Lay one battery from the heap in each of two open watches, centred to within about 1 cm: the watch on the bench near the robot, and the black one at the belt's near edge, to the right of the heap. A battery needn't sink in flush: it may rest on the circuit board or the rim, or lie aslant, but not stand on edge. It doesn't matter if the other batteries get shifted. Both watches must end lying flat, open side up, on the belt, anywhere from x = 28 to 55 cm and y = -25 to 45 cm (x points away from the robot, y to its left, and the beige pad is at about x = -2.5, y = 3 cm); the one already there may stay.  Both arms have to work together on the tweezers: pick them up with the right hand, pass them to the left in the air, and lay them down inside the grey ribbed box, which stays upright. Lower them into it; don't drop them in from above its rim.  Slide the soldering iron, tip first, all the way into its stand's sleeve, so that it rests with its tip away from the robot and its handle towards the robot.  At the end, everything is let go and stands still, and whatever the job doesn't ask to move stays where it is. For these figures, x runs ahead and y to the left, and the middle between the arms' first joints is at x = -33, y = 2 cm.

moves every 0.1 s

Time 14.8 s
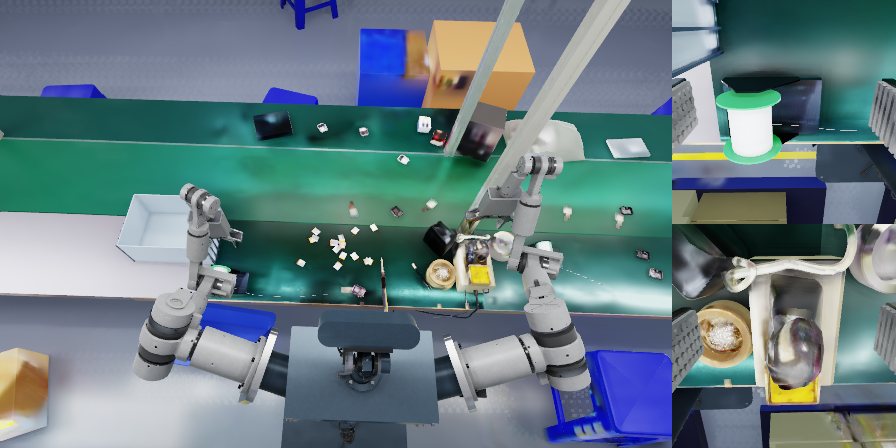C564 R623780386502600500600498498082e633755345 L409792375502600502600498497081e404771337

L516501502501502500484
L531502502502504500484
R500498500 L546503503503506500489
L555504505503507499500
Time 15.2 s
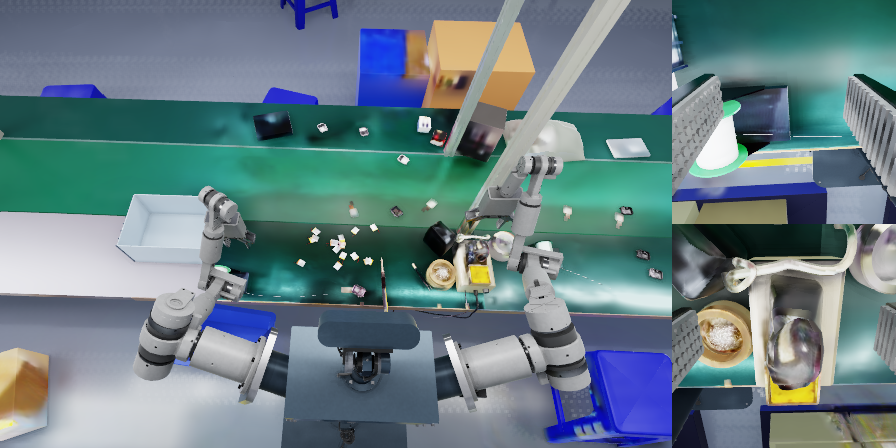C564 R623780386502600500600498498082e633755345 L425793376503600505599497489062e412772336

L559506501503508499500e523503497
L559507498504508500500e520503495
L556509492503508501500
L556510487503507500500
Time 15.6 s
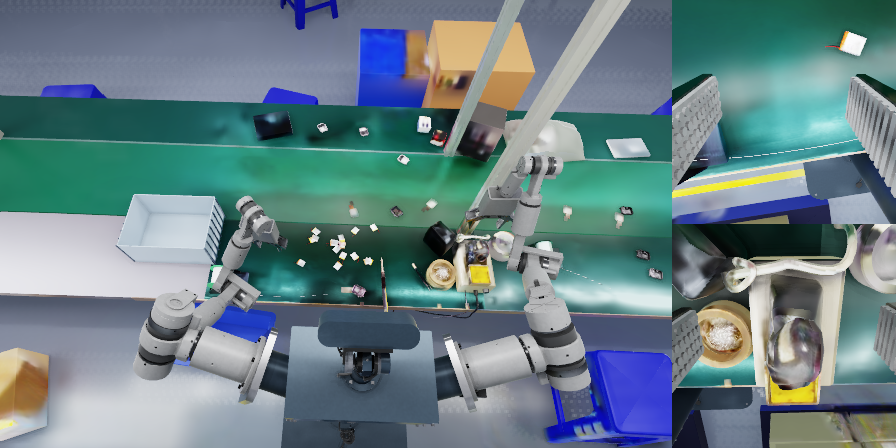C564 R623780386502600500600498498082e633755345 L450796374505599510597498478063e422774334

L556511482503506499500
L554513477502505500500e514504489
L553514475502505500500e509503492
L550515476502506501500
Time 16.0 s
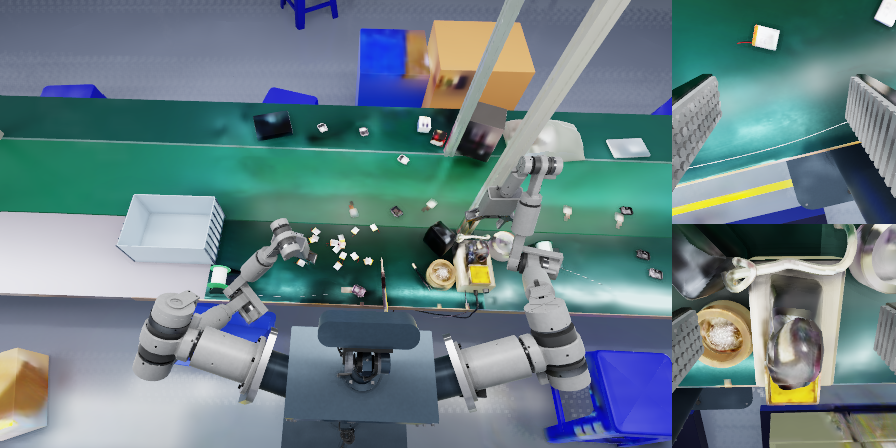C564 R623780386502600500600498498082e633755345 L471800366507599514596498471063e429775329

L552514475502506500500
L552514474502506500500e516500493
L552514474502505500500e509494505
L551513476503505500500
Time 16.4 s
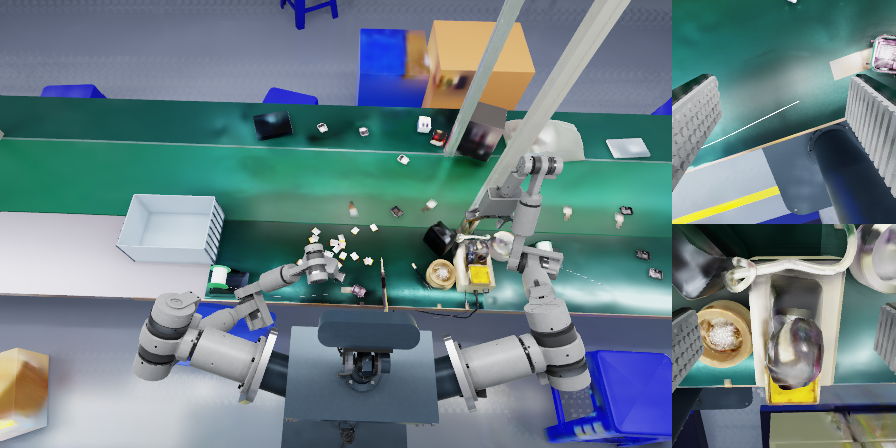C564 R623780386502600500600498498082e633755345 L497807353508598516593498463063e438774327

L551513477503506500500
L551513476503506500500e515478525
L543517483503505500500e514478524
L535520492503504501500
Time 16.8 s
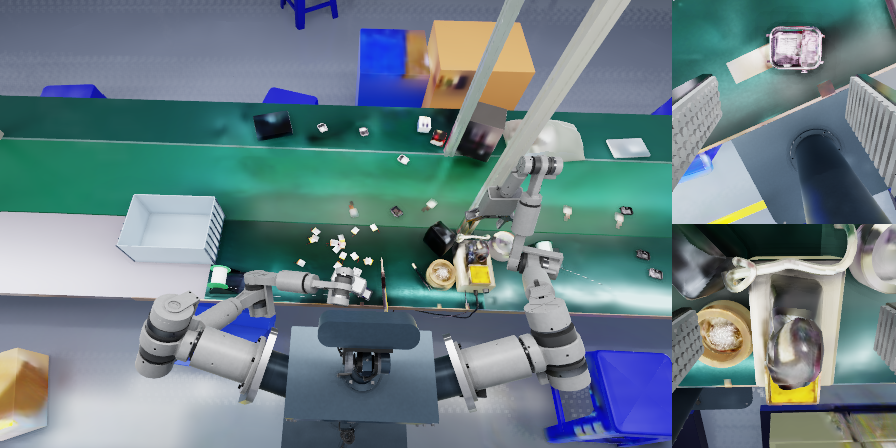C564 R623780386502600500600498498082e633755345 L518815344511598519590499455063e444767334

L519519498
L507514503e498490513
L501508501e496491513
L498501503
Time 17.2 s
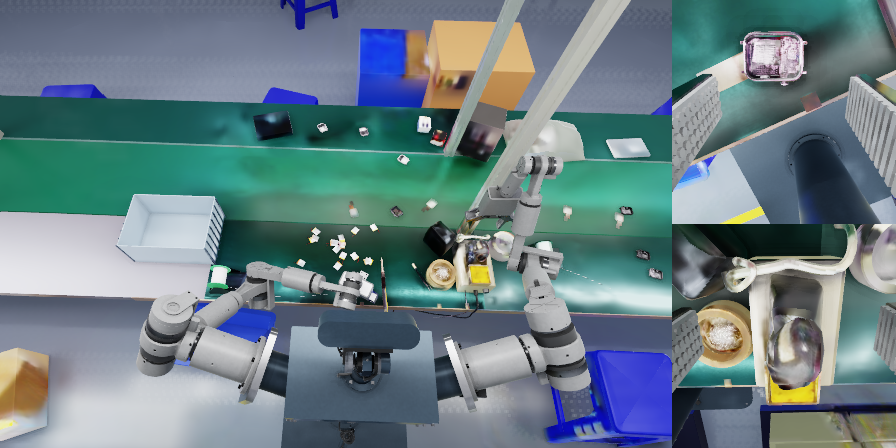C564 R623780386502600500600498498082e633755345 L522820344510598519589499455063e445763338

hold
hold
hold
L500514506
L500527513
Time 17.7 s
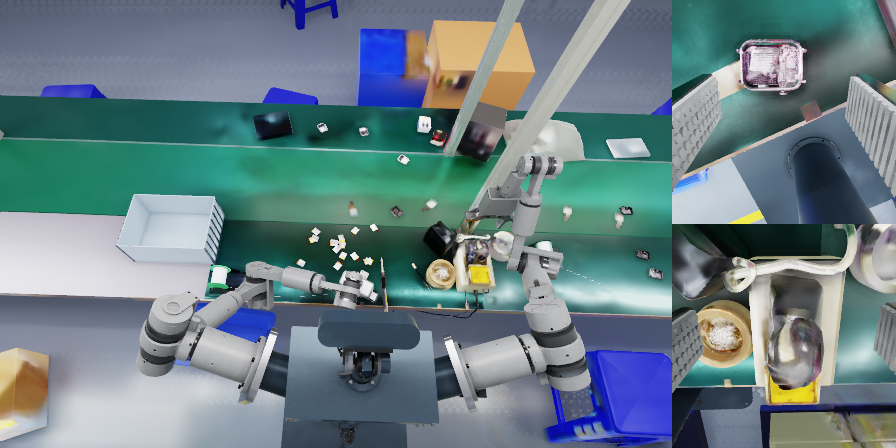C564 R623780386502600500600498498082e633755345 L522823346511597520589499454063e445763339

L499527513e491495509
L500524510e494492511
L500515509
L500509504
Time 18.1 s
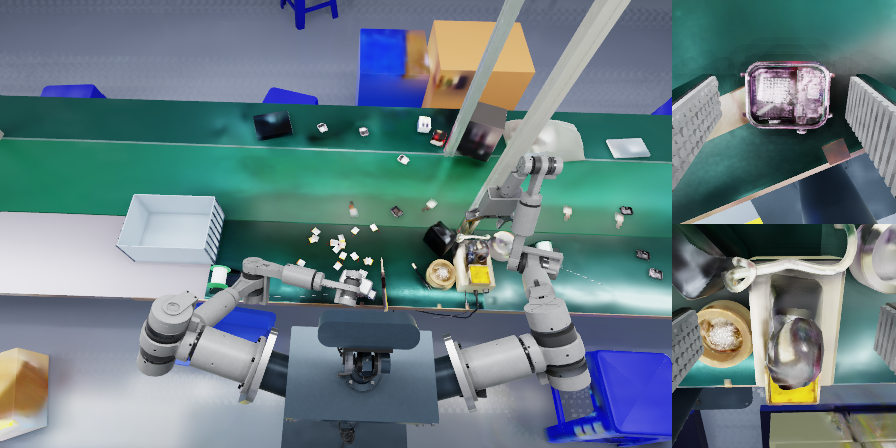C564 R623780386502600500600498498082e633755345 L522832350510598520589500455063e442762341

L500504501
Le499494506
Le499494506
L500499502
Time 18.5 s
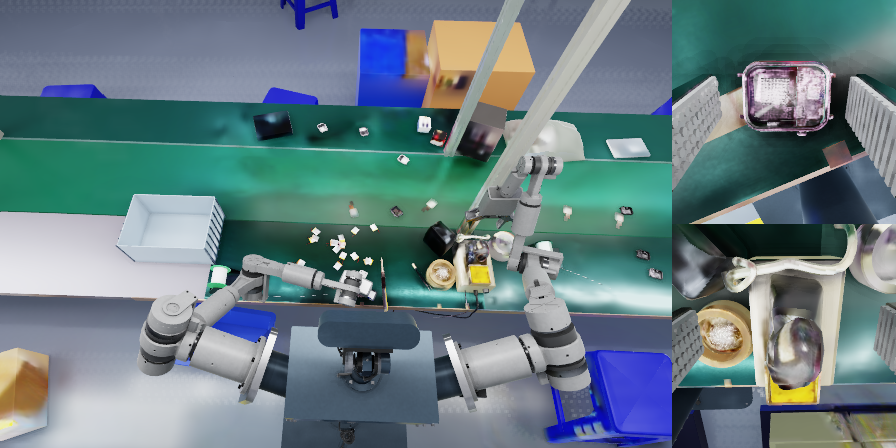C564 R623780386502600500600498498082e633755345 L522833350510598519589500455063e442760343

hold
hold
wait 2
L500500500500500500495
L500500500500500500495
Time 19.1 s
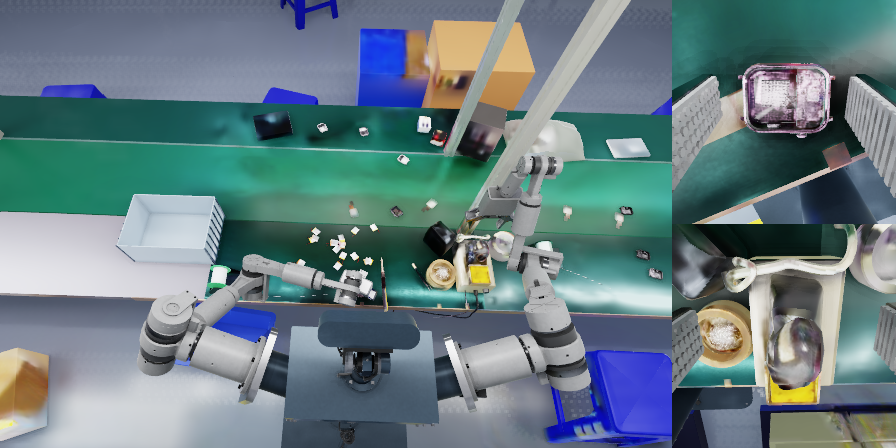C564 R623780386502600500600498498082e633755345 L522833350510598520589500455060e442760343

L500500500500500500495
L500500500500500500490e499489511
L500500500500500500490e499489511
L499499503501500500490
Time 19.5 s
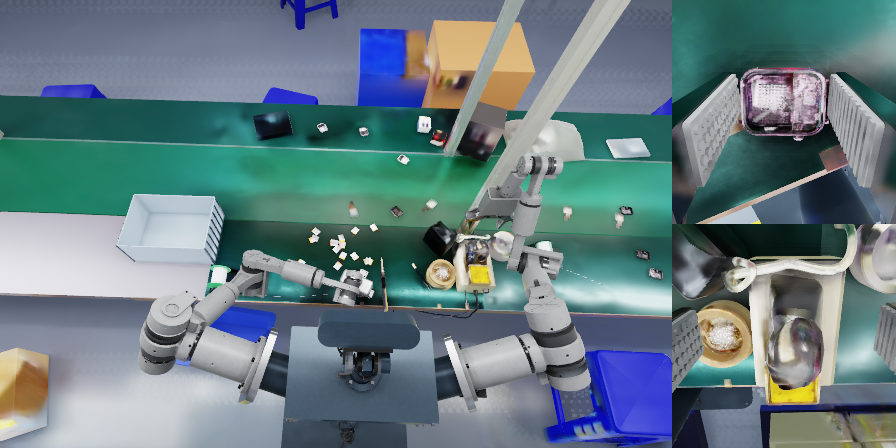C564 R623780386502600500600498498082e633755345 L523832351511597520589499455045e443758345

L500501499500500500490
L500501499500500500490
L500500500500500500490
L500500500500500500495
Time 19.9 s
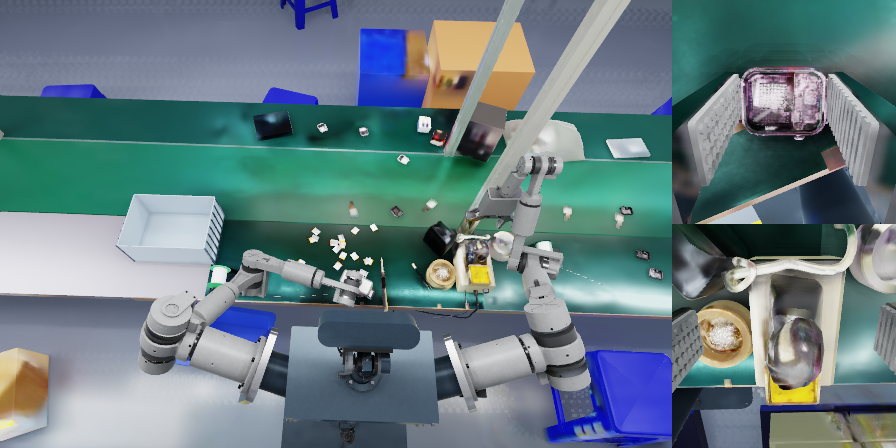C564 R623780386502600500600498498082e633755345 L523832350510597520589500455043e443758345

L500500500500500500495
L500500499500500500495
L499485501500500500505
L498471503
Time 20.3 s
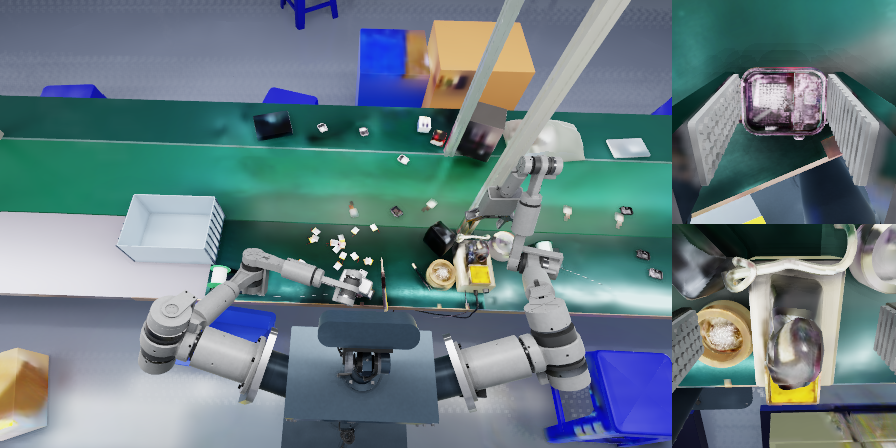C564 R623780386502600500600498498082e633755345 L522831350510598519589500454043e443757346

L488472520500499499500
L475478534500497499500e474481524
L467488543500496500500e466483522
L465496548501497500500
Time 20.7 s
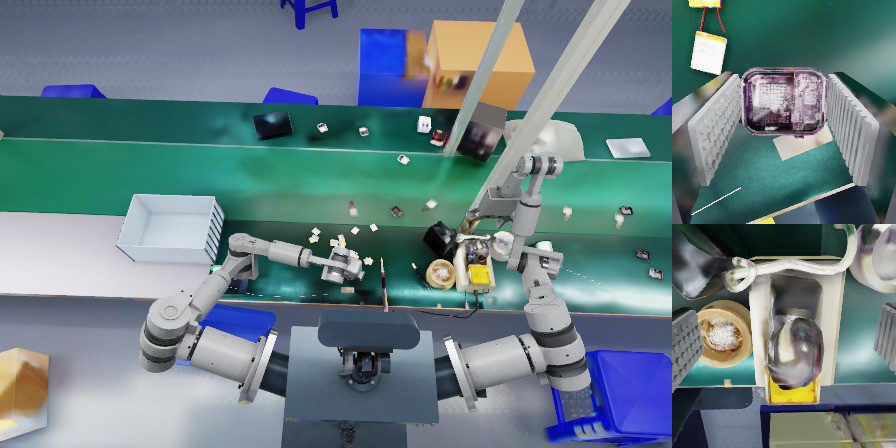C564 R623780386502600500600498498082e633755345 L514821363510597520590499457043e434750354

L463500549501496500500
L462500547500496500500
L462499547500497500500
L463500547500497500500
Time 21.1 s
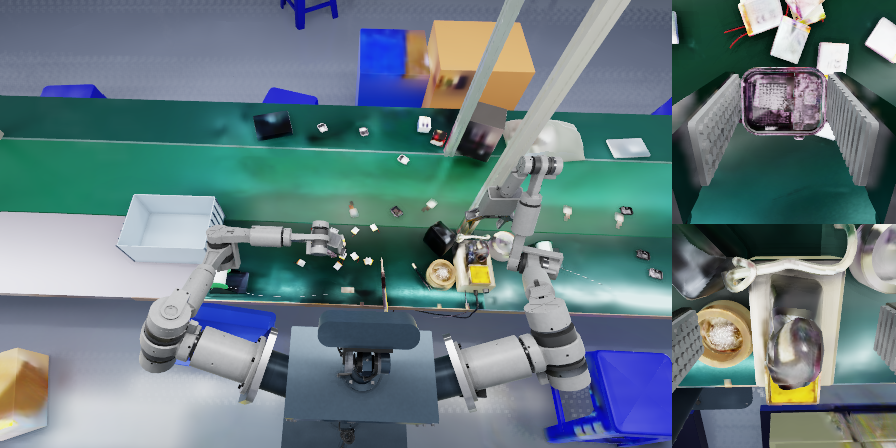C564 R623780386502600500600498498082e633755345 L497821386509597520592499461043e418746359

L463500547500496500500
L463499547500496500500e479496501
L463499547500496500500e482497500
L464500545500496500500
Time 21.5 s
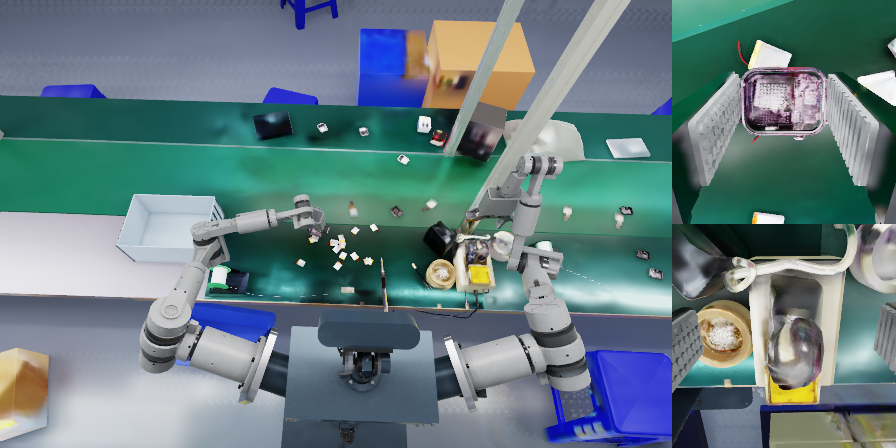C564 R623780386502600500600498498082e633755345 L484821405509597521594499465043e409744361

L463499546501496500500
L463499547500496500500
L463499547500496500500
L463498547501496500500
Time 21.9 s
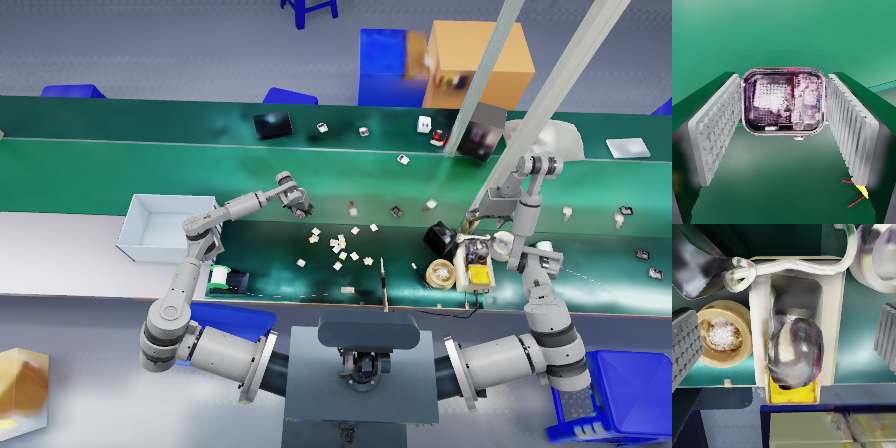C564 R623780386502600500600498498082e633755345 L468822425508598521595499470043e405740363

L472509536
L480519527500498500500e514505499
L490521512e514510497
L500521501
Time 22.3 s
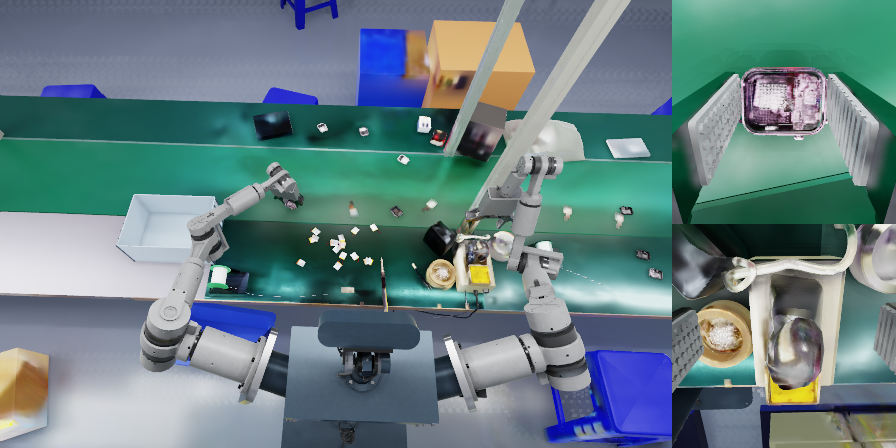C564 R623780386502600500600498498082e633755345 L458827438506597522596500473043e408740363

L501516499
L500509499
L500504500
hold
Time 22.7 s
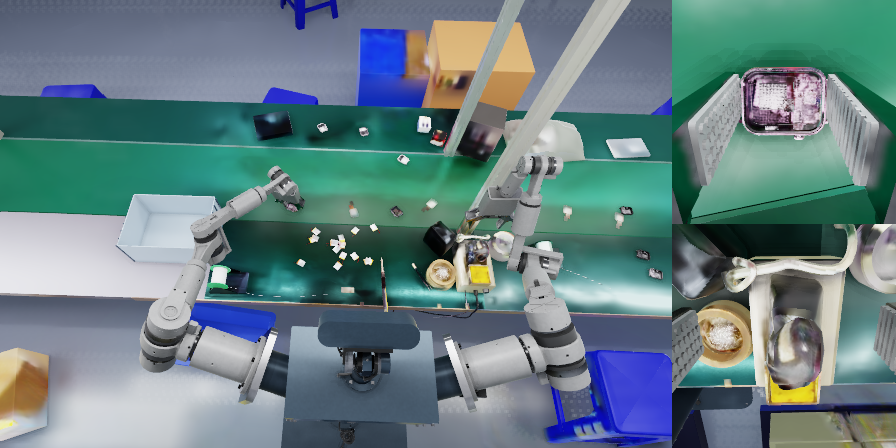C564 R623780386502600500600498498082e633755345 L459832438507597522596499473043e410742362

hold
hold
L501500500500500500515
L501500500500500500515
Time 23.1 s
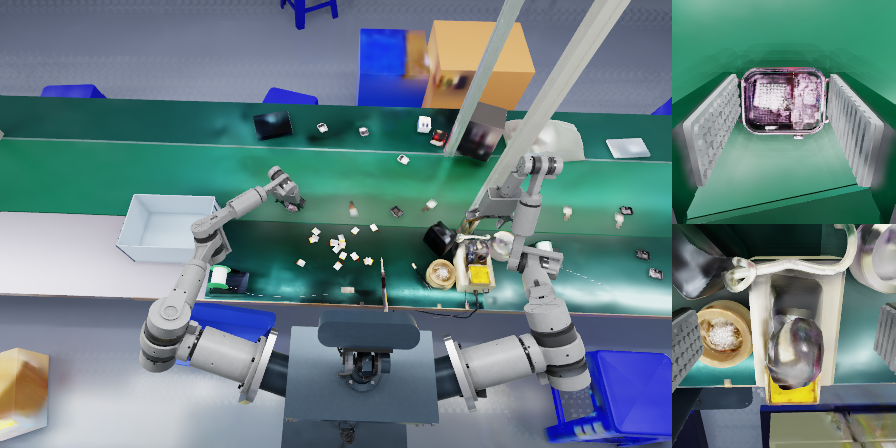C564 R623780386502600500600498498082e633755345 L459832437507597522596499473050e410742362

L501499500500500500513
hold
L499486497
L499472493
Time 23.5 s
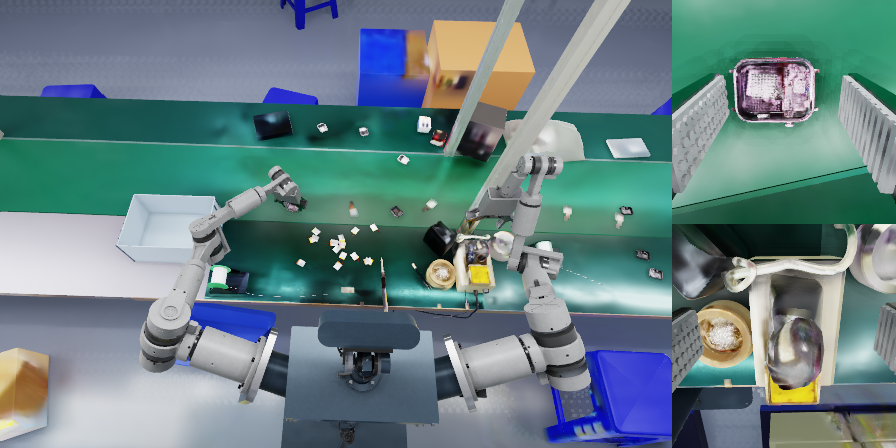C564 R623780386502600500600498498082e633755345 L460829436507598521596499473057e409741362

L513470488501503500500
L527472482502506500500
L541482478502509499500
L548492478502511499500
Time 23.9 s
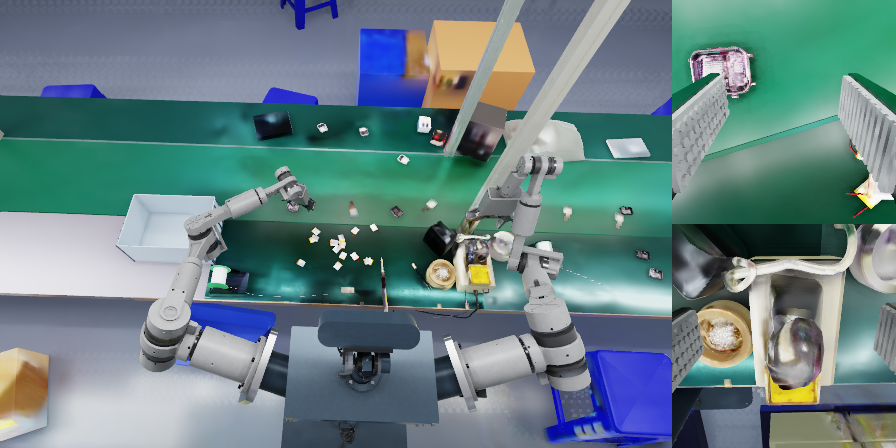C564 R623780386502600500600498498082e633755345 L472819428510597523593499463057e408740363

L550495476501511499500
L551495476502511499500e524509497
L551495476502512499500e526510496
L552495474501512498500
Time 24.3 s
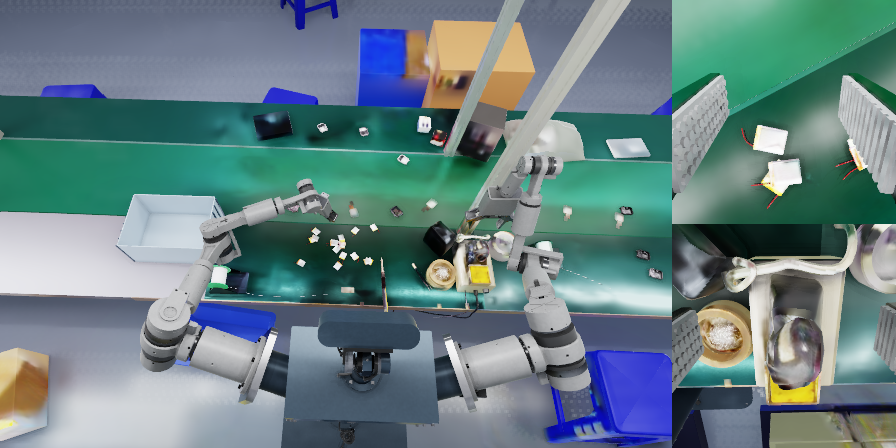C564 R623780386502600500600498498082e633755345 L493817417515596523585499448057e418742362

L551495476502511499500
L551495476502511499500
L545501482502509499500
L538507489501507499500
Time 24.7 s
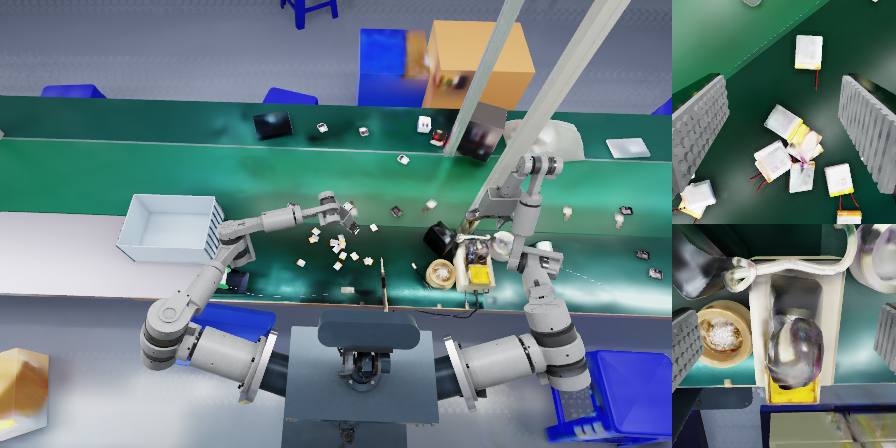C564 R623780386502600500600498498082e633755345 L513817407520595523577499436057e429743360

L523511496500504500500
L510511502
L503506502
hold
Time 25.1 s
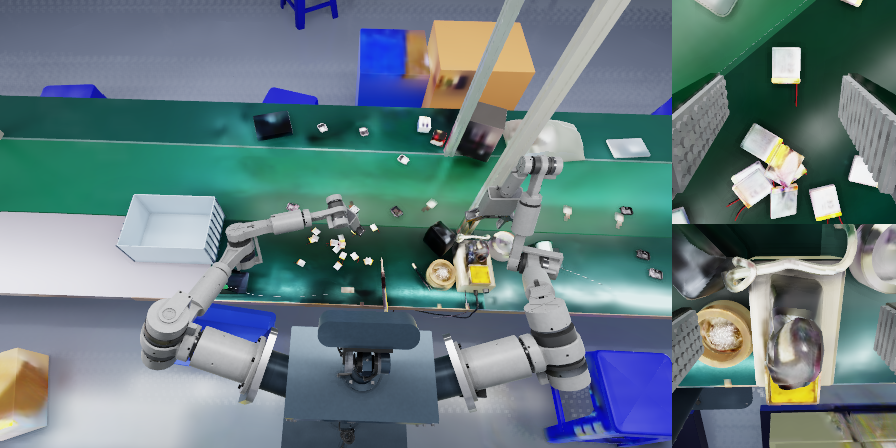C564 R623780386502600500600498498082e633755345 L517820407520595523575499434057e434744359

hold
hold
L504512504500501500480
L508524508499501501480
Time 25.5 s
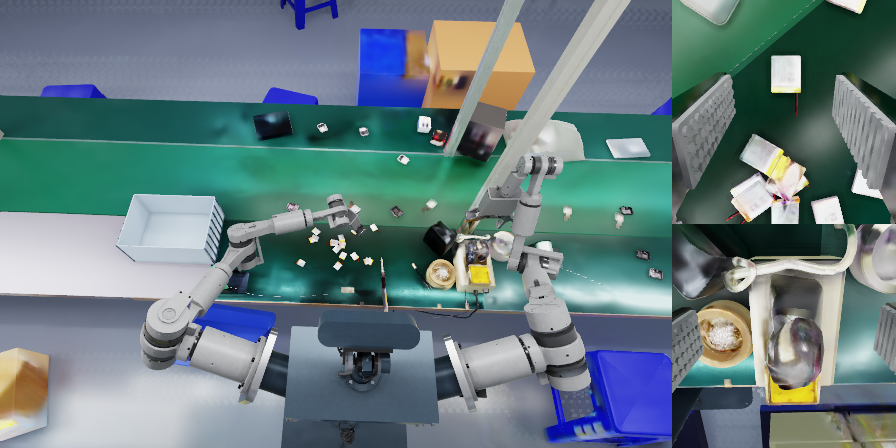C564 R623780386502600500600498498082e633755345 L519824409521595522575499433042e436744358

L508525508499500501486
L508521508
L505514505
L503509502
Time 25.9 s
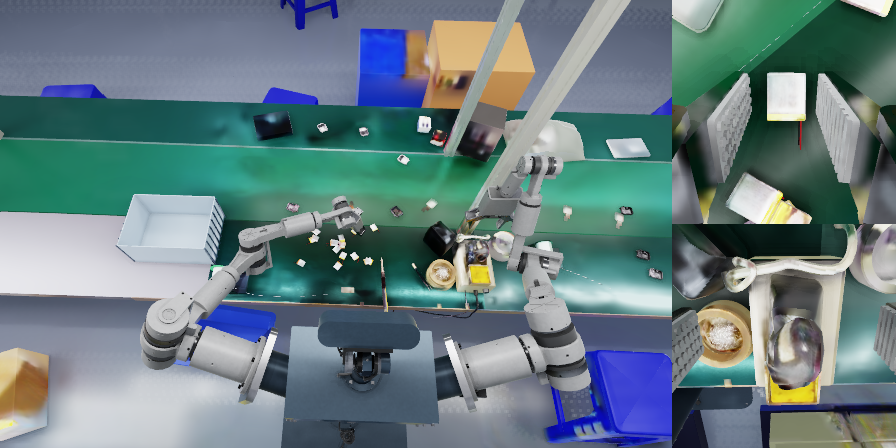C564 R623780386502600500600498498082e633755345 L521832412520595522575499434034e443745356

L501504501e505494502
Le502493503
hold
hold
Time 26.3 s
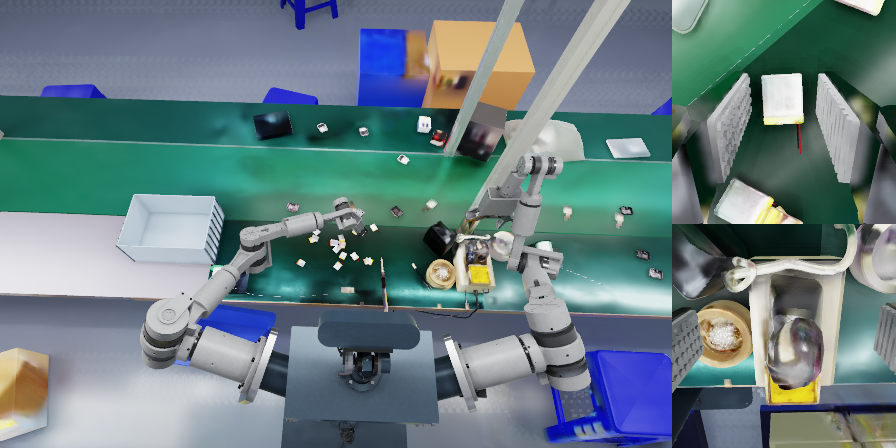C564 R623780386502600500600498498082e633755345 L522832411521595521574499433034e443744356

hold
hold
L500500500500500500495
L501500500500500501495
L500500500500500501495
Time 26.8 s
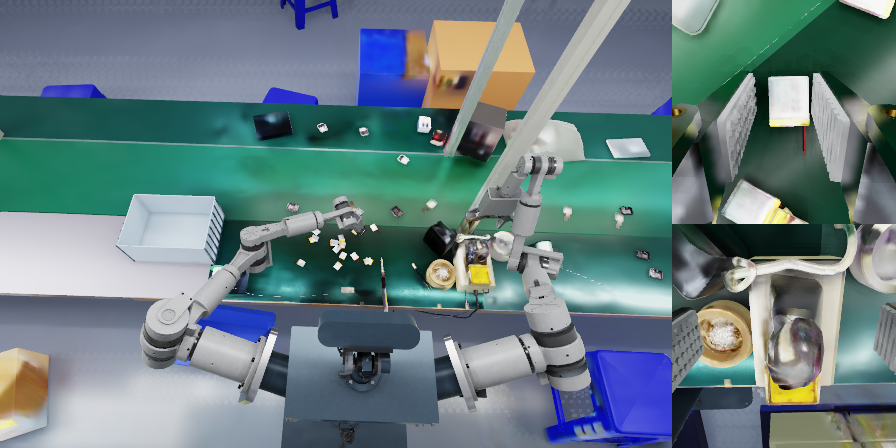C564 R623780386502600500600498498082e633755345 L522832412520596522575500434029e444743356

L500500500500500500490
L500501500500500500495
L500500500500500500490
L500500500500500500491
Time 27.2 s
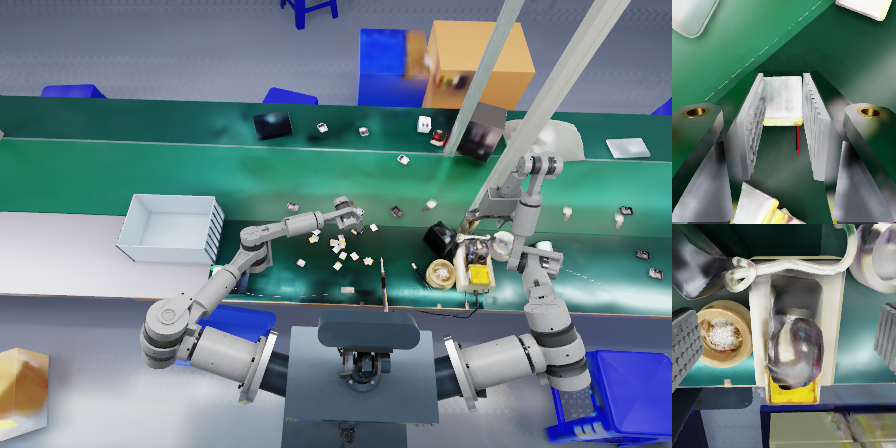C564 R623780386502600500600498498082e633755345 L522832412520595522574500433017e444743356

L500500500500500500495
L500500500500500500493
L500500500500500500495
L500500500500500500523
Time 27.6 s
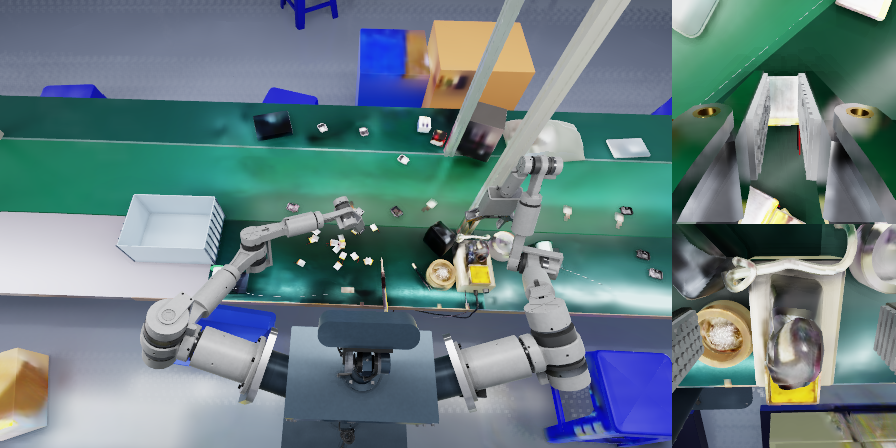C564 R623780386502600500600498498082e633755345 L522832412520595522574500433016e444743356

L500500500500500500523
L500500500500500500518
hold
L500485500
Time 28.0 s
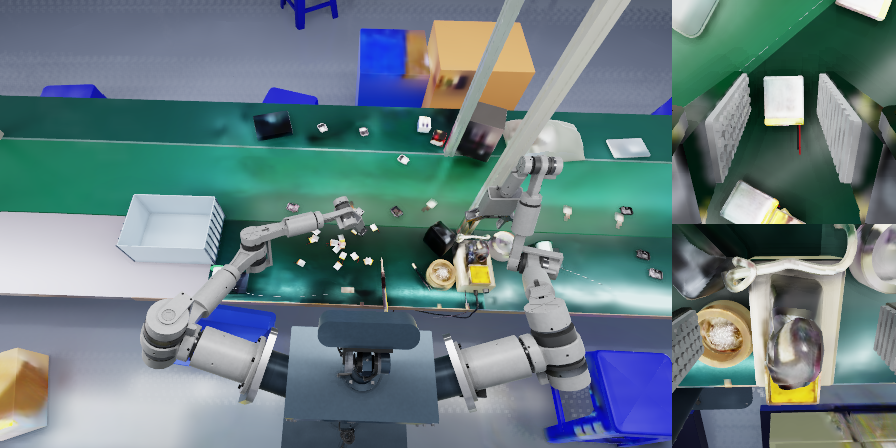C564 R623780386502600500600498498082e633755345 L522831411520596522574500433035e443743357

L499470499e490481514
L495471494501498499500e480485514
L488478489502496499500
L490490489
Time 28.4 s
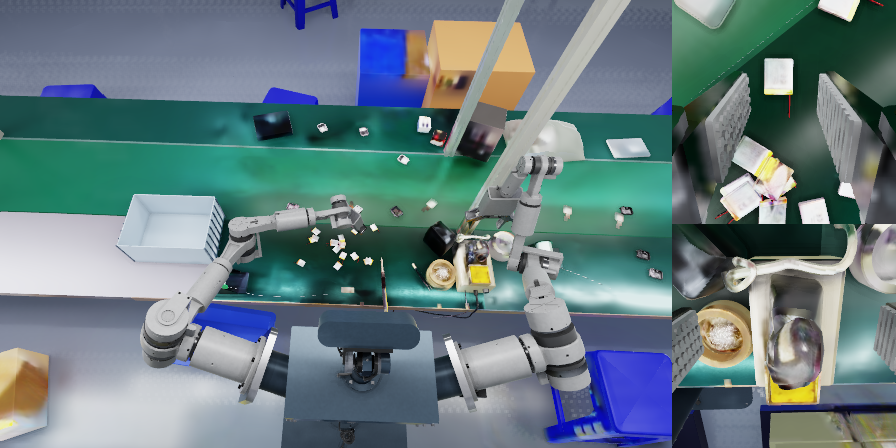C564 R623780386502600500600498498082e633755345 L520820408520595523577499436035e436739361

L494498494500499500500
L497500497
hold
hold
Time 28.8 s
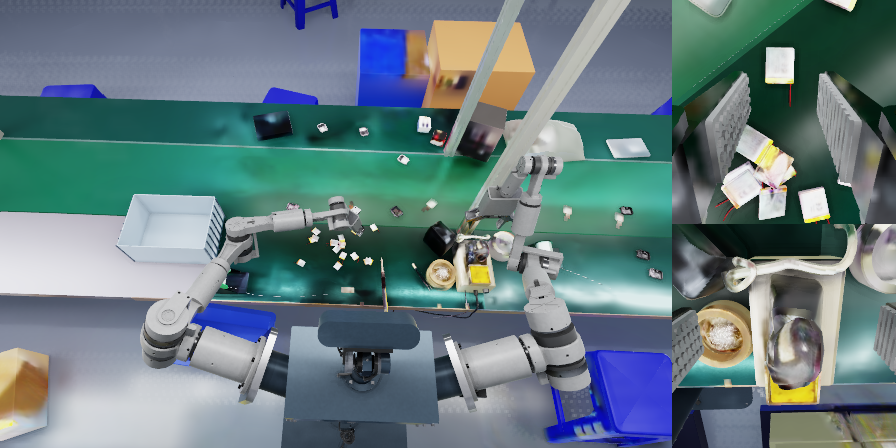C564 R623780386502600500600498498082e633755345 L519820407520595524577499436035e434739361

hold
L503513506
L505525511499502501500
L505526510
L506522508
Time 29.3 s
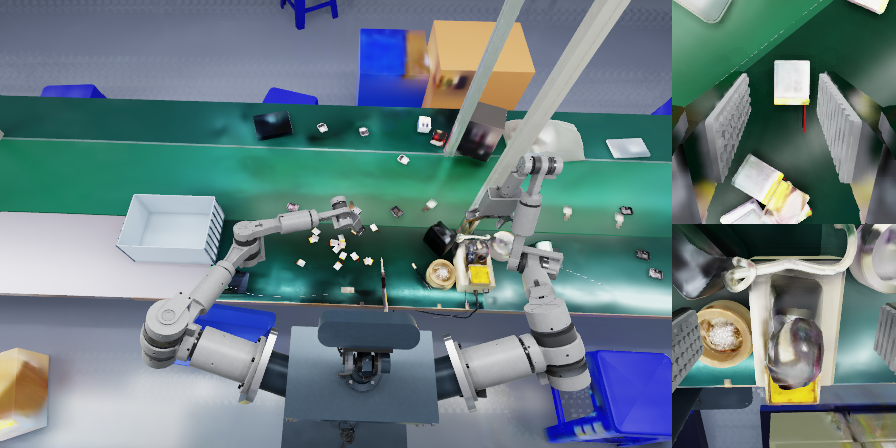C564 R623780386502600500600498498082e633755345 L520829411519595523577500436035e439741359

L504515505
L503509503
L502504501
hold
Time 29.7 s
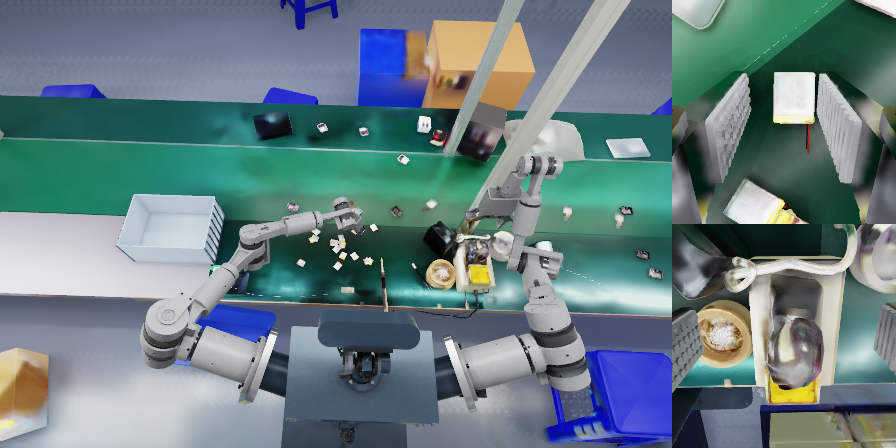C564 R623780386502600500600498498082e633755345 L521833412519596523577500436035e443742357

hold
hold
L500500500500500500495
L500501500500500500495
L500501500500500500490
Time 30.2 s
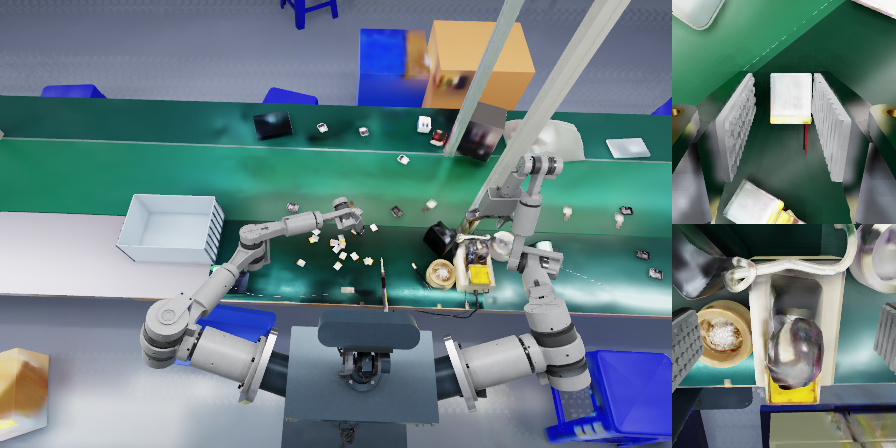C564 R623780386502600500600498498082e633755345 L521833412519595522577500436029e443742357

L500500500500500500490
L500500500500500500490
L500500500500500500490
L500500500500500500490
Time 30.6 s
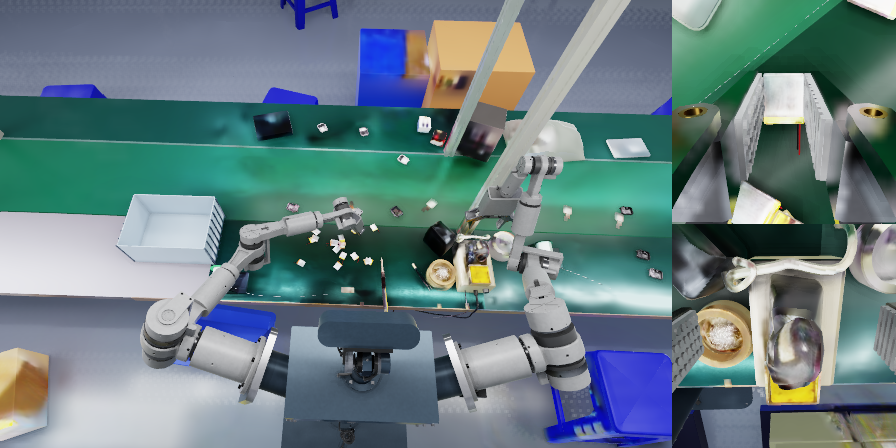C564 R623780386502600500600498498082e633755345 L521833412520595522576499436020e443742357

L500500500500500500495
L499485500500500500495
L498470500500500500495
L484466504500497500505
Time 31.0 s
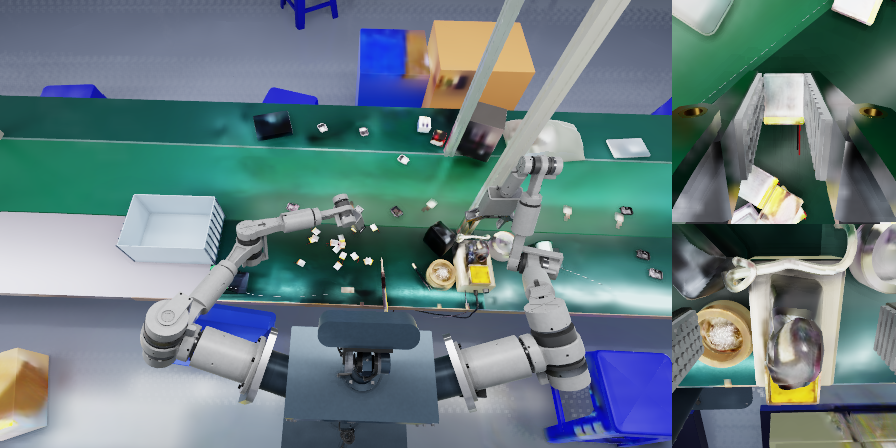C564 R623780386502600500600498498082e633755345 L520825411519596522577499436020e439740360

L468468506500494500500
L454481508501492499500
L445492510501490499500
L442498508500489500500
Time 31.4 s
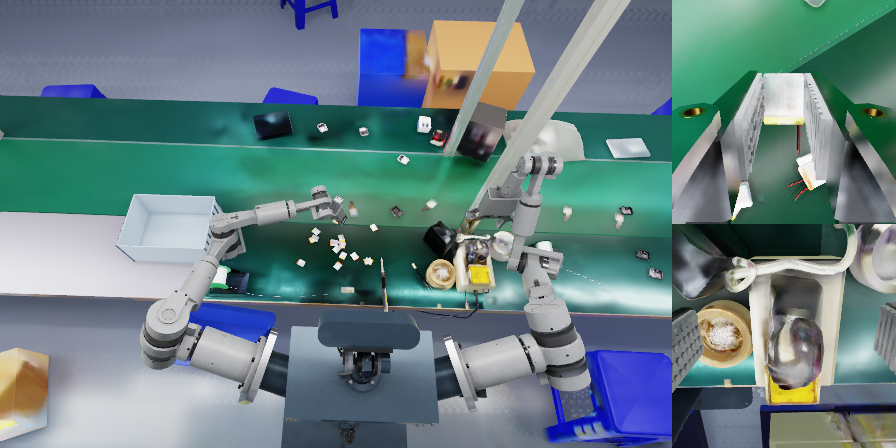C564 R623780386502600500600498498082e633755345 L503818415517595525583499445020e423738364

L443497508500489500500
L442497508500490500500
L442497508500490500500
L442497508500489500500e460509488
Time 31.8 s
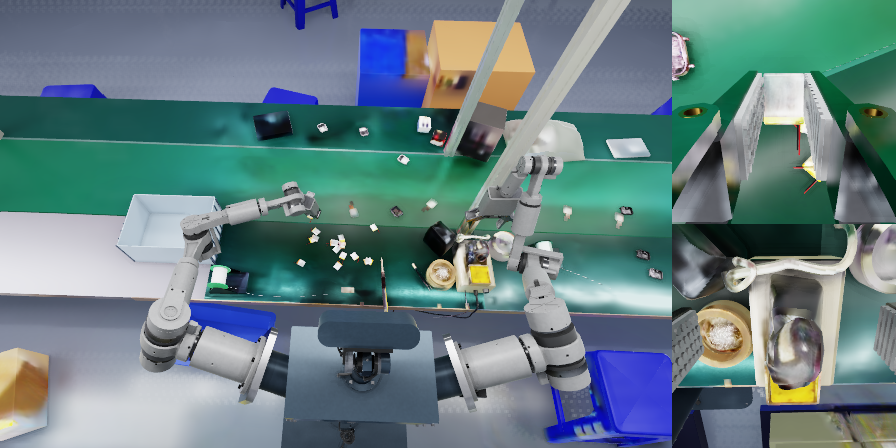C564 R623780386502600500600498498082e633755345 L479816419513595527591499459020e404739363

L442497508501489500500e463509485
L453503510500491499500
L461507514500493500500
L479508513500496500500
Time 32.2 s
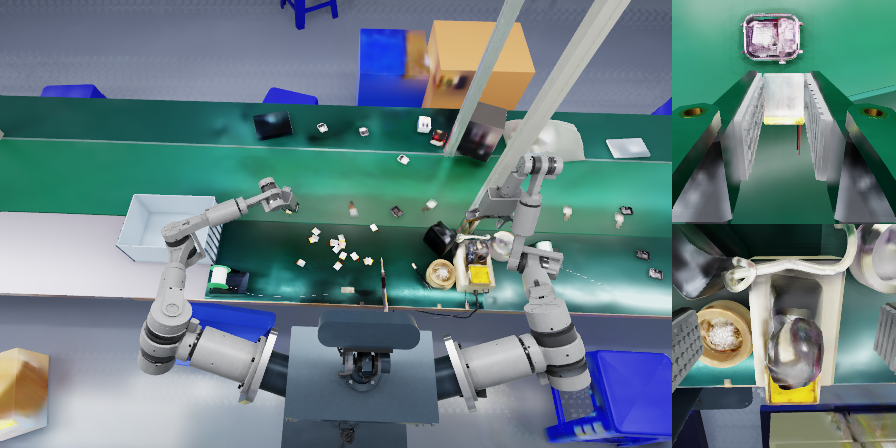C564 R623780386502600500600498498082e633755345 L458817425509595530596500472020e391741359

L496510511
L501506506
hold
hold
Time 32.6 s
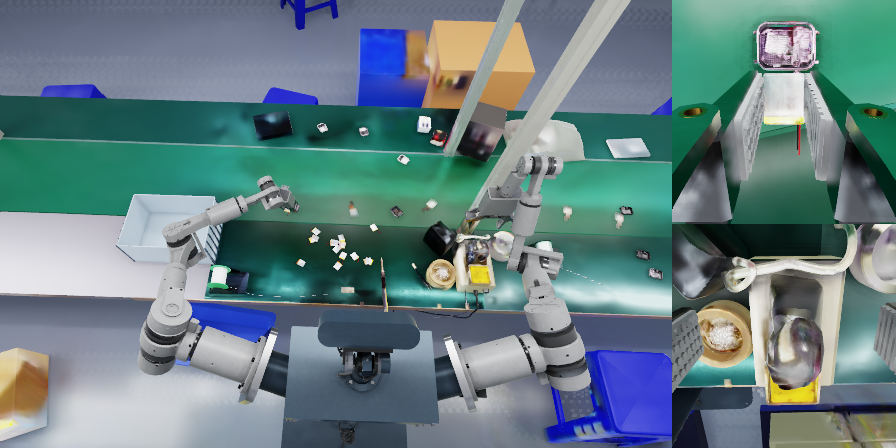C564 R623780386502600500600498498082e633755345 L456820428509595530596499473020e392742359

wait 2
L503508509
L506516519
L506518519
L505518517
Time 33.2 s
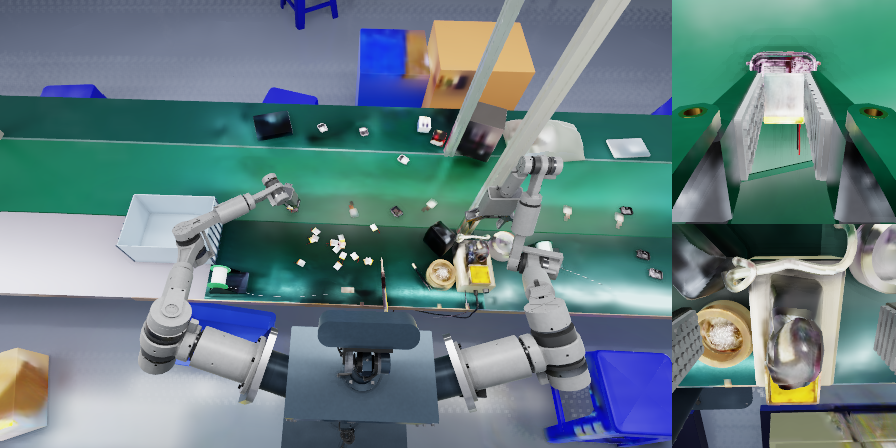C564 R623780386502600500600498498082e633755345 L458826435509595530596499473020e398742360

L504514512
L503509507
L501504502
hold
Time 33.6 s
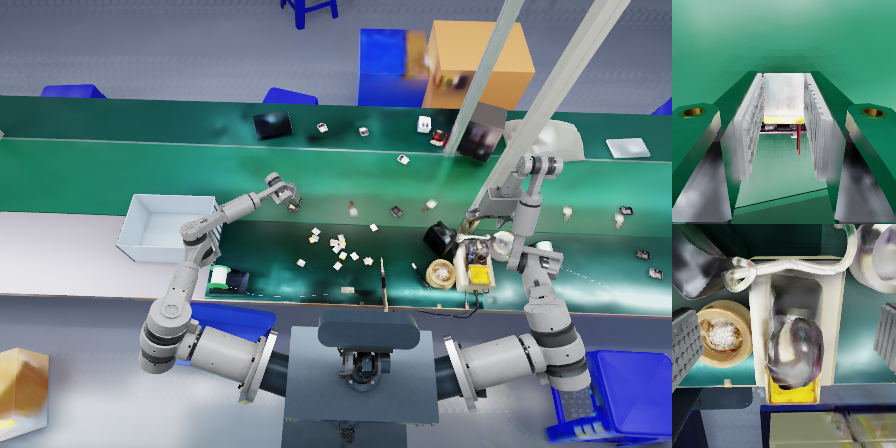C564 R623780386502600500600498498082e633755345 L460829438509595530596499473020e402743360

hold
hold
hold
R485502503501498500460 L500500500500500500514
R469504505502495501460 L500500500500500500513
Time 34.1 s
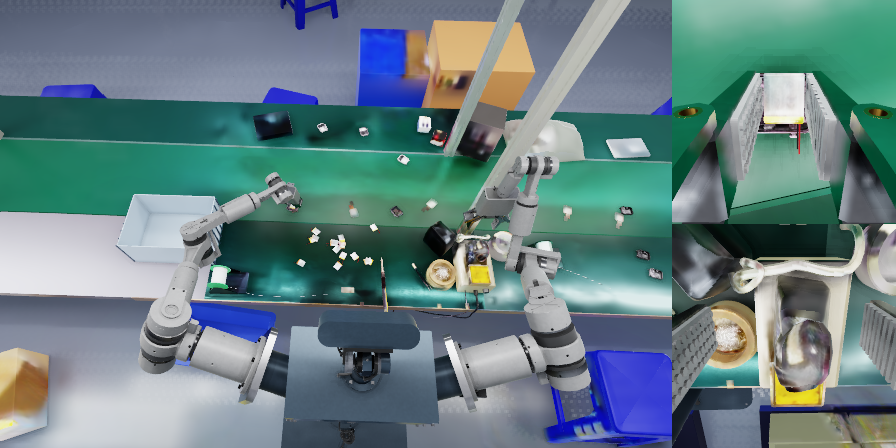C564 R619781386502600500600498501061e630756345 L460829438509595530596499473026e402743360

R454506506504493502466 L500500500500500500510
R446507507504492502486
R443509508504491502500 L499486496
R443511509505491502500e472505497 L498473491
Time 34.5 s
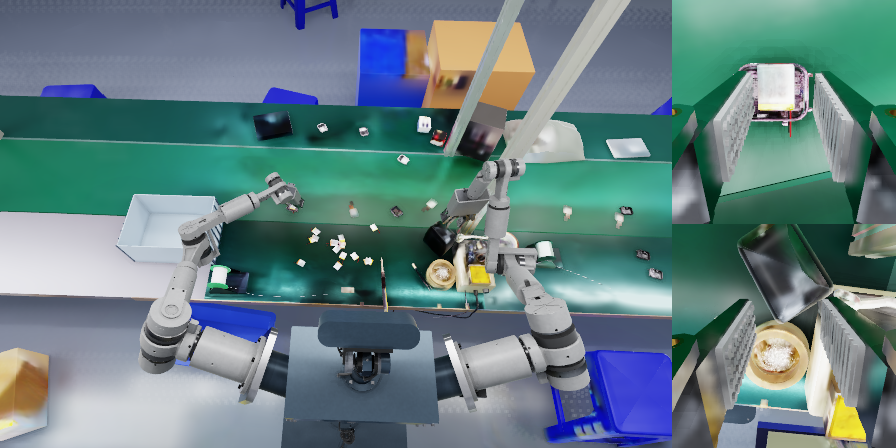C564 R596784391499600508599500512035e617759345 L460826435509595529596499472031e400742360

R444516510505490502500e476506494 L495466482500502500500
R446521510504490502500 L492463472499504501500
R448525511504490502500 L491466462498506501500
R451528512504490502500 L490471456497506501500
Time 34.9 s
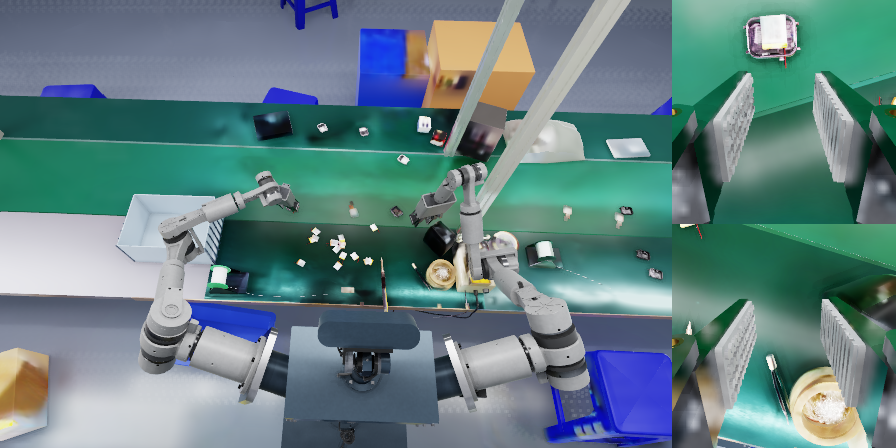C564 R573793398494599516596501527035e607762342 L457810422510596526594500466031e389738360

R454531511504491501500 L489473454497507501500e474501489
R454533512505491501500 L489473454498507501500e476502488
R454534512504490502500 L491477459498506500500
R455534511504490502500e491503495 L492480466498505500500
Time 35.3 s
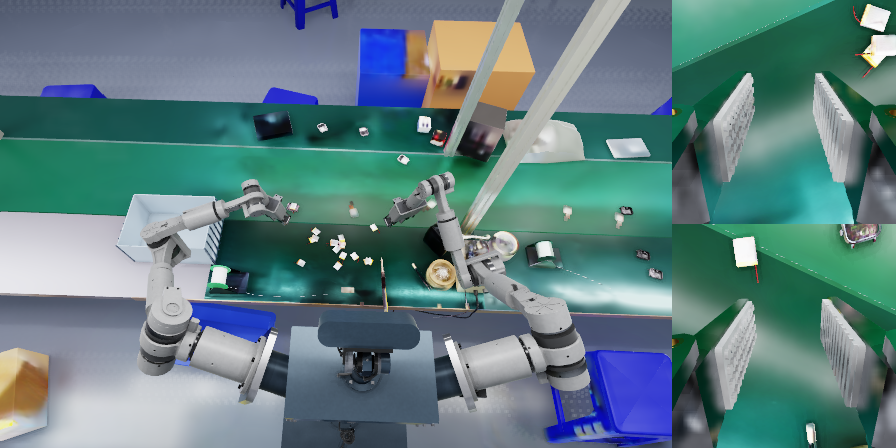C564 R553807405489597523591500541035e599765338 L452800403511597521590500457031e379737356

R463533511503492501500e496500498 L494487477498503500500
R472532511502494501500 L497493488499502500500
R483524508501497500500 L499497495
R493516505
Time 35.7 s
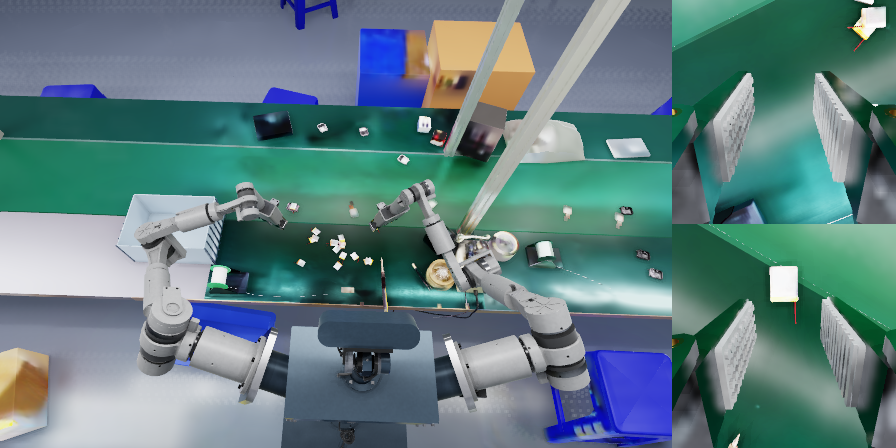C564 R543820410487596524588500547035e597765336 L450797398511597520589499454031e376736355

R497508502e505497504
Re507498504
hold
hold
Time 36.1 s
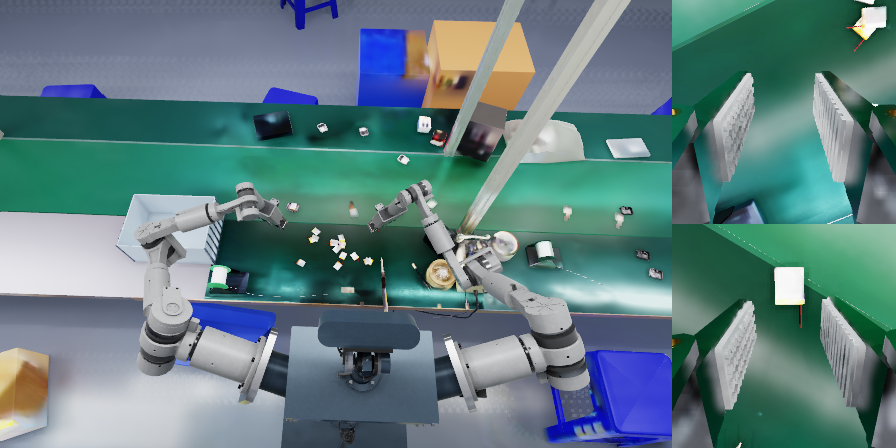C564 R542821409487596524588500548035e597765337 L450797398511597520589499454031e376736355

hold
hold
hold
R497512506
R494524512
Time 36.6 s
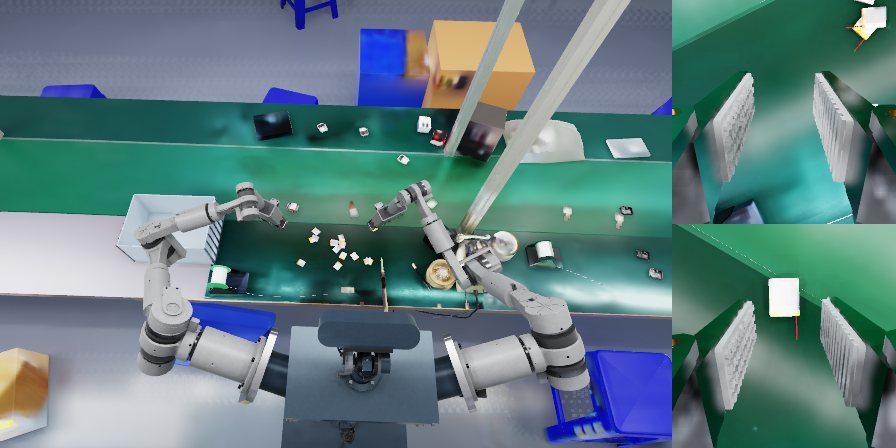C564 R542825412487596524588500547035e597764338 L450797398511597520589499454031e376736355

R495524510
R494521508e500494506
R496514506e503494507
R499508504
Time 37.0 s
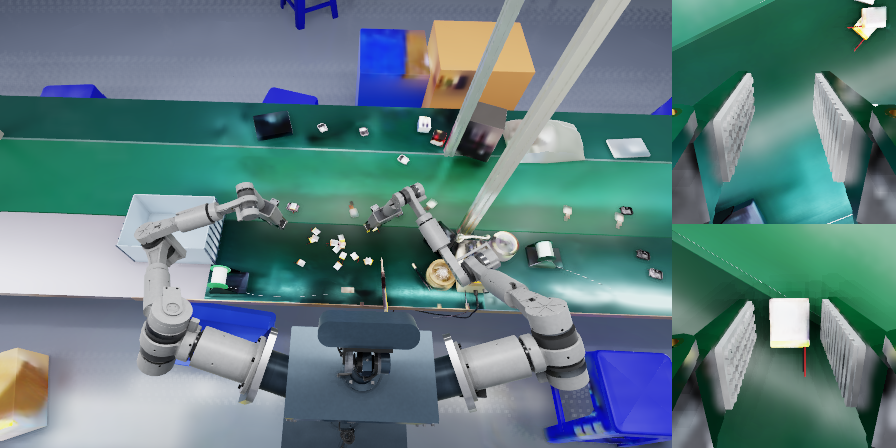C564 R539833415487596524588500548035e596762339 L450797398511597520589499454031e376736355

R499504502
hold
hold
hold
R500500500500500501495
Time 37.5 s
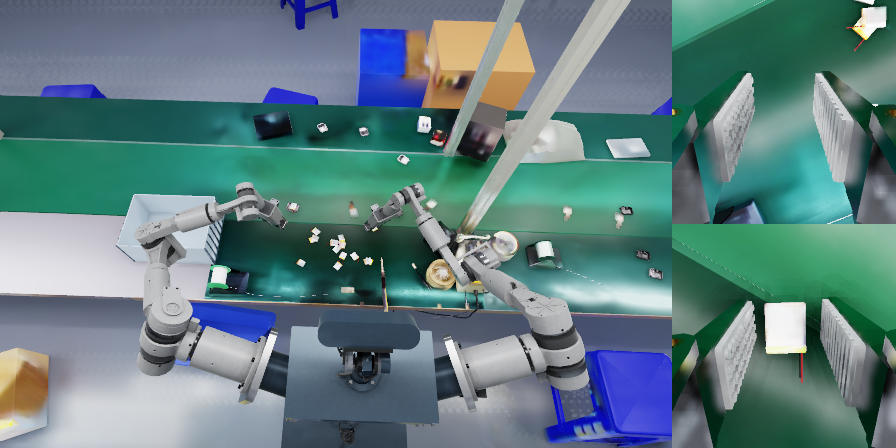C564 R539833416487596524588500547035e596762340 L450797398511597520589499454031e376736355

R500500500500500501495
R501501500500500500490
R500500500500500500490
R500500500500500500490
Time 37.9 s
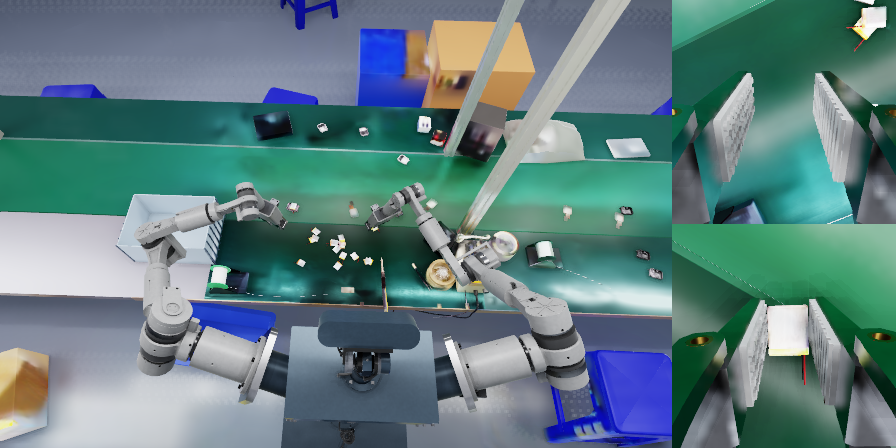C564 R539833416487596524588500547021e596762340 L450797398511597520589499454031e376736355

R500500500500500500490
R500500500500500500495
R500500500500500500495
R501485500500500500495
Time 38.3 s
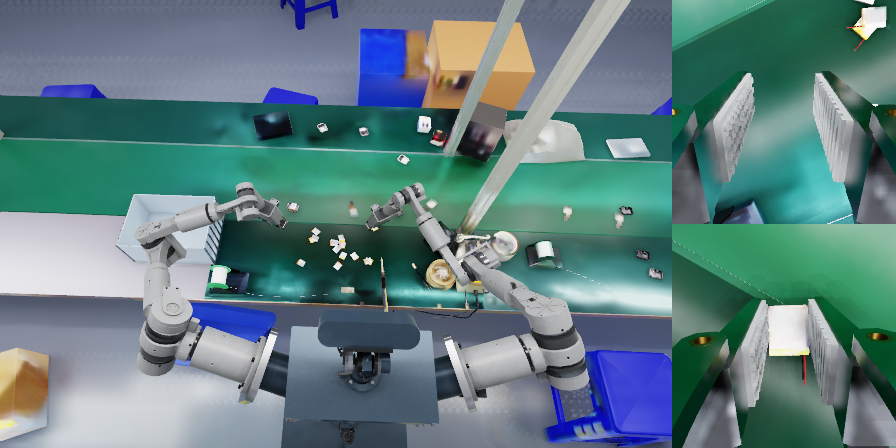C564 R539832415487596524588500547021e597762340 L450797398511597520589499454031e376736355

R502469500500500500505
R518465506500498500500
R533466509500496500500
R548477513501496500500
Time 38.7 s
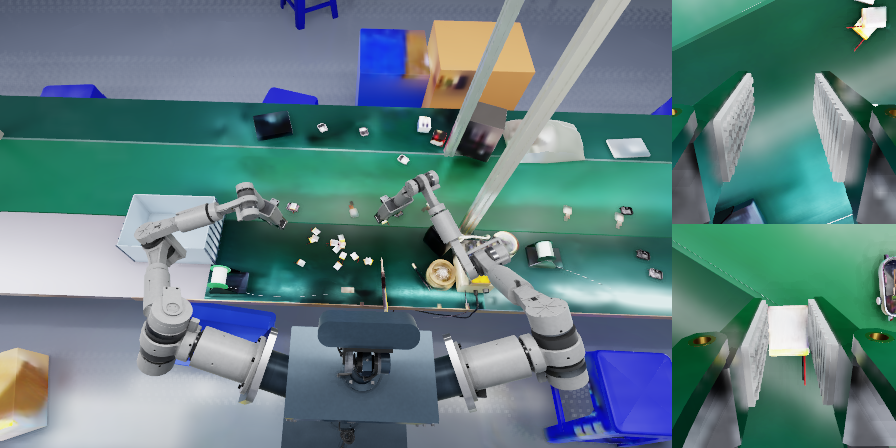C564 R547820416486596523587501550021e602760343 L450797398511597520589499454031e376736355

R556488515501495500500
R552497517500495499500
R544503518500496499500
R521507514
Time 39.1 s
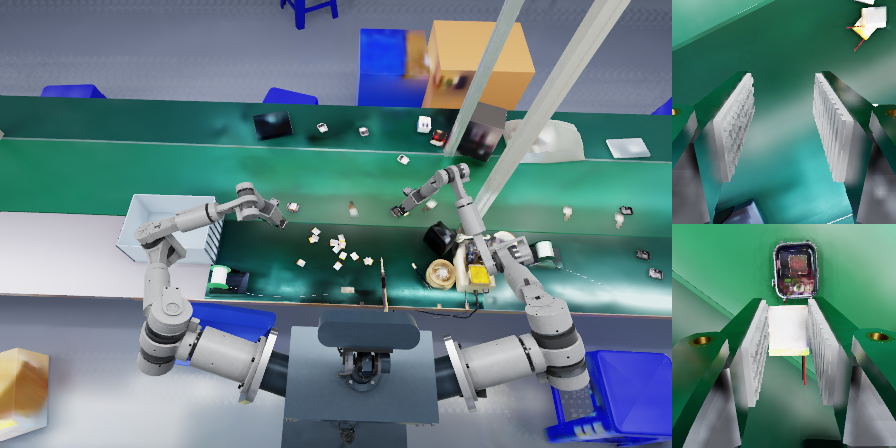C564 R567816423484596523582500558021e617758345 L450797398511597520589499454031e376736355

R502510510
R497506505
hold
hold
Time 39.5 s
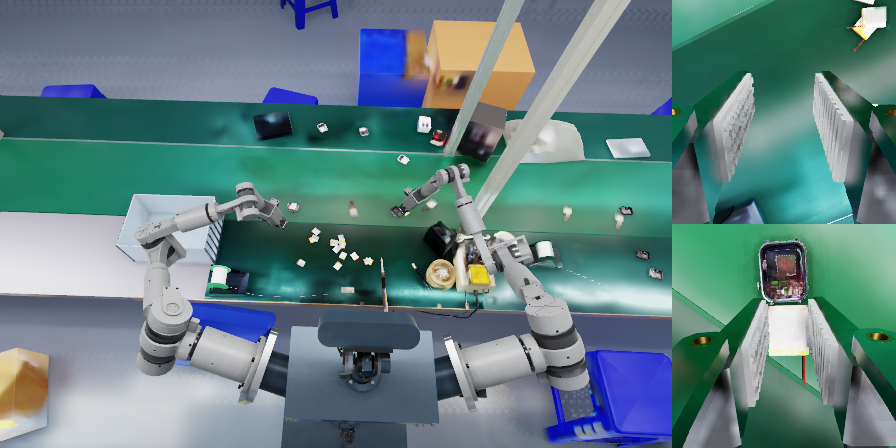C564 R568819426484596522582500557021e616757346 L450797398511597520589499454031e376736355

hold
R493508508
R486517516
R486519515
R487518513
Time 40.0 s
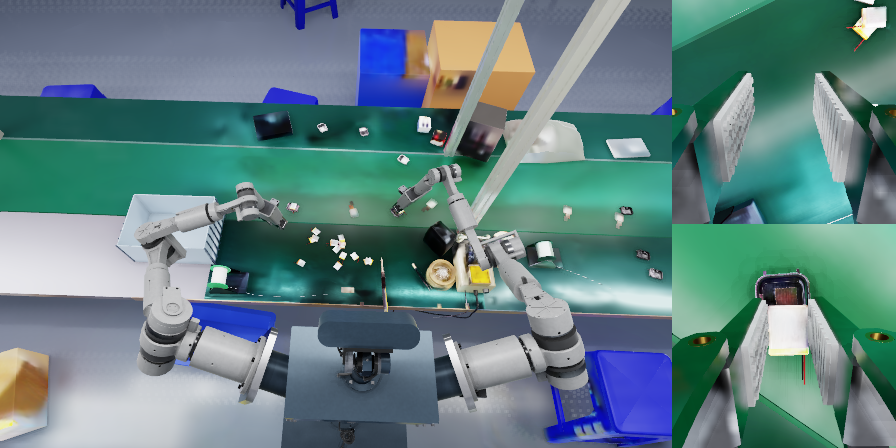C564 R565825431484596523582500557021e611755348 L450797398511597520589499454031e376736355

R491513508
R494508504
R498505502
hold
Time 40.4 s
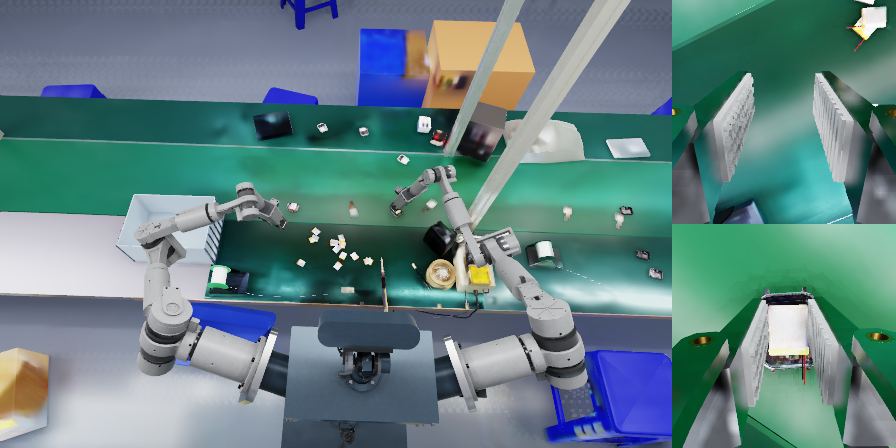C564 R562830433485596522582500557021e607753349 L450797398511597520589499454031e376736355

hold
hold
R500500500500499500514
R500500500500499500513
R500500501500500500510
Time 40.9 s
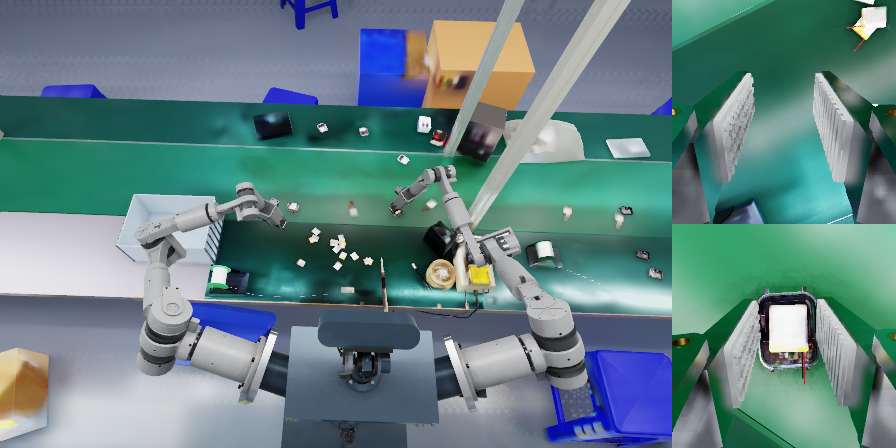C564 R562830433485596522582500558030e607753350 L450797398511597520589499454031e376736355

R500500500
R502486497
R504474494
R508471482498501499500
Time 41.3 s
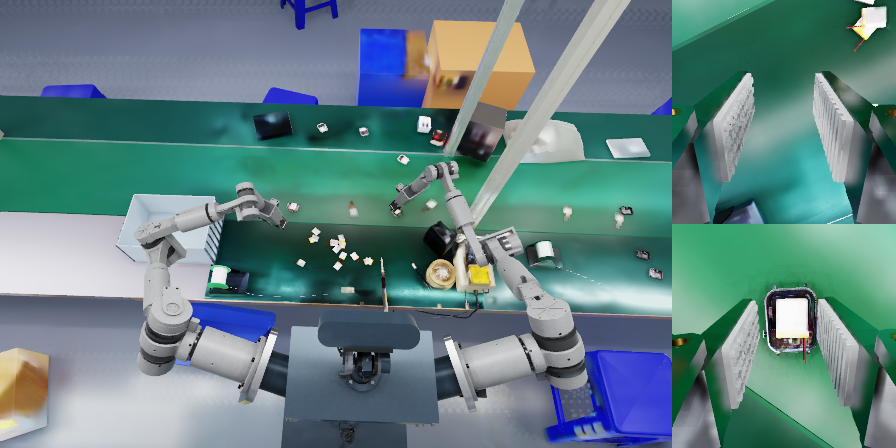C564 R563822431485597521582500558031e609753349 L450797398511597520589499454031e376736355

R512472470496501497500
R513483460495501495500
R513493452493501494500
R513496449492501494500
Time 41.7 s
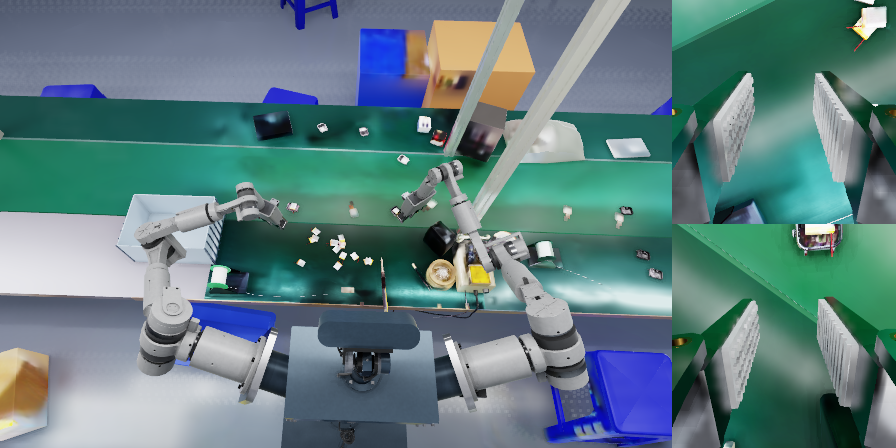C564 R568815412492599512583500556031e614756347 L450797398511597520589499454031e376736355

R513496450492501494500
R513496450492501494500
R513495450492502495500
R512495449491502495500
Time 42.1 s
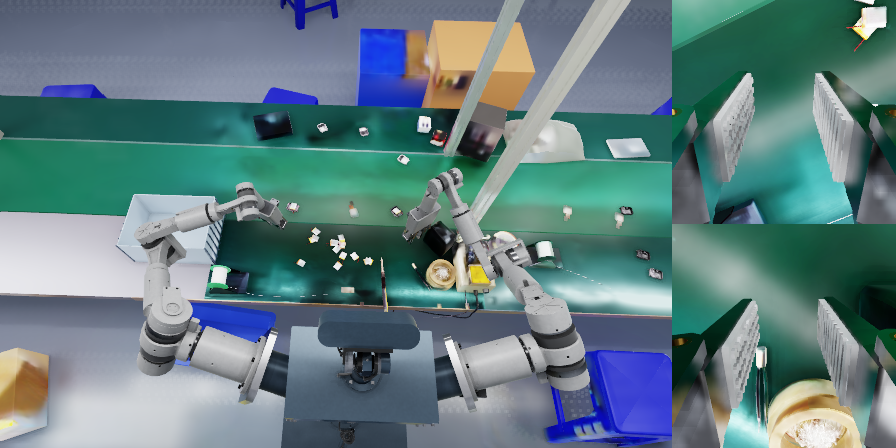C564 R573813389501600498585500553031e617761342 L450797398511597520589499454031e376736355

R512496449491501494500
R510505460494500495500
R508513469495501496500e499515484
R505514482497501498500e498512487
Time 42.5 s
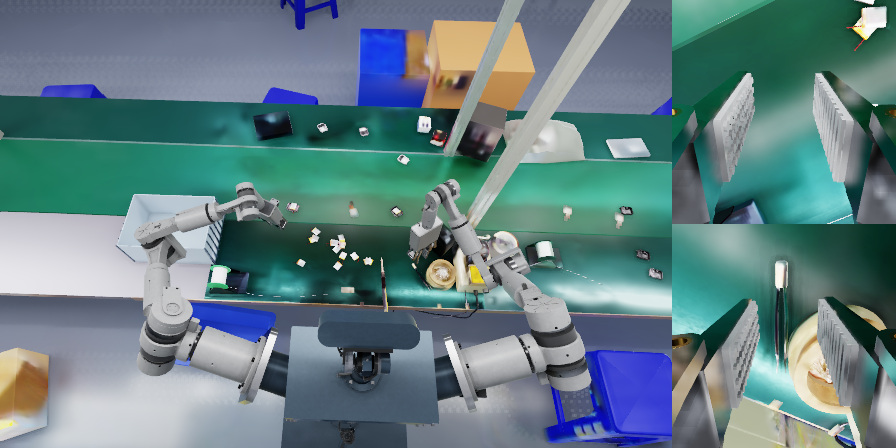C564 R576815372507599488586500552031e617765338 L450797398511597520589499454031e376736355

R500513494
R500507499
hold
hold
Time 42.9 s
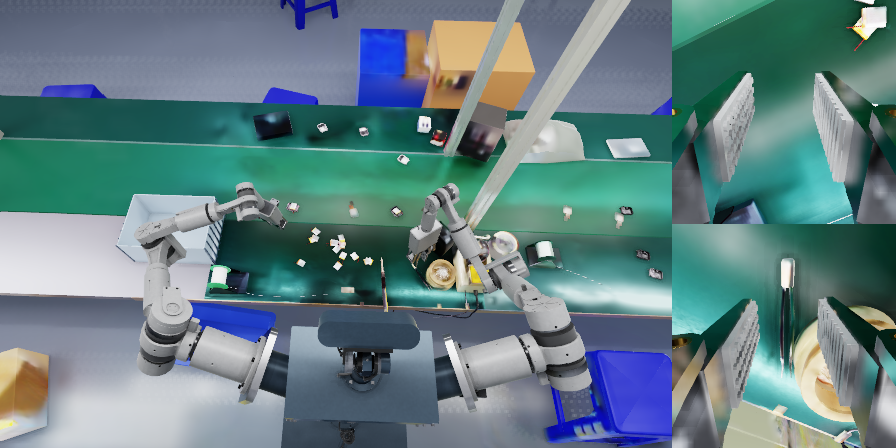C564 R576818372507599489586500551031e617767335 L450797398511597520589499454031e376736355

hold
R500515499
R499530498500501500500
R501530497
R501526497
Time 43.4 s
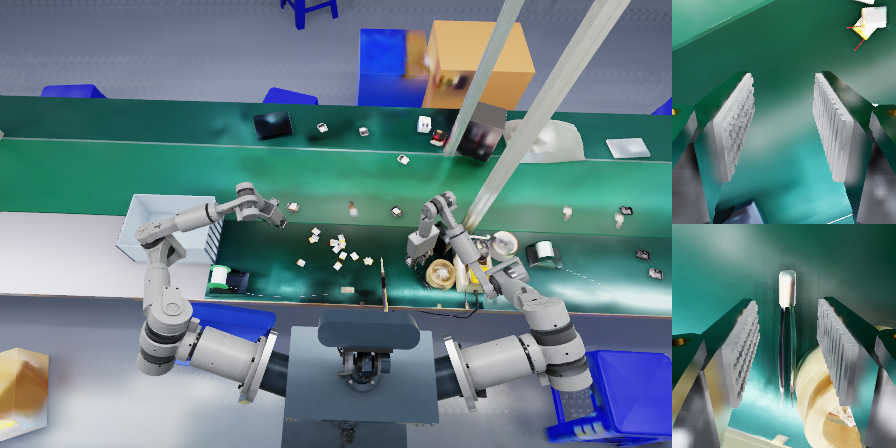C564 R576828372507599489586500551031e618770332 L450797398511597520589499454031e376736355

R501517498
R501510498
R500505499
hold
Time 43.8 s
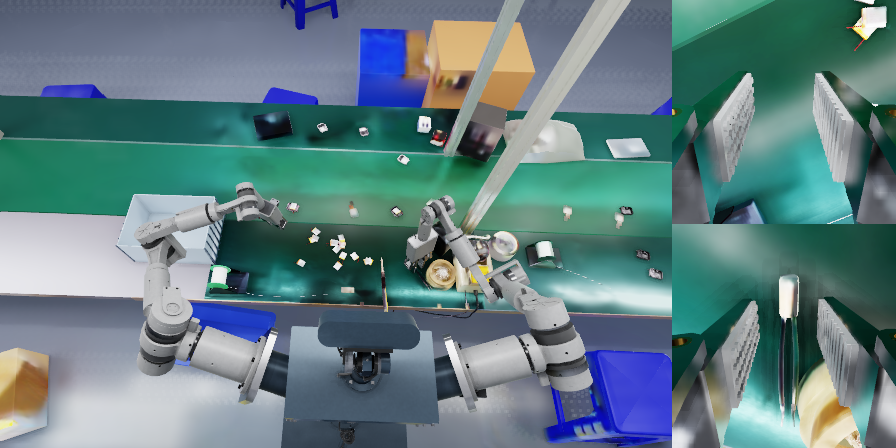C564 R576832371507599489586500551031e618771330 L450797398511597520589499454031e376736355

hold
hold
R500500500500500500495
R500500500500500500495
R500500500500500500493
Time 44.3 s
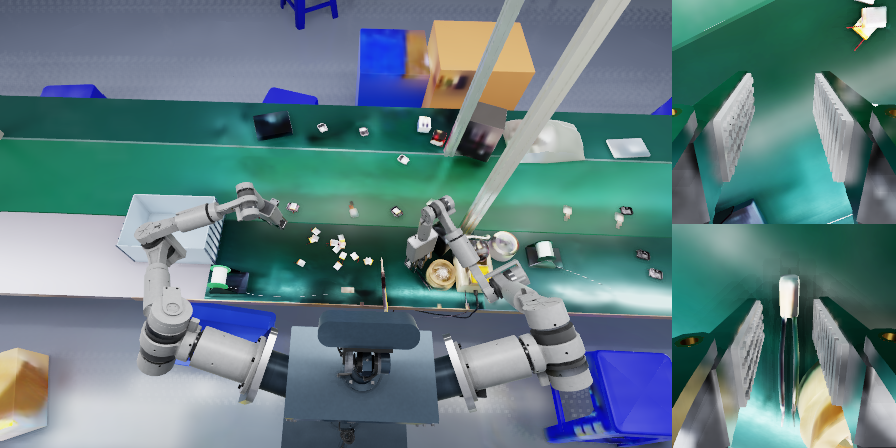C564 R576832371507599489586500551026e618771330 L450797398511597520589499454031e376736355

R500500500500500500493
R500500500500500500493
R500500500500500500493
R500500500500500500493
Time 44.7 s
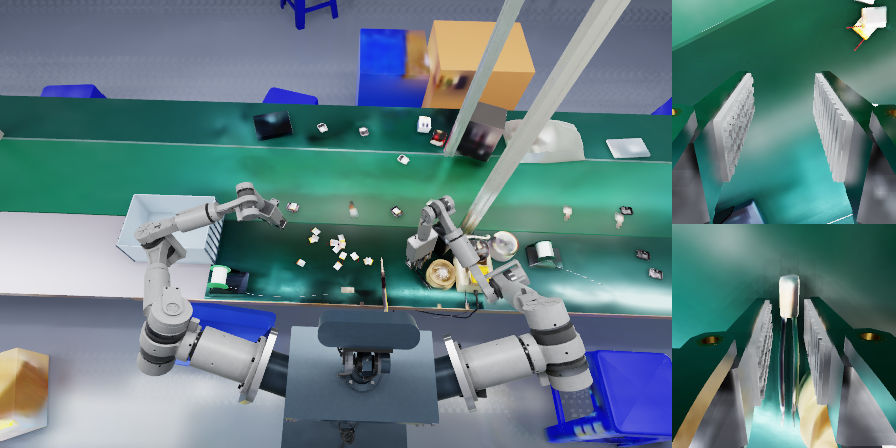C564 R576832371507599489586500551015e618771330 L450797398511597520589499454031e376736355

R500500500500500500493
R500500500500500500495
R500500500500500500495
R500500500500500500495
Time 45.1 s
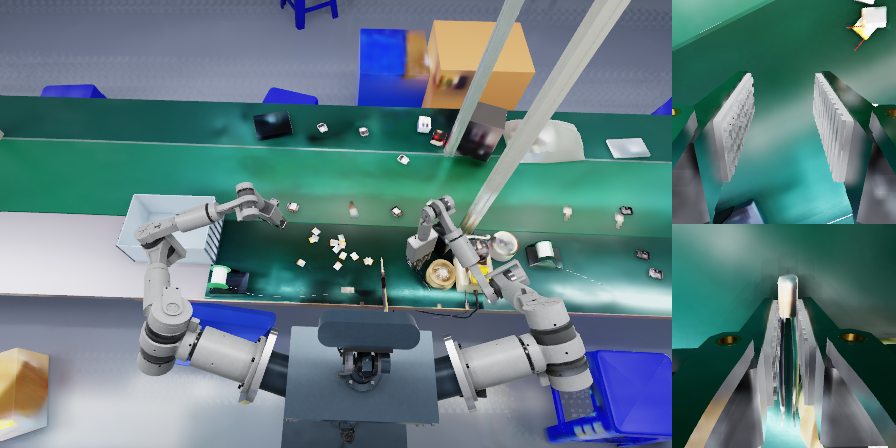C564 R576832371507599489586500551009e618771330 L450797398511597520589499454031e376736355

R500500500500500500495
R500485500500500500507
R500470500
R497460503500502500500
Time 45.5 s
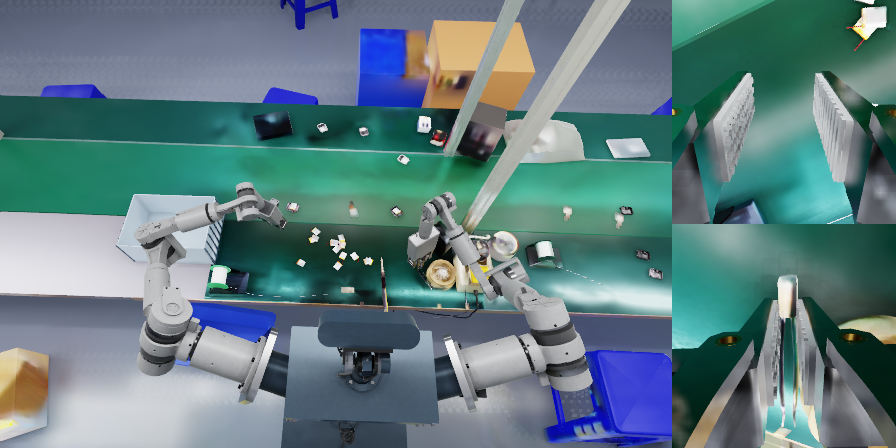C564 R577825370508599487586500550009e616770332 L450797398511597520589499454031e377736356

R495454503500504500500
R481461505501515501500 L513497493500501500500
R468470507501526501500 L527494486500502500500
R462479506500529501500 L541491481501504500500
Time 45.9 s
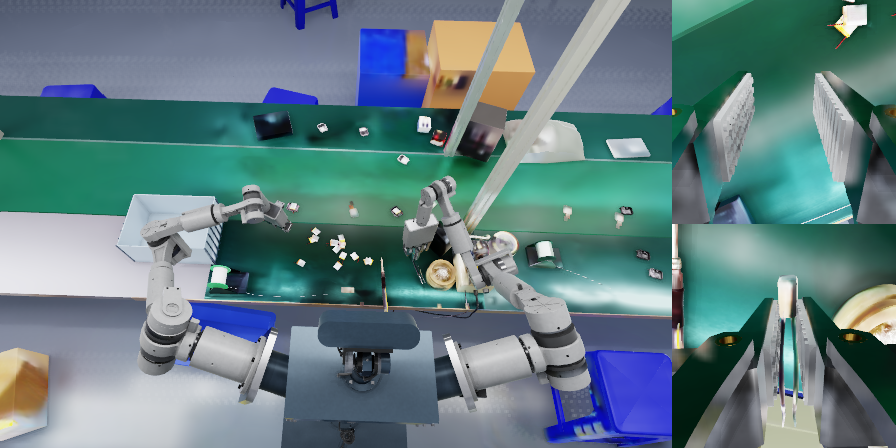C564 R568809373503599486597500523009e606765338 L457795393511597520589500454031e382737358

R460486506500530500500 L549490477501505500500
R460488505500530500500 L553489475500506499500e547510512
R460488505500530501500 L553488475500505499500e551511510
R460488505500531501500 L554489474500505499500
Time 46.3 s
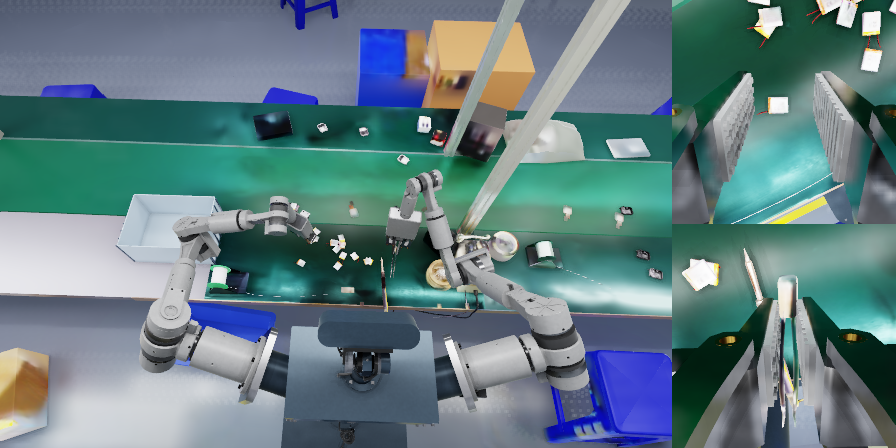C564 R552804376497599486597499475009e589762338 L478791382513597519585499448031e402739362

R460488506500530501500e473488500 L553489475501505500500
R454489506500526501500e474483504 L552488475501505500500
R450489508500522500500 L553488474501505499500
R452491506500511500500 L548492478501504499500e550501497
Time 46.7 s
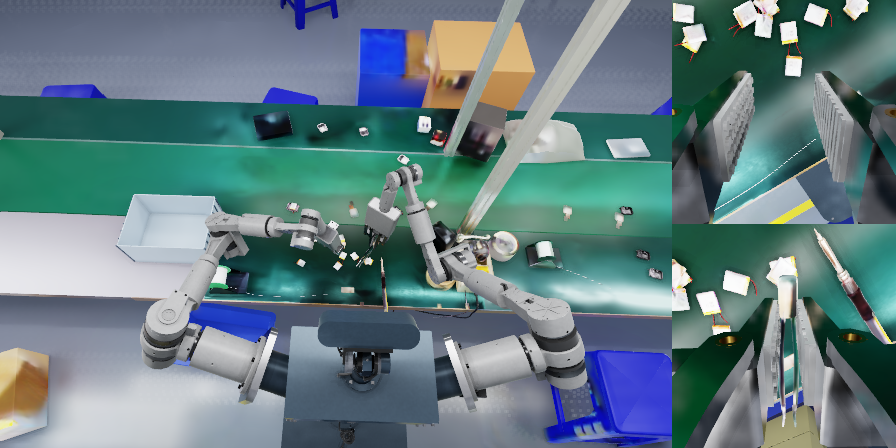C564 R532800380492599489581500441009e576755339 L500786371514597519582499442031e423737364

R457494505 L543496480500504500500e545501495
R472496504e494482511 L528505488
R484497501e505488513 L512512498
R496499503 L502509501
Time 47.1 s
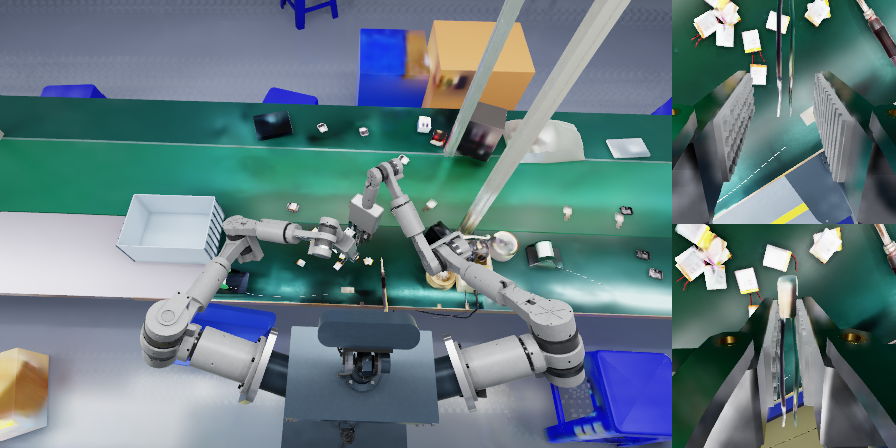C564 R521799381492599489580500440009e572748342 L509788367515597519580500440031e433739362

L500502500
hold
hold
L502511502
L503522504
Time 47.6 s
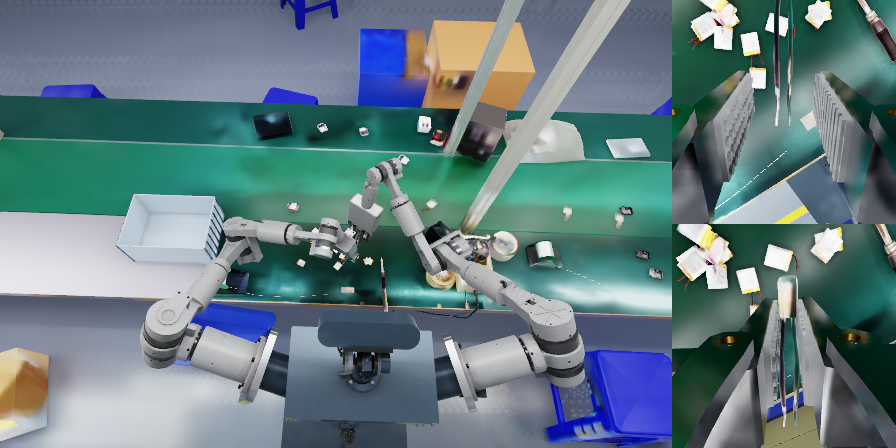C564 R521799381492599489580500440009e571748342 L510791368515597519580499440031e433740361

L502524504
L502523504
L502517503
L501511501
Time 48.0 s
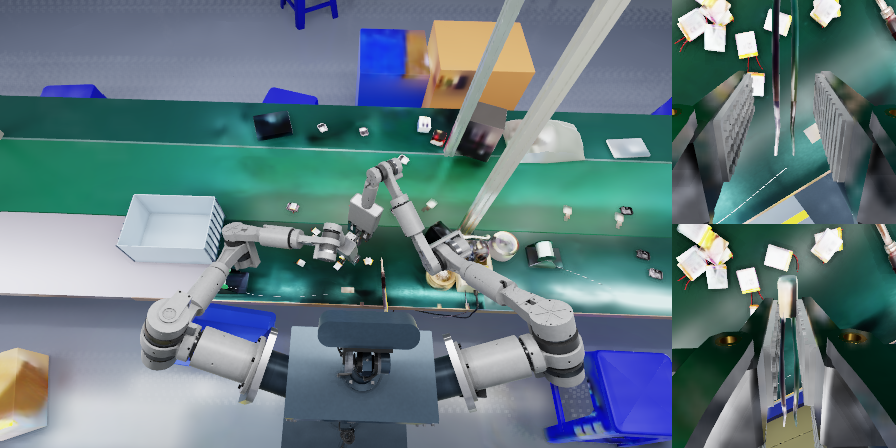C564 R521799381492599489580500440009e571747342 L511800369515597519580500440031e431743360

L500505500e497496503
L500502500e497495503
hold
hold
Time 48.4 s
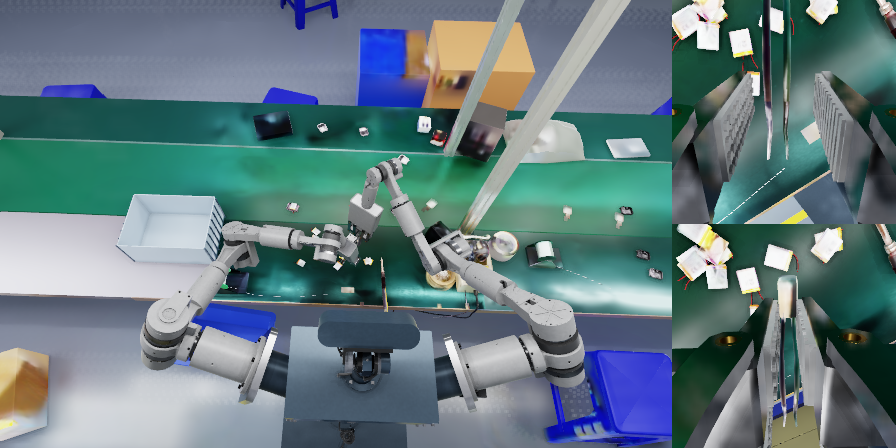C564 R521799381492599489580500440009e571747342 L512801368515597518580499440031e431743360

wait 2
L499500501500501500495
L497500502500501500495
L498500501500500500493
L499500500500500500493
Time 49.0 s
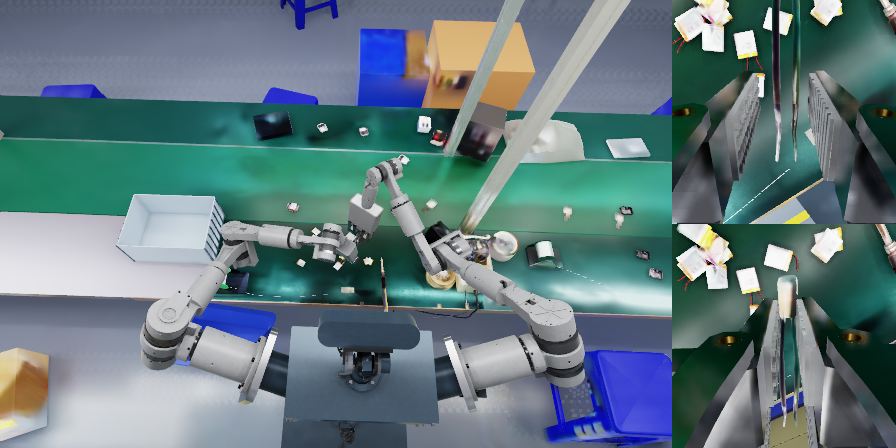C564 R521799381492599489580500440009e571747342 L511801369515597519580500440025e430743360

L500500500500500500493
L500500500500500500493e498496503
L500500500500500500493e498496503
L499500501501500500495
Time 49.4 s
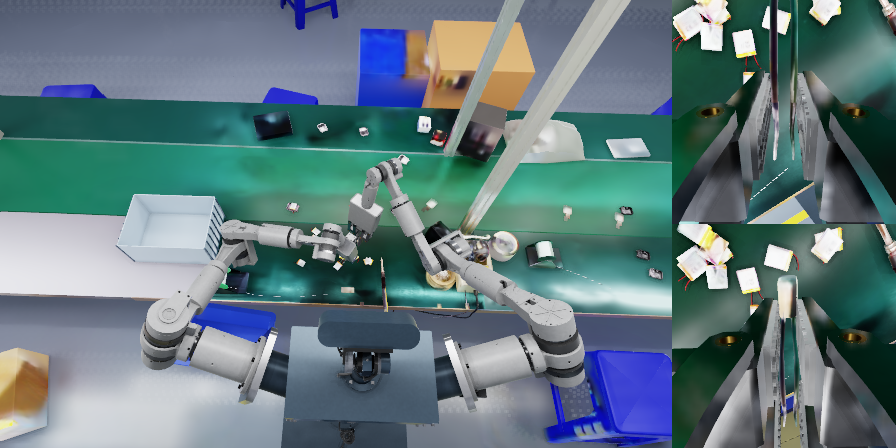C564 R521799382492599489580500440009e571747342 L511801369515597519580500440013e430742361

L500500500500500500495
L500500500500500500495
L500500500500500500495
L500500500500500500507
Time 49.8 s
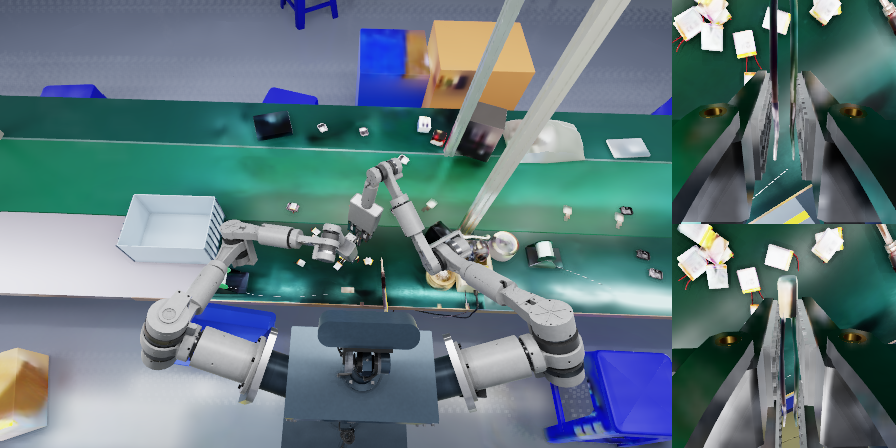C564 R521799381492599489580500440009e571747342 L511801369515597519580500440012e430742361

R500500500500501500534
R500501500500501500534
R500500500500500500525
R500500500500500500507e513496510
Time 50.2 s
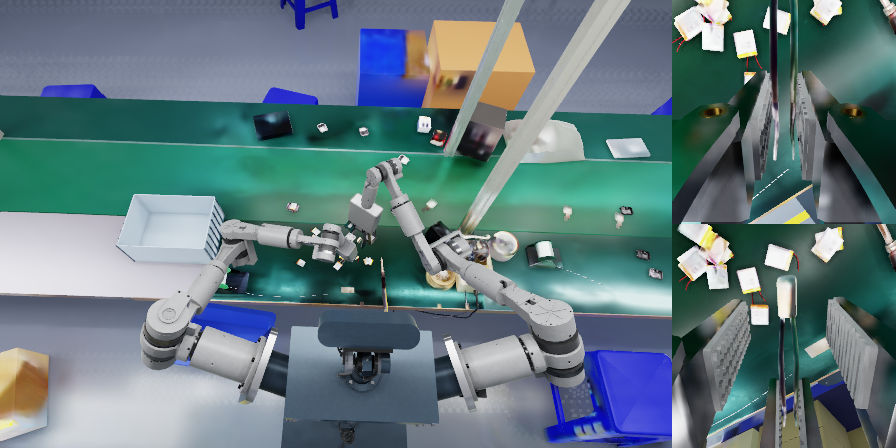C564 R521799381492599489580500440041e571747342 L511801369515597519580500440012e430742361

Re516495512 L491500487
R504500503 L483500475
L469499478499499500500e476509497
L457496484499497500500
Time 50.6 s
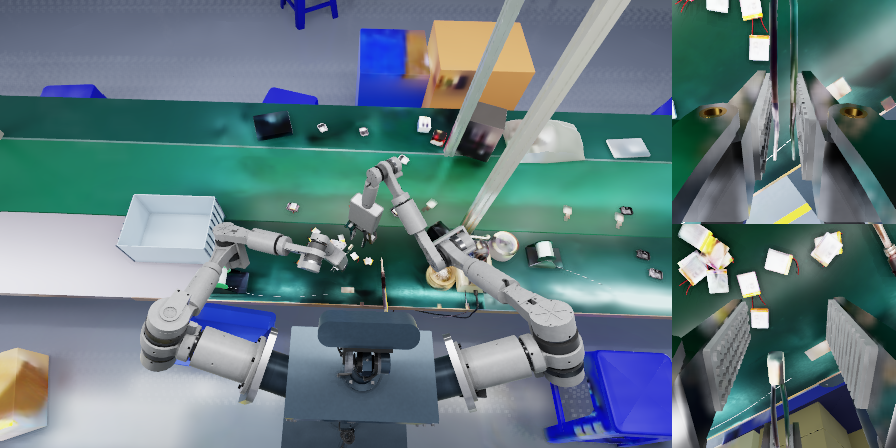C564 R521799382492599489580500440041e575746345 L501800361515597519581499441012e422745360

Re514494511 L450493500499493500500
Re515494512 L446491513499492500500
R503500501 L444490518500491500500e455507491
L444490518500491501500e458509487
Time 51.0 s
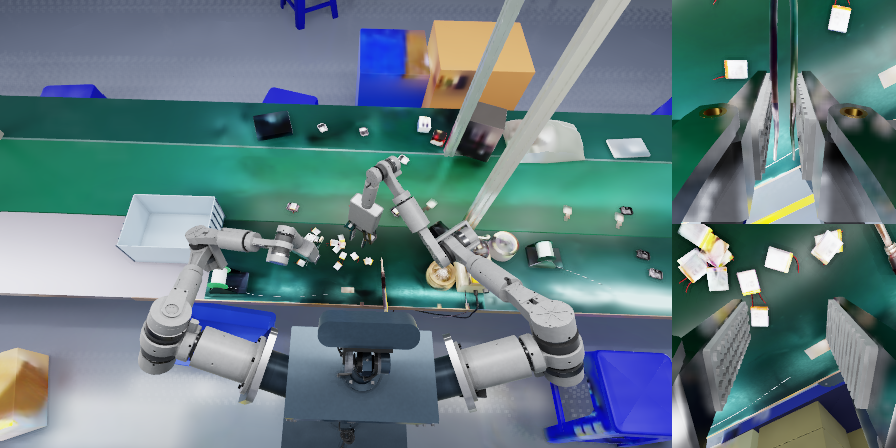C564 R521799382492599489580500440041e578745347 L480796366512597520587499450012e406747359

L446491517499491500500
Re512494509 L445490517499491500500
Re512493510 L443490517499491501500
R502501501 L444491516499492500500e460502480
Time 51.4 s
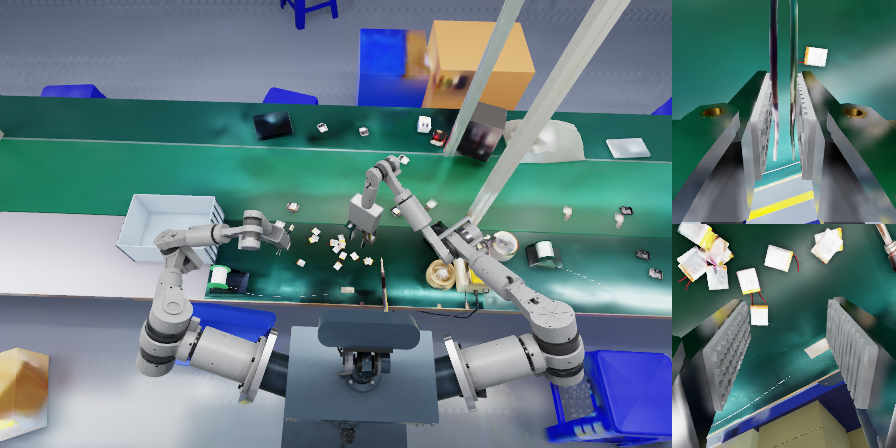C564 R521799382492599489580500440041e580744349 L454792375509598520593499462012e384745353

L443493515500492500500e461505475
L443495513499491500500
Re510494508 L442496513499492500500
Re510493508 L441496513500493500500
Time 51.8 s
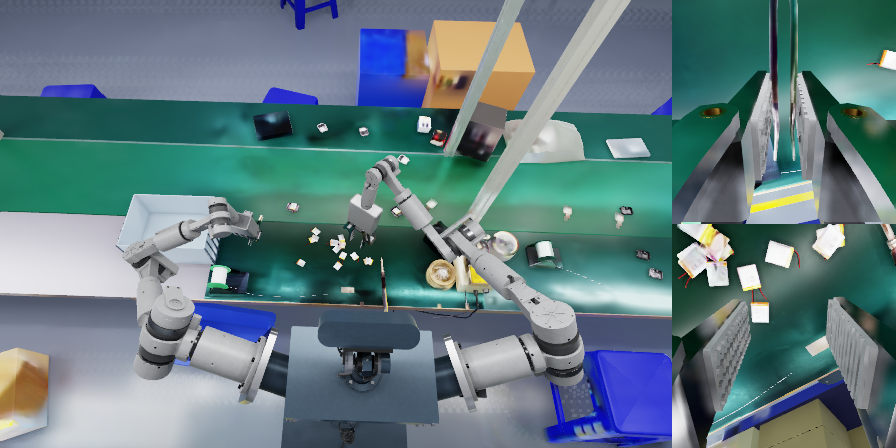C564 R521799381492599489580500440041e582743350 L430789382507598520596499473012e366744343

R502500502 L441498511499493501500e466497470
L440500510499493501500e470499469
L442501509500494500500
L441500508500494500500
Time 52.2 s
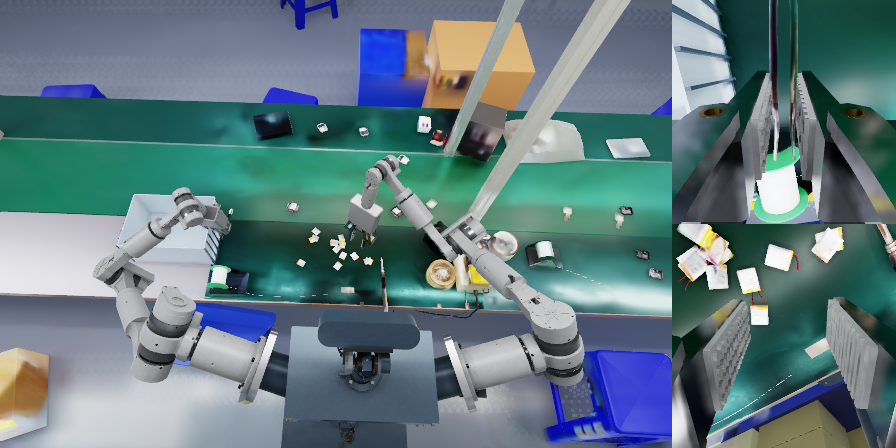C564 R521799381492599489580500440041e582742351 L408789387505598520598499480012e353742332

Re508494506 L440500508499493500500
Re508494507 L440500509499493500500e481494475
L441500509499494500500e485495477
L442501508500494500500
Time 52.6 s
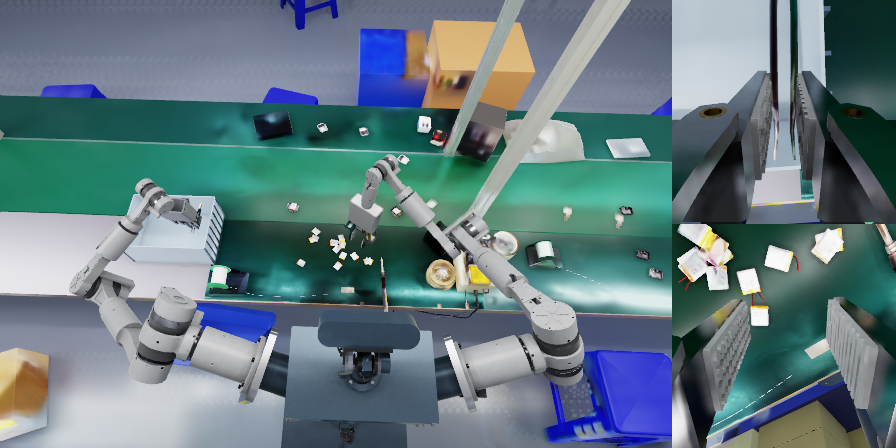C564 R521799382492599489580500440041e584741352 L383789392503598519599499489012e343738322

L448500507500494501500
L455500506499495500500
L470500505500497500500
Re507494505 L482500502
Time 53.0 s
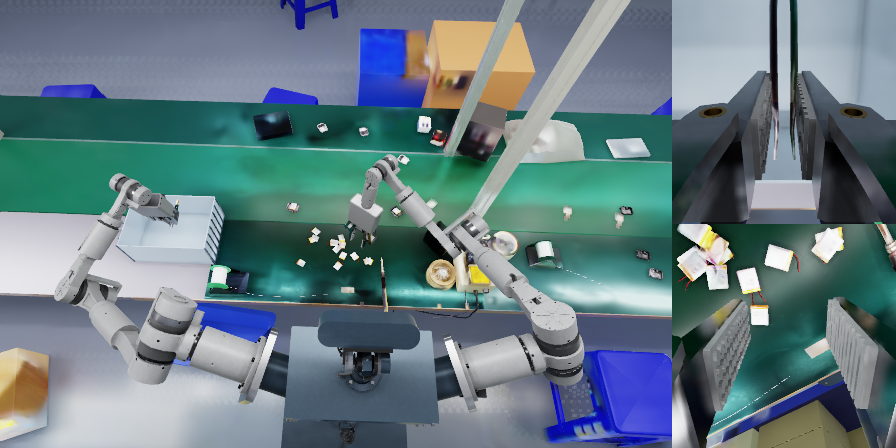C564 R521799381492599489580500440041e584740353 L363789396501598520600500496012e339734317

Re506494505 L492500500
R502499501 Le502504501
Le503504502
hold
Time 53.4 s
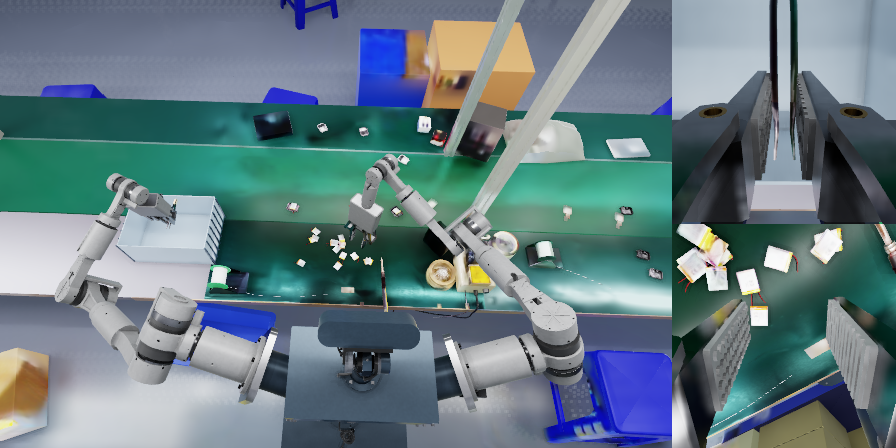C564 R521799381492599489580500440041e585739353 L361789397501598520600500497012e339734316

hold
hold
hold
hold
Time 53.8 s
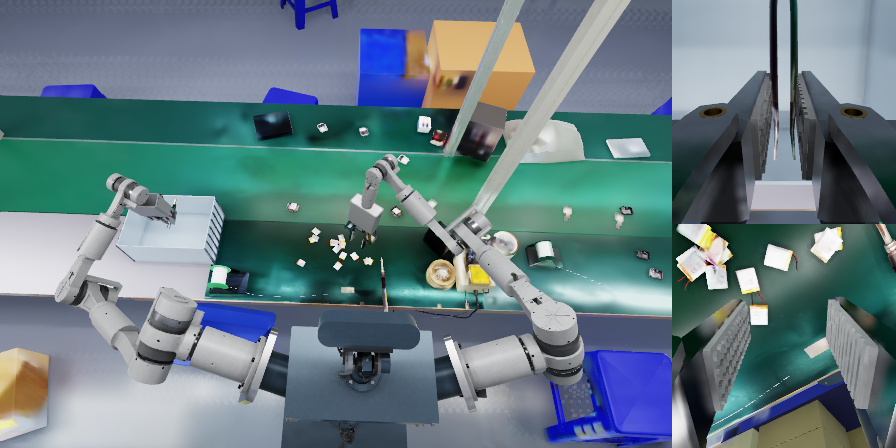C564 R521799381492599489580500440041e586739354 L362789397501598520600500496012e339735316

hold
L500516500
L500532500
L500547498
L500555498
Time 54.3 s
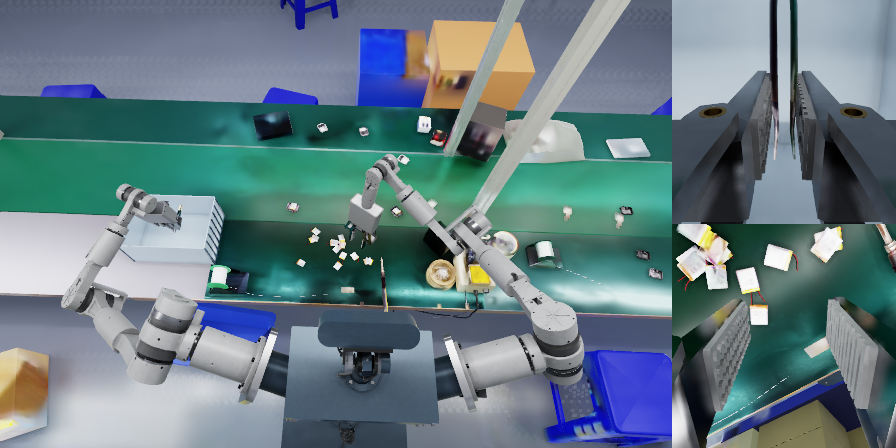C564 R521799381492599489580500440041e586739354 L362800397501598521600500496012e340740313

L501556497
L501554497e516528492
L501545497e515524494
L502536498
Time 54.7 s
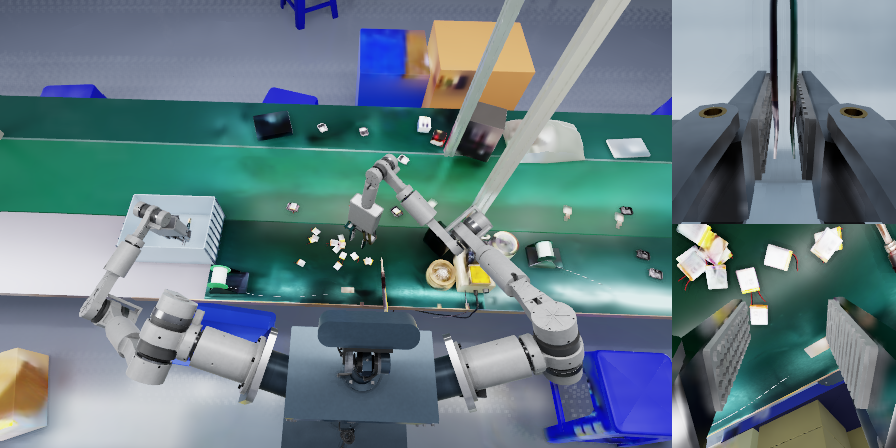C564 R521799381492599489580500440041e586739354 L362825397501598520600499496012e346751309

L501525498
L501517498
L501508499
L500502499
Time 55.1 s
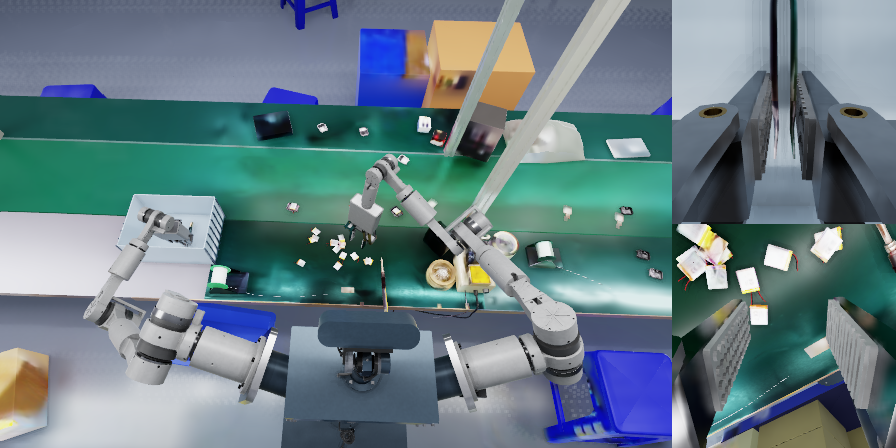C564 R521799381492599489580500440041e586739354 L362831396501598519600500496012e348753309

hold
hold
R507504490502494500500 L500500500500499500518
R515509479505489499500 L499500500500499500518
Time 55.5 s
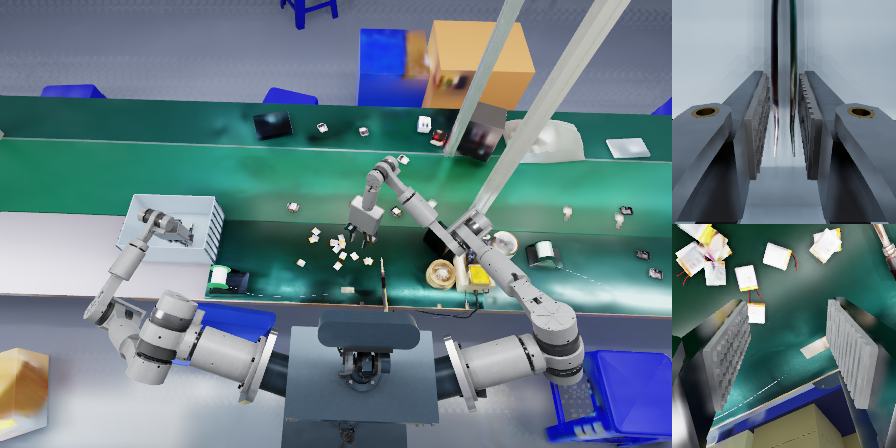C564 R522799379492599491583502445041e588741353 L362831396501598520600500497020e348753309

R523514469508485498500 L500500500500500500514
R528516462509481497500
R530517459509480497500 L500484500
R530517459509479497500 L500469500
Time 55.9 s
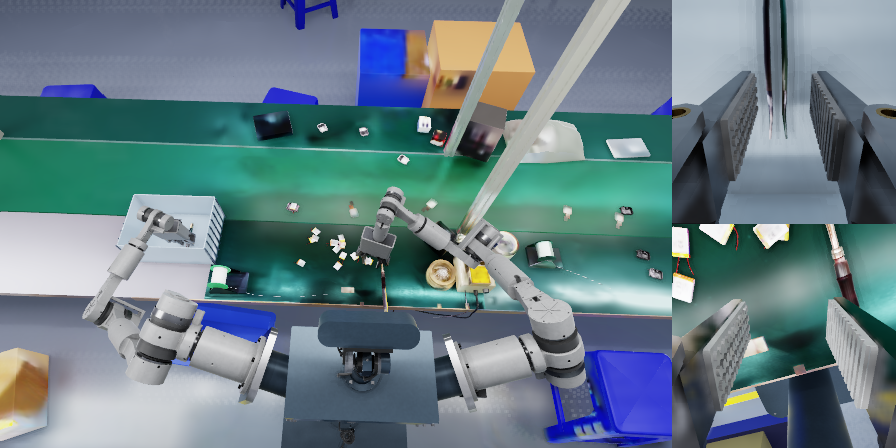C564 R534805362498600504596503471041e600752348 L362827396501598519600499496028e347752309

R530518459509479497500 L499455502
R530517459509479497500 L499447502
R524521468508483498500 L499444503
R518524478506488499500 L499444503
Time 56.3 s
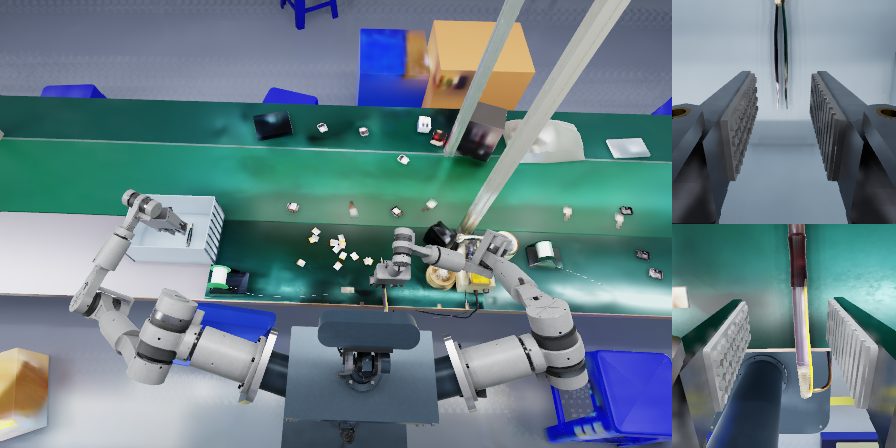C564 R543812348499599515600502496041e610758344 L362808395501598519600499497028e343744312

R511520489502494499500 L499449503e496485515
R503515498 L499453503e498487515
R501507500 L501468503
Re501493506 L500481503
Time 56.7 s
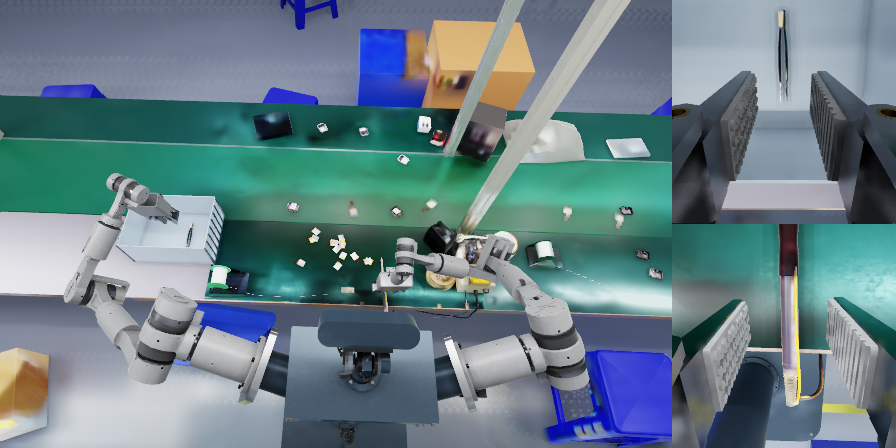C564 R546819345499599517600501502041e614760342 L362788396501598520600500496028e341738318

Re500493507 L500491501
L500498501
hold
hold
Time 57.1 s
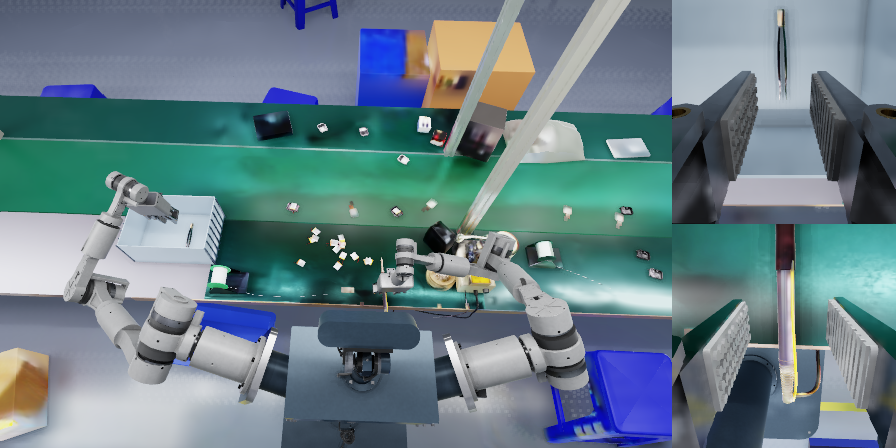C564 R546819344499599517600501502041e615759343 L362787396501598519600499496028e341737318

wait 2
R499514504
R499528508
R502528506
R502524504
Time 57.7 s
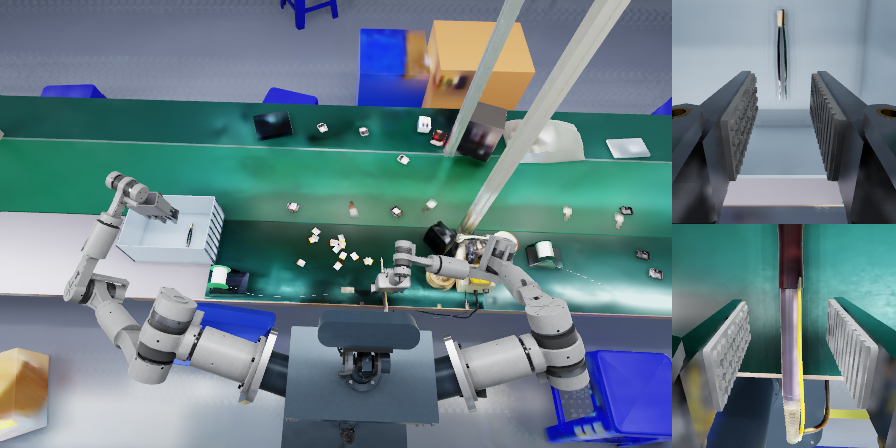C564 R545827348498598517600501502041e617761341 L362787396501598519600499496028e341737318

R501517503
R501511501
R500505500
hold
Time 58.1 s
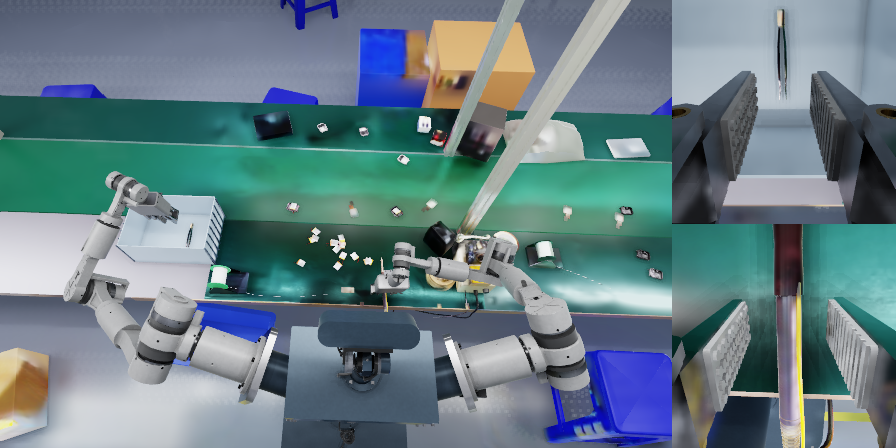C564 R546832348499599517600501502041e618762340 L362787396501598519600499496028e341737318

hold
hold
R500500500500499500495
R500500500500499500495
R500500500500500500490
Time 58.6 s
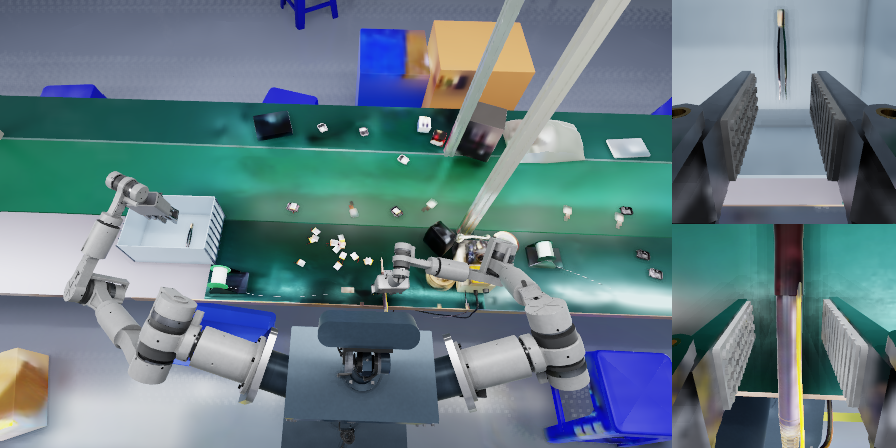C564 R546832348499599517600501502035e618762340 L362787396501598519600499496028e341737318

R500500500500500500490
R500500500500500500490
R500500500500500500490
R500500500500500500490
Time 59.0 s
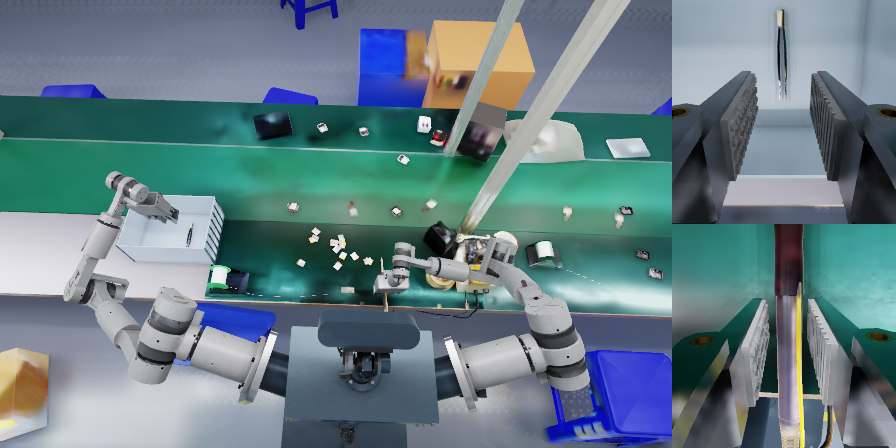C564 R546832348499599517600501502018e618762340 L362787396501598519600499496028e341737318

R500500500500500500490
R500500500500500500493
R500500500500500500494
R500500500500500500495
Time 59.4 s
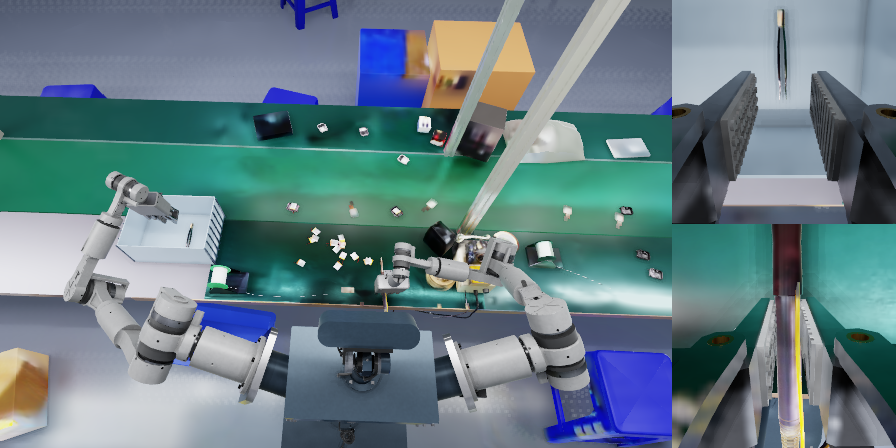C564 R546832348499599517600501502012e618762340 L362787396501598519600499496028e341737318

R500484500500500500495
R500468500500500500505
R501454501
R504446500499500501500
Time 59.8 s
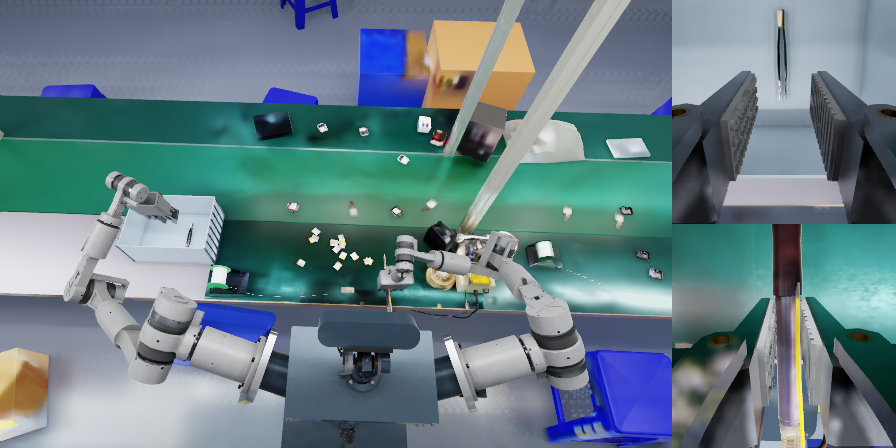C564 R547818347500599515600500502012e617758344 L362787396501598519600499496028e341737318

R514447497494501502500
R525450495491502503500
R536457493488502504500
R543462491485502505500
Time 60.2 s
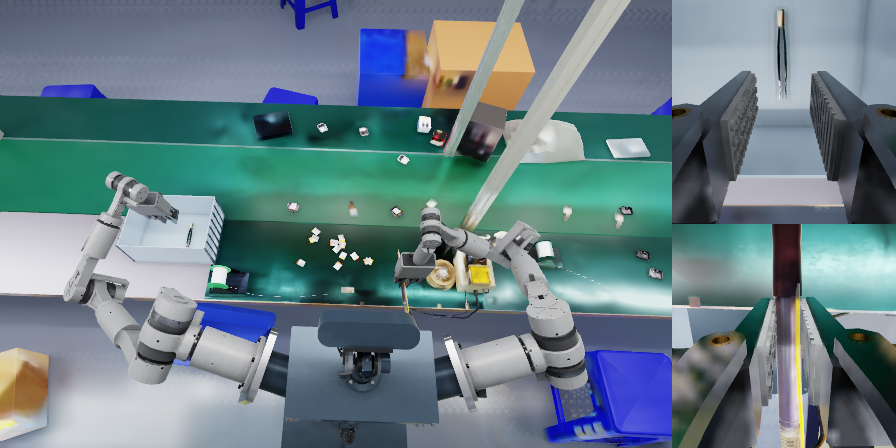C564 R559797342494600498600506500012e628745350 L362787396501598519600499496028e341737318

R548466491486503505500
R554469492488503503500
R563475494493504500500
R560480492495504501500e570371471
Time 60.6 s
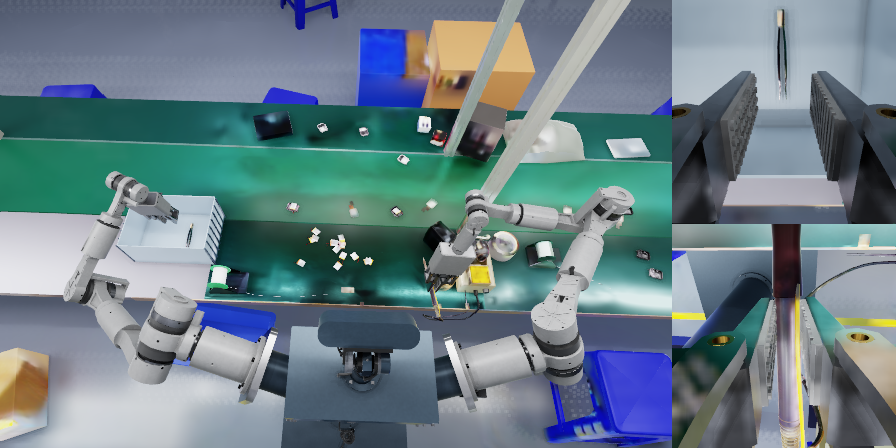C564 R580785336486597481599514495012e662703349 L362787396501598519600499496028e341737318

R567484494499503499500
R563491491501503500500
R563493491502503500500
R562495489503503499500
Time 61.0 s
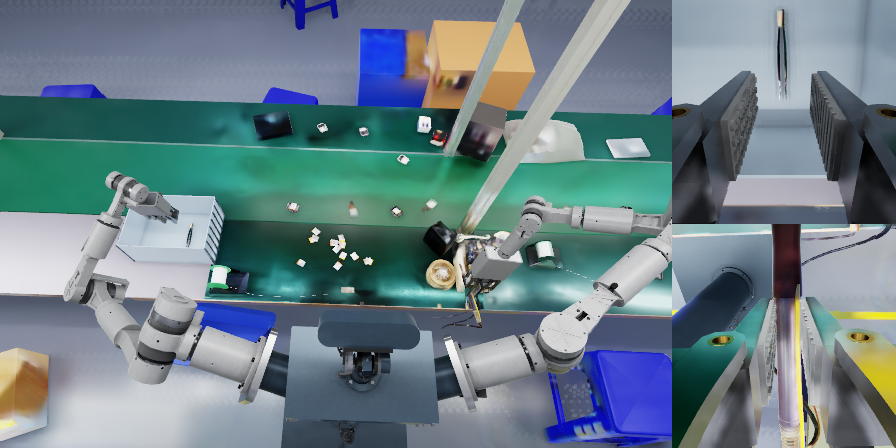C564 R607782330485597482599514493012e679667327 L362787396501598519600499496028e341737318

R555496493503502500500e528472441
R548498498502502501500
R528502506
R510504513
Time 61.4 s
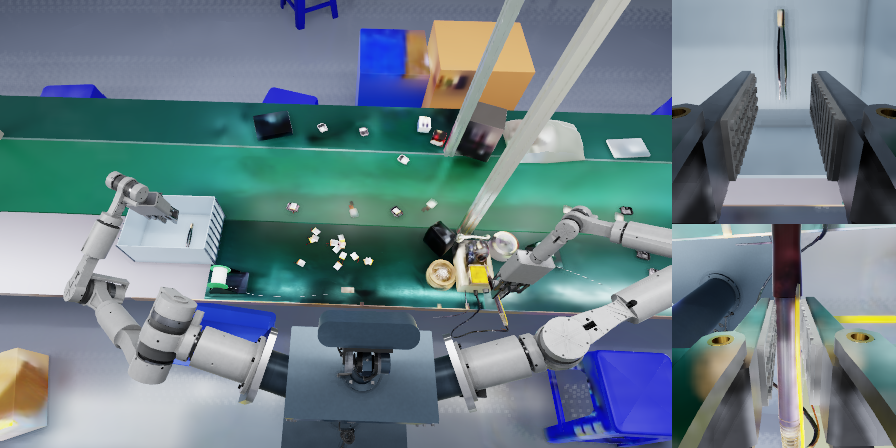C564 R623781330484597484599515492012e687661309 L362787396501598519600499496028e341737318

R502503509
R500501502
hold
hold
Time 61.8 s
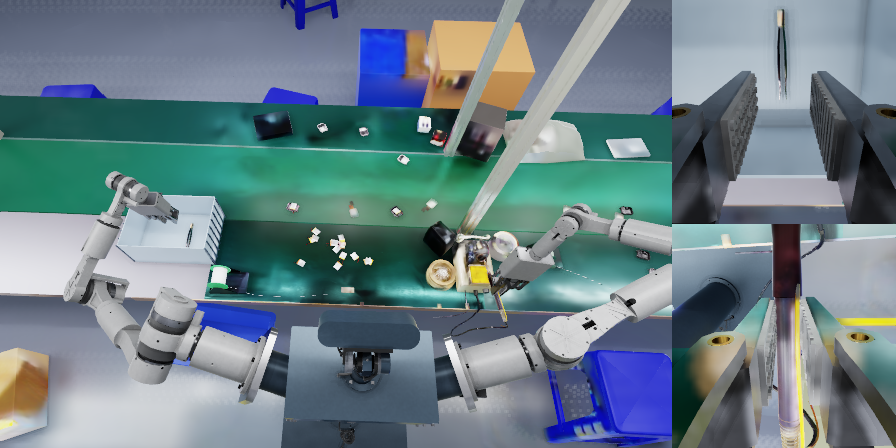C564 R623782332484598485599515491012e687661311 L362787396501598519600499496028e341737318

hold
R499502503
R498504505
R498505511
R499506517
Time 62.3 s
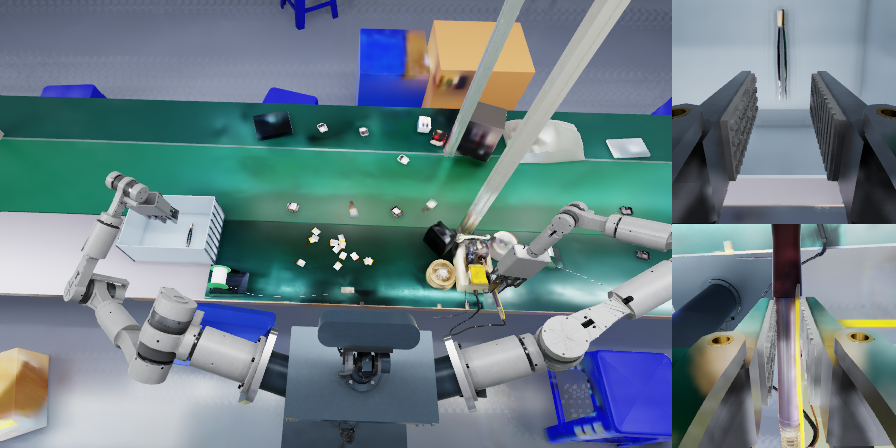C564 R623784335484597484599515492012e685662314 L362787396501598519600499496028e341737318

R499507519
R500508520
R500506516
R500504511
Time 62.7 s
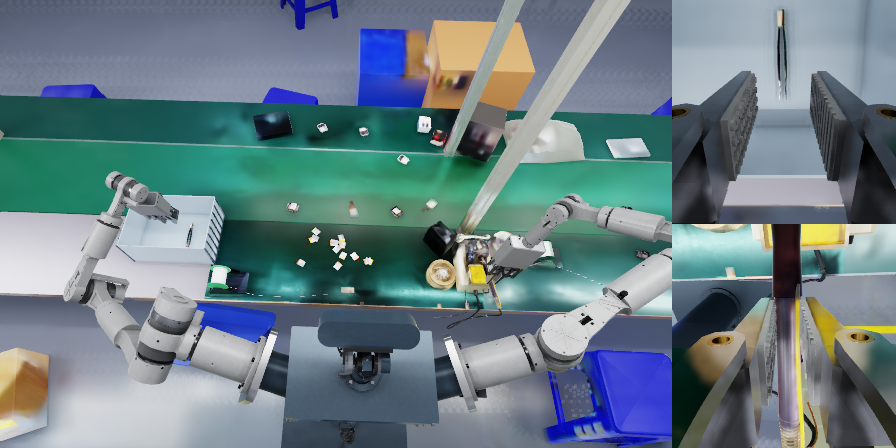C564 R623786342484598485599515491012e683663319 L362787396501598519600499496028e341737318

R500502505
hold
hold
hold
R500502507
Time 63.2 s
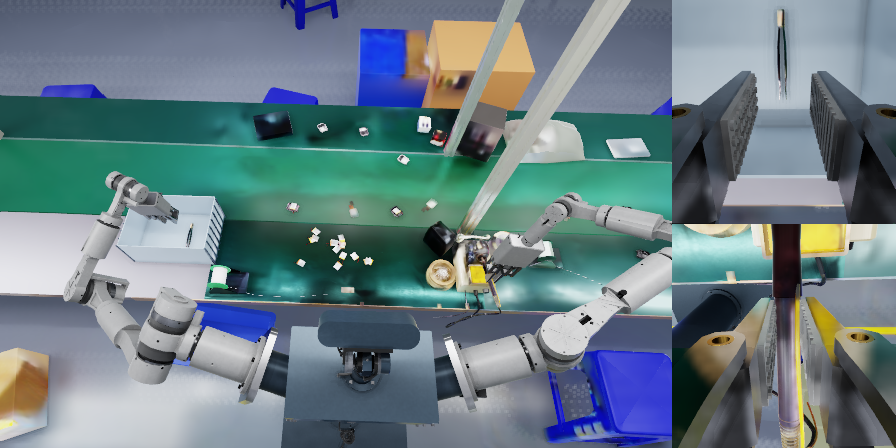C564 R623787344484597484599515491012e683664320 L362787396501598519600499496028e341737318

R500504514
R500505516
R500506516
R499506516
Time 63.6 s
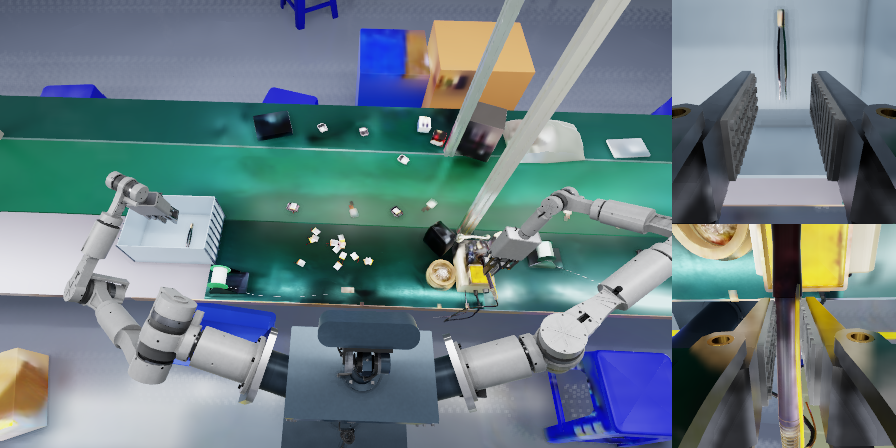C564 R623789351484597485599515491012e681666325 L362787396501598519600499496028e341737318

R499505515
R500505513
R500504511
R500502506
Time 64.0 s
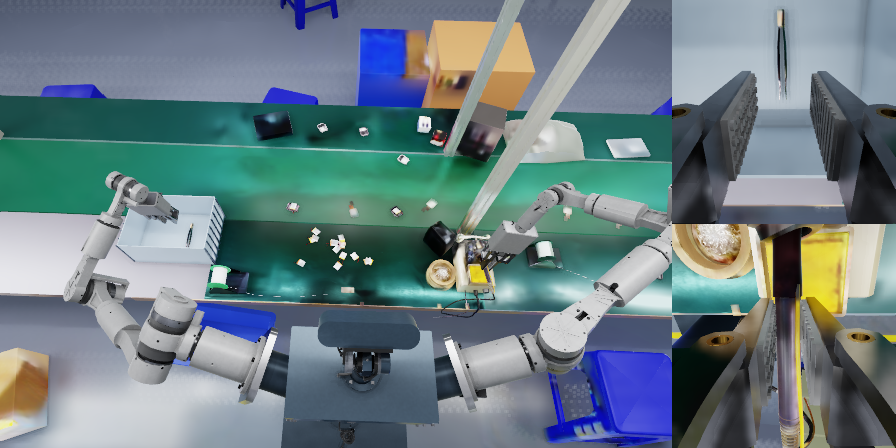C564 R623791356484597484598515491012e679668328 L362787396501598519600499496028e341737318

hold
hold
hold
R500501500501500500522
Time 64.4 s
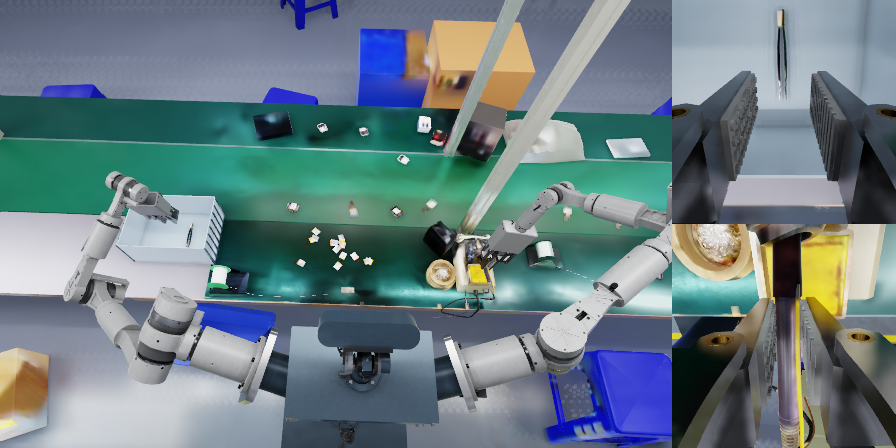C564 R623791356484598485599515492014e679668328 L362787396501598519600499496028e341737318

R500501500501500500522
R501500500500500500518
R500500500500500500505
R502490502
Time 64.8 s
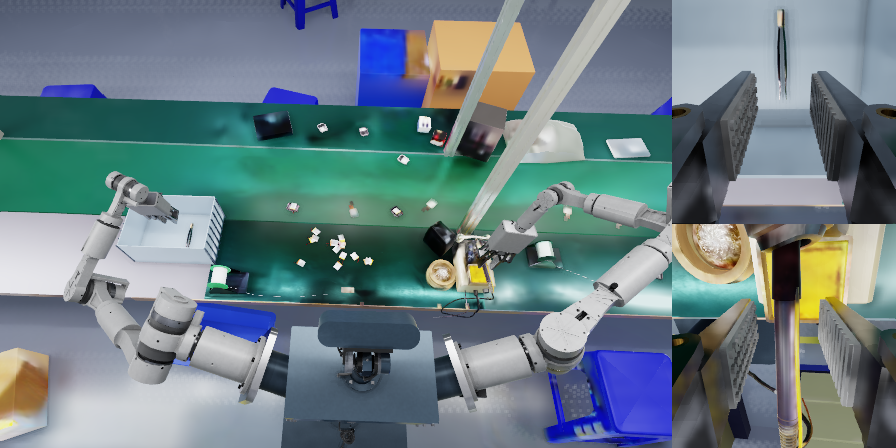C564 R623790356484598485599515492032e679667328 L362787396501598519600499496028e341737318

R503479503
R502472505
R502469504
R501470503
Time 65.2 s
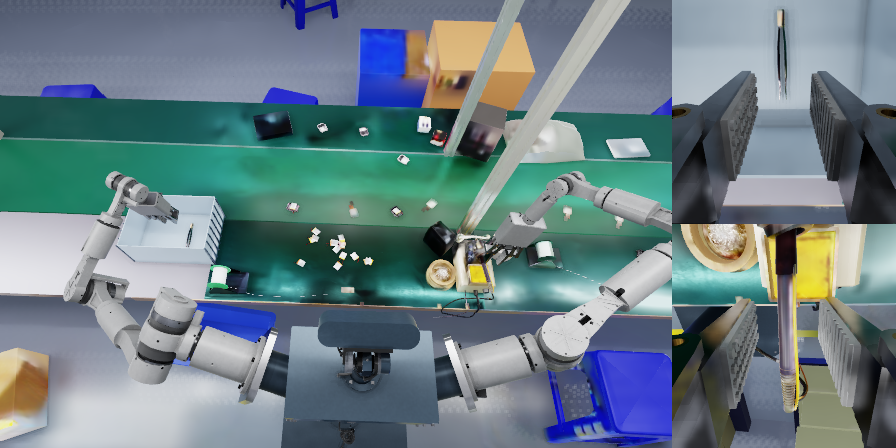C564 R624779356484597484599514492032e681664323 L362787396501598519600499496028e341737318

R500472502
R500481502
R500490502
R500495501
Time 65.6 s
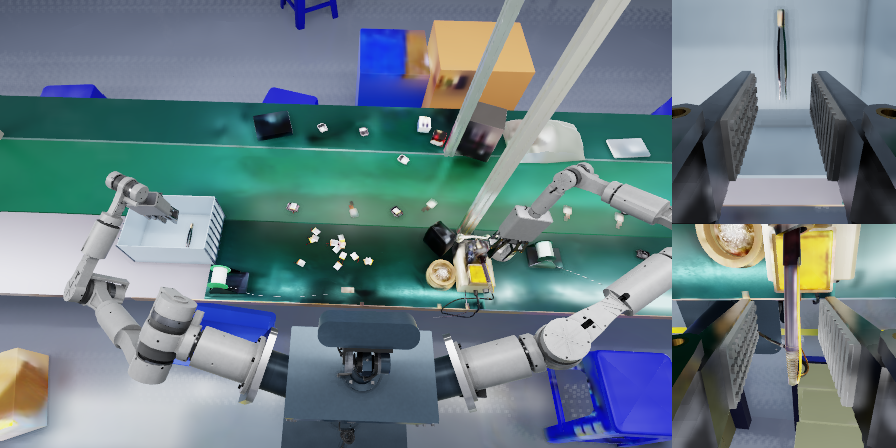C564 R624772357484598484599515492032e682662321 L362787396501598519600499496028e341737318

R500499500
hold
hold
hold
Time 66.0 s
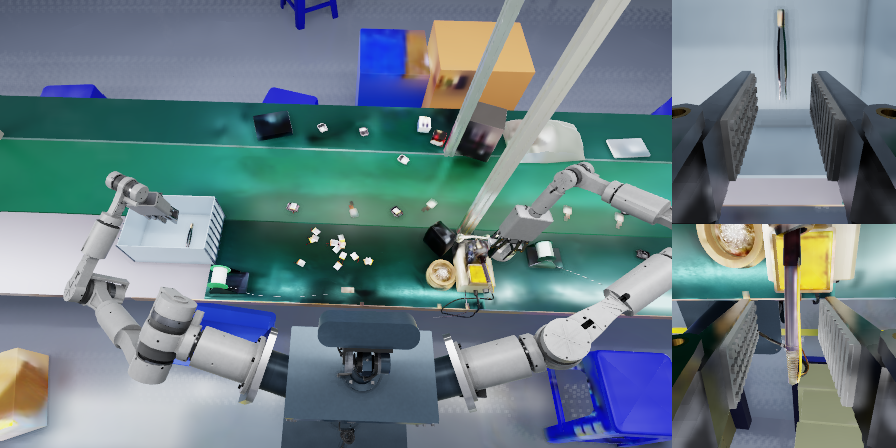C564 R625772357484598484599515492032e682662320 L362787396501598519600499496028e341737318

hold
hold
hold
hold
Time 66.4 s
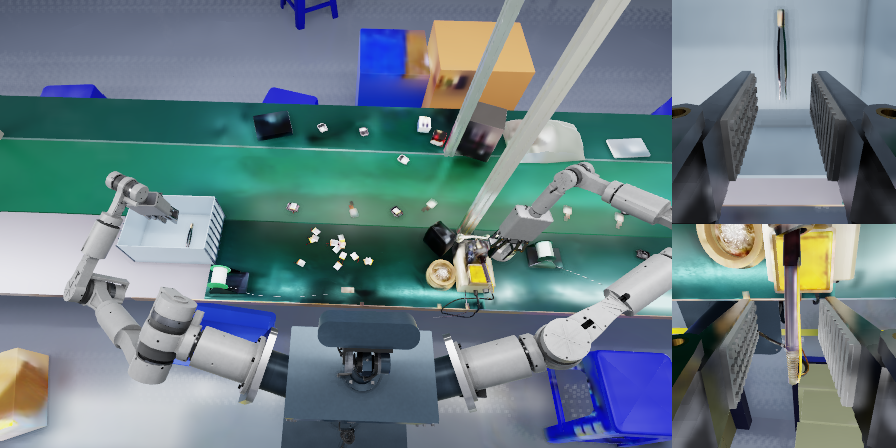C564 R625772357484598485599515492032e682662320 L362787396501598519600499496028e341737318

hold
hold
hold
hold
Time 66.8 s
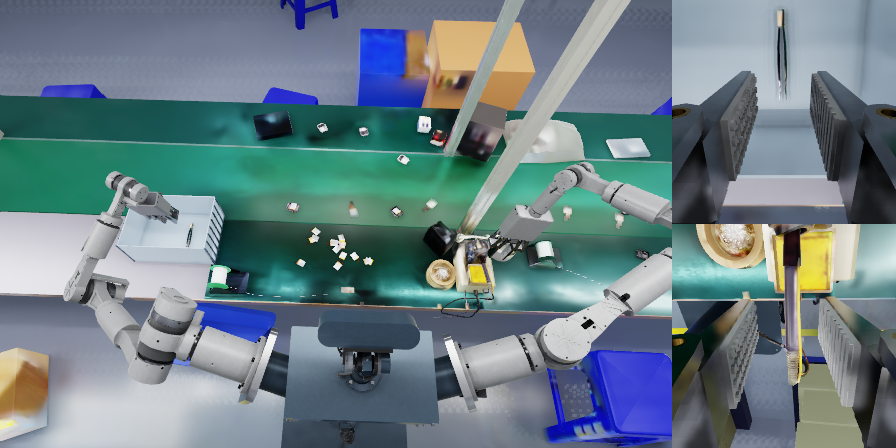C564 R625772357484598485599515492032e682662320 L362787396501598519600499496028e341737318

done
